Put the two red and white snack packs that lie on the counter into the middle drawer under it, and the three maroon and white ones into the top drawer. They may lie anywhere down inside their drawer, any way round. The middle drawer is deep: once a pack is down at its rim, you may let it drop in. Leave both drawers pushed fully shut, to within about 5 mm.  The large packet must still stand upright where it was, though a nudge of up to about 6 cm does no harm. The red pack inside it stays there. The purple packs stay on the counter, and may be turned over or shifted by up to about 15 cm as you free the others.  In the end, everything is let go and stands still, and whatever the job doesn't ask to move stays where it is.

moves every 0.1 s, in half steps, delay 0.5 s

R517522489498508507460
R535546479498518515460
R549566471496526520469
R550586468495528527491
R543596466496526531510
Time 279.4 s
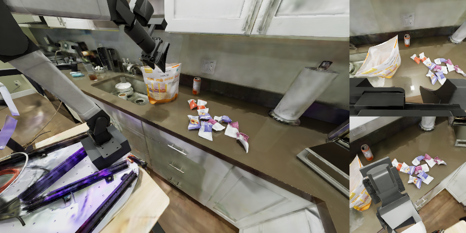C539 R485543390547571553574502433073

R537592466497526530500
R536588462500526530500
R531586460500528530500
R529584460502526528500
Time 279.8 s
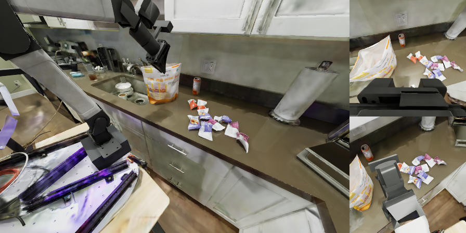C539 R492548385549574547565504424032

R523586457503528530500
R519588456503528530500
R516582455504528529500
R512584454504528529500
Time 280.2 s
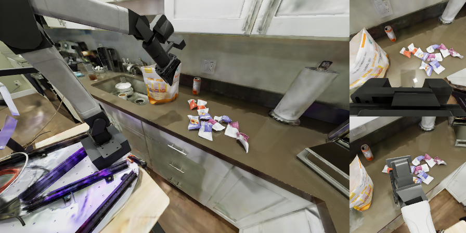C539 R499559378546580538552511415029

R509584451506530530500
R506578454506528527500
R502580452507528529500
R498580448507530529500
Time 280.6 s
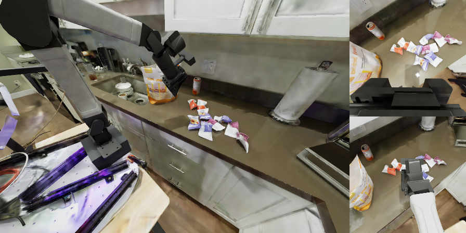C539 R503570370541585532536517408029

R496574455506528527500
R489578450507530529500
R487578450510530529500
R484570455510528526500
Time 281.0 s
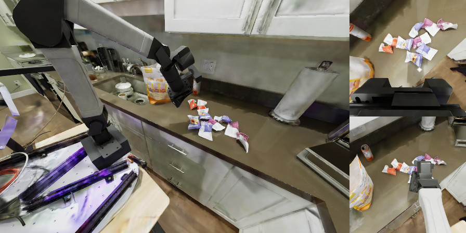C539 R506579362536589528519522404029

R479572451512530527500
R477572454513532529500
R476562462512528525500
R471570459512530527500
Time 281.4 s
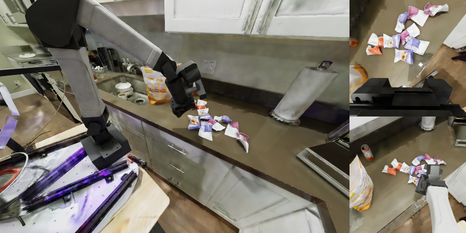C539 R506589354530592525501526403029

R468572459513532526500
R470566468513528523500
R467574467513528523500
R470580476513526520500
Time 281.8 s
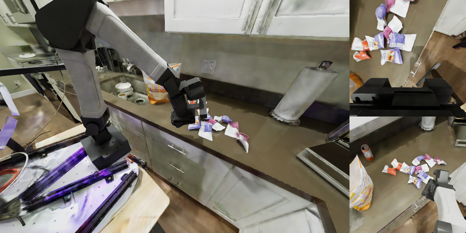C539 R505598345524594525482529406029

R471590475516526521500
R472570482512520516500
R478570491512514510500
R484574501510510505500
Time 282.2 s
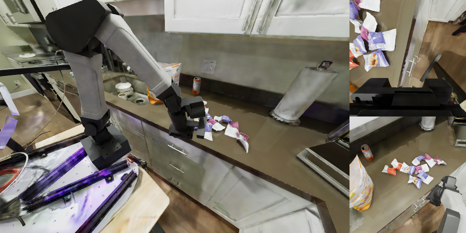C539 R502607338518595526464531412029

R484592501513510505500
R479580500511510506500
R484578501508508503500
R496578504509504498500
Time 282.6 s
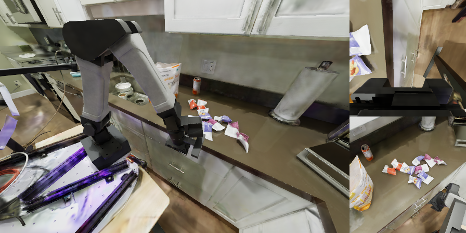C539 R499617334514595528453531418029

R498592507507502496500
R493576507507502499500
R500574506507502496500
R511574503509502492500
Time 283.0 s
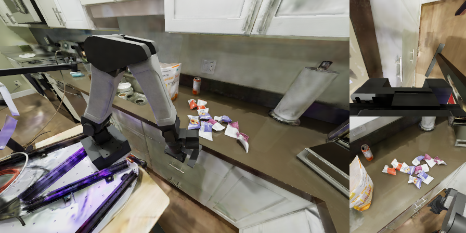C539 R497629334513594531449533420029

R513588505509502492500
R504574504507502496500
R500572508509500495500
R504574510510500493500
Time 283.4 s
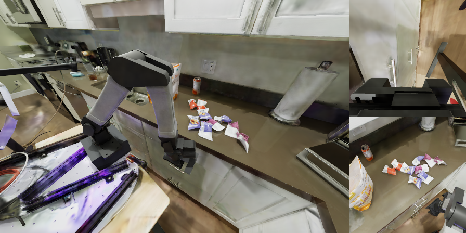C539 R495642335512594533449535421029

R504588510512500492500
R495574510512500495500
R494572511514500495500
R497574514516500494500
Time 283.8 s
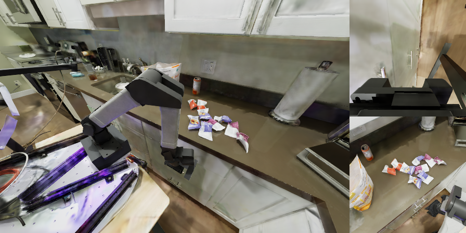C539 R497654335515592535450538422029

R501584516516500491500
R492570515514500495500
R488558516513500496500
R491548514513500496500
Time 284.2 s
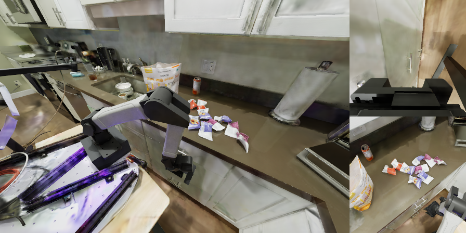C539 R498666336518590539451543424029

R492546512513502496500
R487542512511502498500
R481536512510502502500
R478530512508502503500
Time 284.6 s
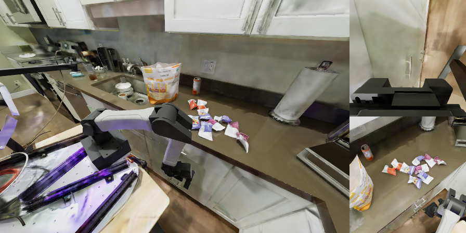C539 R500679338521587544453549427029

R480526510508502503500
R480524510508502503500
R477526510510500505500
R476526509508500506500
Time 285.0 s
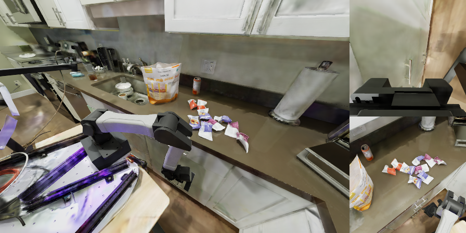C539 R502685339525585547455553428029

R473522509508502506500
R470514509507502507500
R469510507507502507500
R471510507505502509500
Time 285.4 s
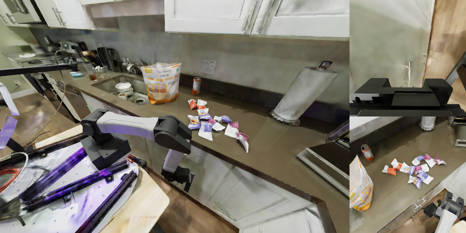C539 R503688340527583549456556429029

R471510507504502507500
R471510507504502507500
R471508507504500507500
R477506505503500506500
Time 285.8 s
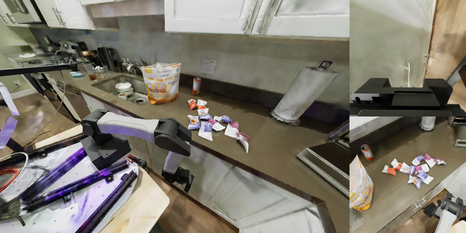C539 R503690340527583549457556430029

R489502502
R496500501
hold
hold
R509522513
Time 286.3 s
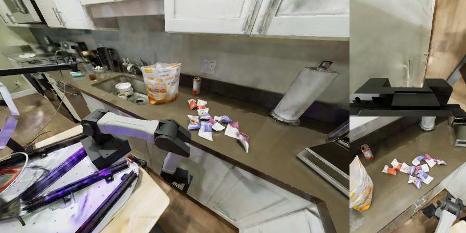C539 R500691341525582551455556431029

R520548525
R525564536
R521566543
R515552537
R516544526
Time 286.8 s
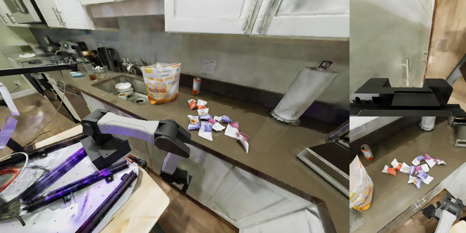C539 R500691341525582551454556431029

R514530515498504504500
R511524509497504503500
R504516504496502504500
R498512504496500504500
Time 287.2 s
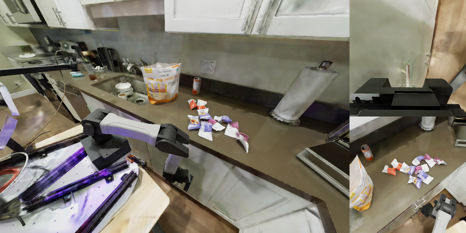C539 R504701347526581552456558431029

R499508501496500504500
R499508501494500503500
R500506500
R500506500
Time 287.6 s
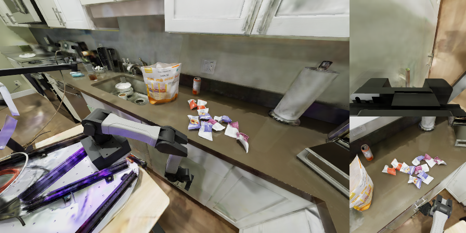C539 R506705349526581553455559433029

R500506500496500501471
R501504499497500500471
R501502499497500500483
R500502497497500500491
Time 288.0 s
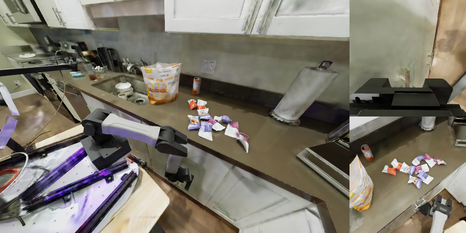C539 R506705349526581553454558433029

R500502497497500500491
R500502497497502500491
R484504471493502504491
R470504446487500507491
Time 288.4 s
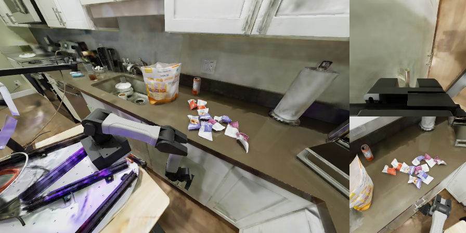C539 R506705349525582552454557432010

R460504439484500509491
R448502417481502512491
R441502403477502516491
R439502401475502517491
R455502422479500516491
R462502435481500515491
R464502446482500513491
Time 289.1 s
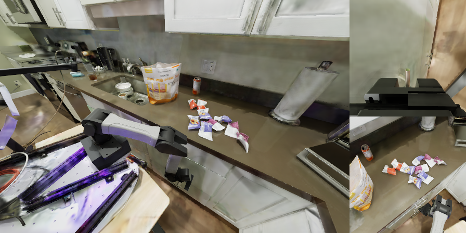C539 R504705346525582551455557431009

R468502453484500512491
R471502456484500512491
R474502454484500512491
R472502452482502513491
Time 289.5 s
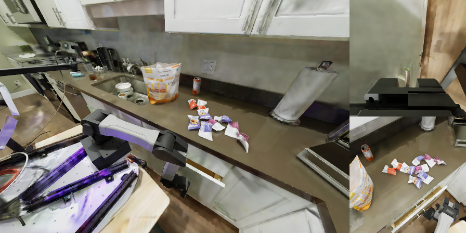C539 R497705335522586546452550428009

R471502451482502513491
R470502449481502512491
R471502448481502512491
R474502454481502512491
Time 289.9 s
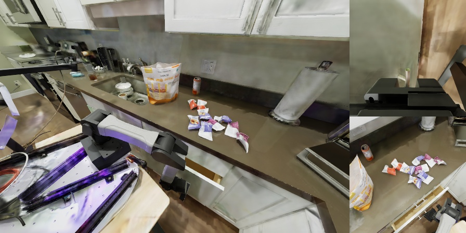C539 R496705333521587545453549427009

R476502459484502512491
R480502464484502512491
R482502468485502511491
R483502470485502511491
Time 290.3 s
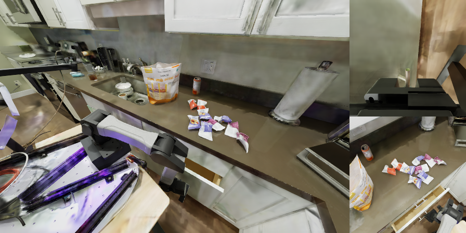C539 R494705331520588543452547426009

R484502468485502511491
R486502470487502509491
R488502473488502508491
R493502477491502505491
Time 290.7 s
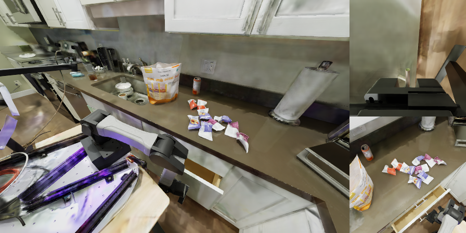C539 R493705329519589542452546425009

R495502483493502504491
R499502490494502503491
R502502496
hold
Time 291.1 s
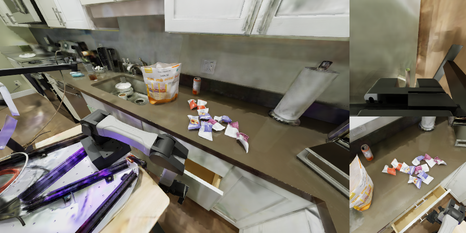C539 R492705327517590540451543424009

R503502503
R501502504
R500500503501502499515
R497500500501502499515
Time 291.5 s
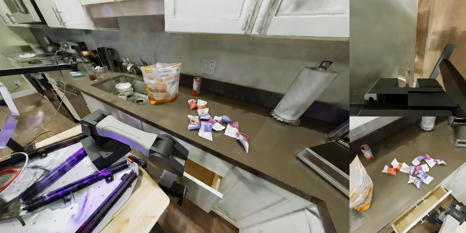C539 R491705325515592536450539423009

R498460483496502501515
R507414478497498500500
R526380466487496507500
R556370454478494506500
R594372463485490495500
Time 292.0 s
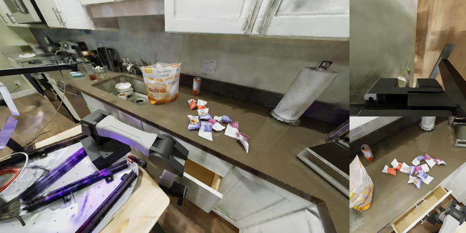C539 R489706323513594533448535422026

R602368475496490490500
R591370493509492489483
R575372505520492490483
R567372511526490490492
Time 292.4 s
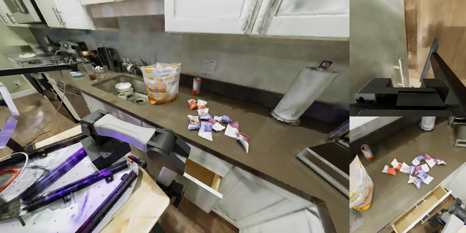C539 R485692317503597523442521421023

R569368513530490489506
R585380536530490486505
R599390561530490483505
R597424591528490483505
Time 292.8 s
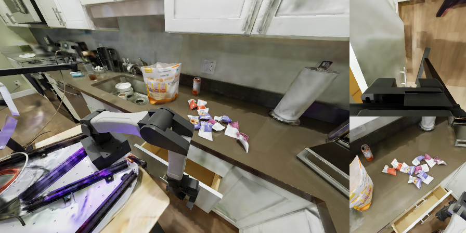C539 R500672309505599514443515419000

R585452617528490486505
R574470628525492488505
R564500615523496490505
R561528599523498490505
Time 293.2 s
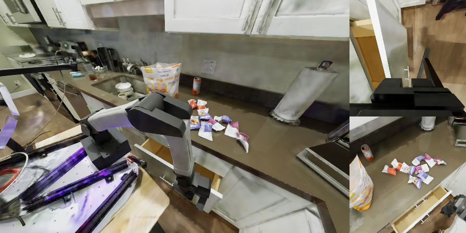C539 R508657306506598517443517420001

R546538577522500491505
R526560558522498494505
R517570542520498492505
R521580532517496489505
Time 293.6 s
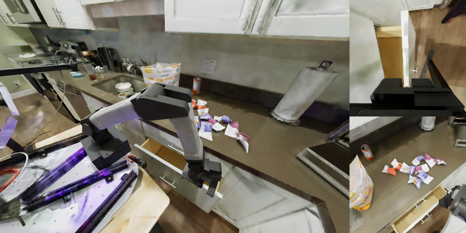C539 R518653318507598519446519418001

R508556506507494493505
R497526479499494499505
R504502480499492496505
R490504463492492500505
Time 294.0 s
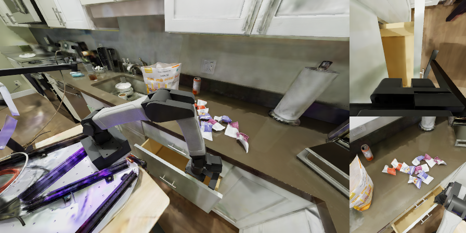C539 R520664324504598520444519419001

R482504448487492504505
R474504437481494506505
R474504439481496506505
R473506435480496508505
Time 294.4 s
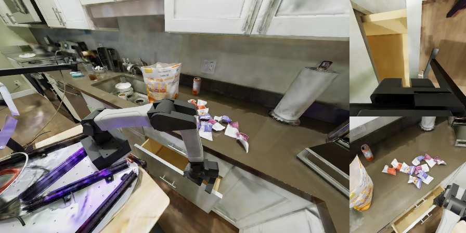C539 R518668323503598519443517419001

R474504437481496506505
R477504442483494505505
R482504451484494504505
R489504458489494502505
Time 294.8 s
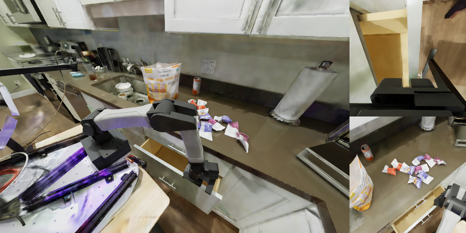C539 R516668319500599515444513418001

R493504466490494501505
R497504473493494498505
R501504477496494498505
R504504483499494496505
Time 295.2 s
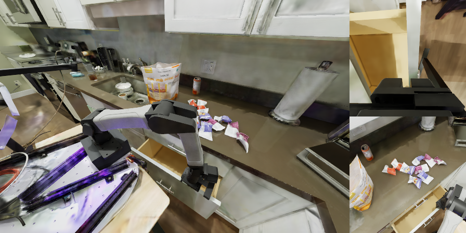C539 R512668313495600508443504418001

R507504490502494493505
R510504493503494494505
R512504495505494493505
R512504495505492493505
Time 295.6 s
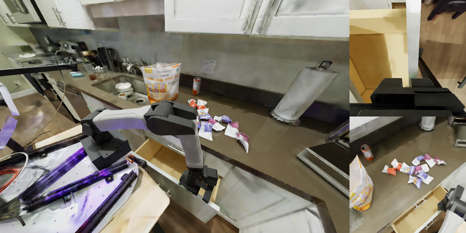C539 R509668309491600501443496418001

R512504495505492493505
R510504496505494493505
R511502498502496493505
R511502498502498493505
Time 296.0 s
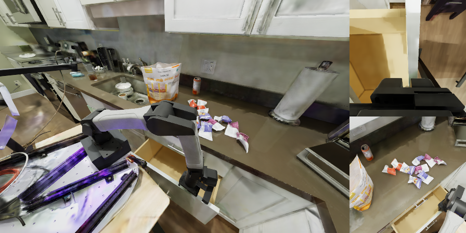C539 R509668308491600501443495418001

R511504498500498494505
R513502499500500494505
R513502499500500494505
R525462518503500492505
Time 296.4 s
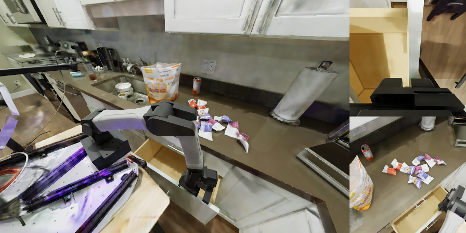C539 R509668308491600502445497416001

R537420537505500490505
R543376544507500490505
R553340552507500490505
R547374549509500492506
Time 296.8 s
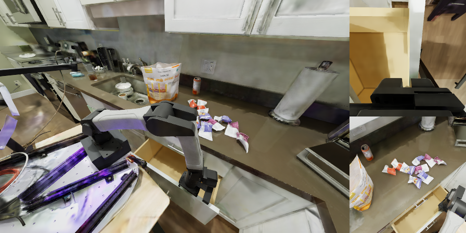C539 R509668308491600502446497416001

R532378550512502495506
R508380550515502502506
R496360549517502506505
R506336548515502502505
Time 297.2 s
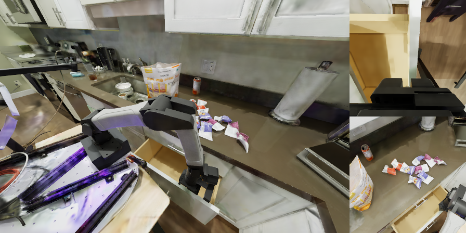C539 R513653307495600500446497416000

R514326547516502499505
R515328549518502499505
R517332555518498499505
R516336562521494500505
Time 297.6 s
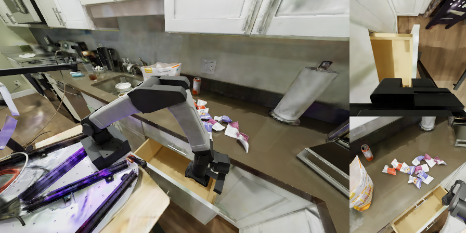C539 R516639308496600499446497416001

R520364584524480494505
R525390607529466490505
R527430624530456486540
R528456631532450484540
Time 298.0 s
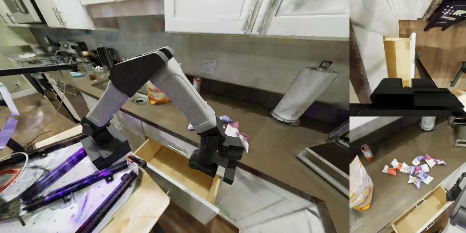C539 R520615307498600499446498416001

R531468629532448482540
R540470623532448476539
R547470622531448472526
R550472625531446469510
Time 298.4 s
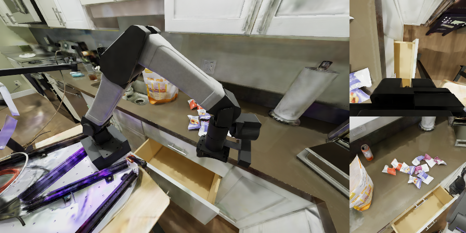C539 R525600313503600502456503410014

R550472628531446469500
R547472631531444469500
R544472631531444469500
R538474633531444472500
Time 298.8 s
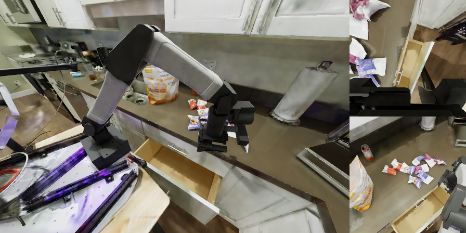C539 R528600324506599511479512403076

R534476635531444472500
R529478636531444472500
R524480638531444474500
R518482638531444474500
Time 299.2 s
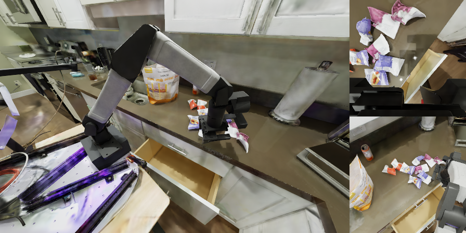C539 R535599336515597520505519402075

R514482639531444474500
R509482641531442474500
R504482640529442476500
R499480642531442477500
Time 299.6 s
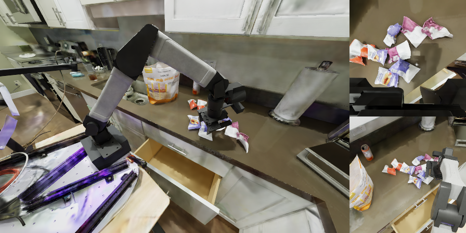C539 R540598348521593530532522408075

R497478641529442476500
R492474643531442474500
R490474640531442474500
R488474638531442474500
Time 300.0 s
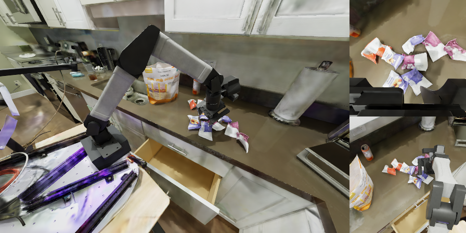C539 R544597362524588541556522420075

R493482631529442476500
R497488627529442476500
R504498613529444476500
R503502601529448479500
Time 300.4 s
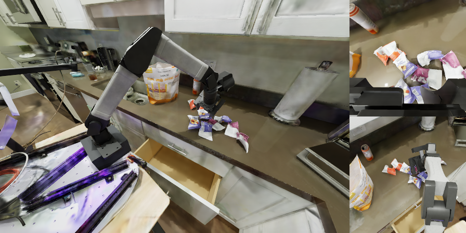C539 R546595378524581553578517439075

R499504588526454484500
R497500579526460487500
R491496573523464490500
R487494569523468493500
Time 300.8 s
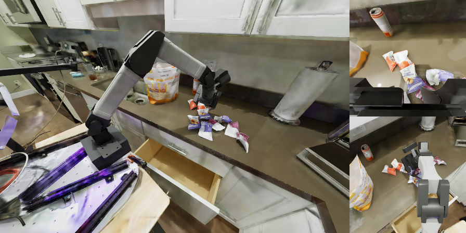C539 R551596390521575563591508459075

R487494566522470494500
R486496564520472495500
R486496562521474497500
R485498560520474498500
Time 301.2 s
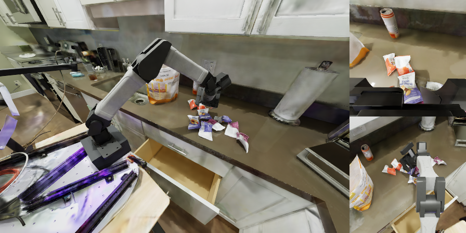C539 R554599393519571568596502471075

R480494559518478499500
R476490554518480502500
R472486550515482505500
R472486550517484506500
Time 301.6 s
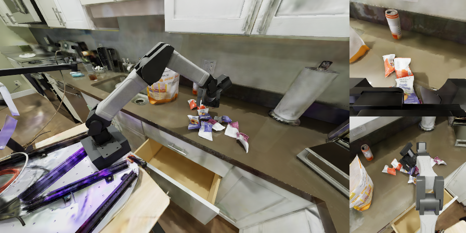C539 R557600396518568571597498478075

R471488551515484508500
R468490548515486508500
R471492543514488509500
R473494536511490509500
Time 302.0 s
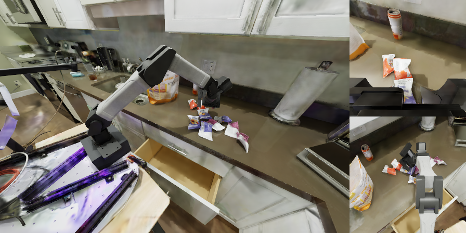C539 R558601397517567573598495481075

R482496522508494506500
R491498508504498504500
hold
R502500496
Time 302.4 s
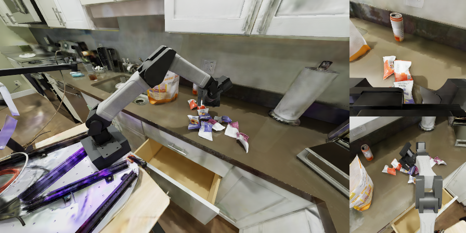C539 R557600400514564575599496485075

R503500494
R502500496
hold
R500524506498504507500
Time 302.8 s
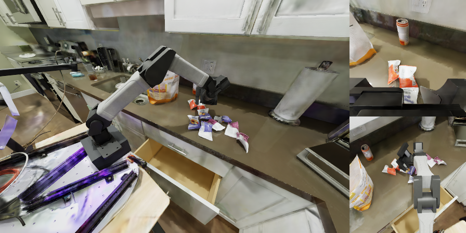C539 R554600404510562578599499489075

R498546515498506513500
R499544514497506511500
R498532507498504507500
R502524526
R510520540
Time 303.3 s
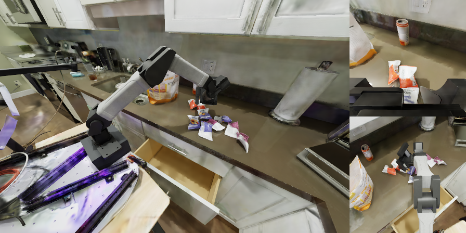C539 R554600405510562578599501488075

R512528551
R508532547
R508528536496504496500
R513520526496504496500
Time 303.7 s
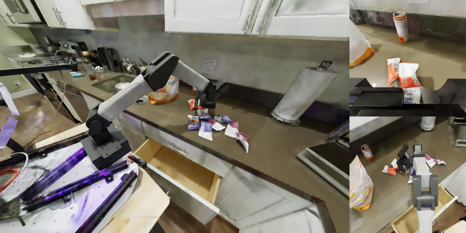C539 R553606405507563578599506486075

R510520520497504497500
R508522520
R505522517
R506518519
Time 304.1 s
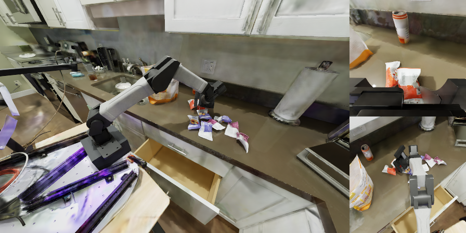C539 R554610413507562578599506487075

R506518519496502496500
R505514517496502496500
R505512512
R504508507
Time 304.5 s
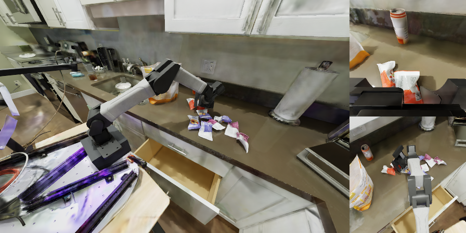C539 R554613415507562578599506486075

R504508504
R504508504
R504508504
R504506504
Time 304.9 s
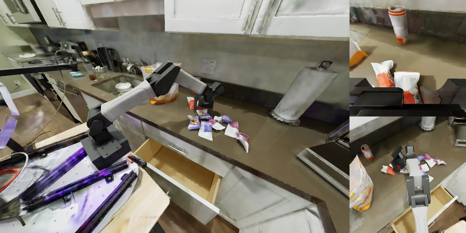C539 R555614417508562578599506486075

R503506503
R503504503
R501502501
hold
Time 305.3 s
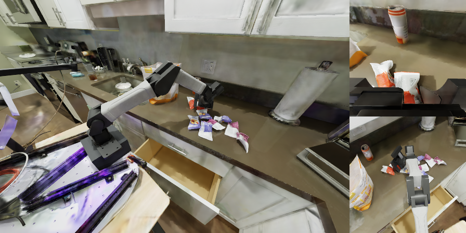C539 R555614417508562578599505485075

hold
hold
R500502500500500500494
R500502500500500500494
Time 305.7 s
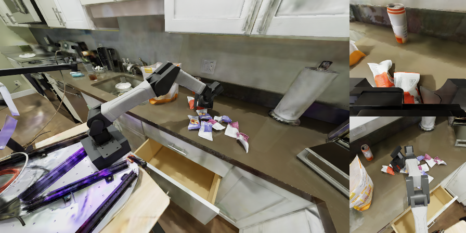C539 R555614418509563577599504485075

R499502499499500501488
R497502497500500503488
R497502497500500503488
R496500498500500503488
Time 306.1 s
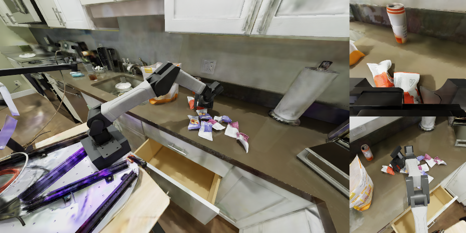C539 R555614418510563577599504485071

R496502498500500503488
R494502497500500503488
R496502498500500503488
R496502498500500503494
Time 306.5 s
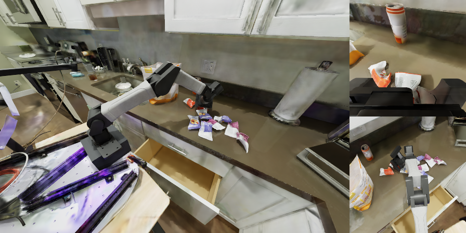C539 R556615418510563577599503485059

R496502498500500503494
R493480507500500503494
R489460518500500503504
R489420518
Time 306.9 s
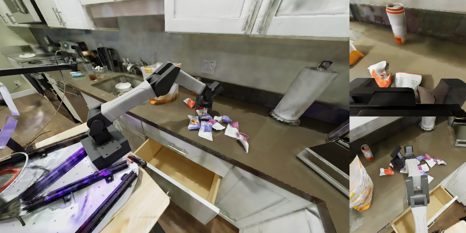C539 R556615418510563577599503485057

R489380518
R497340514
R508350506503500492500
R514326501505502487500
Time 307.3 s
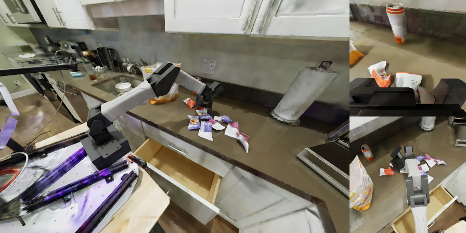C539 R555615418510563577599504484057

R514356498506502486500
R510390496505502490500
R509420495505502490500
R510438496503502492500
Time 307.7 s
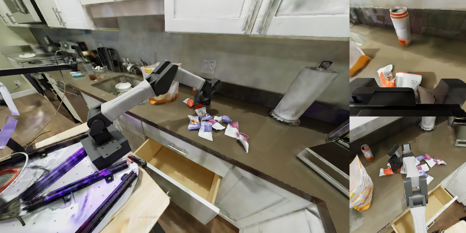C539 R552605421505565576599509485057

R510442496503502492500
R511442498505502490500
R514442501505502487500
R514444503505500487500
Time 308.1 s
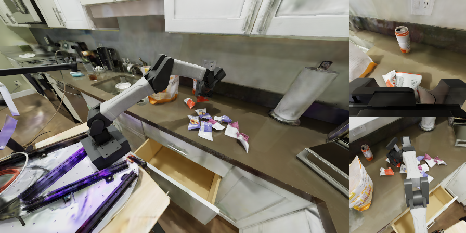C539 R552596421506565576599508486057

R511462503503500492500
R507492502
R500514497
R496524496
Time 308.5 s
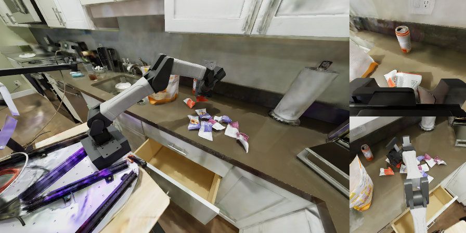C539 R552592421507564576599507485057

R496522496
R496522496
R496522498
R497520497
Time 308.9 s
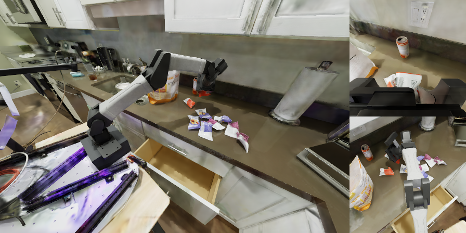C539 R554586421510562578599503485057

R499520499
R499518499
R499518499
R499516499
R500508500
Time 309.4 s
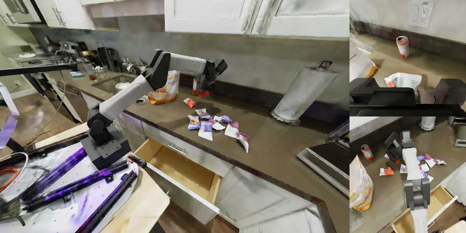C539 R554586421509563577599503485057

hold
hold
hold
hold
R500494470498512507500
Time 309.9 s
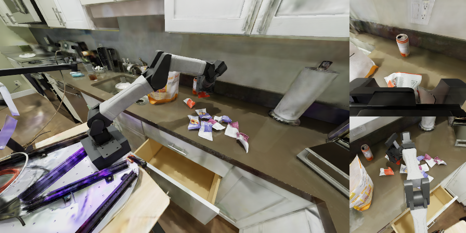C539 R553589421508563577599505485057

R500490441492524515500
R501484439492526515500
R512452430494532511500
R513426426497536508500
R507420442500530506500
R507426439498534507500
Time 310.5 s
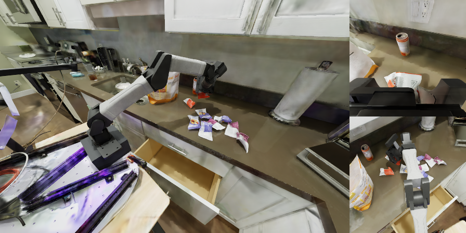C539 R551595416506567574597512481057

R503440432497536511500
R497454440497532511500
R496456433495534513500
R493456425494538514500
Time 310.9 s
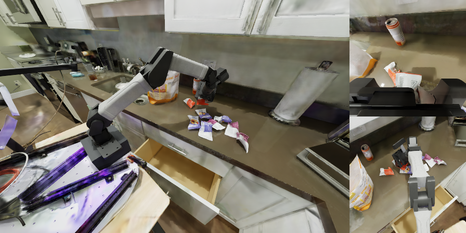C539 R551594405510572569593518467057

R494454437497532511500
R492452432495536513500
R491454425495538513500
R487458436495534513500
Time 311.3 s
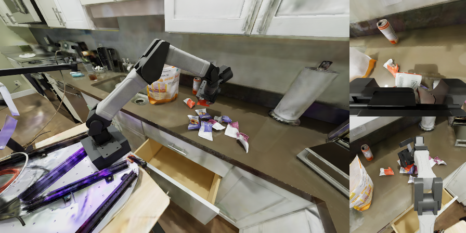C539 R550593394515575564585524453057

R487460430497536514500
R489460426495538515500
R484462438497532514500
R483464431495536515500
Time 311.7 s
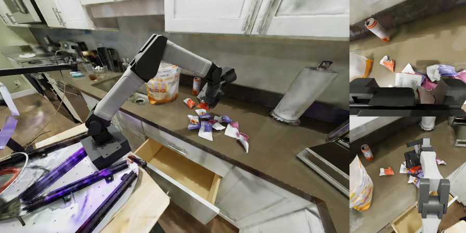C539 R548592383518580558574528438057

R481468426495540515500
R483468440495534513500
R485472433497536514500
R486474429495538515500
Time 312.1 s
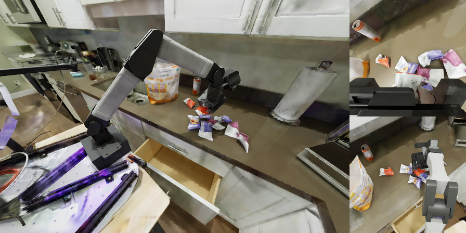C539 R546591371520583552559532426057

R486474443497532511500
R483478434495536513500
R482480430495540515500
R485476446497534511500
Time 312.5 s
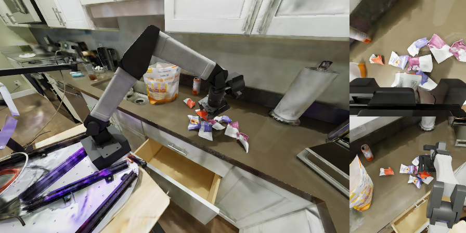C539 R543592360520587545543534416057

R487482436495536513500
R486488431495538515500
R485486446495532513500
R484496438495536515500
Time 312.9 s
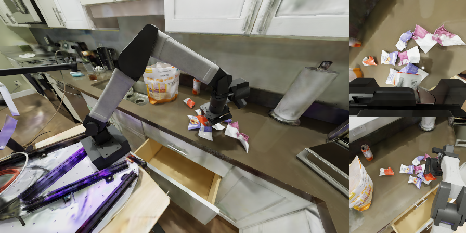C539 R540594349518590539526534410057

R483506434495540515500
R483506445497534514500
R480516437495538518500
R480522431496540520500
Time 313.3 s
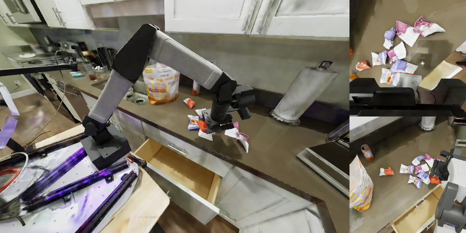C539 R538595338517593533505532406057

R483522445498534518500
R479534441498536521500
R477540440496538522500
R481532450496534517500
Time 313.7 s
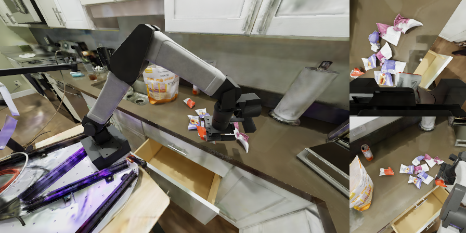C539 R536596329517595528490530405057

R485544451496532517500
R486554456497530514500
R486570458495532515500
R493554471497524511500
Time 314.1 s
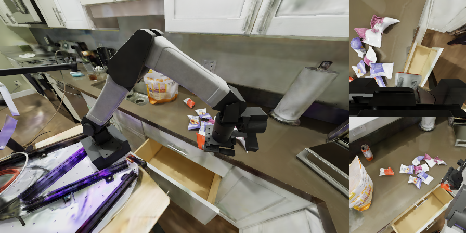C539 R533601319512596524471526408057

R499560482497518506500
R506566492499514501500
R510582496499512499500
R509570498499512499500
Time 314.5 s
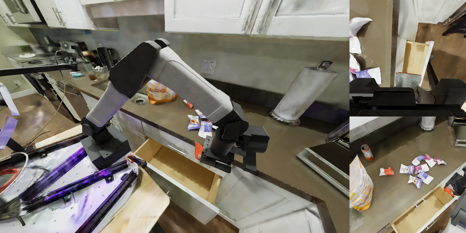C539 R529610311505598521454521414057

R510572502499510499500
R517572504499508496500
R524582505497506494500
R522566507497504494500
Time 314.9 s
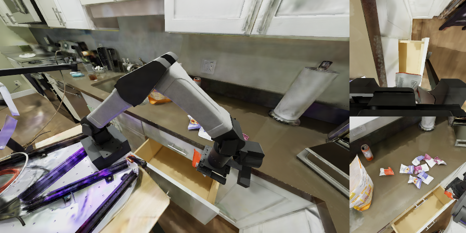C539 R528619310503598520450519416057

R525566507499504493500
R535562509498504489500
R545572510496504487500
R538558512498502489500
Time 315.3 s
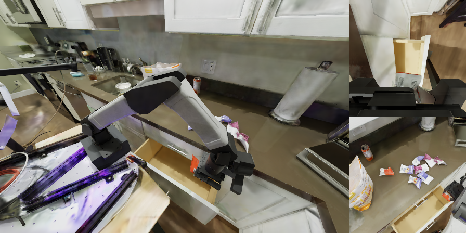C539 R527632310501598520447517417057

R533562513498502491500
R532564511499504493500
R538572512498504491500
R529560511498504491500
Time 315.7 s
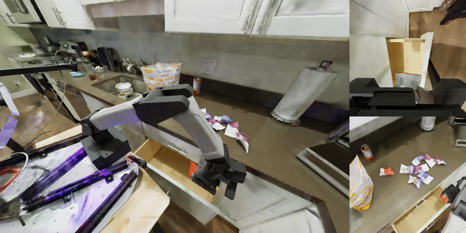C539 R528646311501598520446517417057

R523552514499502493500
R525540512499502493500
R532536508499504493500
R529530508499504493500
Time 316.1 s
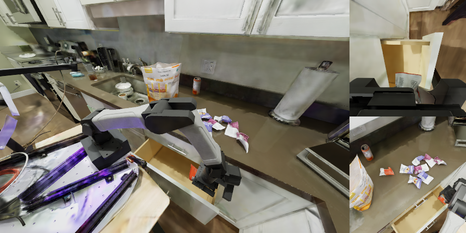C539 R530658312502598519446517417057

R524524508499504493500
R519518509500502494500
R519516509
R521516508500502494500
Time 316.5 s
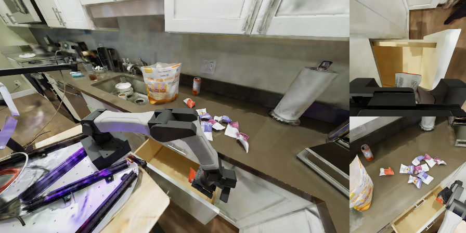C539 R530665313501598519447517417057

R519514509
R517514509
R517510509
R517504509
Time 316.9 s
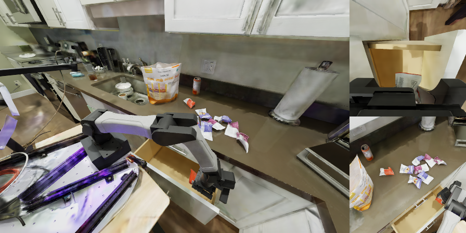C539 R531670314502598519446517417057

R517498509
R518496508
R518494508
R518494508
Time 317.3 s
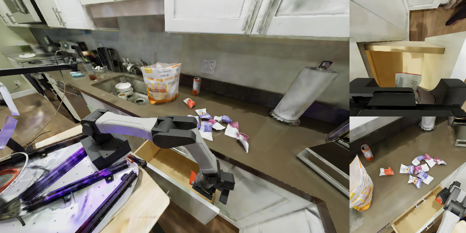C539 R532672314502598519446517417057

R515496508
R510496505
R507498502
R504498499
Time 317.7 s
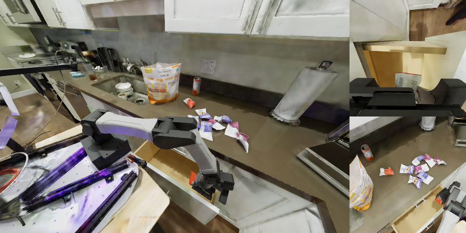C539 R532673314503598519446517417057

hold
hold
R501498499500500500516
R501498499500500500516
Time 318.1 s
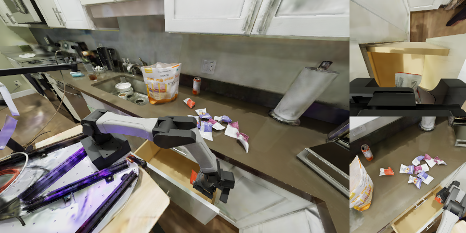C539 R533673315504598519446518418057

R500498500500500500511
hold
hold
hold
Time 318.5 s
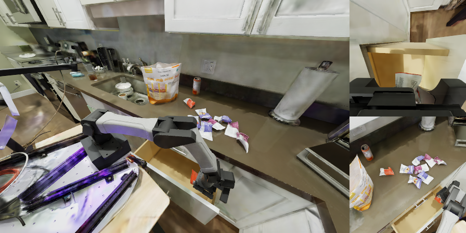C539 R534673315504598519446518418061

hold
hold
R494452497
R490404493
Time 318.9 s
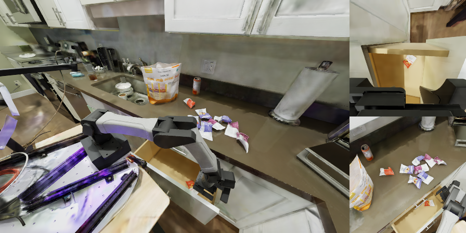C539 R534672315505598518446518418072

R493358490
R521326484498500491500
R535364482498500486500
R521372481499500490500
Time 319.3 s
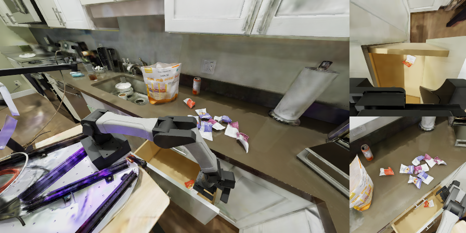C539 R533673315504598519446518418072

R492380483
R469368487501498507500
R474346486500498506500
R485332484
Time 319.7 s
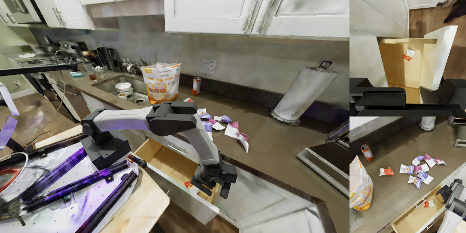C539 R534649314506598518446519418072

R484330485
R478338493501490501500
R477344502503484503500
R488372525506470497500
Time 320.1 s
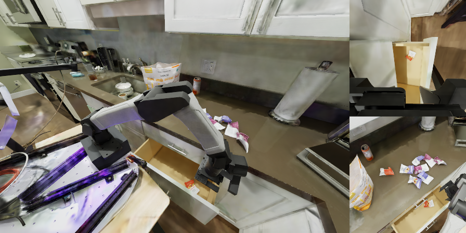C539 R532634313505598519445518419072

R495394545507458490500
R497428562510450488500
R500452576511444485500
R507466578511442482500
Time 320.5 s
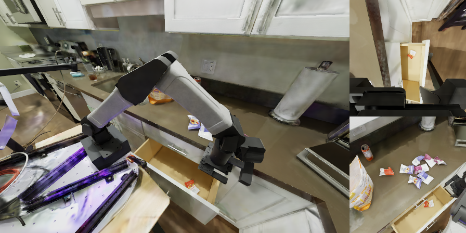C539 R532610312507598519447519418072

R512472573511444479500
R515472570510444475500
R520474569510446472500
R522474569511444471500
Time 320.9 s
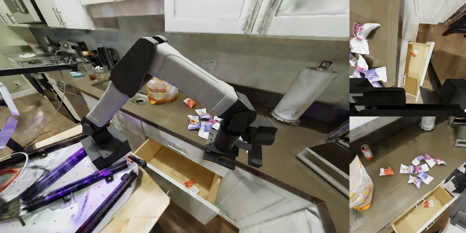C539 R533600318507597524465525410072

R522476572511444468500
R522476572511444468500
R524476573511446468500
R519476574513446467500
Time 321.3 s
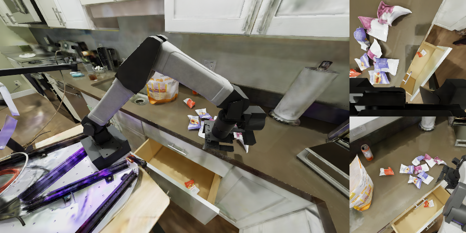C539 R534599329506595532491532406072

R519476574513446467500
R518476576514446465500
R516478577514446465500
R514478580514446465500
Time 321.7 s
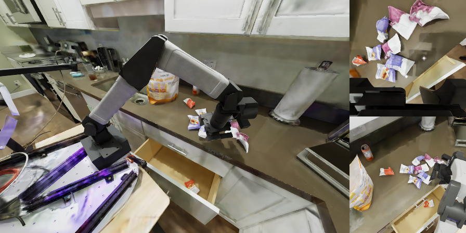C539 R536599342506591540522538410072

R511478580514446465500
R508478580514448465500
R506478581516448464500
R504478581517448465500
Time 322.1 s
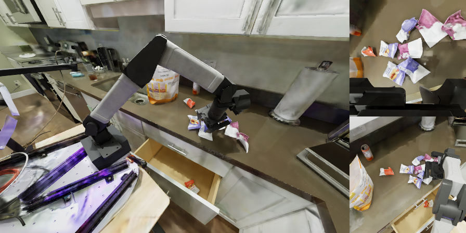C539 R538599352506588547545539420072

R501476581517448465500
R496476582517448465500
R495476583517450465500
R493476585520450465500
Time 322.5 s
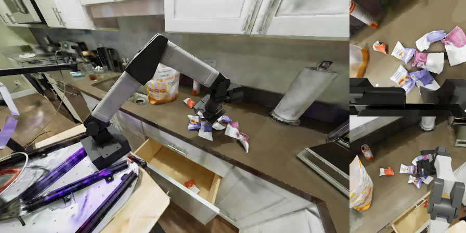C539 R539598365505584554568537437072

R491476585520450465500
R488476584521450464500
R485476584521450464500
R485478584523450466500
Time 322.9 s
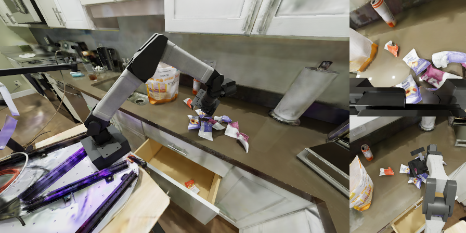C539 R538597380501578562587530461072

R488480579523452466500
R495484556518466472500
R506492548517468474500
R514498544518470475500
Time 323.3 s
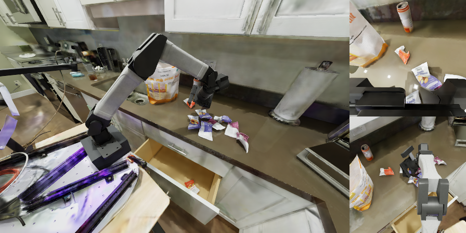C539 R537595392496573568596521483072

R515504543517470477500
R507510531512478484500
R503514527509480486500
R505514523509480489500
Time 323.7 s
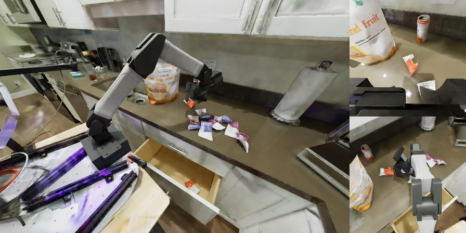C539 R534593402491568573599510503072

R510514523510482488500
R508516520509482489500
R501518518506484492500
R503516519507484490500
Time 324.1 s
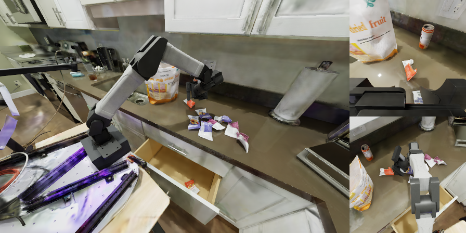C539 R536593407489564576599501514072

R501514518506484492500
R497512514504488496500
R495510510501492499500
R493508507500494500500
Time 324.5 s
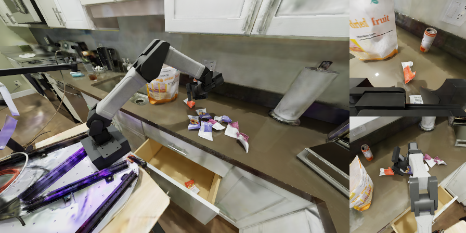C539 R539594410487561578598494520072

R494508505
R494508505
R494510505
R493510504
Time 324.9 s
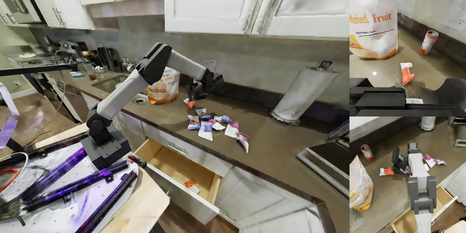C539 R540595412486560579596490524072

R494508503
hold
hold
hold
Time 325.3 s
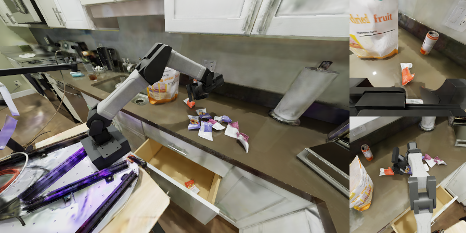C539 R539595412485560579596490526072

hold
hold
hold
hold
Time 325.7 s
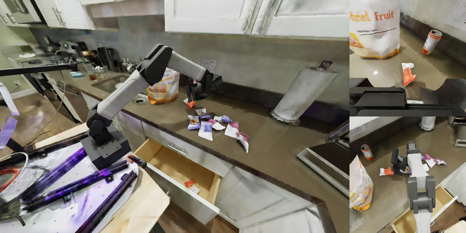C539 R538596412484560578596491527072

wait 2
R507504505504496496500
R512510508507492493500
R514514509509490492500
R508518506507490493500
R504518504506490495500
R505516506506488495500
R507514507506488492500
R503510503504492496500
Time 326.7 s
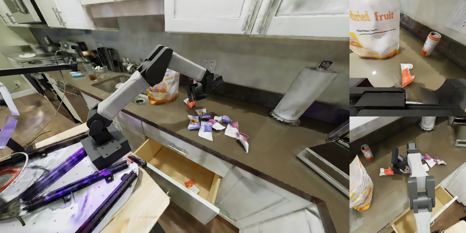C539 R540596414484558580595487529072

R497508497
R496504496
R499502496
R499502496
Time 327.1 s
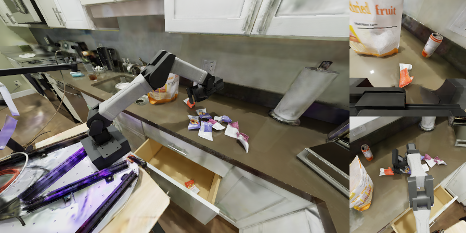C539 R542599416481556581592481534072

R499502496
R499502496
R502502496
R502502496
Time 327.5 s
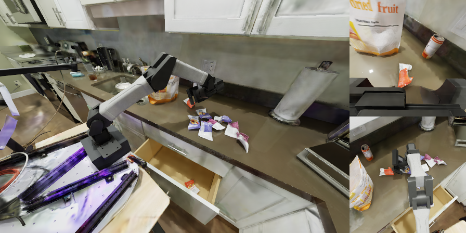C539 R542599417480556581592481536072

R502502496
hold
hold
hold
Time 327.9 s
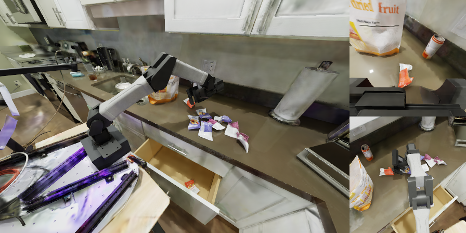C539 R541599417480555581591481536072

hold
hold
hold
hold
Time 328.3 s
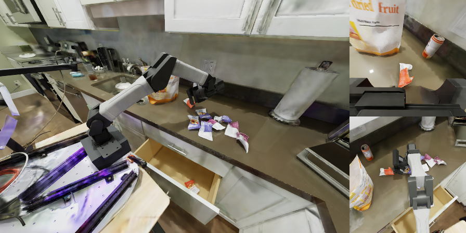C539 R542599416480555581592481535072

R495512513
R491522522
R486534532500498500500
R481544536
R482538530
R486526521
R492522524
R492526532
R488534541
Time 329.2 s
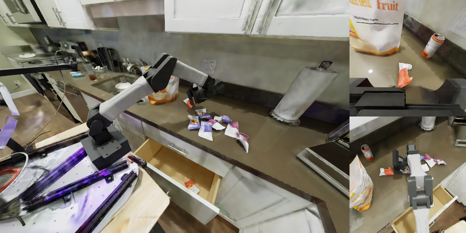C539 R541603419480555581591481536072

R482538546
R483534537
R489530529
R495528521494504500500
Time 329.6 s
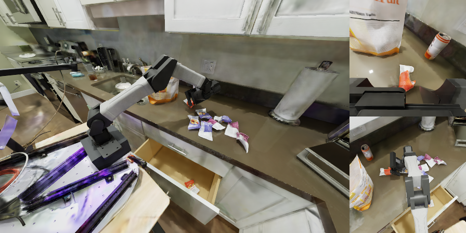C539 R540605421479555581591481536072

R496526520494504500500
R500524511494504500500
R498520515496504498500
R499514520496502496500
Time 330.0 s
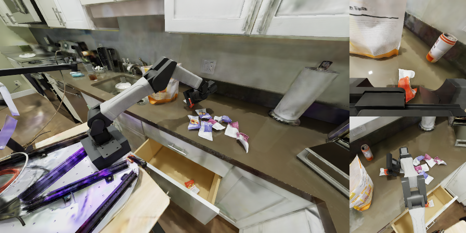C539 R537608428477554581591481538072

R500512521496502496500
R499514523496502496500
R501514518496504496500
R504510513496504496500
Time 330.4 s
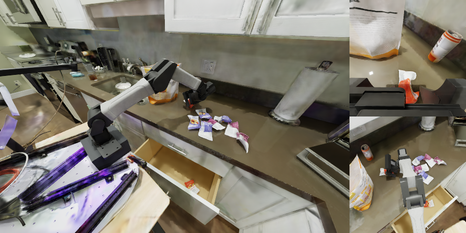C539 R536611429477554581591483537072

R504508510496504496500
R501508507
R503508506
R503508506
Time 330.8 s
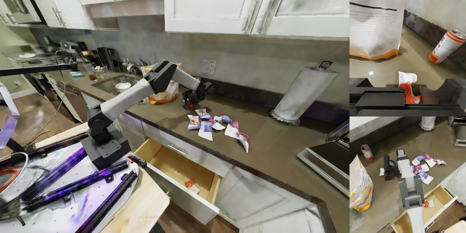C539 R536612432477554581591482537072

R500508506
R498508504
R498508504
R498506504
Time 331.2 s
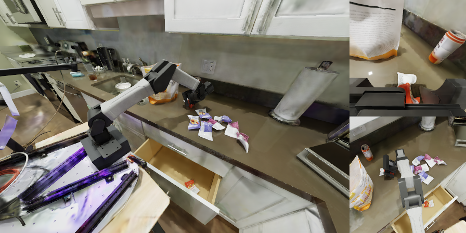C539 R536612432478554581591482537072

R498506504
R498506504499498496494
R498506504499498496494
R498506504499498496488
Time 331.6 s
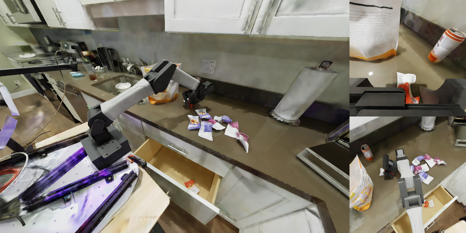C539 R536612432479555581592483535072

R499504501500498497488
R496506501500498497488
R499504499501498499488
R500504494500500500488
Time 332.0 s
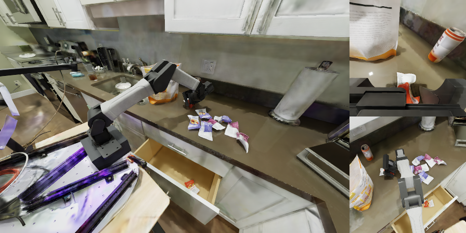C539 R536613432479555581592483535061

R500502494500500500488
R503502494500500500488
R503502494500500500494
R503502494499500499494
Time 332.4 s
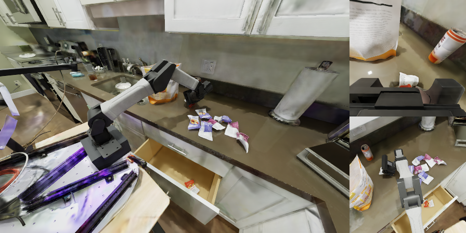C539 R536613434479555581592482536046

R495482494499500499494
R485460495499500499504
R482420492
R481378491
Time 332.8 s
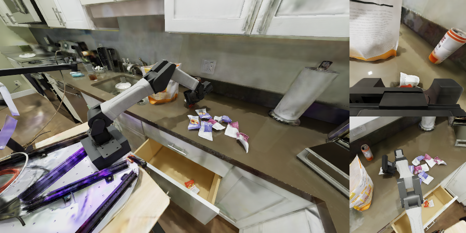C539 R535613433479555581592482536043

R487336495
R497346500506500500500
R503332500508500500500
R499370499507500502500
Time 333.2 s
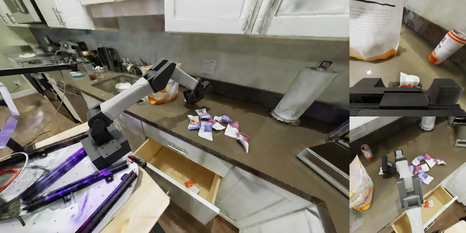C539 R534613433480557580591481536043

R493406493504500504500
R489430491505500506500
R490442493504500504500
R496440496506500503500
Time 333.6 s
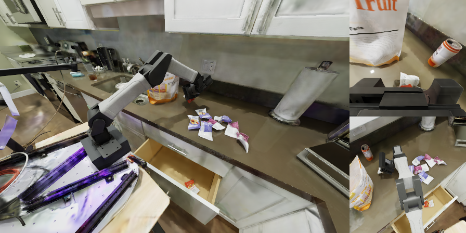C539 R533599433480558579591481537043

R496440496507500502500
R499440499508500500500
R503446503509500498500
R501464504507500499500
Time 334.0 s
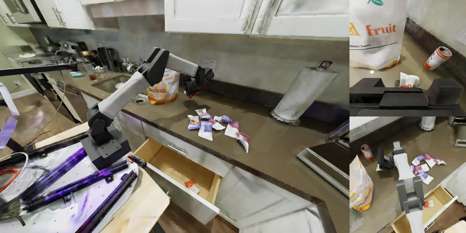C539 R533594433479558579591482537043

R500490503
R499510499
R500514497
R500516497
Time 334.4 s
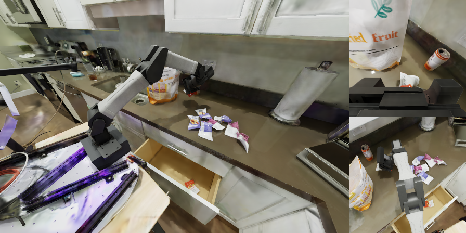C539 R532588432479557579591481537043

R500516497
R500516497
R500514497
R501514499
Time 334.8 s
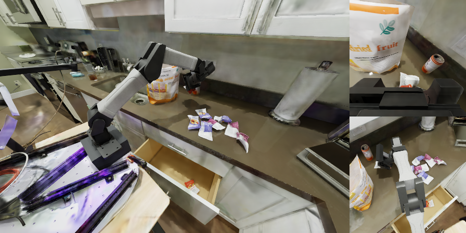C539 R532585433479556580591480537043

R500512500
R500510500
R500512500
R500508500
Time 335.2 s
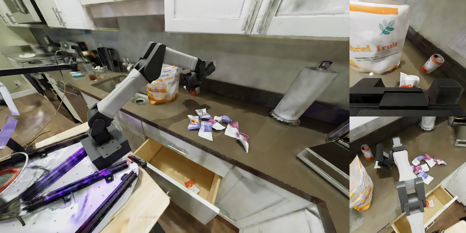C539 R532585433479556580591481536043

R501508501
R500506500
R500506500
R500506500
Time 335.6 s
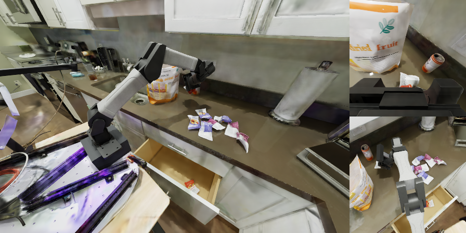C539 R532586433479556580591481536043

R505504473493512510500
R511500444485524516500
R512494418479536525500
R518474405476544522500
R524444408478546517500
R525428415481546512500
R522432417481546512500
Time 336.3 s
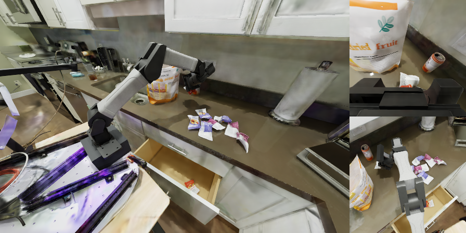C539 R532589431479557580593487534043

R514450411479548516500
R511464408478548520500
R510468407478550520500
R510468407479550519500
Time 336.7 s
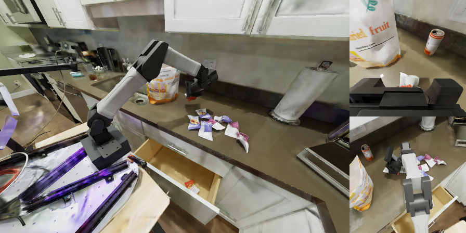C539 R533592414486564576599505514043

R506464405479550519500
R505462408479550519500
R504462407481550520500
R498466407481550523500
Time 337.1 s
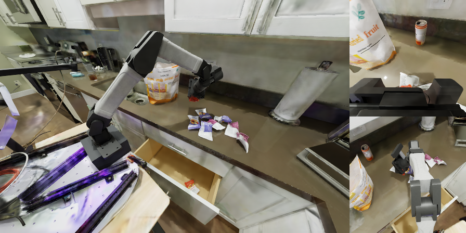C539 R535590400495570571598518490043

R493470403481550523500
R491472405481550523500
R490472406481552523500
R491472408482552522500
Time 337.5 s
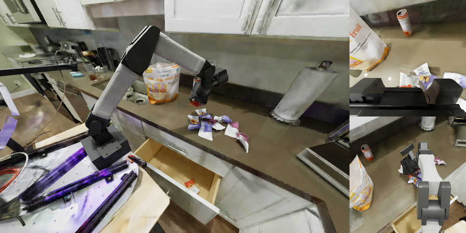C539 R536590385503576565590527465043

R491474410482552522500
R491476410483552523500
R491478410483552523500
R490480412483552523500
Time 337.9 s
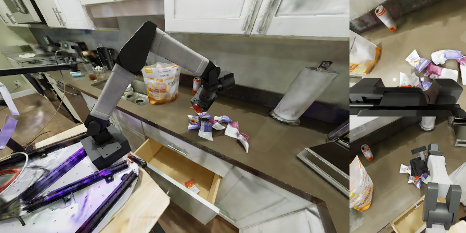C539 R535590370508581558574534442043

R490484412483552523500
R490488412483552523500
R491492413483552523500
R493498412483552523500
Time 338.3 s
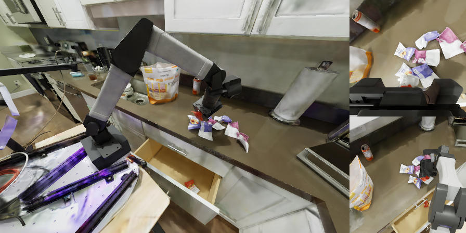C539 R535591356511586550552538423043

R495502412485552525500
R495508412485552525500
R497514411485552525500
R491518410486552526500
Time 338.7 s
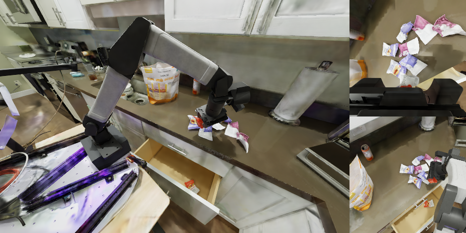C539 R533592341513590541522537410043

R490520412486552526500
R490526415486552526500
R487532417486550523500
R488522443489536518500
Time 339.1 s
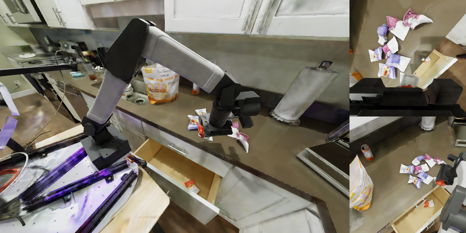C539 R533594328513594533494534406043

R492534453489532515500
R496548460490528512500
R499564457490530512500
R503580470491524511500
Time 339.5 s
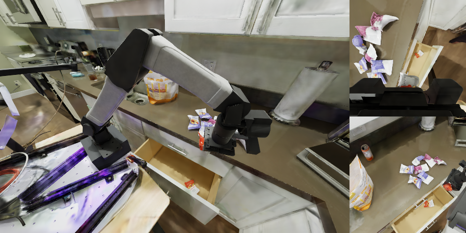C539 R531599316509596527469528409043

R502586479491518508500
R503590489493512504500
R506566495493506501500
R511564498493504498500
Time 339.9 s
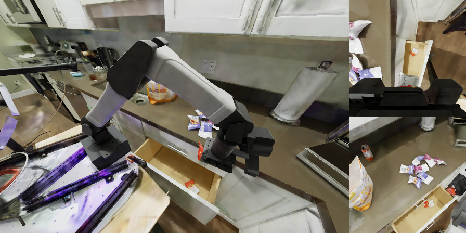C539 R530606311506597523454523414043

R517568501493502498500
R518580502494502497500
R511568503
R517566506494500497500
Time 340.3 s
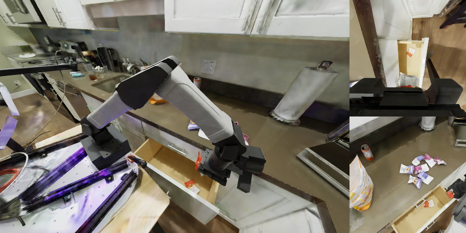C539 R529622309503598522447520418043

R525562507493498495500
R531572507492498494500
R527558505493498495500
R522560507493500495500
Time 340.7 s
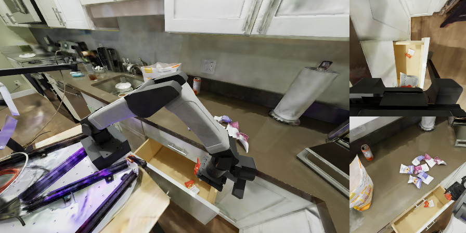C539 R529633309502598522445519419043

R525560504493500495500
R532568503493500493500
R528558504495500494500
R521550505494500497500
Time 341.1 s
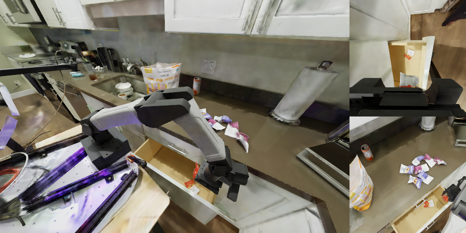C539 R529647311502598522445519418043

R521540505494500497500
R525534504493498495500
R524528502493498495500
R518522502494498497500
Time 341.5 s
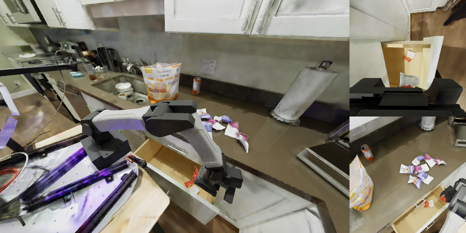C539 R531657312503598521445519419043

R517516501
R514514501
R514512501
R513512502
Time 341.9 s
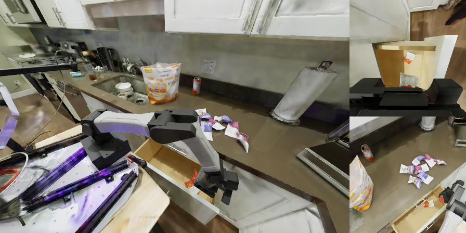C539 R532665313504598521446519418043

R513512502
R513508502
R513502502
R513496502
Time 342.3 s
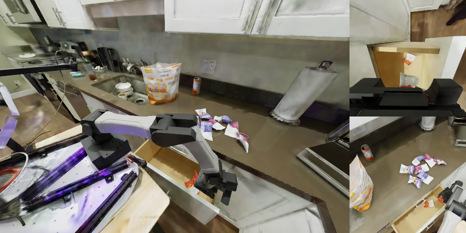C539 R533668313504598521446520418043

R514494501
R514494501
R511494500
R508494500
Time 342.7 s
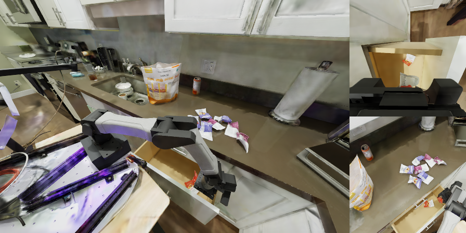C539 R533671313504598521446520418043

hold
hold
hold
R496498498
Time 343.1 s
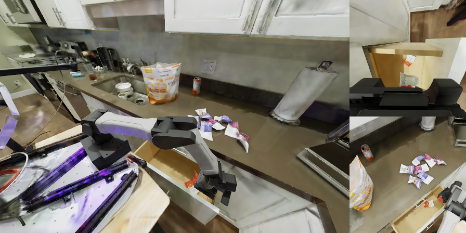C539 R534670313505598520446519418043

R497498500
hold
hold
hold
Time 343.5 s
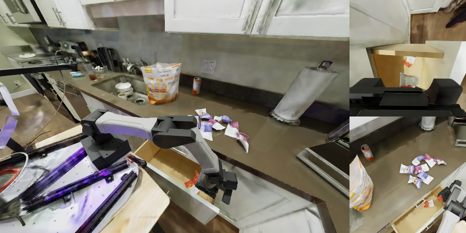C539 R535670313505598519446518418043

hold
hold
R501498499500500500516
R501498499500500500516
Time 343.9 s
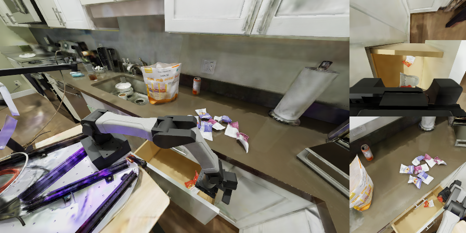C539 R534670313504598519446518418043

R500500500500500500512
hold
hold
hold
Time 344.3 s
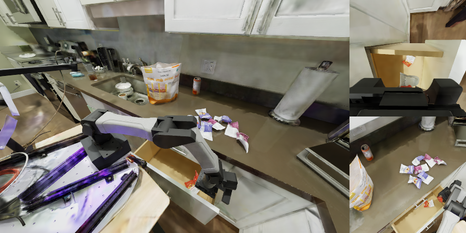C539 R534670313504598519446518418046

hold
hold
R493456493
R489410485496500501500
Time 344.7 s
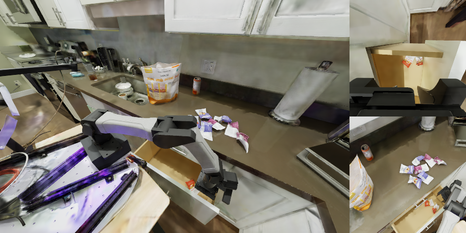C539 R535670313504598519446518418058

R488368475
R512336459492500494500
R514370433492500488494
R492420418493498490494
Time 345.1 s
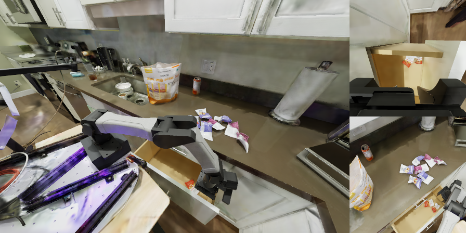C539 R534670313504598519446518418058

R457470412496498498488
R450498440498496504488
R456500443497494503488
R469492436497492497488
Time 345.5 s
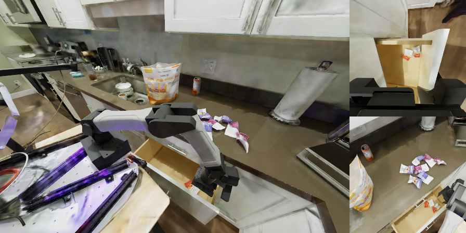C539 R531651311502598518445516418056

R466490428497492494488
R477488440497492494488
R481504438498494491493
R488520443498492489488
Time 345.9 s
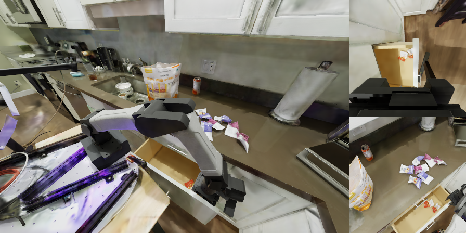C539 R523649298501599517443514419033

R489530450499492490500
R494558473503492492500
R496584490506494492492
R504598504509494492494
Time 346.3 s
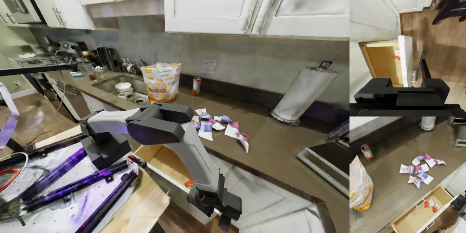C539 R517650290500598518442514420006

R508570509507494490500
R527554524513494485506
R546542539519496477506
R554536538521496475506
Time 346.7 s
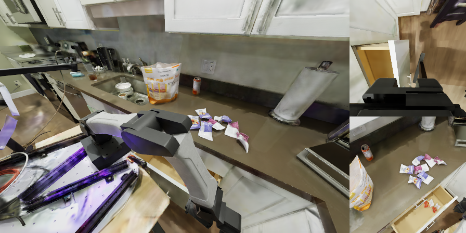C539 R515659284502598518443516419002

R554526559528496474506
R552512577534498475506
R549502574531498477506
R555498577534500475505
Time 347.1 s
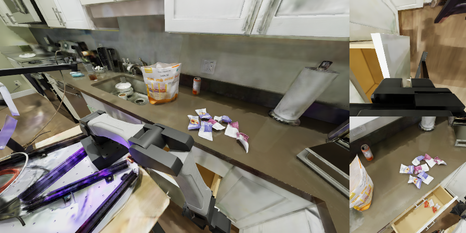C539 R516668287504597523444521420000

R567498596542500469505
R571498601544500468505
R581496618548498464505
R589496630550496460506
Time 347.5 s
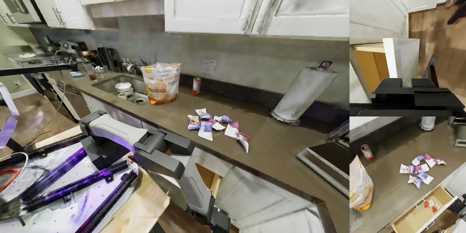C539 R521672293512594533447534422001

R584494621546494461506
R584494624547494460505
R583492620546496458505
R572492602540496464505
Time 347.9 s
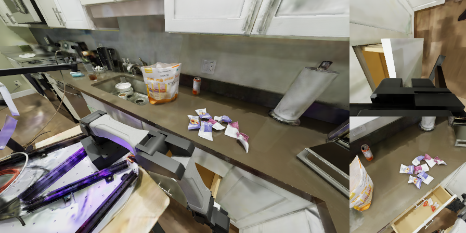C539 R524672299517589543447545428000

R564492591534496469505
R555490575528496474505
R544490560524498478505
R538490547519500482505
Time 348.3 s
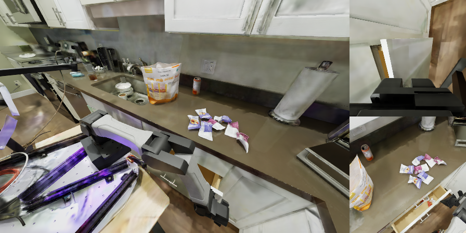C539 R533673314527576559453564439000

R528490534513500485505
R526490528510500488505
R524490527506498489505
R526490528506498489505
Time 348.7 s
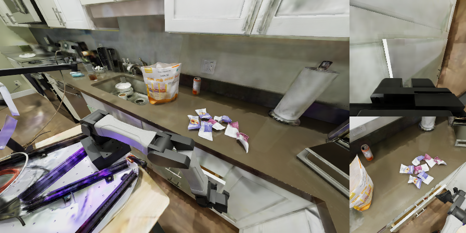C539 R541673325534565568461576448000

R528490531505496487505
R531490537503494486505
R532490538502494485505
R532490535502494485505
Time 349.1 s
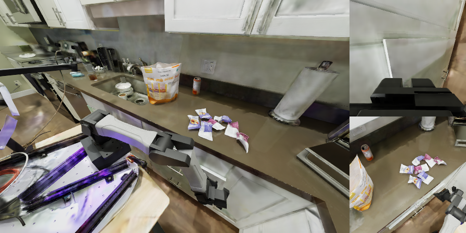C539 R543673328536561570460578452000

R528490531502494485506
R526490525502494487505
R520490519502496487505
R518492516502496490505
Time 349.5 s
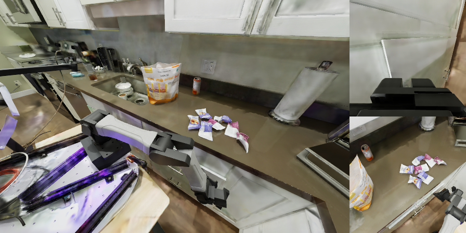C539 R543673330536561571460578453000

R518492514502496490505
R518490514502496490505
R516492512502496490505
R515492511500498492505
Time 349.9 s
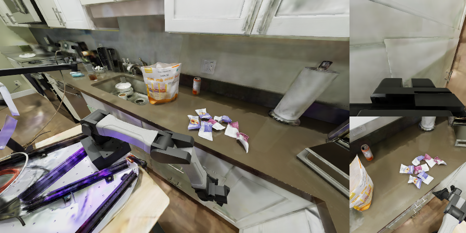C539 R545673332537560571462579452000

R514492509500498492506
R493486487496498493506
R475480466493498495505
R454474447489498500505
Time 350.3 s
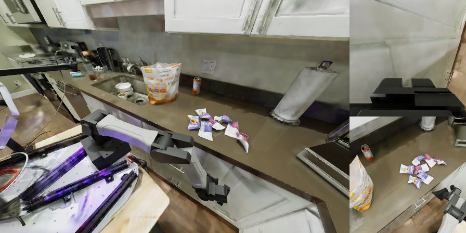C539 R545673332537560571462580453000

R467470443490498501505
R453446437484500501505
R432426440479500503505
R408406473476500509529
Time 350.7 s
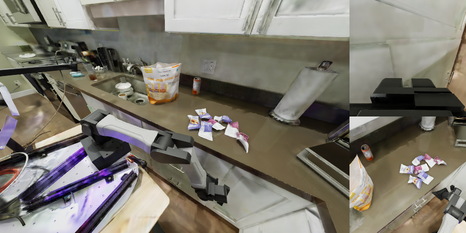C539 R543674333537559572463580453001

R415400496470498506529
R424400512467498503518
R428404520469498501500
R428406525470500503500
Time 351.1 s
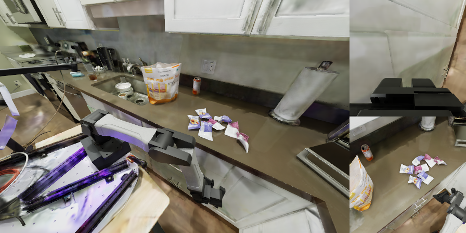C539 R533669329534562571460577451001

R424408524470502506500
R421408523470504509500
R420408525471504510500
R447440508477506507500
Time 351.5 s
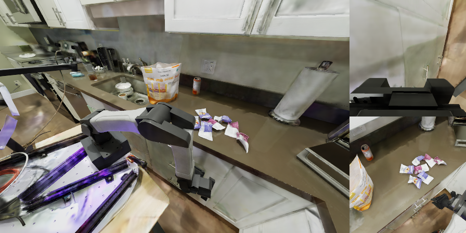C539 R517652333529570565458570443031

R471472492484506506500
R485500481488508508500
R480508478491508511500
R480506481493506510500
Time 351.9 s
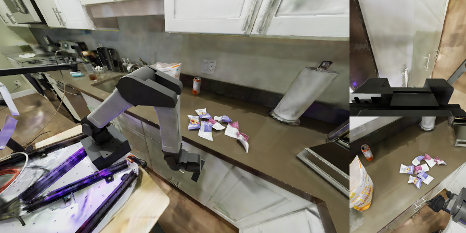C539 R503634341526578557458562434030

R478504482494504508500
R481502485495504507500
R483500491497502506500
R490496495
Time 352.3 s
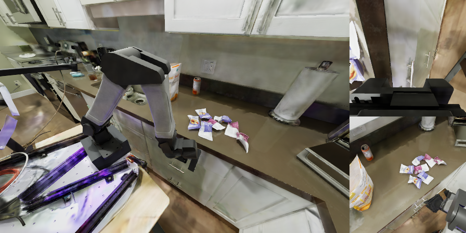C539 R503632342527580554458560432030

R499494499
R501496499
hold
hold
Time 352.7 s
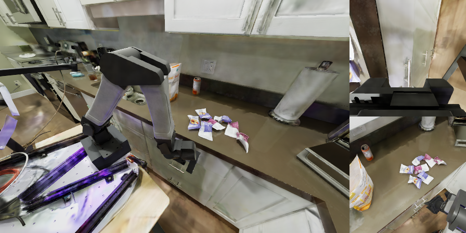C539 R500633340525582551454557432030

hold
R508526514
R516552529
R519558529
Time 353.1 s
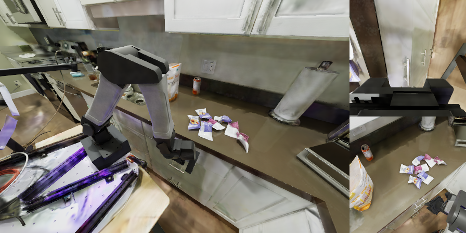C539 R500632340525582551454556431030

R522566536
R531562537
R538556533
R536552530
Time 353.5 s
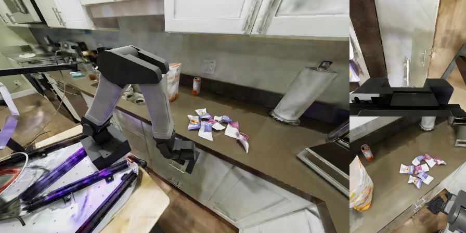C539 R501634340525582551454557431030

R526538522
R521532516
R514524512
R509518510
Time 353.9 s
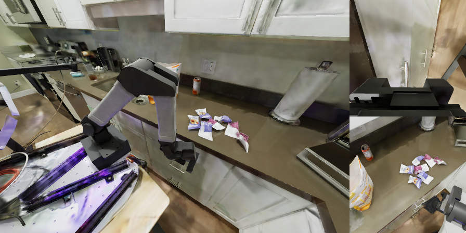C539 R502643346523583551455556430030

R507516507
R504514507
R504516507
R502516509
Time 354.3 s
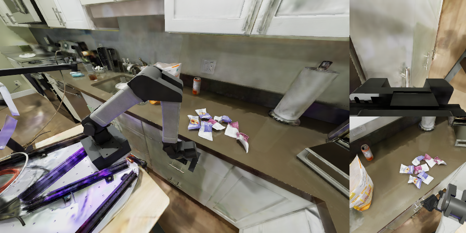C539 R505646348525582551455556431030

R501512507501502501470
R500506506501502501470
R501502501500500500483
R501502499499502501491
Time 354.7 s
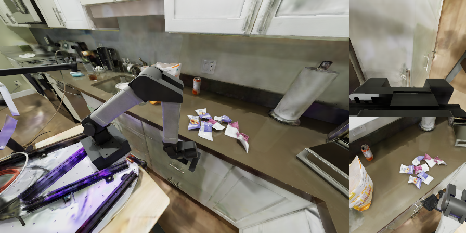C539 R506647348525582551455557431030

R501502499499502501491
R501502499499502501491
R486502472493502504491
R470504446488502508491
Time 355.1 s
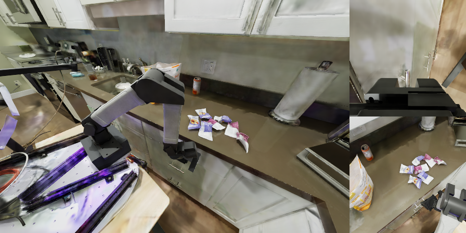C539 R506648349525582551454557431009

R460504436486500508491
R444502415482502513491
R436502401477502516491
R435502399474502519491
R447502418477502516491
R454502429477502516492
R460502439480502513492
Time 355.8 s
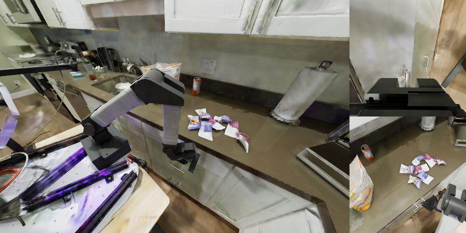C539 R504648346525582552456557431009

R463502445480502513492
R463502445481502512492
R464502446480502513492
R464502446480502513492
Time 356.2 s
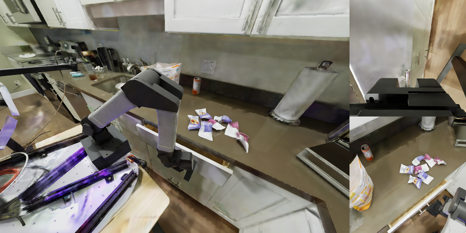C539 R498648336522586547453551428009

R465500448480502513492
R467502449480504513492
R467500449481504512492
R470500452481504512492
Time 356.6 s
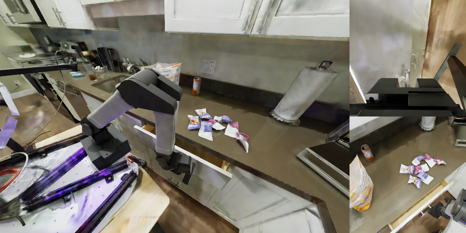C539 R496648332521587546453550427009

R472500458483502511492
R475500461483502511492
R476502465483502511492
R479500468484504509492
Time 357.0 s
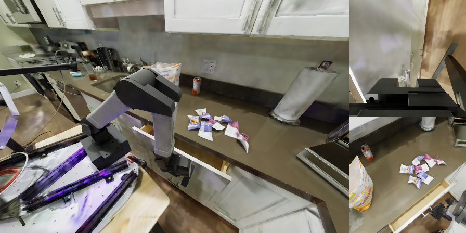C539 R494648330519588544453547426009

R479500468484504509492
R480500469485502511492
R483500475490502509492
R487500482493502507492
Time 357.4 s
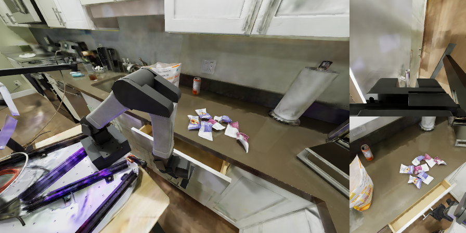C539 R493648328519588543452546425009

R492500491496502504492
R497500497
hold
hold
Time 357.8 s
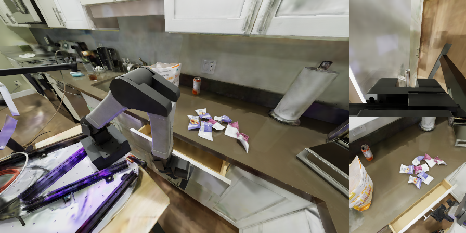C539 R491648325517591538451542423009

hold
R501500501501502501516
R500500500501502501516
R496454493499502501515
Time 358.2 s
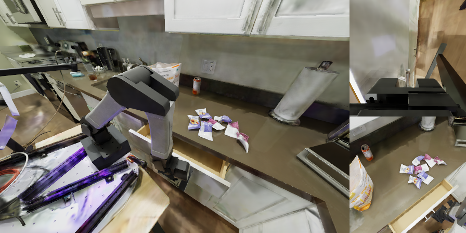C539 R490648324515592536450539422009

R499404493501498499500
R504360502497496500480
R512344510493494501483
R518356540494492505493
R513370567497492511506
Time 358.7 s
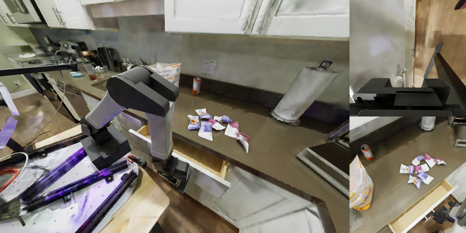C539 R488646322512594532446534423025

R522420589504494513506
R530458598508496509506
R537488602511500506506
R532498585514500503506
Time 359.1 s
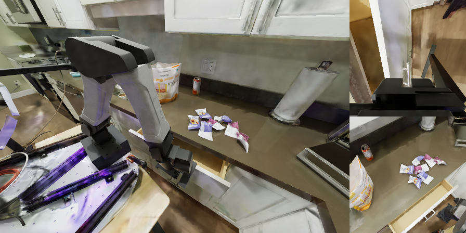C539 R492622319513597522446526420000

R539520581513500502506
R543538580513500499506
R543544577513498499506
R536560562514496495505
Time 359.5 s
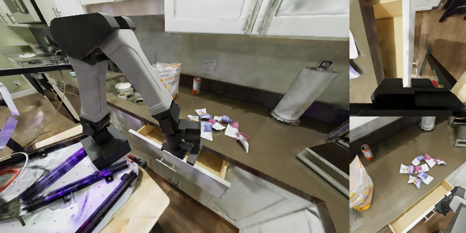C539 R495614329509598518447520418000

R532570541513498491505
R529584528512496489505
R526568525512496489505
R506544500506494495505
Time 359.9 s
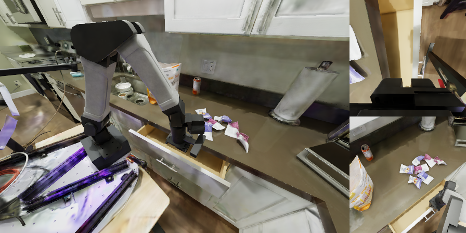C539 R498618337504598518445517418001

R493518477500494497505
R491508476500494497505
R479506468496492501505
R476504465493488504505
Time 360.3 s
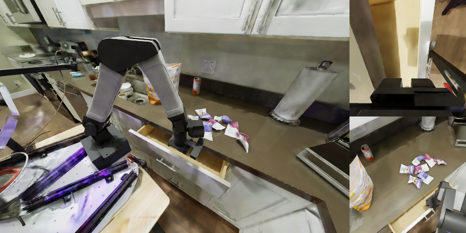C539 R498630339502599517444515419001

R468504453488490505505
R468504456490492507505
R468504453486492508505
R469504455486492508505
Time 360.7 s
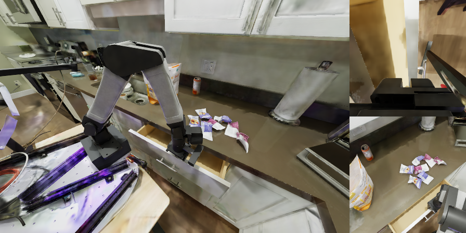C539 R497632334502599514442513419001

R473504462487490507505
R477504469490490507505
R481504474491490505505
R483504478493492504505
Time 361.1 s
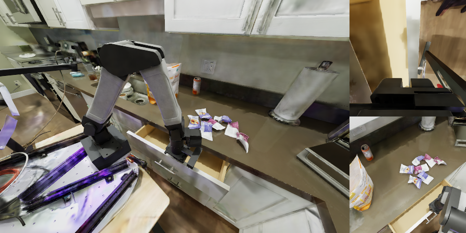C539 R494632329500599511442509419001

R485504481494492503505
R485504481496492501505
R487504482497492503505
R488504487497492503505
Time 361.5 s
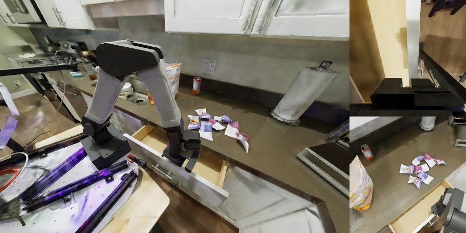C539 R491632324496600505443501418001

R492504491499492501505
R495504494500492500505
R496504498500492500505
R497504500501492499505
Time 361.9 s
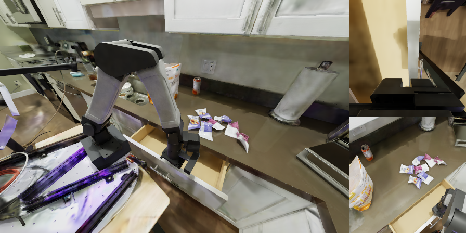C539 R489632322495600503443499418001

R497504500501494499505
R497502500501496499505
R499502501501498499505
R499502501501498499505
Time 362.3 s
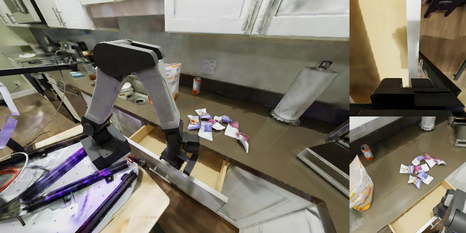C539 R489632321494600501443497418001

R499502501501498501505
R500502503501498501505
R512460525504500499505
R525418545506500497505
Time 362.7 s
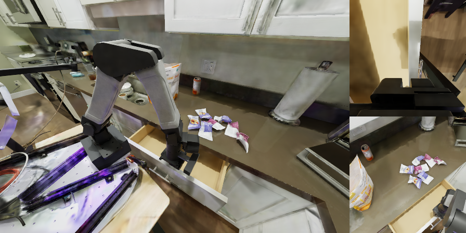C539 R488632320494600501445498417001

R563396557507510490505
R599390561509522483505
R615418552511534479540
R606444544514540482540
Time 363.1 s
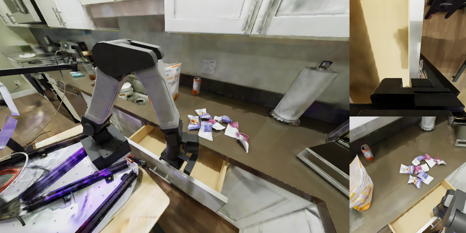C539 R488630320494600501446497416001

R586460541515540486539
R586466541516540485518
R592468541516540485505
R589472541516538485500
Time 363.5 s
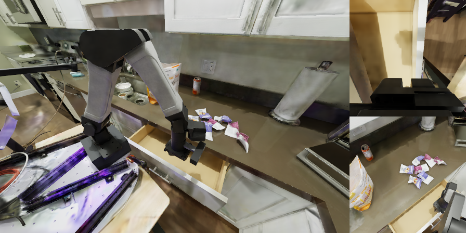C539 R500618324501600499441500419013

R592470541518538484500
R593466542519538482500
R589468544521536484500
R592464544521536484500
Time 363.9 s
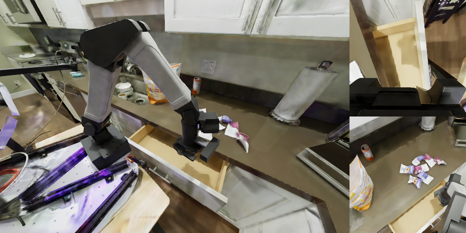C539 R514612325510599500426507433052

R592462544522536483500
R586462543523534484500
R594454544526538481500
R604446543528542480500
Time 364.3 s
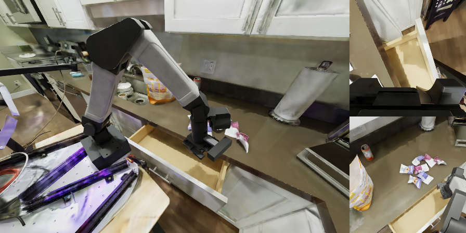C539 R526608326518598500418515446052

R614436545531546477500
R617430545534548475500
R607442546535544476500
R593460545533540480500
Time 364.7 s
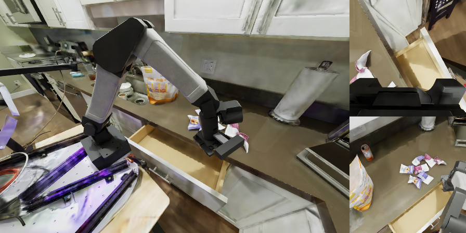C539 R538603328527596500411525461052

R579478544532532484500
R553490543526520490500
R550494543525516488500
R552494542523514487500
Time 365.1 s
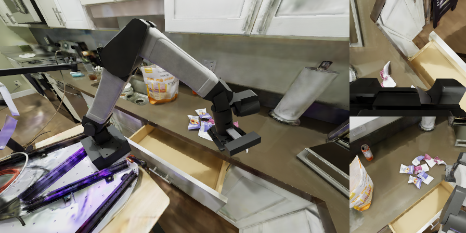C539 R556593329541591500410540485052

R558494542522512485500
R558492542521510484500
R552490545519508485500
R549488545519506485500
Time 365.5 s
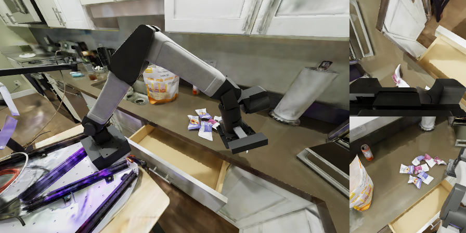C539 R563592329544590500410544501052

R548488543519504485500
R546490542518504487500
R545490543518504487500
R538490541516502488500
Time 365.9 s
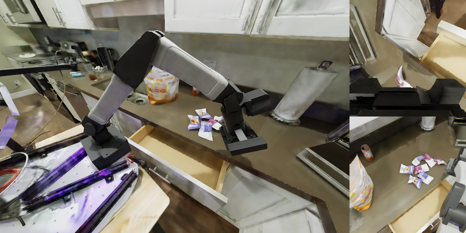C539 R568593330546589500412546509052

R531488542515500489500
R526486544515498489500
R525488542513496491500
R524488543513496491500
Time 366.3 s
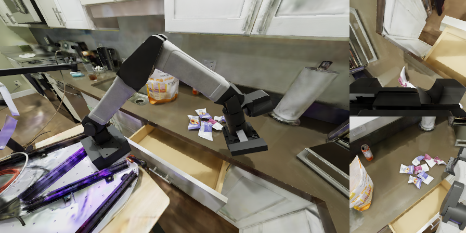C539 R572594330549587500413548514052

R524488543513496491500
R520490539512496492500
R514490528510496493500
R508494514507496496500
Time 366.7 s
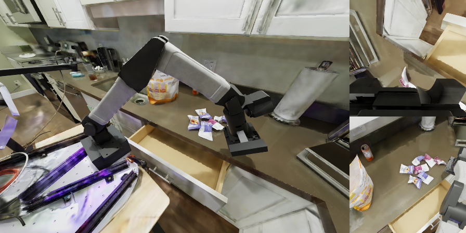C539 R573594330550587500414549515052

R503496503
hold
R499502496
R497502497
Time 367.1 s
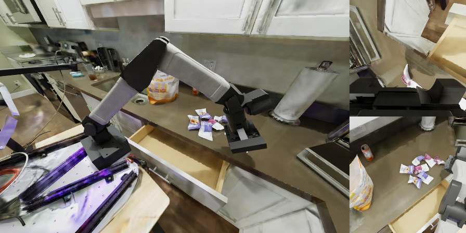C539 R575593335553585503416552516052

R497502497
R497502497
R497502497
R497502497
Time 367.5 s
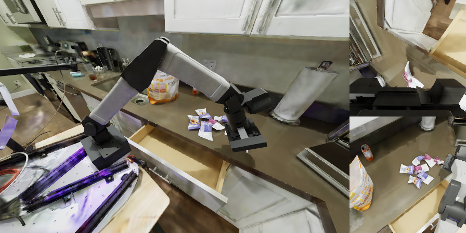C539 R576592336554584506416552516052

R497502497
R499502496
R497502497
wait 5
R511526498503500500500
R523550495508498500500
R536564497507498499500
R537562502507498499500
R536542507
R533512513502498493500
R532500511503498492500
R529498511502498493500
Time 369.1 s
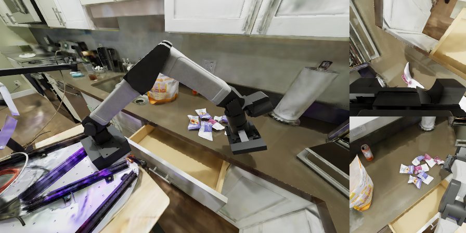C539 R578601335552585507415550518052

R526506511502498493500
R519514512
R514516512
R516514512
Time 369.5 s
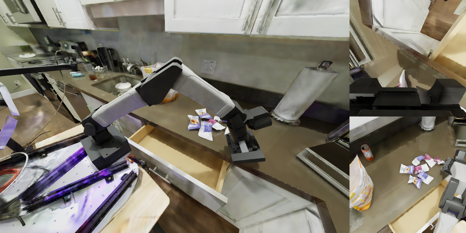C539 R581606334551586508415549518052

R519508512
R516504512
R511500512
R508498512
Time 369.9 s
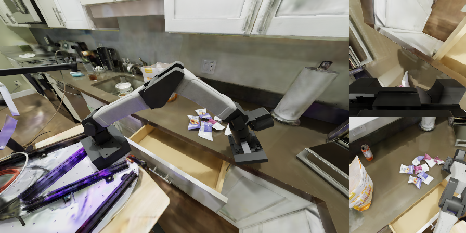C539 R584609334552585508416551518052

R507496510
R505498512
R504498513
R504498510
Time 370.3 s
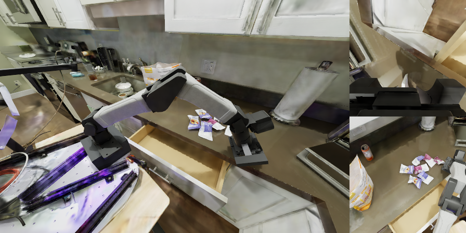C539 R586610334553584508416551518052

R504498510
R502498509
R501498507
R501498504
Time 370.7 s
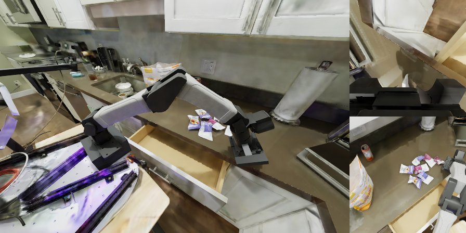C539 R586610334553584508416551518052

hold
hold
hold
R501500499500500500494
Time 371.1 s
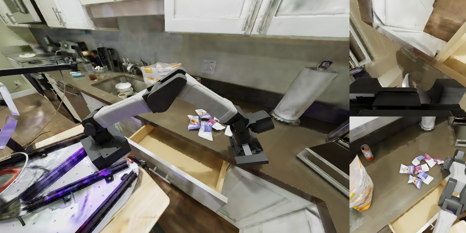C539 R586610335553584508416552517052

R501500499500500500494
R501500499500500500488
R499502499501500501488
R499502499501500501488
R499502499501500501488
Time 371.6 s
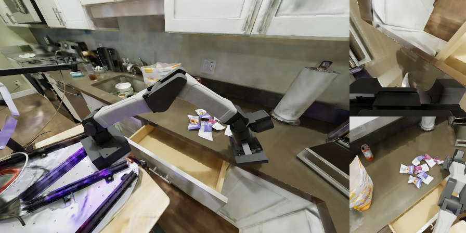C539 R586610335554584509416552517050

R497502497500502503488
R497502497500502503488
R496502498500502503492
R496502498500502503492
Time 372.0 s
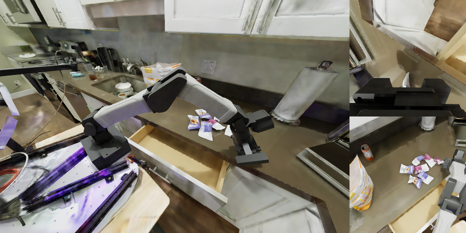C539 R587610336554584509416552517029

R496502498499500501494
R496502498499500501494
R496502498499500501495
R496502498499500501504
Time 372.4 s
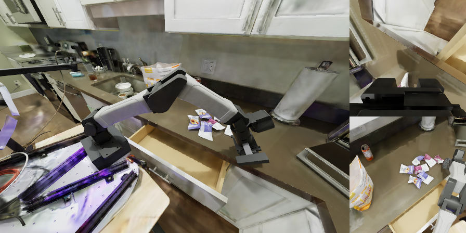C539 R587610336554584509416552517012

R502468482
R509436465
R501398469
R494376473
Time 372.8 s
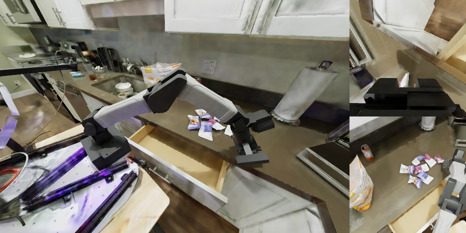C539 R587610336554584509417552518010

R475372485
R469350496
R486360502500496492500
R500382503499496487500
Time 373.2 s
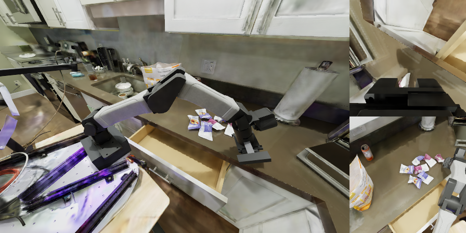C539 R588603334554584509416552518009

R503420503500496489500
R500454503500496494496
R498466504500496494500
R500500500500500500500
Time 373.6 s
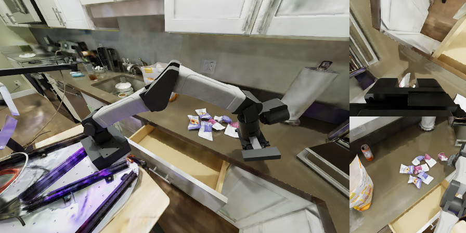C539 R584592331549587508414547519000

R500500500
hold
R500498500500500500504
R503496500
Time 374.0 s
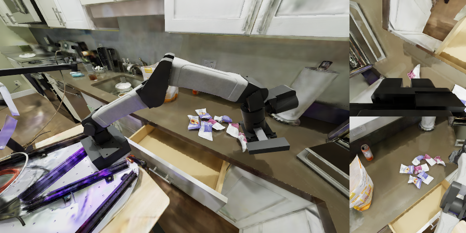C539 R584587331550586508414548519000

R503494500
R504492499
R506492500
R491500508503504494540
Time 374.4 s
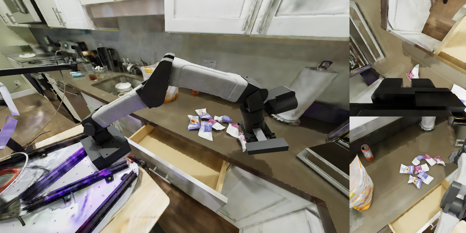C539 R583588331550586508414548519000

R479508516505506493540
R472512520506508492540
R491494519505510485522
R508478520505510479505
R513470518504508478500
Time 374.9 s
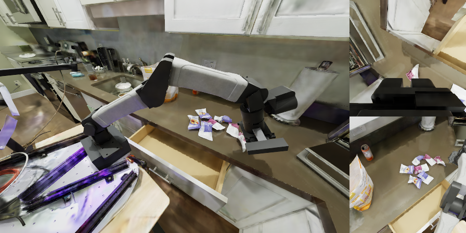C539 R583588332550586508414548519008

R512472513504508480500
R509478510502508485500
R504484510502508487500
R500488511502508487500
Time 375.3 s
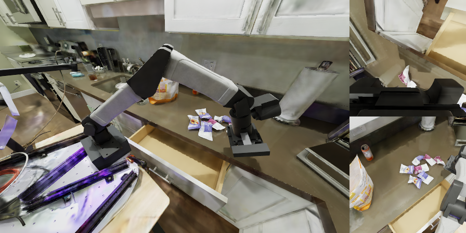C539 R575594334547588509413544523051

R501488510502506490500
R505484506502504490500
R511478503500504489500
R508480500499504490500
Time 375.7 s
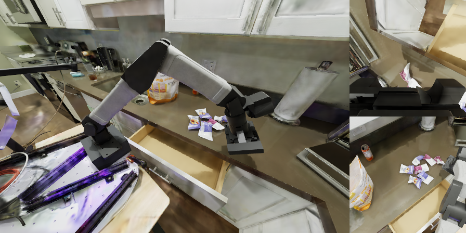C539 R575593335551585509416548526051

R506484500499504493500
R506484500499502493500
R504486502
R504490502
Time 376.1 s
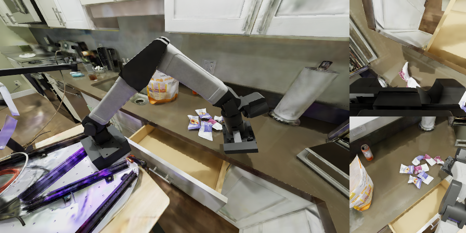C539 R574594337553585510417548528051

R501496501
hold
R499504499
R497504497
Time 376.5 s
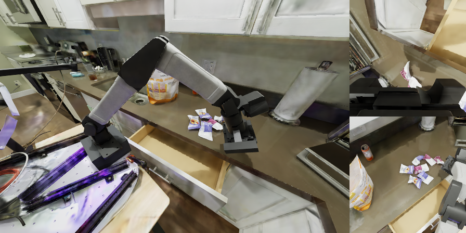C539 R575592337555583510418551528051

R499504499
R499504499
R499504499
R499504499
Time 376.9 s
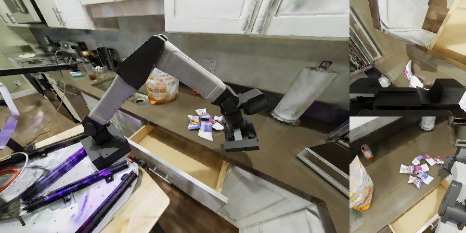C539 R576591337556582509419552528051

R499504499
hold
R499504499
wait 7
R506528503503504503500
R515552505507510505500
R514550503507510505500
R513546502504508504500
R522548504
R535546506
R542554507
R532556508
R525550507
R524540505
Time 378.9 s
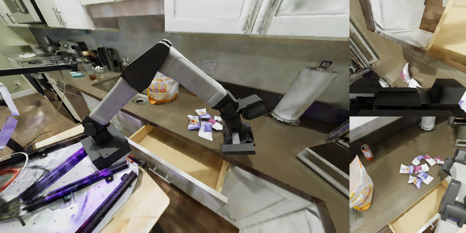C539 R577597337554584509419549532051

R527530505
R525528504
R521530505
R518534505
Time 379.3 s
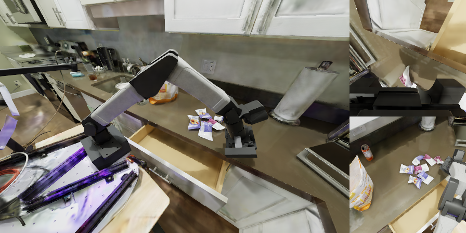C539 R580603337553584509419548532051

R518536505
R517532506
R511526506
R508522506
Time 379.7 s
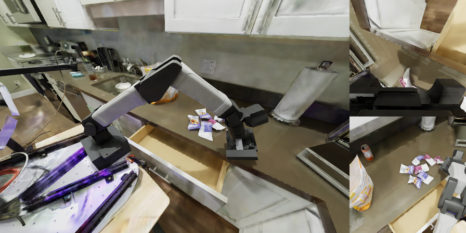C539 R583605337554584509419549532051

R508520506
R507520505
R507520505
R504520504
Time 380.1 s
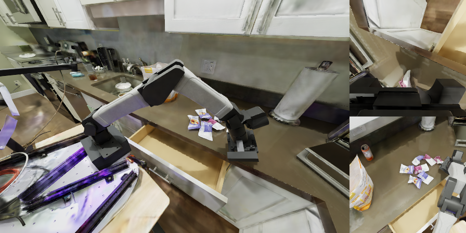C539 R585607337554584509419549532051

R504512504
R504502502
R507492499
R506490497
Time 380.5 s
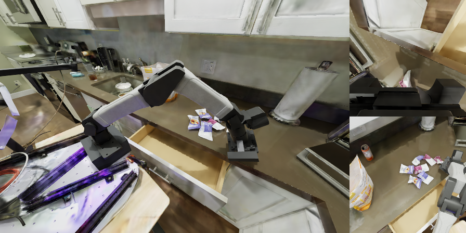C539 R585609338554584509419549533051

R504492499
hold
hold
hold
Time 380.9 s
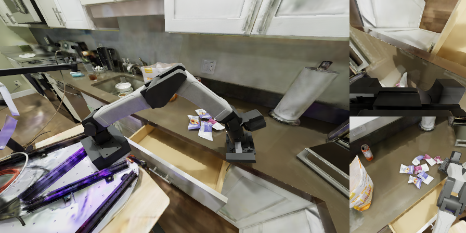C539 R585611338554584509419548533051

R499498499500500500494
R499498499500500500494
R499498499500500500488
R499498499500500500488
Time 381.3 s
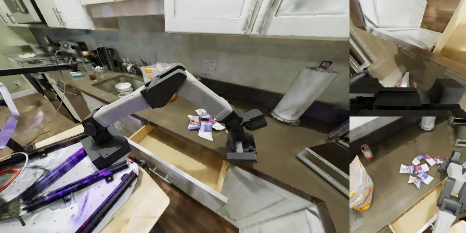C539 R586610338555583509420549533050

R499498499500500500488
R499498499500500500488
R499498499500500500488
R499498499500500500488
R499498501500500500492
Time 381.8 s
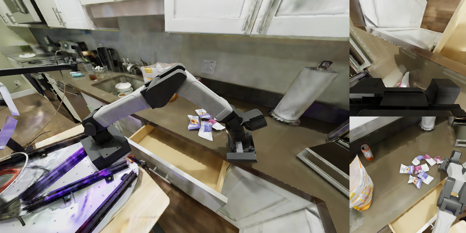C539 R586610338555583509420549533027

R497500500500500500495
R497500500500500500493
R497498500500500500495
R497498500500500500495
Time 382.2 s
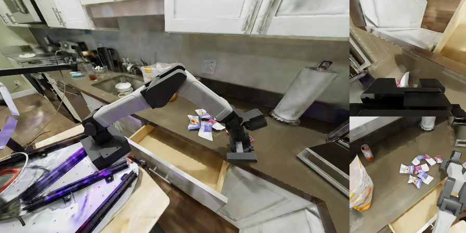C539 R586610338555583509420550533015

R497498500500500500504
hold
R497498500
R497498500
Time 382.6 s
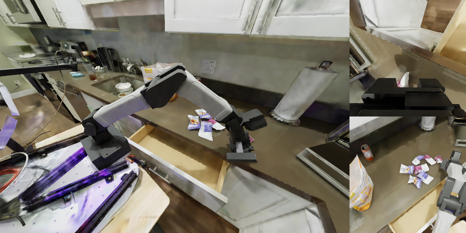C539 R586610338555583509420550533013

hold
hold
hold
hold
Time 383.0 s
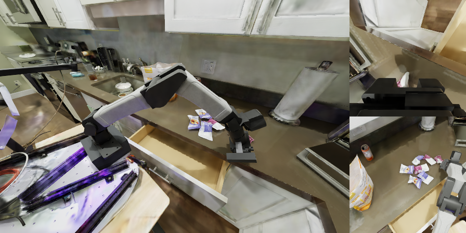C539 R586610338555583509420550533013

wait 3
R500492497
R502486493
R505478490
R508470485
R514462477
R520454468
R524454473499498493500
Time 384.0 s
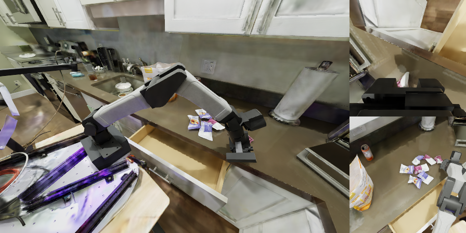C539 R585610338554584509419549533013

R522462483500498492500
R519472494500496492500
R513482502500496494500
R514482503502496493500
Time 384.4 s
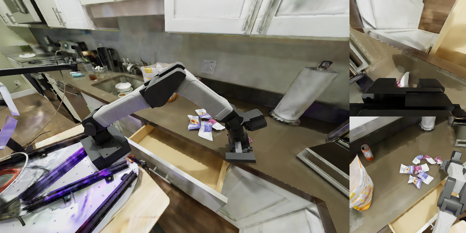C539 R584610336551585508418546534013

R515480502500496492500
R515480502500496492500
R515484502500498492500
R513488502502498493500
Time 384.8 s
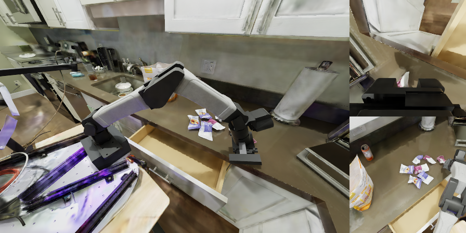C539 R585607334552585507418547534013

R510492499
R507494499
R506498497
R503500497
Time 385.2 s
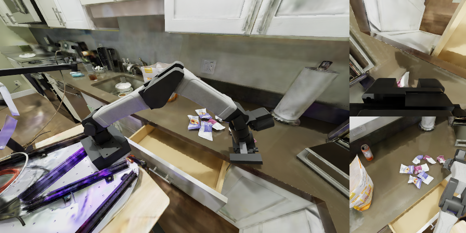C539 R585606334553585508419548533013

hold
hold
R499504499
R499504499
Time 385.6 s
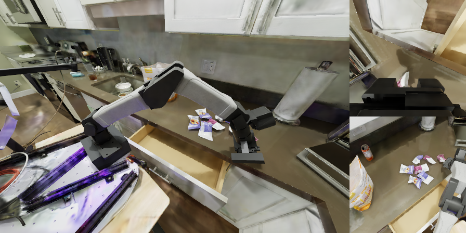C539 R587605335555583509419549533013

hold
R497504500
hold
hold
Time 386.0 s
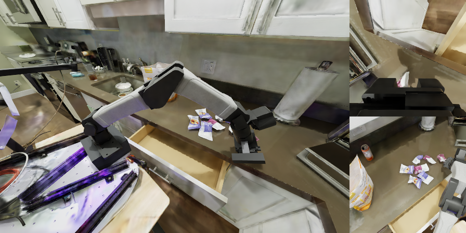C539 R587604334555583509420550533013

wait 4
R496468501
R492432500
R489398500
R490368498
R478372491493488501500
R457396483486478508500
R432454473479466516500
R418500470476460524500
R408530471475454526500
R403542475475450529500
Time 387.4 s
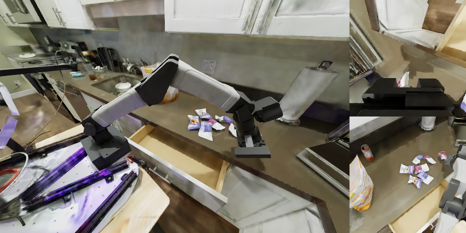C539 R587589334557582509420552532013

R399538479476446527500
R406522480479444522500
R406512478481442518500
R408506476482442516500
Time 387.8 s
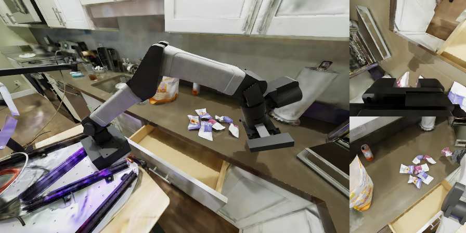C539 R580581328553584508416552514013

R408506476482442516500
R406508478484442515500
R403508480485440516500
R400508480488440516500
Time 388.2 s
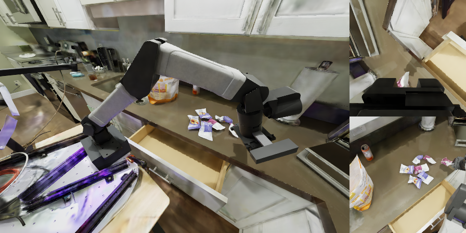C539 R565586321541591510411542484013

R403508477489440515500
R402508479491440514500
R413534485492446512500
R425556492495452510500
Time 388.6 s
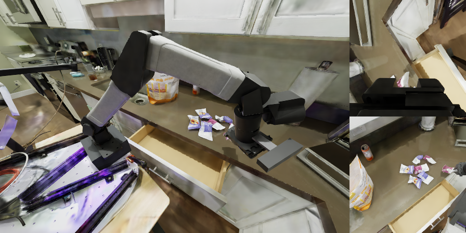C539 R555587316534593512415536461013

R445560499497462508500
R473572503498474504500
R496578504499484499500
R503594506501492499500
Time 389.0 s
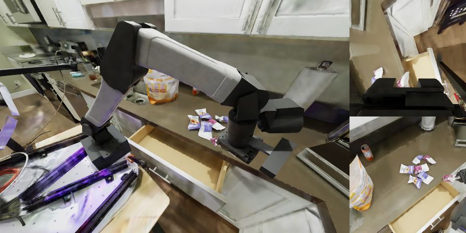C539 R543588310526595514427529438013

R498586507
R498598513503496506500
R498604515503496506500
R499614520503498506500
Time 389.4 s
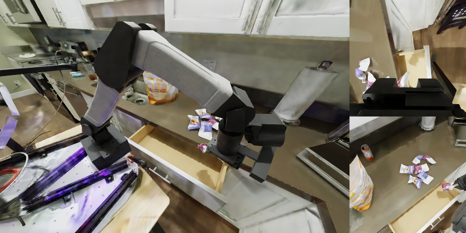C539 R537596309522596516436527428013

R492598518501498507500
R493598525501498507500
R499600528501498507500
R503606527
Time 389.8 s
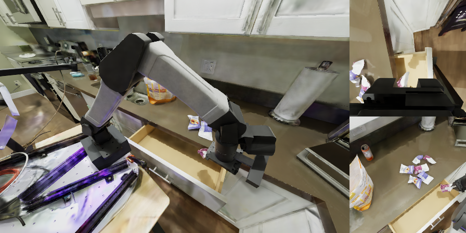C539 R538606309523596516437528428013

R495596524501500507500
R493586522501502507500
R498570518
R498568518
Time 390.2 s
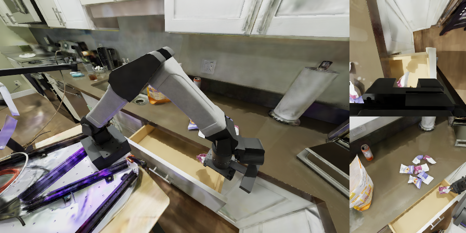C539 R539619311523596517438528427013

R491568519500500508500
R489562518500500508500
R491554517500500508500
R495546513500502506500
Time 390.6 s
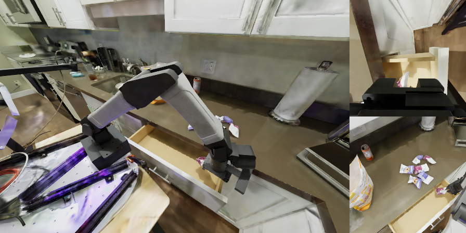C539 R540628312523596517438528427013

R497544511500502506500
R494544511498502507500
R492546512498502507500
R490542512500500508500
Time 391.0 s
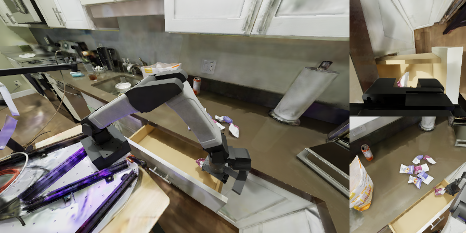C539 R540634314522596517438528427012

R488538511500500508500
R488532511500502508500
R487530509500502508500
R487528509500502508500
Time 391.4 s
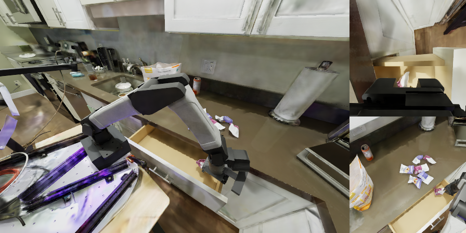C539 R541637314523596517438528427012

R485530511500500508500
R486526508498500507500
R487518507500500506500
R494506503
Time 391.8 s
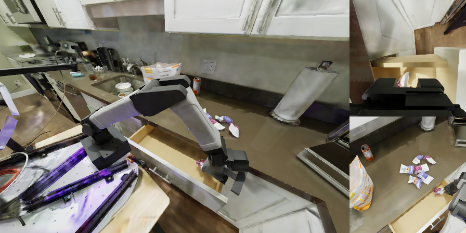C539 R541637315523596517438528427012

hold
hold
R499500499499500501526
R499500499500500500526
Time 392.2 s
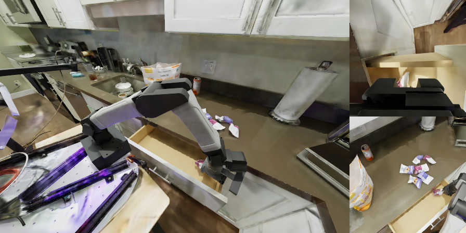C539 R540641316520596517437526427012

R499500499500500500519
hold
hold
hold
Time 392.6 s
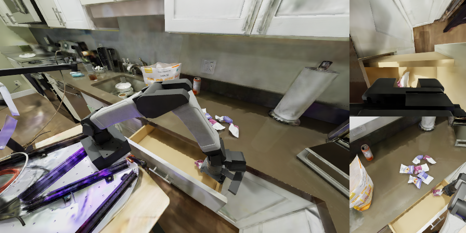C539 R540641316520596517437526427019

hold
hold
R495454494
R491408487
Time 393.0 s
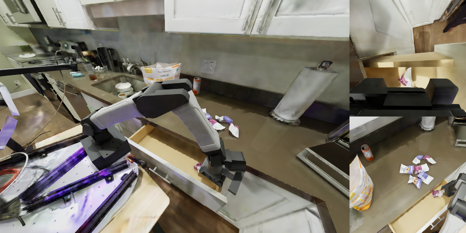C539 R540641316520597517437526427038

R487364482
R494328476
R501316477500498494500
R494326484
R494340505506496500500
R495346527510494499500
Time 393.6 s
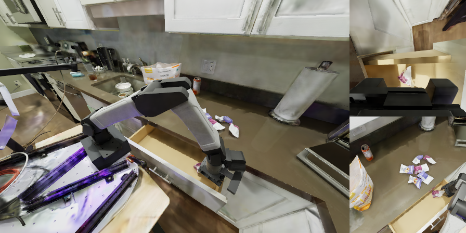C539 R537635316517597517436524427038

R500384557520490495500
R505416579530486489500
R505450579530486489500
R507466591536484486500
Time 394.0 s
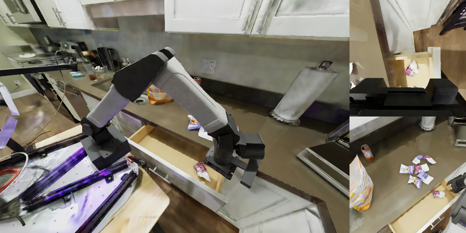C539 R540610312522596516436526428038

R511470595539482483500
R512470576533486483500
R521466579535484479500
R525468580539482478500
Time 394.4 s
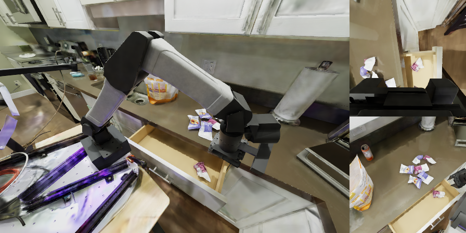C539 R542598321524593528441537428038

R520472563533486480500
R527484559535484482500
R530496551535484485500
R532504547533484486500
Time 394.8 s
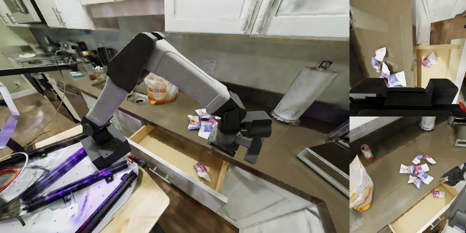C539 R543597331526587542447549430038

R534506537529484487500
R531498528525486486500
R532492523521488484500
R526492517518488487500
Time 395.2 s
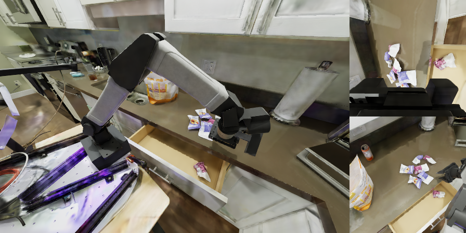C539 R547595339530577556457563436038

R523496514516490488500
R521500511515490489500
R515502511513490491500
R515502511512490492500
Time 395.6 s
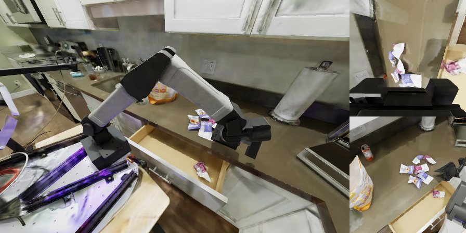C539 R551598343529569566462572442038

R510498507509492492500
R505496506507494493500
R500494506504496496500
R500496506504496496500
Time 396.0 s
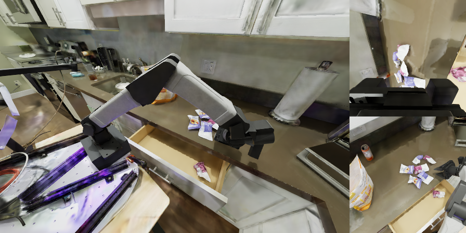C539 R554598344529564571466577446038

R500496503503496497500
R500496503503496497500
hold
hold
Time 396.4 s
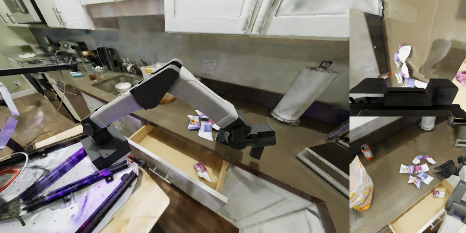C539 R555599345529561573468579447038

hold
hold
hold
hold
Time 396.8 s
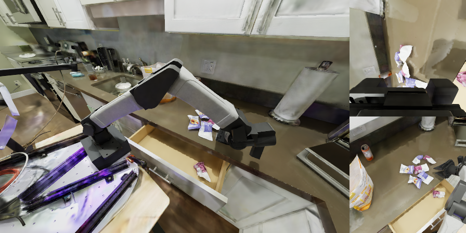C539 R556598345529560574470579447038

hold
hold
R504512507
R506522516
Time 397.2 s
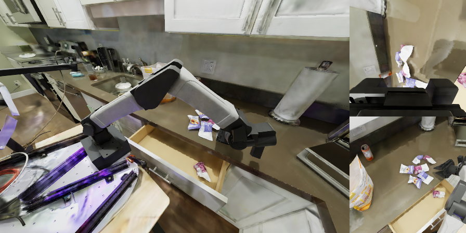C539 R556598345529560575471580447038

R510530523501502499500
R514534530
R519538542
R522542545
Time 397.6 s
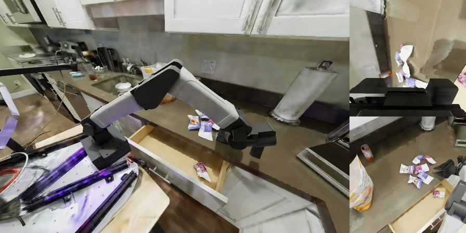C539 R556598345529560575470580447038

R521542543
R520532531
R524520524497504497500
R530510515496506493500
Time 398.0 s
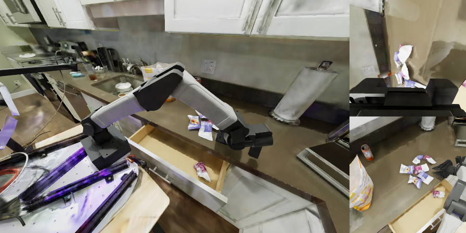C539 R557603350529559575471580448038

R531508513496506493500
R525512512496506496500
R521516514494506497500
R518518514496506498500
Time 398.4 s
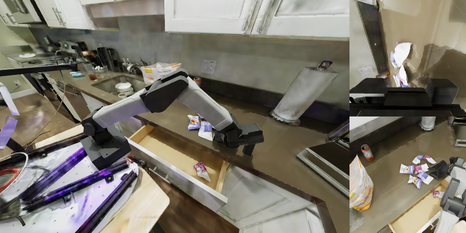C539 R557609356526559577470580449038

R518516514496506498500
R518514511496504498500
R518510505494504497500
R515504502494506497500
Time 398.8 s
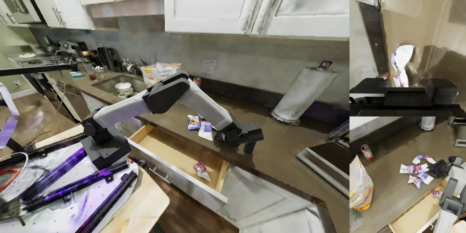C539 R560610358528558577471581449038

R511504500496506498500
R510504499496506498500
R508504500496504498500
R506504500
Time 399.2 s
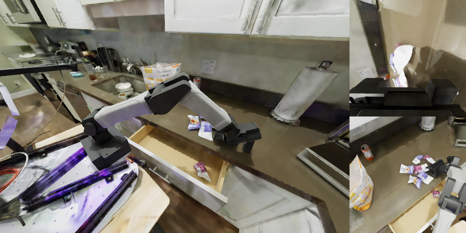C539 R561611360528558577471581449038

R503502500
R503502500
hold
hold
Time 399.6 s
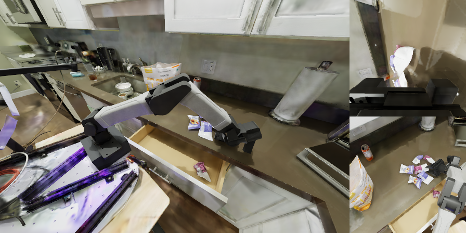C539 R562611360529558576471581449038

R501502501497500497494
R501502501497500497494
R501500501499500499488
R500494503500498500488
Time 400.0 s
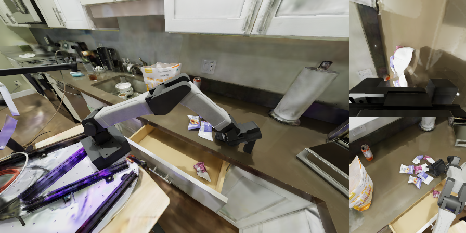C539 R562612360529558576470581449038

R499494501500498500494
R496492501501498501492
R496492498501498501490
R497492497501500501492
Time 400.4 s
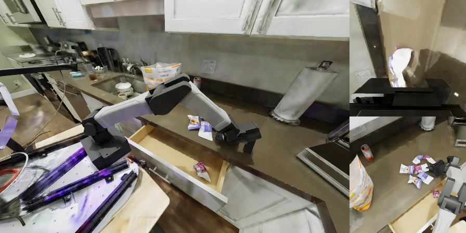C539 R562613359530559575470580448028

R495502494498502504494
R496502493498502504495
R496502493498502504495
R498478486500500503504
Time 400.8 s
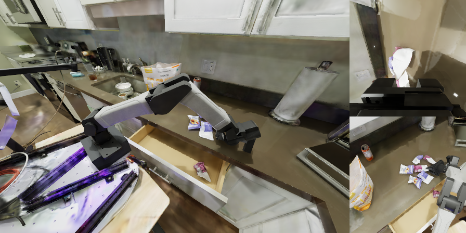C539 R563612361530558575472581449010

R498454477
R500408479
R501364480
R509320486502500493500
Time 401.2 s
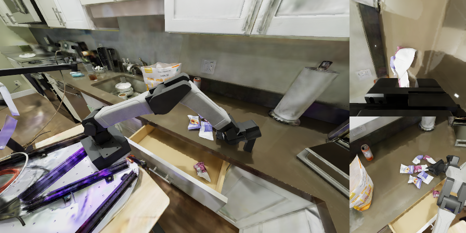C539 R563612361530559575472581448009

R514342495503500486500
R513338499506500486500
R503396500506500492500
R501440499506500497500
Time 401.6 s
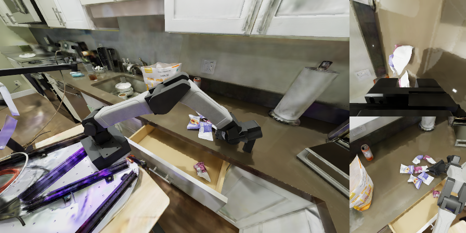C539 R560605358526563574466577446008

R500468500507500499500
R503474500506500497500
R510472499506500495500
R513472499506500492500
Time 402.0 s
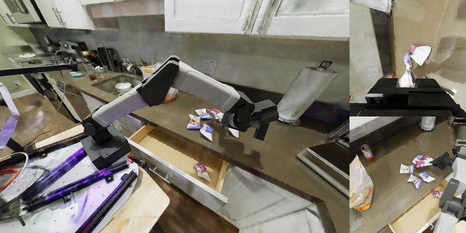C539 R562586357529562573470579446008

R513474499506500492500
R508480500505500493500
R507484502506498495500
R507484505506498495500
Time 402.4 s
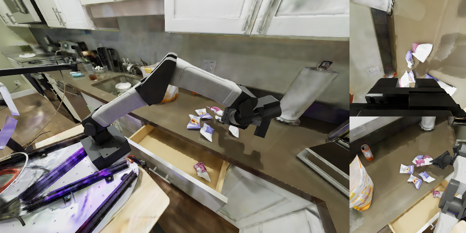C539 R560586357527562573467578446008

R505486506504498496500
R503496503
hold
hold
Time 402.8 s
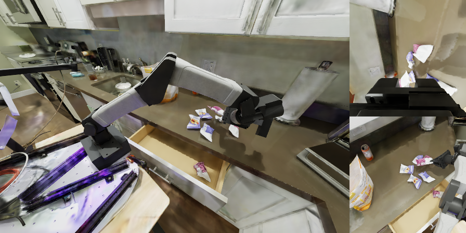C539 R561584357529561574469579447008

hold
R500504500
R500504500
R500506500
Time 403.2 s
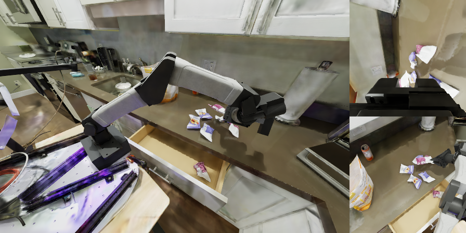C539 R562582357529559575471580448008

R497506500
R497508500
R497508500
R497508500
R497508500
R497508500
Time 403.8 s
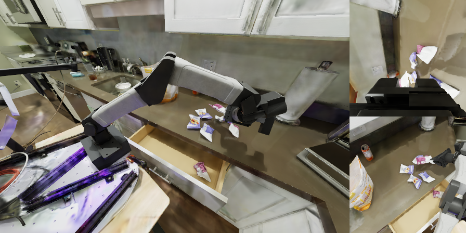C539 R562581357530559575472581448008

R497508500
R469504490494500508500
R440500479489500515500
R415492469485500519500
R438476470484500509500
R441464468484498504500
R436468469481496503500
R412480466481494512500
R432488473484494509500
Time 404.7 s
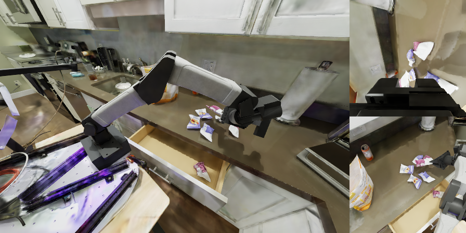C539 R555585356523563574463577447008

R429492470484494509500
R422496468483492511500
R405498465482490516500
R429492473485492511500
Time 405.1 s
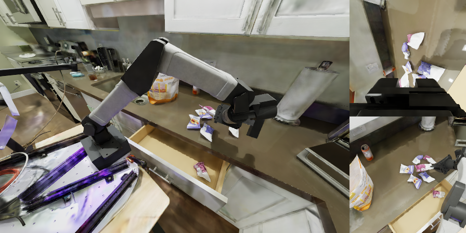C539 R545581352520568571460572443008

R430498471485490511500
R422508471485488511500
R407516466484488515500
R428510471487490512500
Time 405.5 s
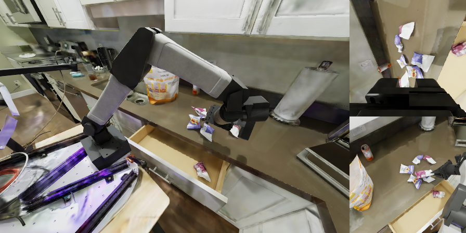C539 R533581348511573568455564438008

R432514470488488511500
R432518470488486511500
R414528468487484515500
R430520474488486511500
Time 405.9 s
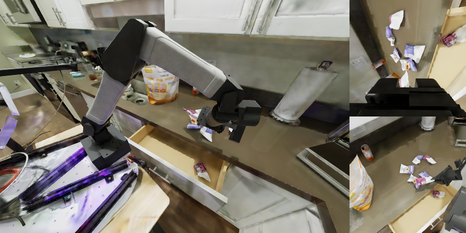C539 R523583345503576565453559434008

R430518474490486509500
R429520473493484510500
R416526468491482514500
R435520473493484510500
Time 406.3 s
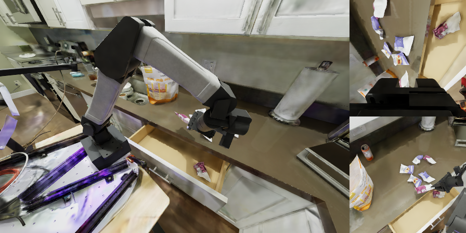C539 R513587341494577563451553431008

R444534481494484508500
R448550488495484507500
R447564489495486510500
R462584494495488507500
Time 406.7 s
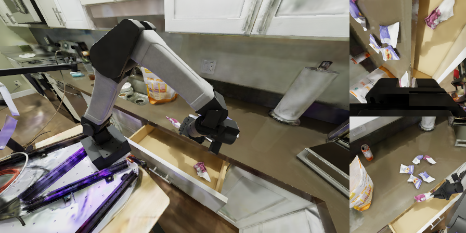C539 R503591338485578561450547427008

R485598498494492503500
R500606503494492497500
R504578502495494494500
R507578507495494494500
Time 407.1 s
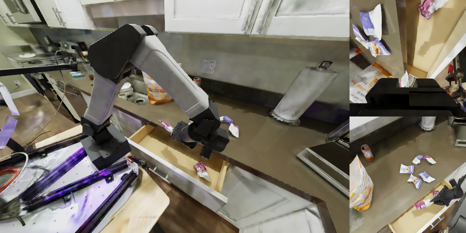C539 R495596337477577560452544425008

R507580513496494496500
R508596517496496498500
R504576513
R512572513496498496500
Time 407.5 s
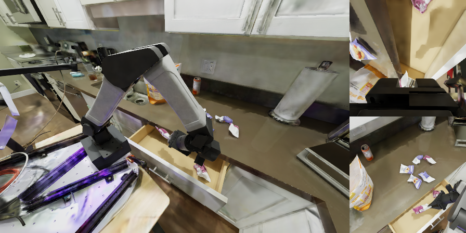C539 R493609337474576559451543424008

R521574514496498493500
R523584517496498493500
R514572515
R509560513
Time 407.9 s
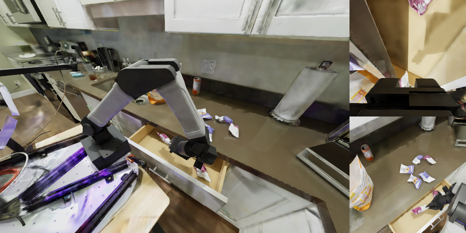C539 R493621339472576559452542423008

R511550509
R514548509
R508544509
R502536509
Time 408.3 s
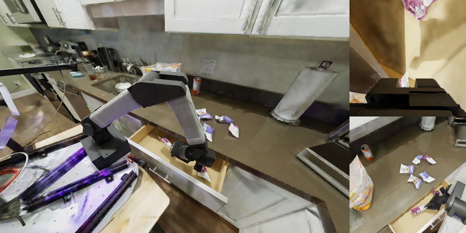C539 R495632341473577558453542422008

R502530509
R502526509
R502526509
R501526510
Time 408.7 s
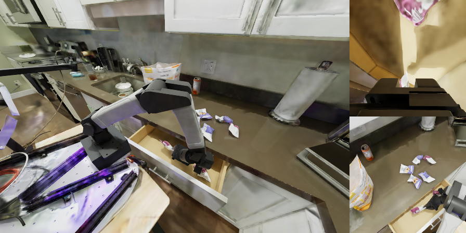C539 R496638342474578557453542422008

R500526508
R500520508
R498512507
R498508507
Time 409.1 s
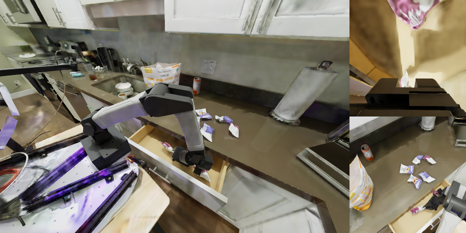C539 R497642342475578557453542422008

R498506507
R498506507
R497506506
R497506506
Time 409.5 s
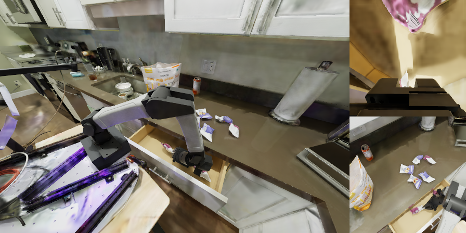C539 R497644342475578557453542422008

R496504504
hold
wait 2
R499500501500500503526
R497500500500500503526
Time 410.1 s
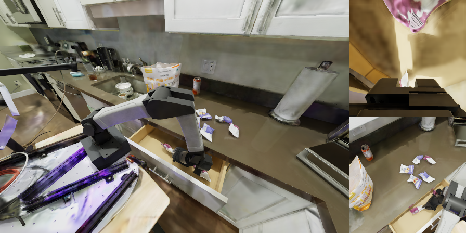C539 R497645343474578557454542422008

R497500500500500503519
hold
hold
hold
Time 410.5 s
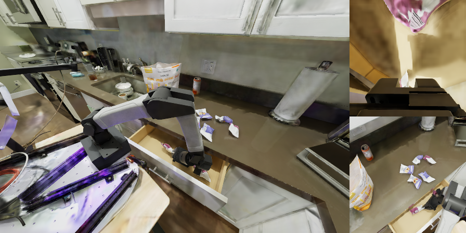C539 R497645343475578557454542422014

hold
hold
R495454491
R491408481
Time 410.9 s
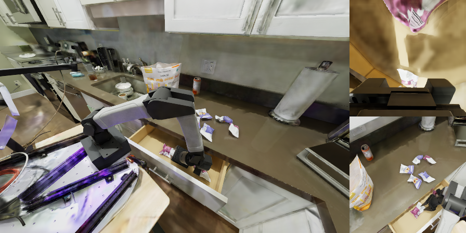C539 R497645343474578557454542422034

R487364474
R496338466499500493500
R503334462499498490500
R493342466499498493500
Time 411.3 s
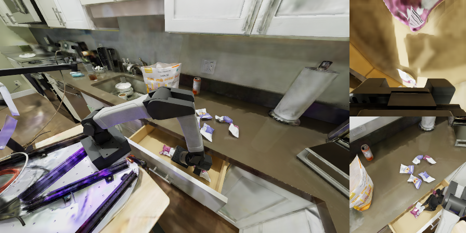C539 R496645343473578557453541422034

R483346475
R475346482
R493368487490504501500
R516390488480512496500
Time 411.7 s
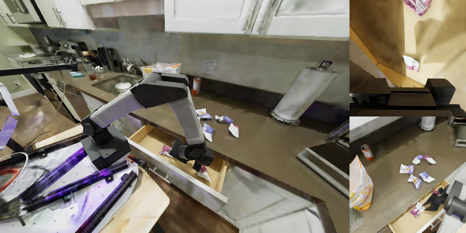C539 R496621340475577558453543423034

R547442492471522489505
R565482497465532486505
R581510502464538481500
R595520503466542477500
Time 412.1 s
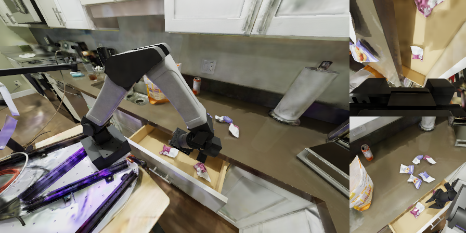C539 R495602339475577558453543423034

R606512500467548470500
R613504499472550466500
R616490502478552464500
R620482504480552461500
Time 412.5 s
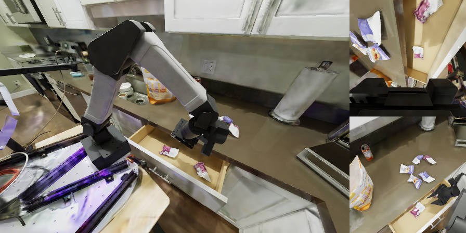C539 R501596340483584551444535425038

R620474507486554461500
R619466508489554461500
R617454509495554459500
R616446508498554459500
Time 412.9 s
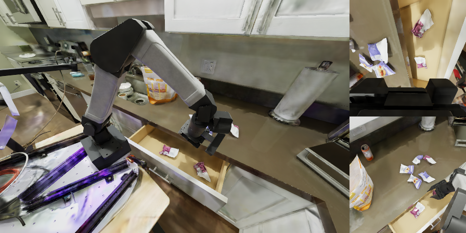C539 R514600343501591542432532434038

R588450501499540466500
R586448500503540465500
R588448501504542463500
R595452506509546459500
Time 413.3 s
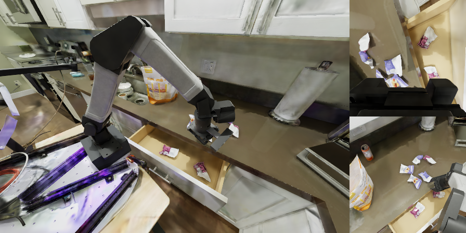C539 R529599347523591535423538449038

R594454508512544457500
R578458505510534464500
R571466497511532465500
R565476494511530468500
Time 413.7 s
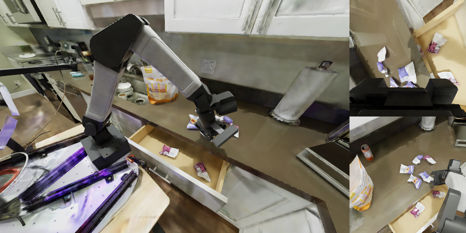C539 R541597349539587530420548465038

R555488495511528471500
R543498496509522478500
R534502496509520481500
R530504494508518482500
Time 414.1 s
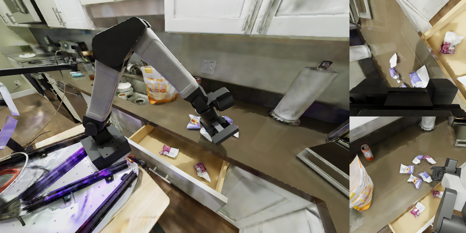C539 R552594353556579527423561481038

R527504494508518482500
R526504495508518482500
R526504495508518482500
R524500494506516483500
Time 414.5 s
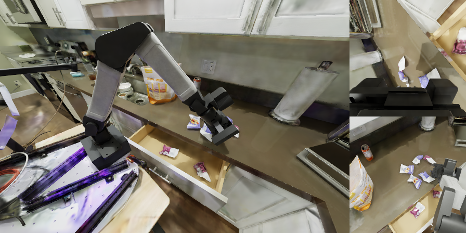C539 R558594354566570526429570494038

R520496492503512486500
R513492491502510490500
R509492492500506492500
R505496490499506493500
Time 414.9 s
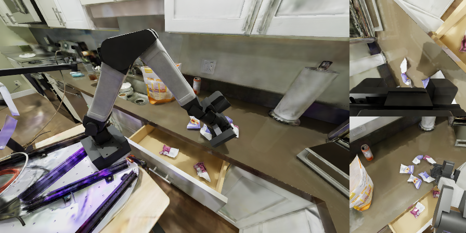C539 R561596355571566524432573501038

R503498492497504494500
R502500493
R502498496
R502498496
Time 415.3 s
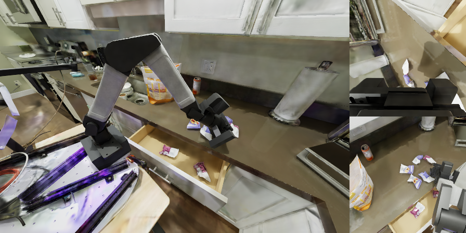C539 R563595355575562524435576505038

hold
hold
hold
R517522504
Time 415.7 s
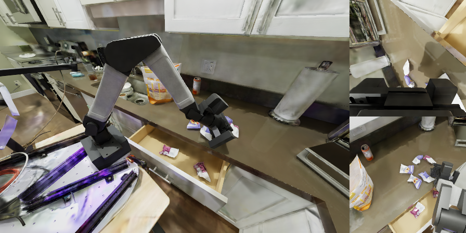C539 R564595354576561522436577506038

R534546507
R532542508
R522522507
R534506510
R550502514502500493500
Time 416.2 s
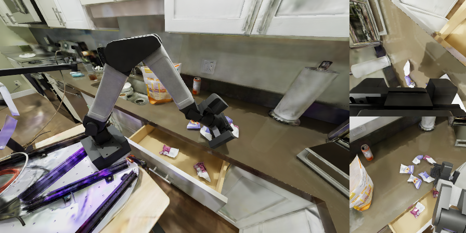C539 R564596354576561522437577506038

R557512515
R541518512
R531518510
R529510508
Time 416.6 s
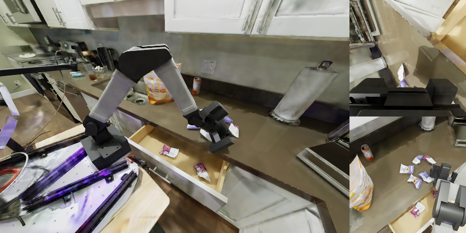C539 R566604354575563521435576505038

R529506508
R525506510
R521510508
R518514508
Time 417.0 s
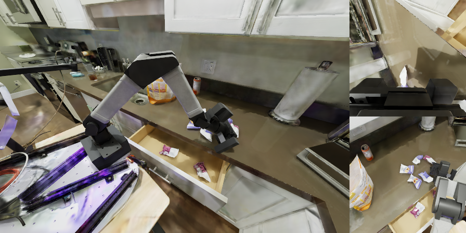C539 R574607356576561521437577506038

R517516506
R512516508
R508512506
R503508506
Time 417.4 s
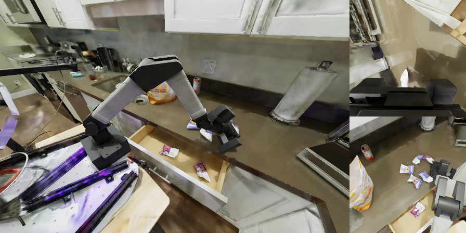C539 R578608356577559521438578506038

R503506506
R503506506
R503504506
R501504504
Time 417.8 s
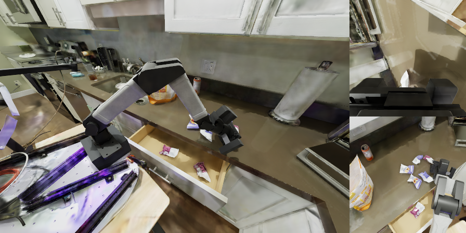C539 R579609357578559521438579506038

R499506501
R497506500
R499506499
hold
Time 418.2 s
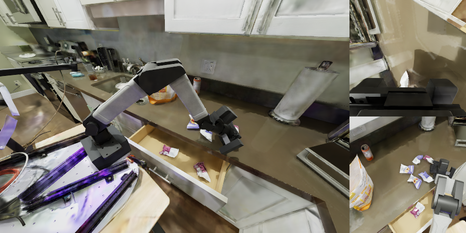C539 R580609357577560521438578506038

hold
R501496499
R503494500
R503494500
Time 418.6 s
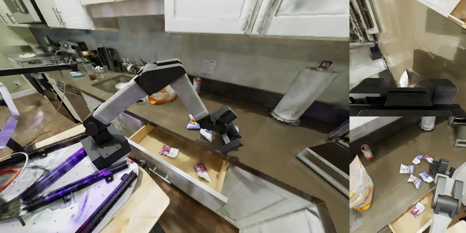C539 R579610357576561522436577506038

R501496499
R503496500
R501496499
R501496499
R501496499
R501496499
hold
R501496501
hold
R501496501
hold
R501496499500500500494
R501496499500500500494
R501496499500500500488
R501498501500500500488
R501496501500500500488
R500498500500500500493
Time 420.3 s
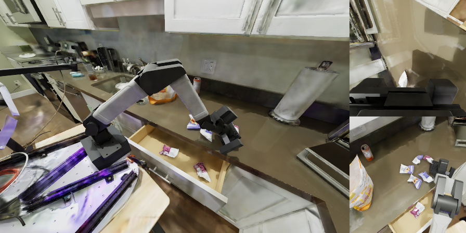C539 R579611357576561521436577506036

R499500499500500500492
R499502499500500500494
R497504500499500501495
R497504500499500501495
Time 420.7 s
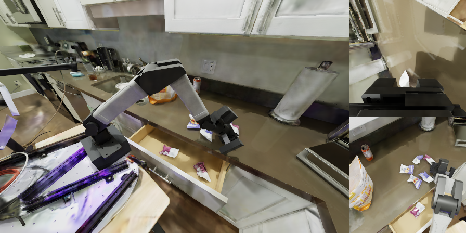C539 R580610357576561521437577506014

R497502500499500501495
R493480490499500501504
R491456481
R488410484
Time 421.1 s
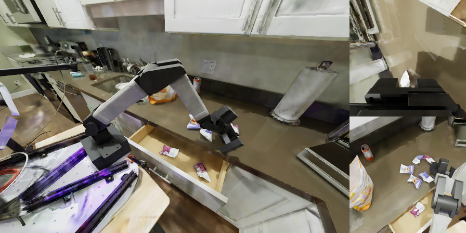C539 R580610357577561522437577506009

R486368485
R493332487
R495318491
R495374494
R496432496
R492486494
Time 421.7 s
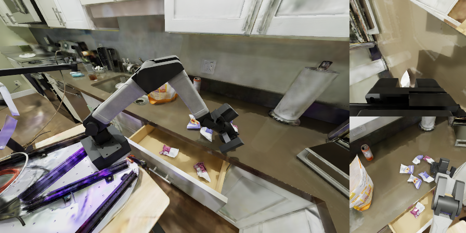C539 R578604356575563521434575506008

R489510494500498508500
R492506494
R496500496
R500496497
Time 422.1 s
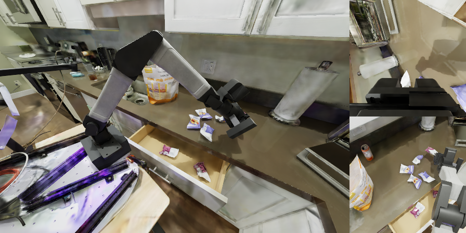C539 R579580356578559521439579506008

R500494500
R500492503
R501492504
R501494501
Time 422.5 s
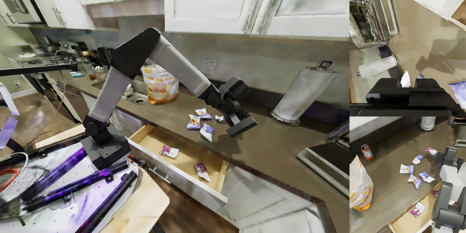C539 R578582355576562520436577506008

R501494501
R503494500
R503494500
R503494500
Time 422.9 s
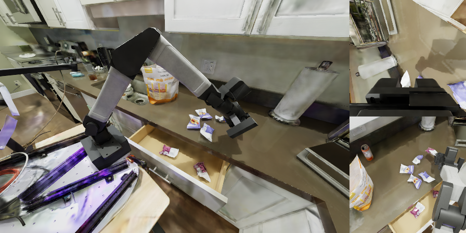C539 R577582355576562521436576506007

R503494500
R503494500
R503494500
R503494500
R503494500
R503494500
R503494500
R503496500
R500496500
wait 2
R479496486490492507500
R460494474479482516500
R438494462472474526500
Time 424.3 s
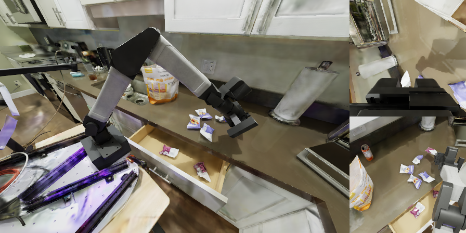C539 R578581355576562521436577506007

R426492454470468530500
R413498455470464533500
R400512459471458537500
R391524464476454541500
R384528465477452543500
R383528464481452542500
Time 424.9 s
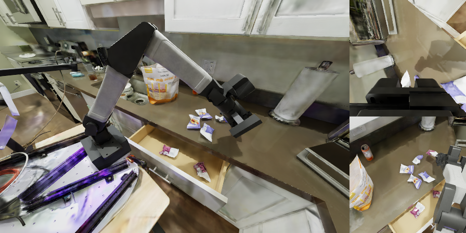C539 R573579350570569521431572492007

R380526464485450540500
R406518478492462532500
R407520479496460528500
R406524478499458528500
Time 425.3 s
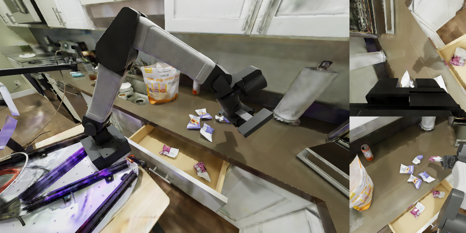C539 R559578340553582523425558468007

R417522484500464524500
R416526477502464526500
R413534474505460526500
R423532481506464524500
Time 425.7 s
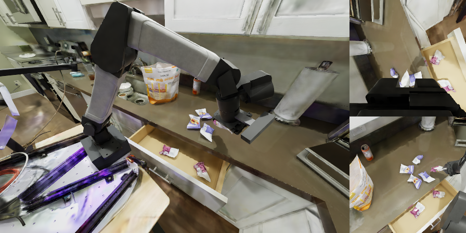C539 R547580334537589526426545451007

R417542478510462526500
R412552478514458528500
R421554485513464526500
R423568487517464525500
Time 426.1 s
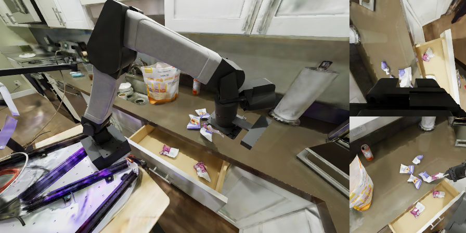C539 R538581329527592530431540440007

R425578492517464522500
R431580498519468521500
R443598509516478521500
R461606517513486518500
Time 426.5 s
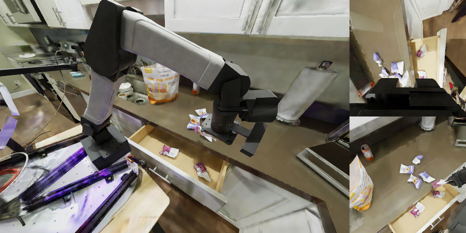C539 R528584323514592536440537429007

R476616524509492513500
R485594519507494510500
R491596519504496507500
R495598524505496506500
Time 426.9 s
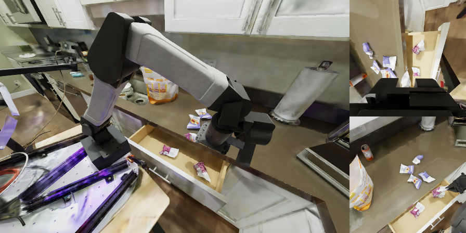C539 R522591321505591541447538424007

R494614529505498506500
R487598528505498509500
R485600528505500512500
R489600526505500509500
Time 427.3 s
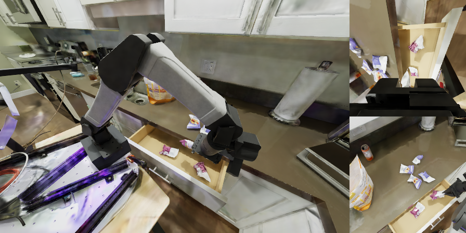C539 R521602321502590543448538424007

R492608527504502507500
R488596525505502509500
R483586523504502510500
R482574522504502510500
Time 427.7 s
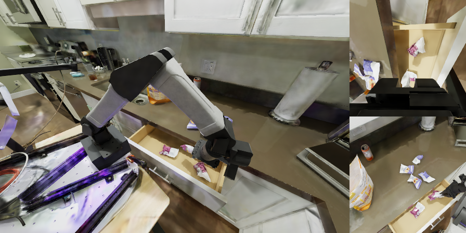C539 R522614323502590544449538423007

R482570519505502509500
R479566519504502510500
R479560519504500510500
R481552518504500510500
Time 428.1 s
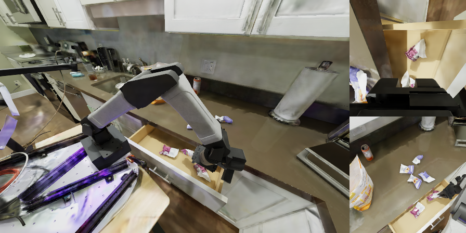C539 R524625325502590544450539423007

R481548518504500510500
R482546516504502510500
R479546516504502510500
R479546516504502510500
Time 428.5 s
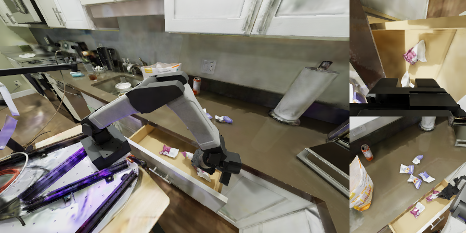C539 R524632325502590544449539423007

R478542517504500510500
R478536517504500510500
R478530517504500510500
R478528515504500510500
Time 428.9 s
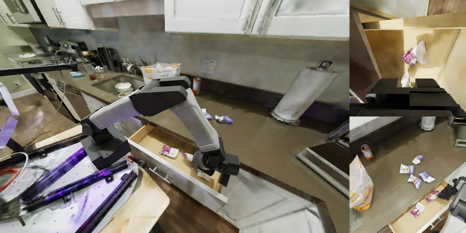C539 R524635326503590544450539423007

R478528515505500512500
R477528516505500512500
R475524514504502510500
R478514512504502507500
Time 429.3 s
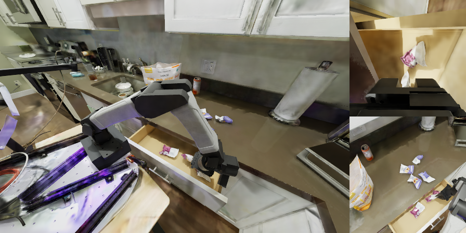C539 R524637326503590543450539423007

R486504508
R494500503
hold
hold
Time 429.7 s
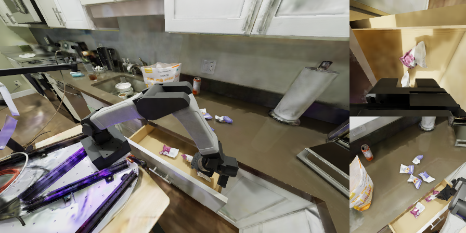C539 R523639327500590544449538423007

hold
hold
hold
hold
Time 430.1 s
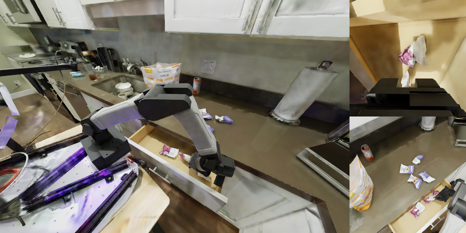C539 R522640328499589546448538424007

hold
R501498499500500500526
R501498499500500500526
R501498499500500500519
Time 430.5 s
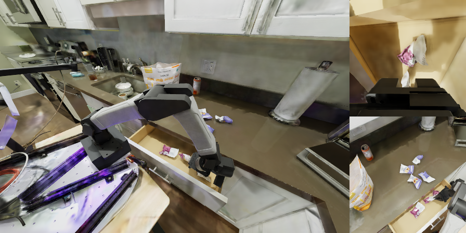C539 R521640328499589546447538424007

hold
hold
hold
hold
hold
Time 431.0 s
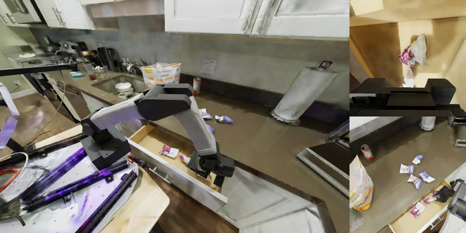C539 R521640328499589546447538424035

R497450494
R495402488
R492356483
R497330476
R493360471493486490500
R477402472491472487500
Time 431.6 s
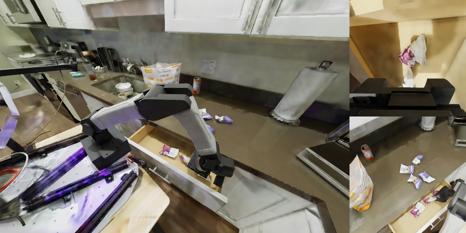C539 R521640328498589546447538424033

R470452476486458485500
R466480474484452482500
R469492472481450479500
R474494469478448476500
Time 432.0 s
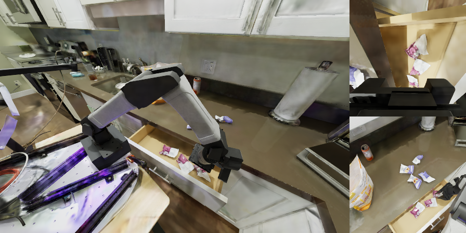C539 R522617326502589545449540424033

R486492467476446471500
R496492466476446468500
R500494467476444465500
R503496468478444464500
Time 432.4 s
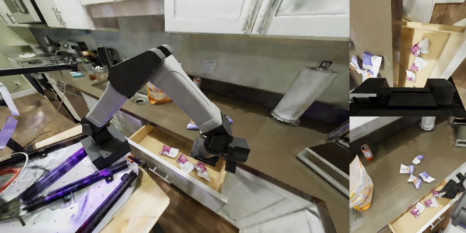C539 R519612323501591542467540415033

R500498467478444464500
R501496466478446464500
R506496465476446462500
R507494464476444462500
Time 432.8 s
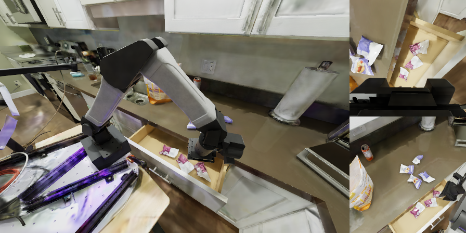C539 R516611319502593536492536407033

R507496461475444464500
R506496459475444464500
R502496452473444465500
R501496448472446466500
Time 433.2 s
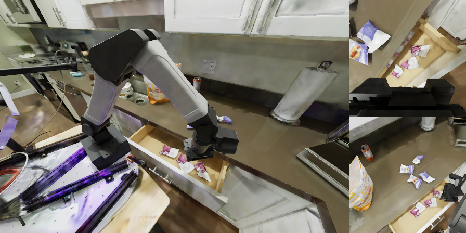C539 R514612315508595531523528407033

R493500428471454475494
R487504409472464485494
R483508404475474490488
R478526411478480496488
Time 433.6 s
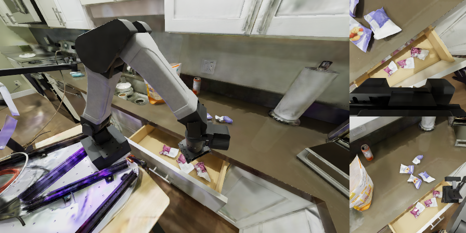C539 R513612312513596527546518413033

R473548427480486502488
R474560439483488505500
R481572458486492505495
R487570474490492504495
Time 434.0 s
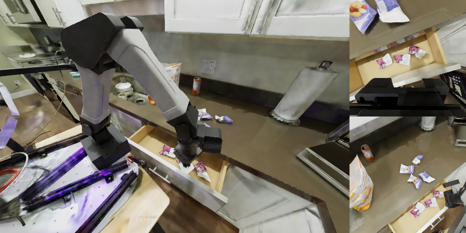C539 R511612301516596521562506422024

R495560483490494501500
R501548486492496500506
R502540487493496498505
R500536489493498498505
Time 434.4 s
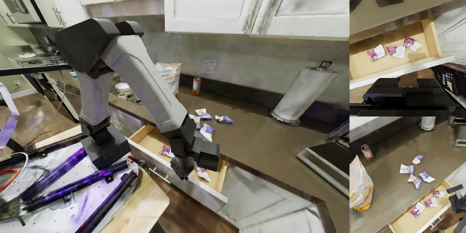C539 R508619293514598516565503424007

R499534490494498500505
R495534491494498500505
R493532493493498501505
R493532493494498503505
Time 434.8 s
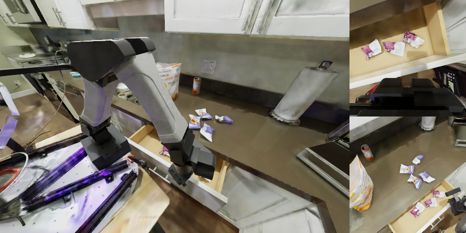C539 R508626292514598515566502425001

R493528493494498503505
R493522493494498503505
R495514491494498500505
R496512490494498500505
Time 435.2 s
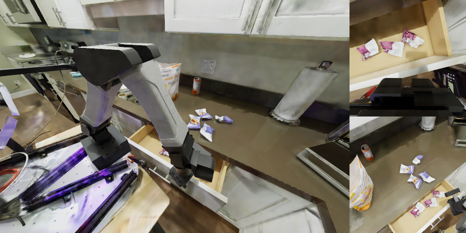C539 R508629292515598514566501425001

R495512491496498501505
R493510493496498501505
R493510495497498503505
R492508497497498503505
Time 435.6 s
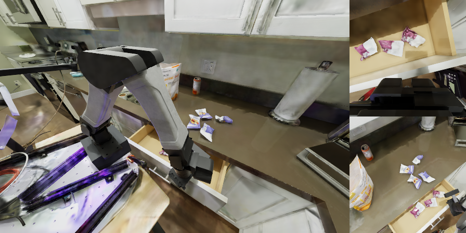C539 R508631292514598514566501425001

R494506497499498501505
R499502499499500501505
R501500499500500500505
R501500499500500500505
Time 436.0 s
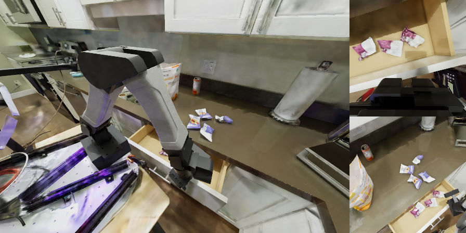C539 R508631291515598513566500425001

R503498500500500500505
R503498500500500500505
R516500523512496489505
R531502545523492481505
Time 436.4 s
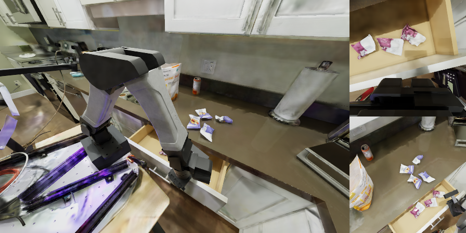C539 R507632291513598512567500426001

R542504567534488472505
R549504580541486468505
R550506587544484465505
R554504594548482464505
R565506609556480457505
R570506621559476454505
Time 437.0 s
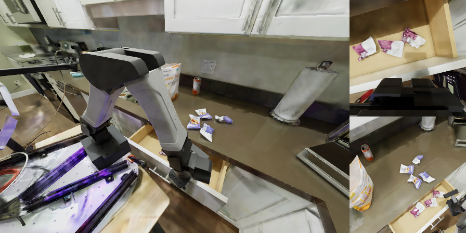C539 R510633294519596518568501427001

R571506622557476453505
R565498622556474454505
R563492619554476456505
R559488614554476458505
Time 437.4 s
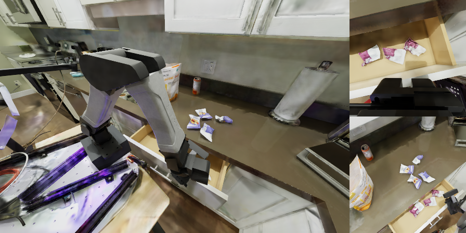C539 R516635302531588536571504430001

R556484611550480463505
R553480606544480468505
R542476584534484475505
R536474575525488483505
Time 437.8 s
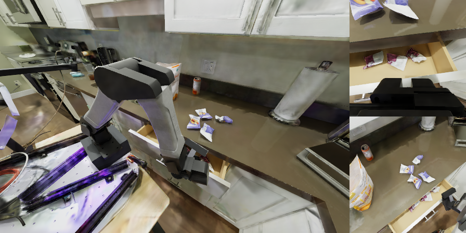C539 R524638314541574554577504436001

R530476565517492489505
R527476556516494494505
R522476548514494495505
R521476546512492495505
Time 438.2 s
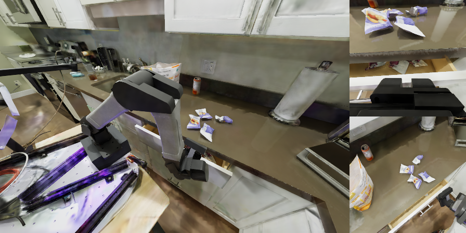C539 R531639325547557568581502442001

R521476546512492495505
R521476546512492495505
R523476549510492493505
R525476551510490493505
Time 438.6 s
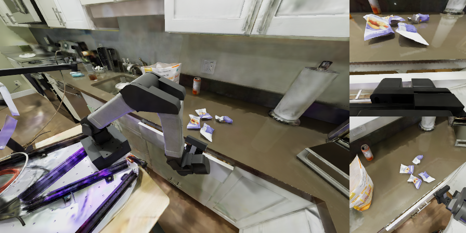C539 R534639330548554569581502442001

R525476551510490493505
R521476546510490493505
R517476539510492493505
R514478533510492493505
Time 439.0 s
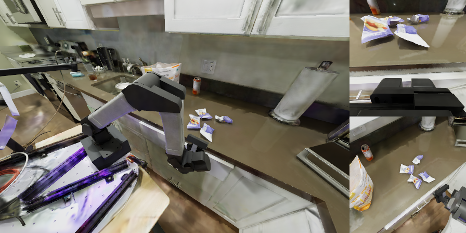C539 R535639332548554569581503441001

R511478530510492493505
R511478530510492493505
R511478530510490493505
R510478529510490493505
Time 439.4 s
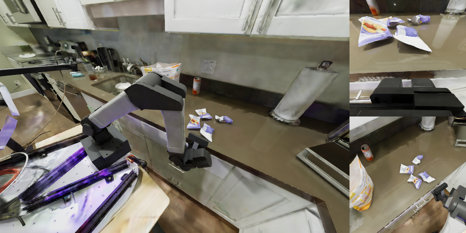C539 R536639335548554569581502442001

R510478526507490493505
R507478523509492495505
R505480517509494495505
R504482513506494495505
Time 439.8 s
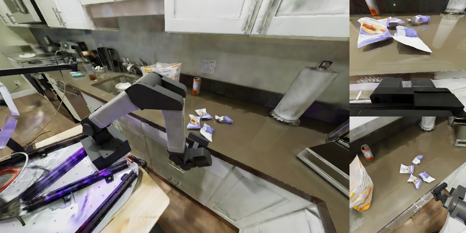C539 R537639335548554569581503441001

R504482513506494495505
R489474488503498497505
R476466462499502499505
R462458440494506503505
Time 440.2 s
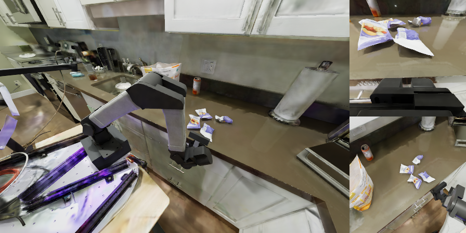C539 R537639337548553570582503442001

R451434414486512508505
R447422392477520516505
R441408391471524521540
R436406404471524527540
R427414412469526534540
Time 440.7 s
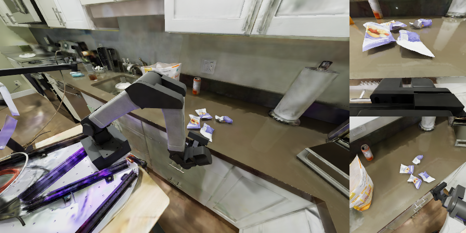C539 R535635338546550574584504445001

R419422414469526540539
R421468426474524540526
R433506439479520536510
R444534451483516532500
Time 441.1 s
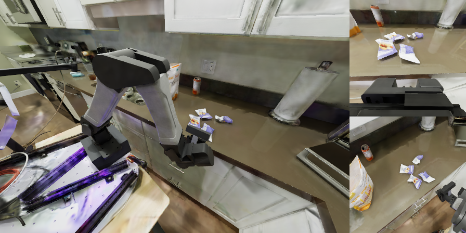C539 R534614326552552568580498440035

R450542457483514529500
R459536456482514522500
R464532455482512519500
R468528459484512518500
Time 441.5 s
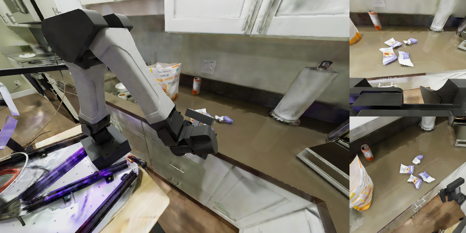C539 R530599321553558562577498436075

R473524471487508515500
R481518482490506509500
R489510491494502505500
R495504494
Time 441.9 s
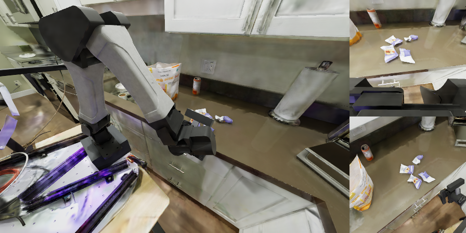C539 R526602318550563559575502434075

R504496496
R506494497
R507494499
R507494499
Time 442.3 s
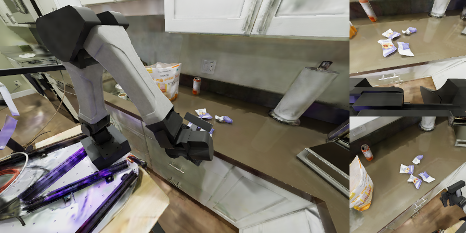C539 R523605316548568555573503432075

R507494499
R507494499
R506494500
R506494500
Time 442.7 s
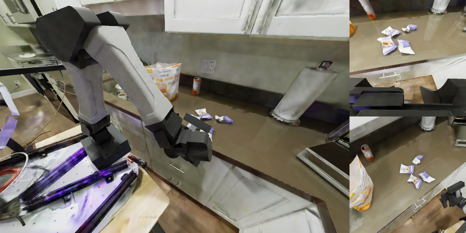C539 R523605315548569554573503432075

R506494500
R506494500
R506496500
R506496500
R506496500
R506496500
R504498502
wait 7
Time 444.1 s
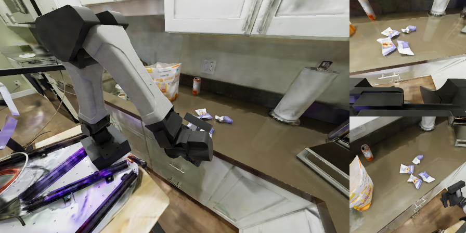C539 R523604315548569554573502432075

hold
hold
hold
hold
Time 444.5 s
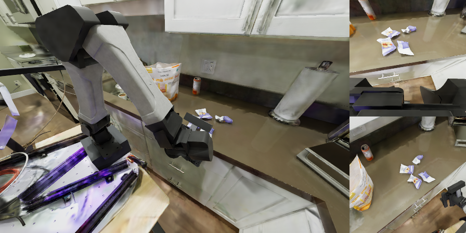C539 R523604315549568554573502432075

hold
hold
hold
hold
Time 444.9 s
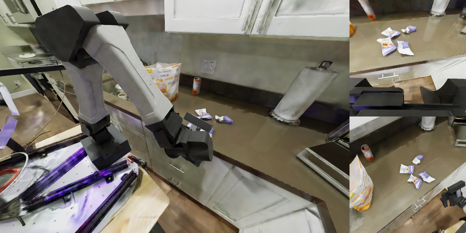C539 R523604315549568554573502432075

done
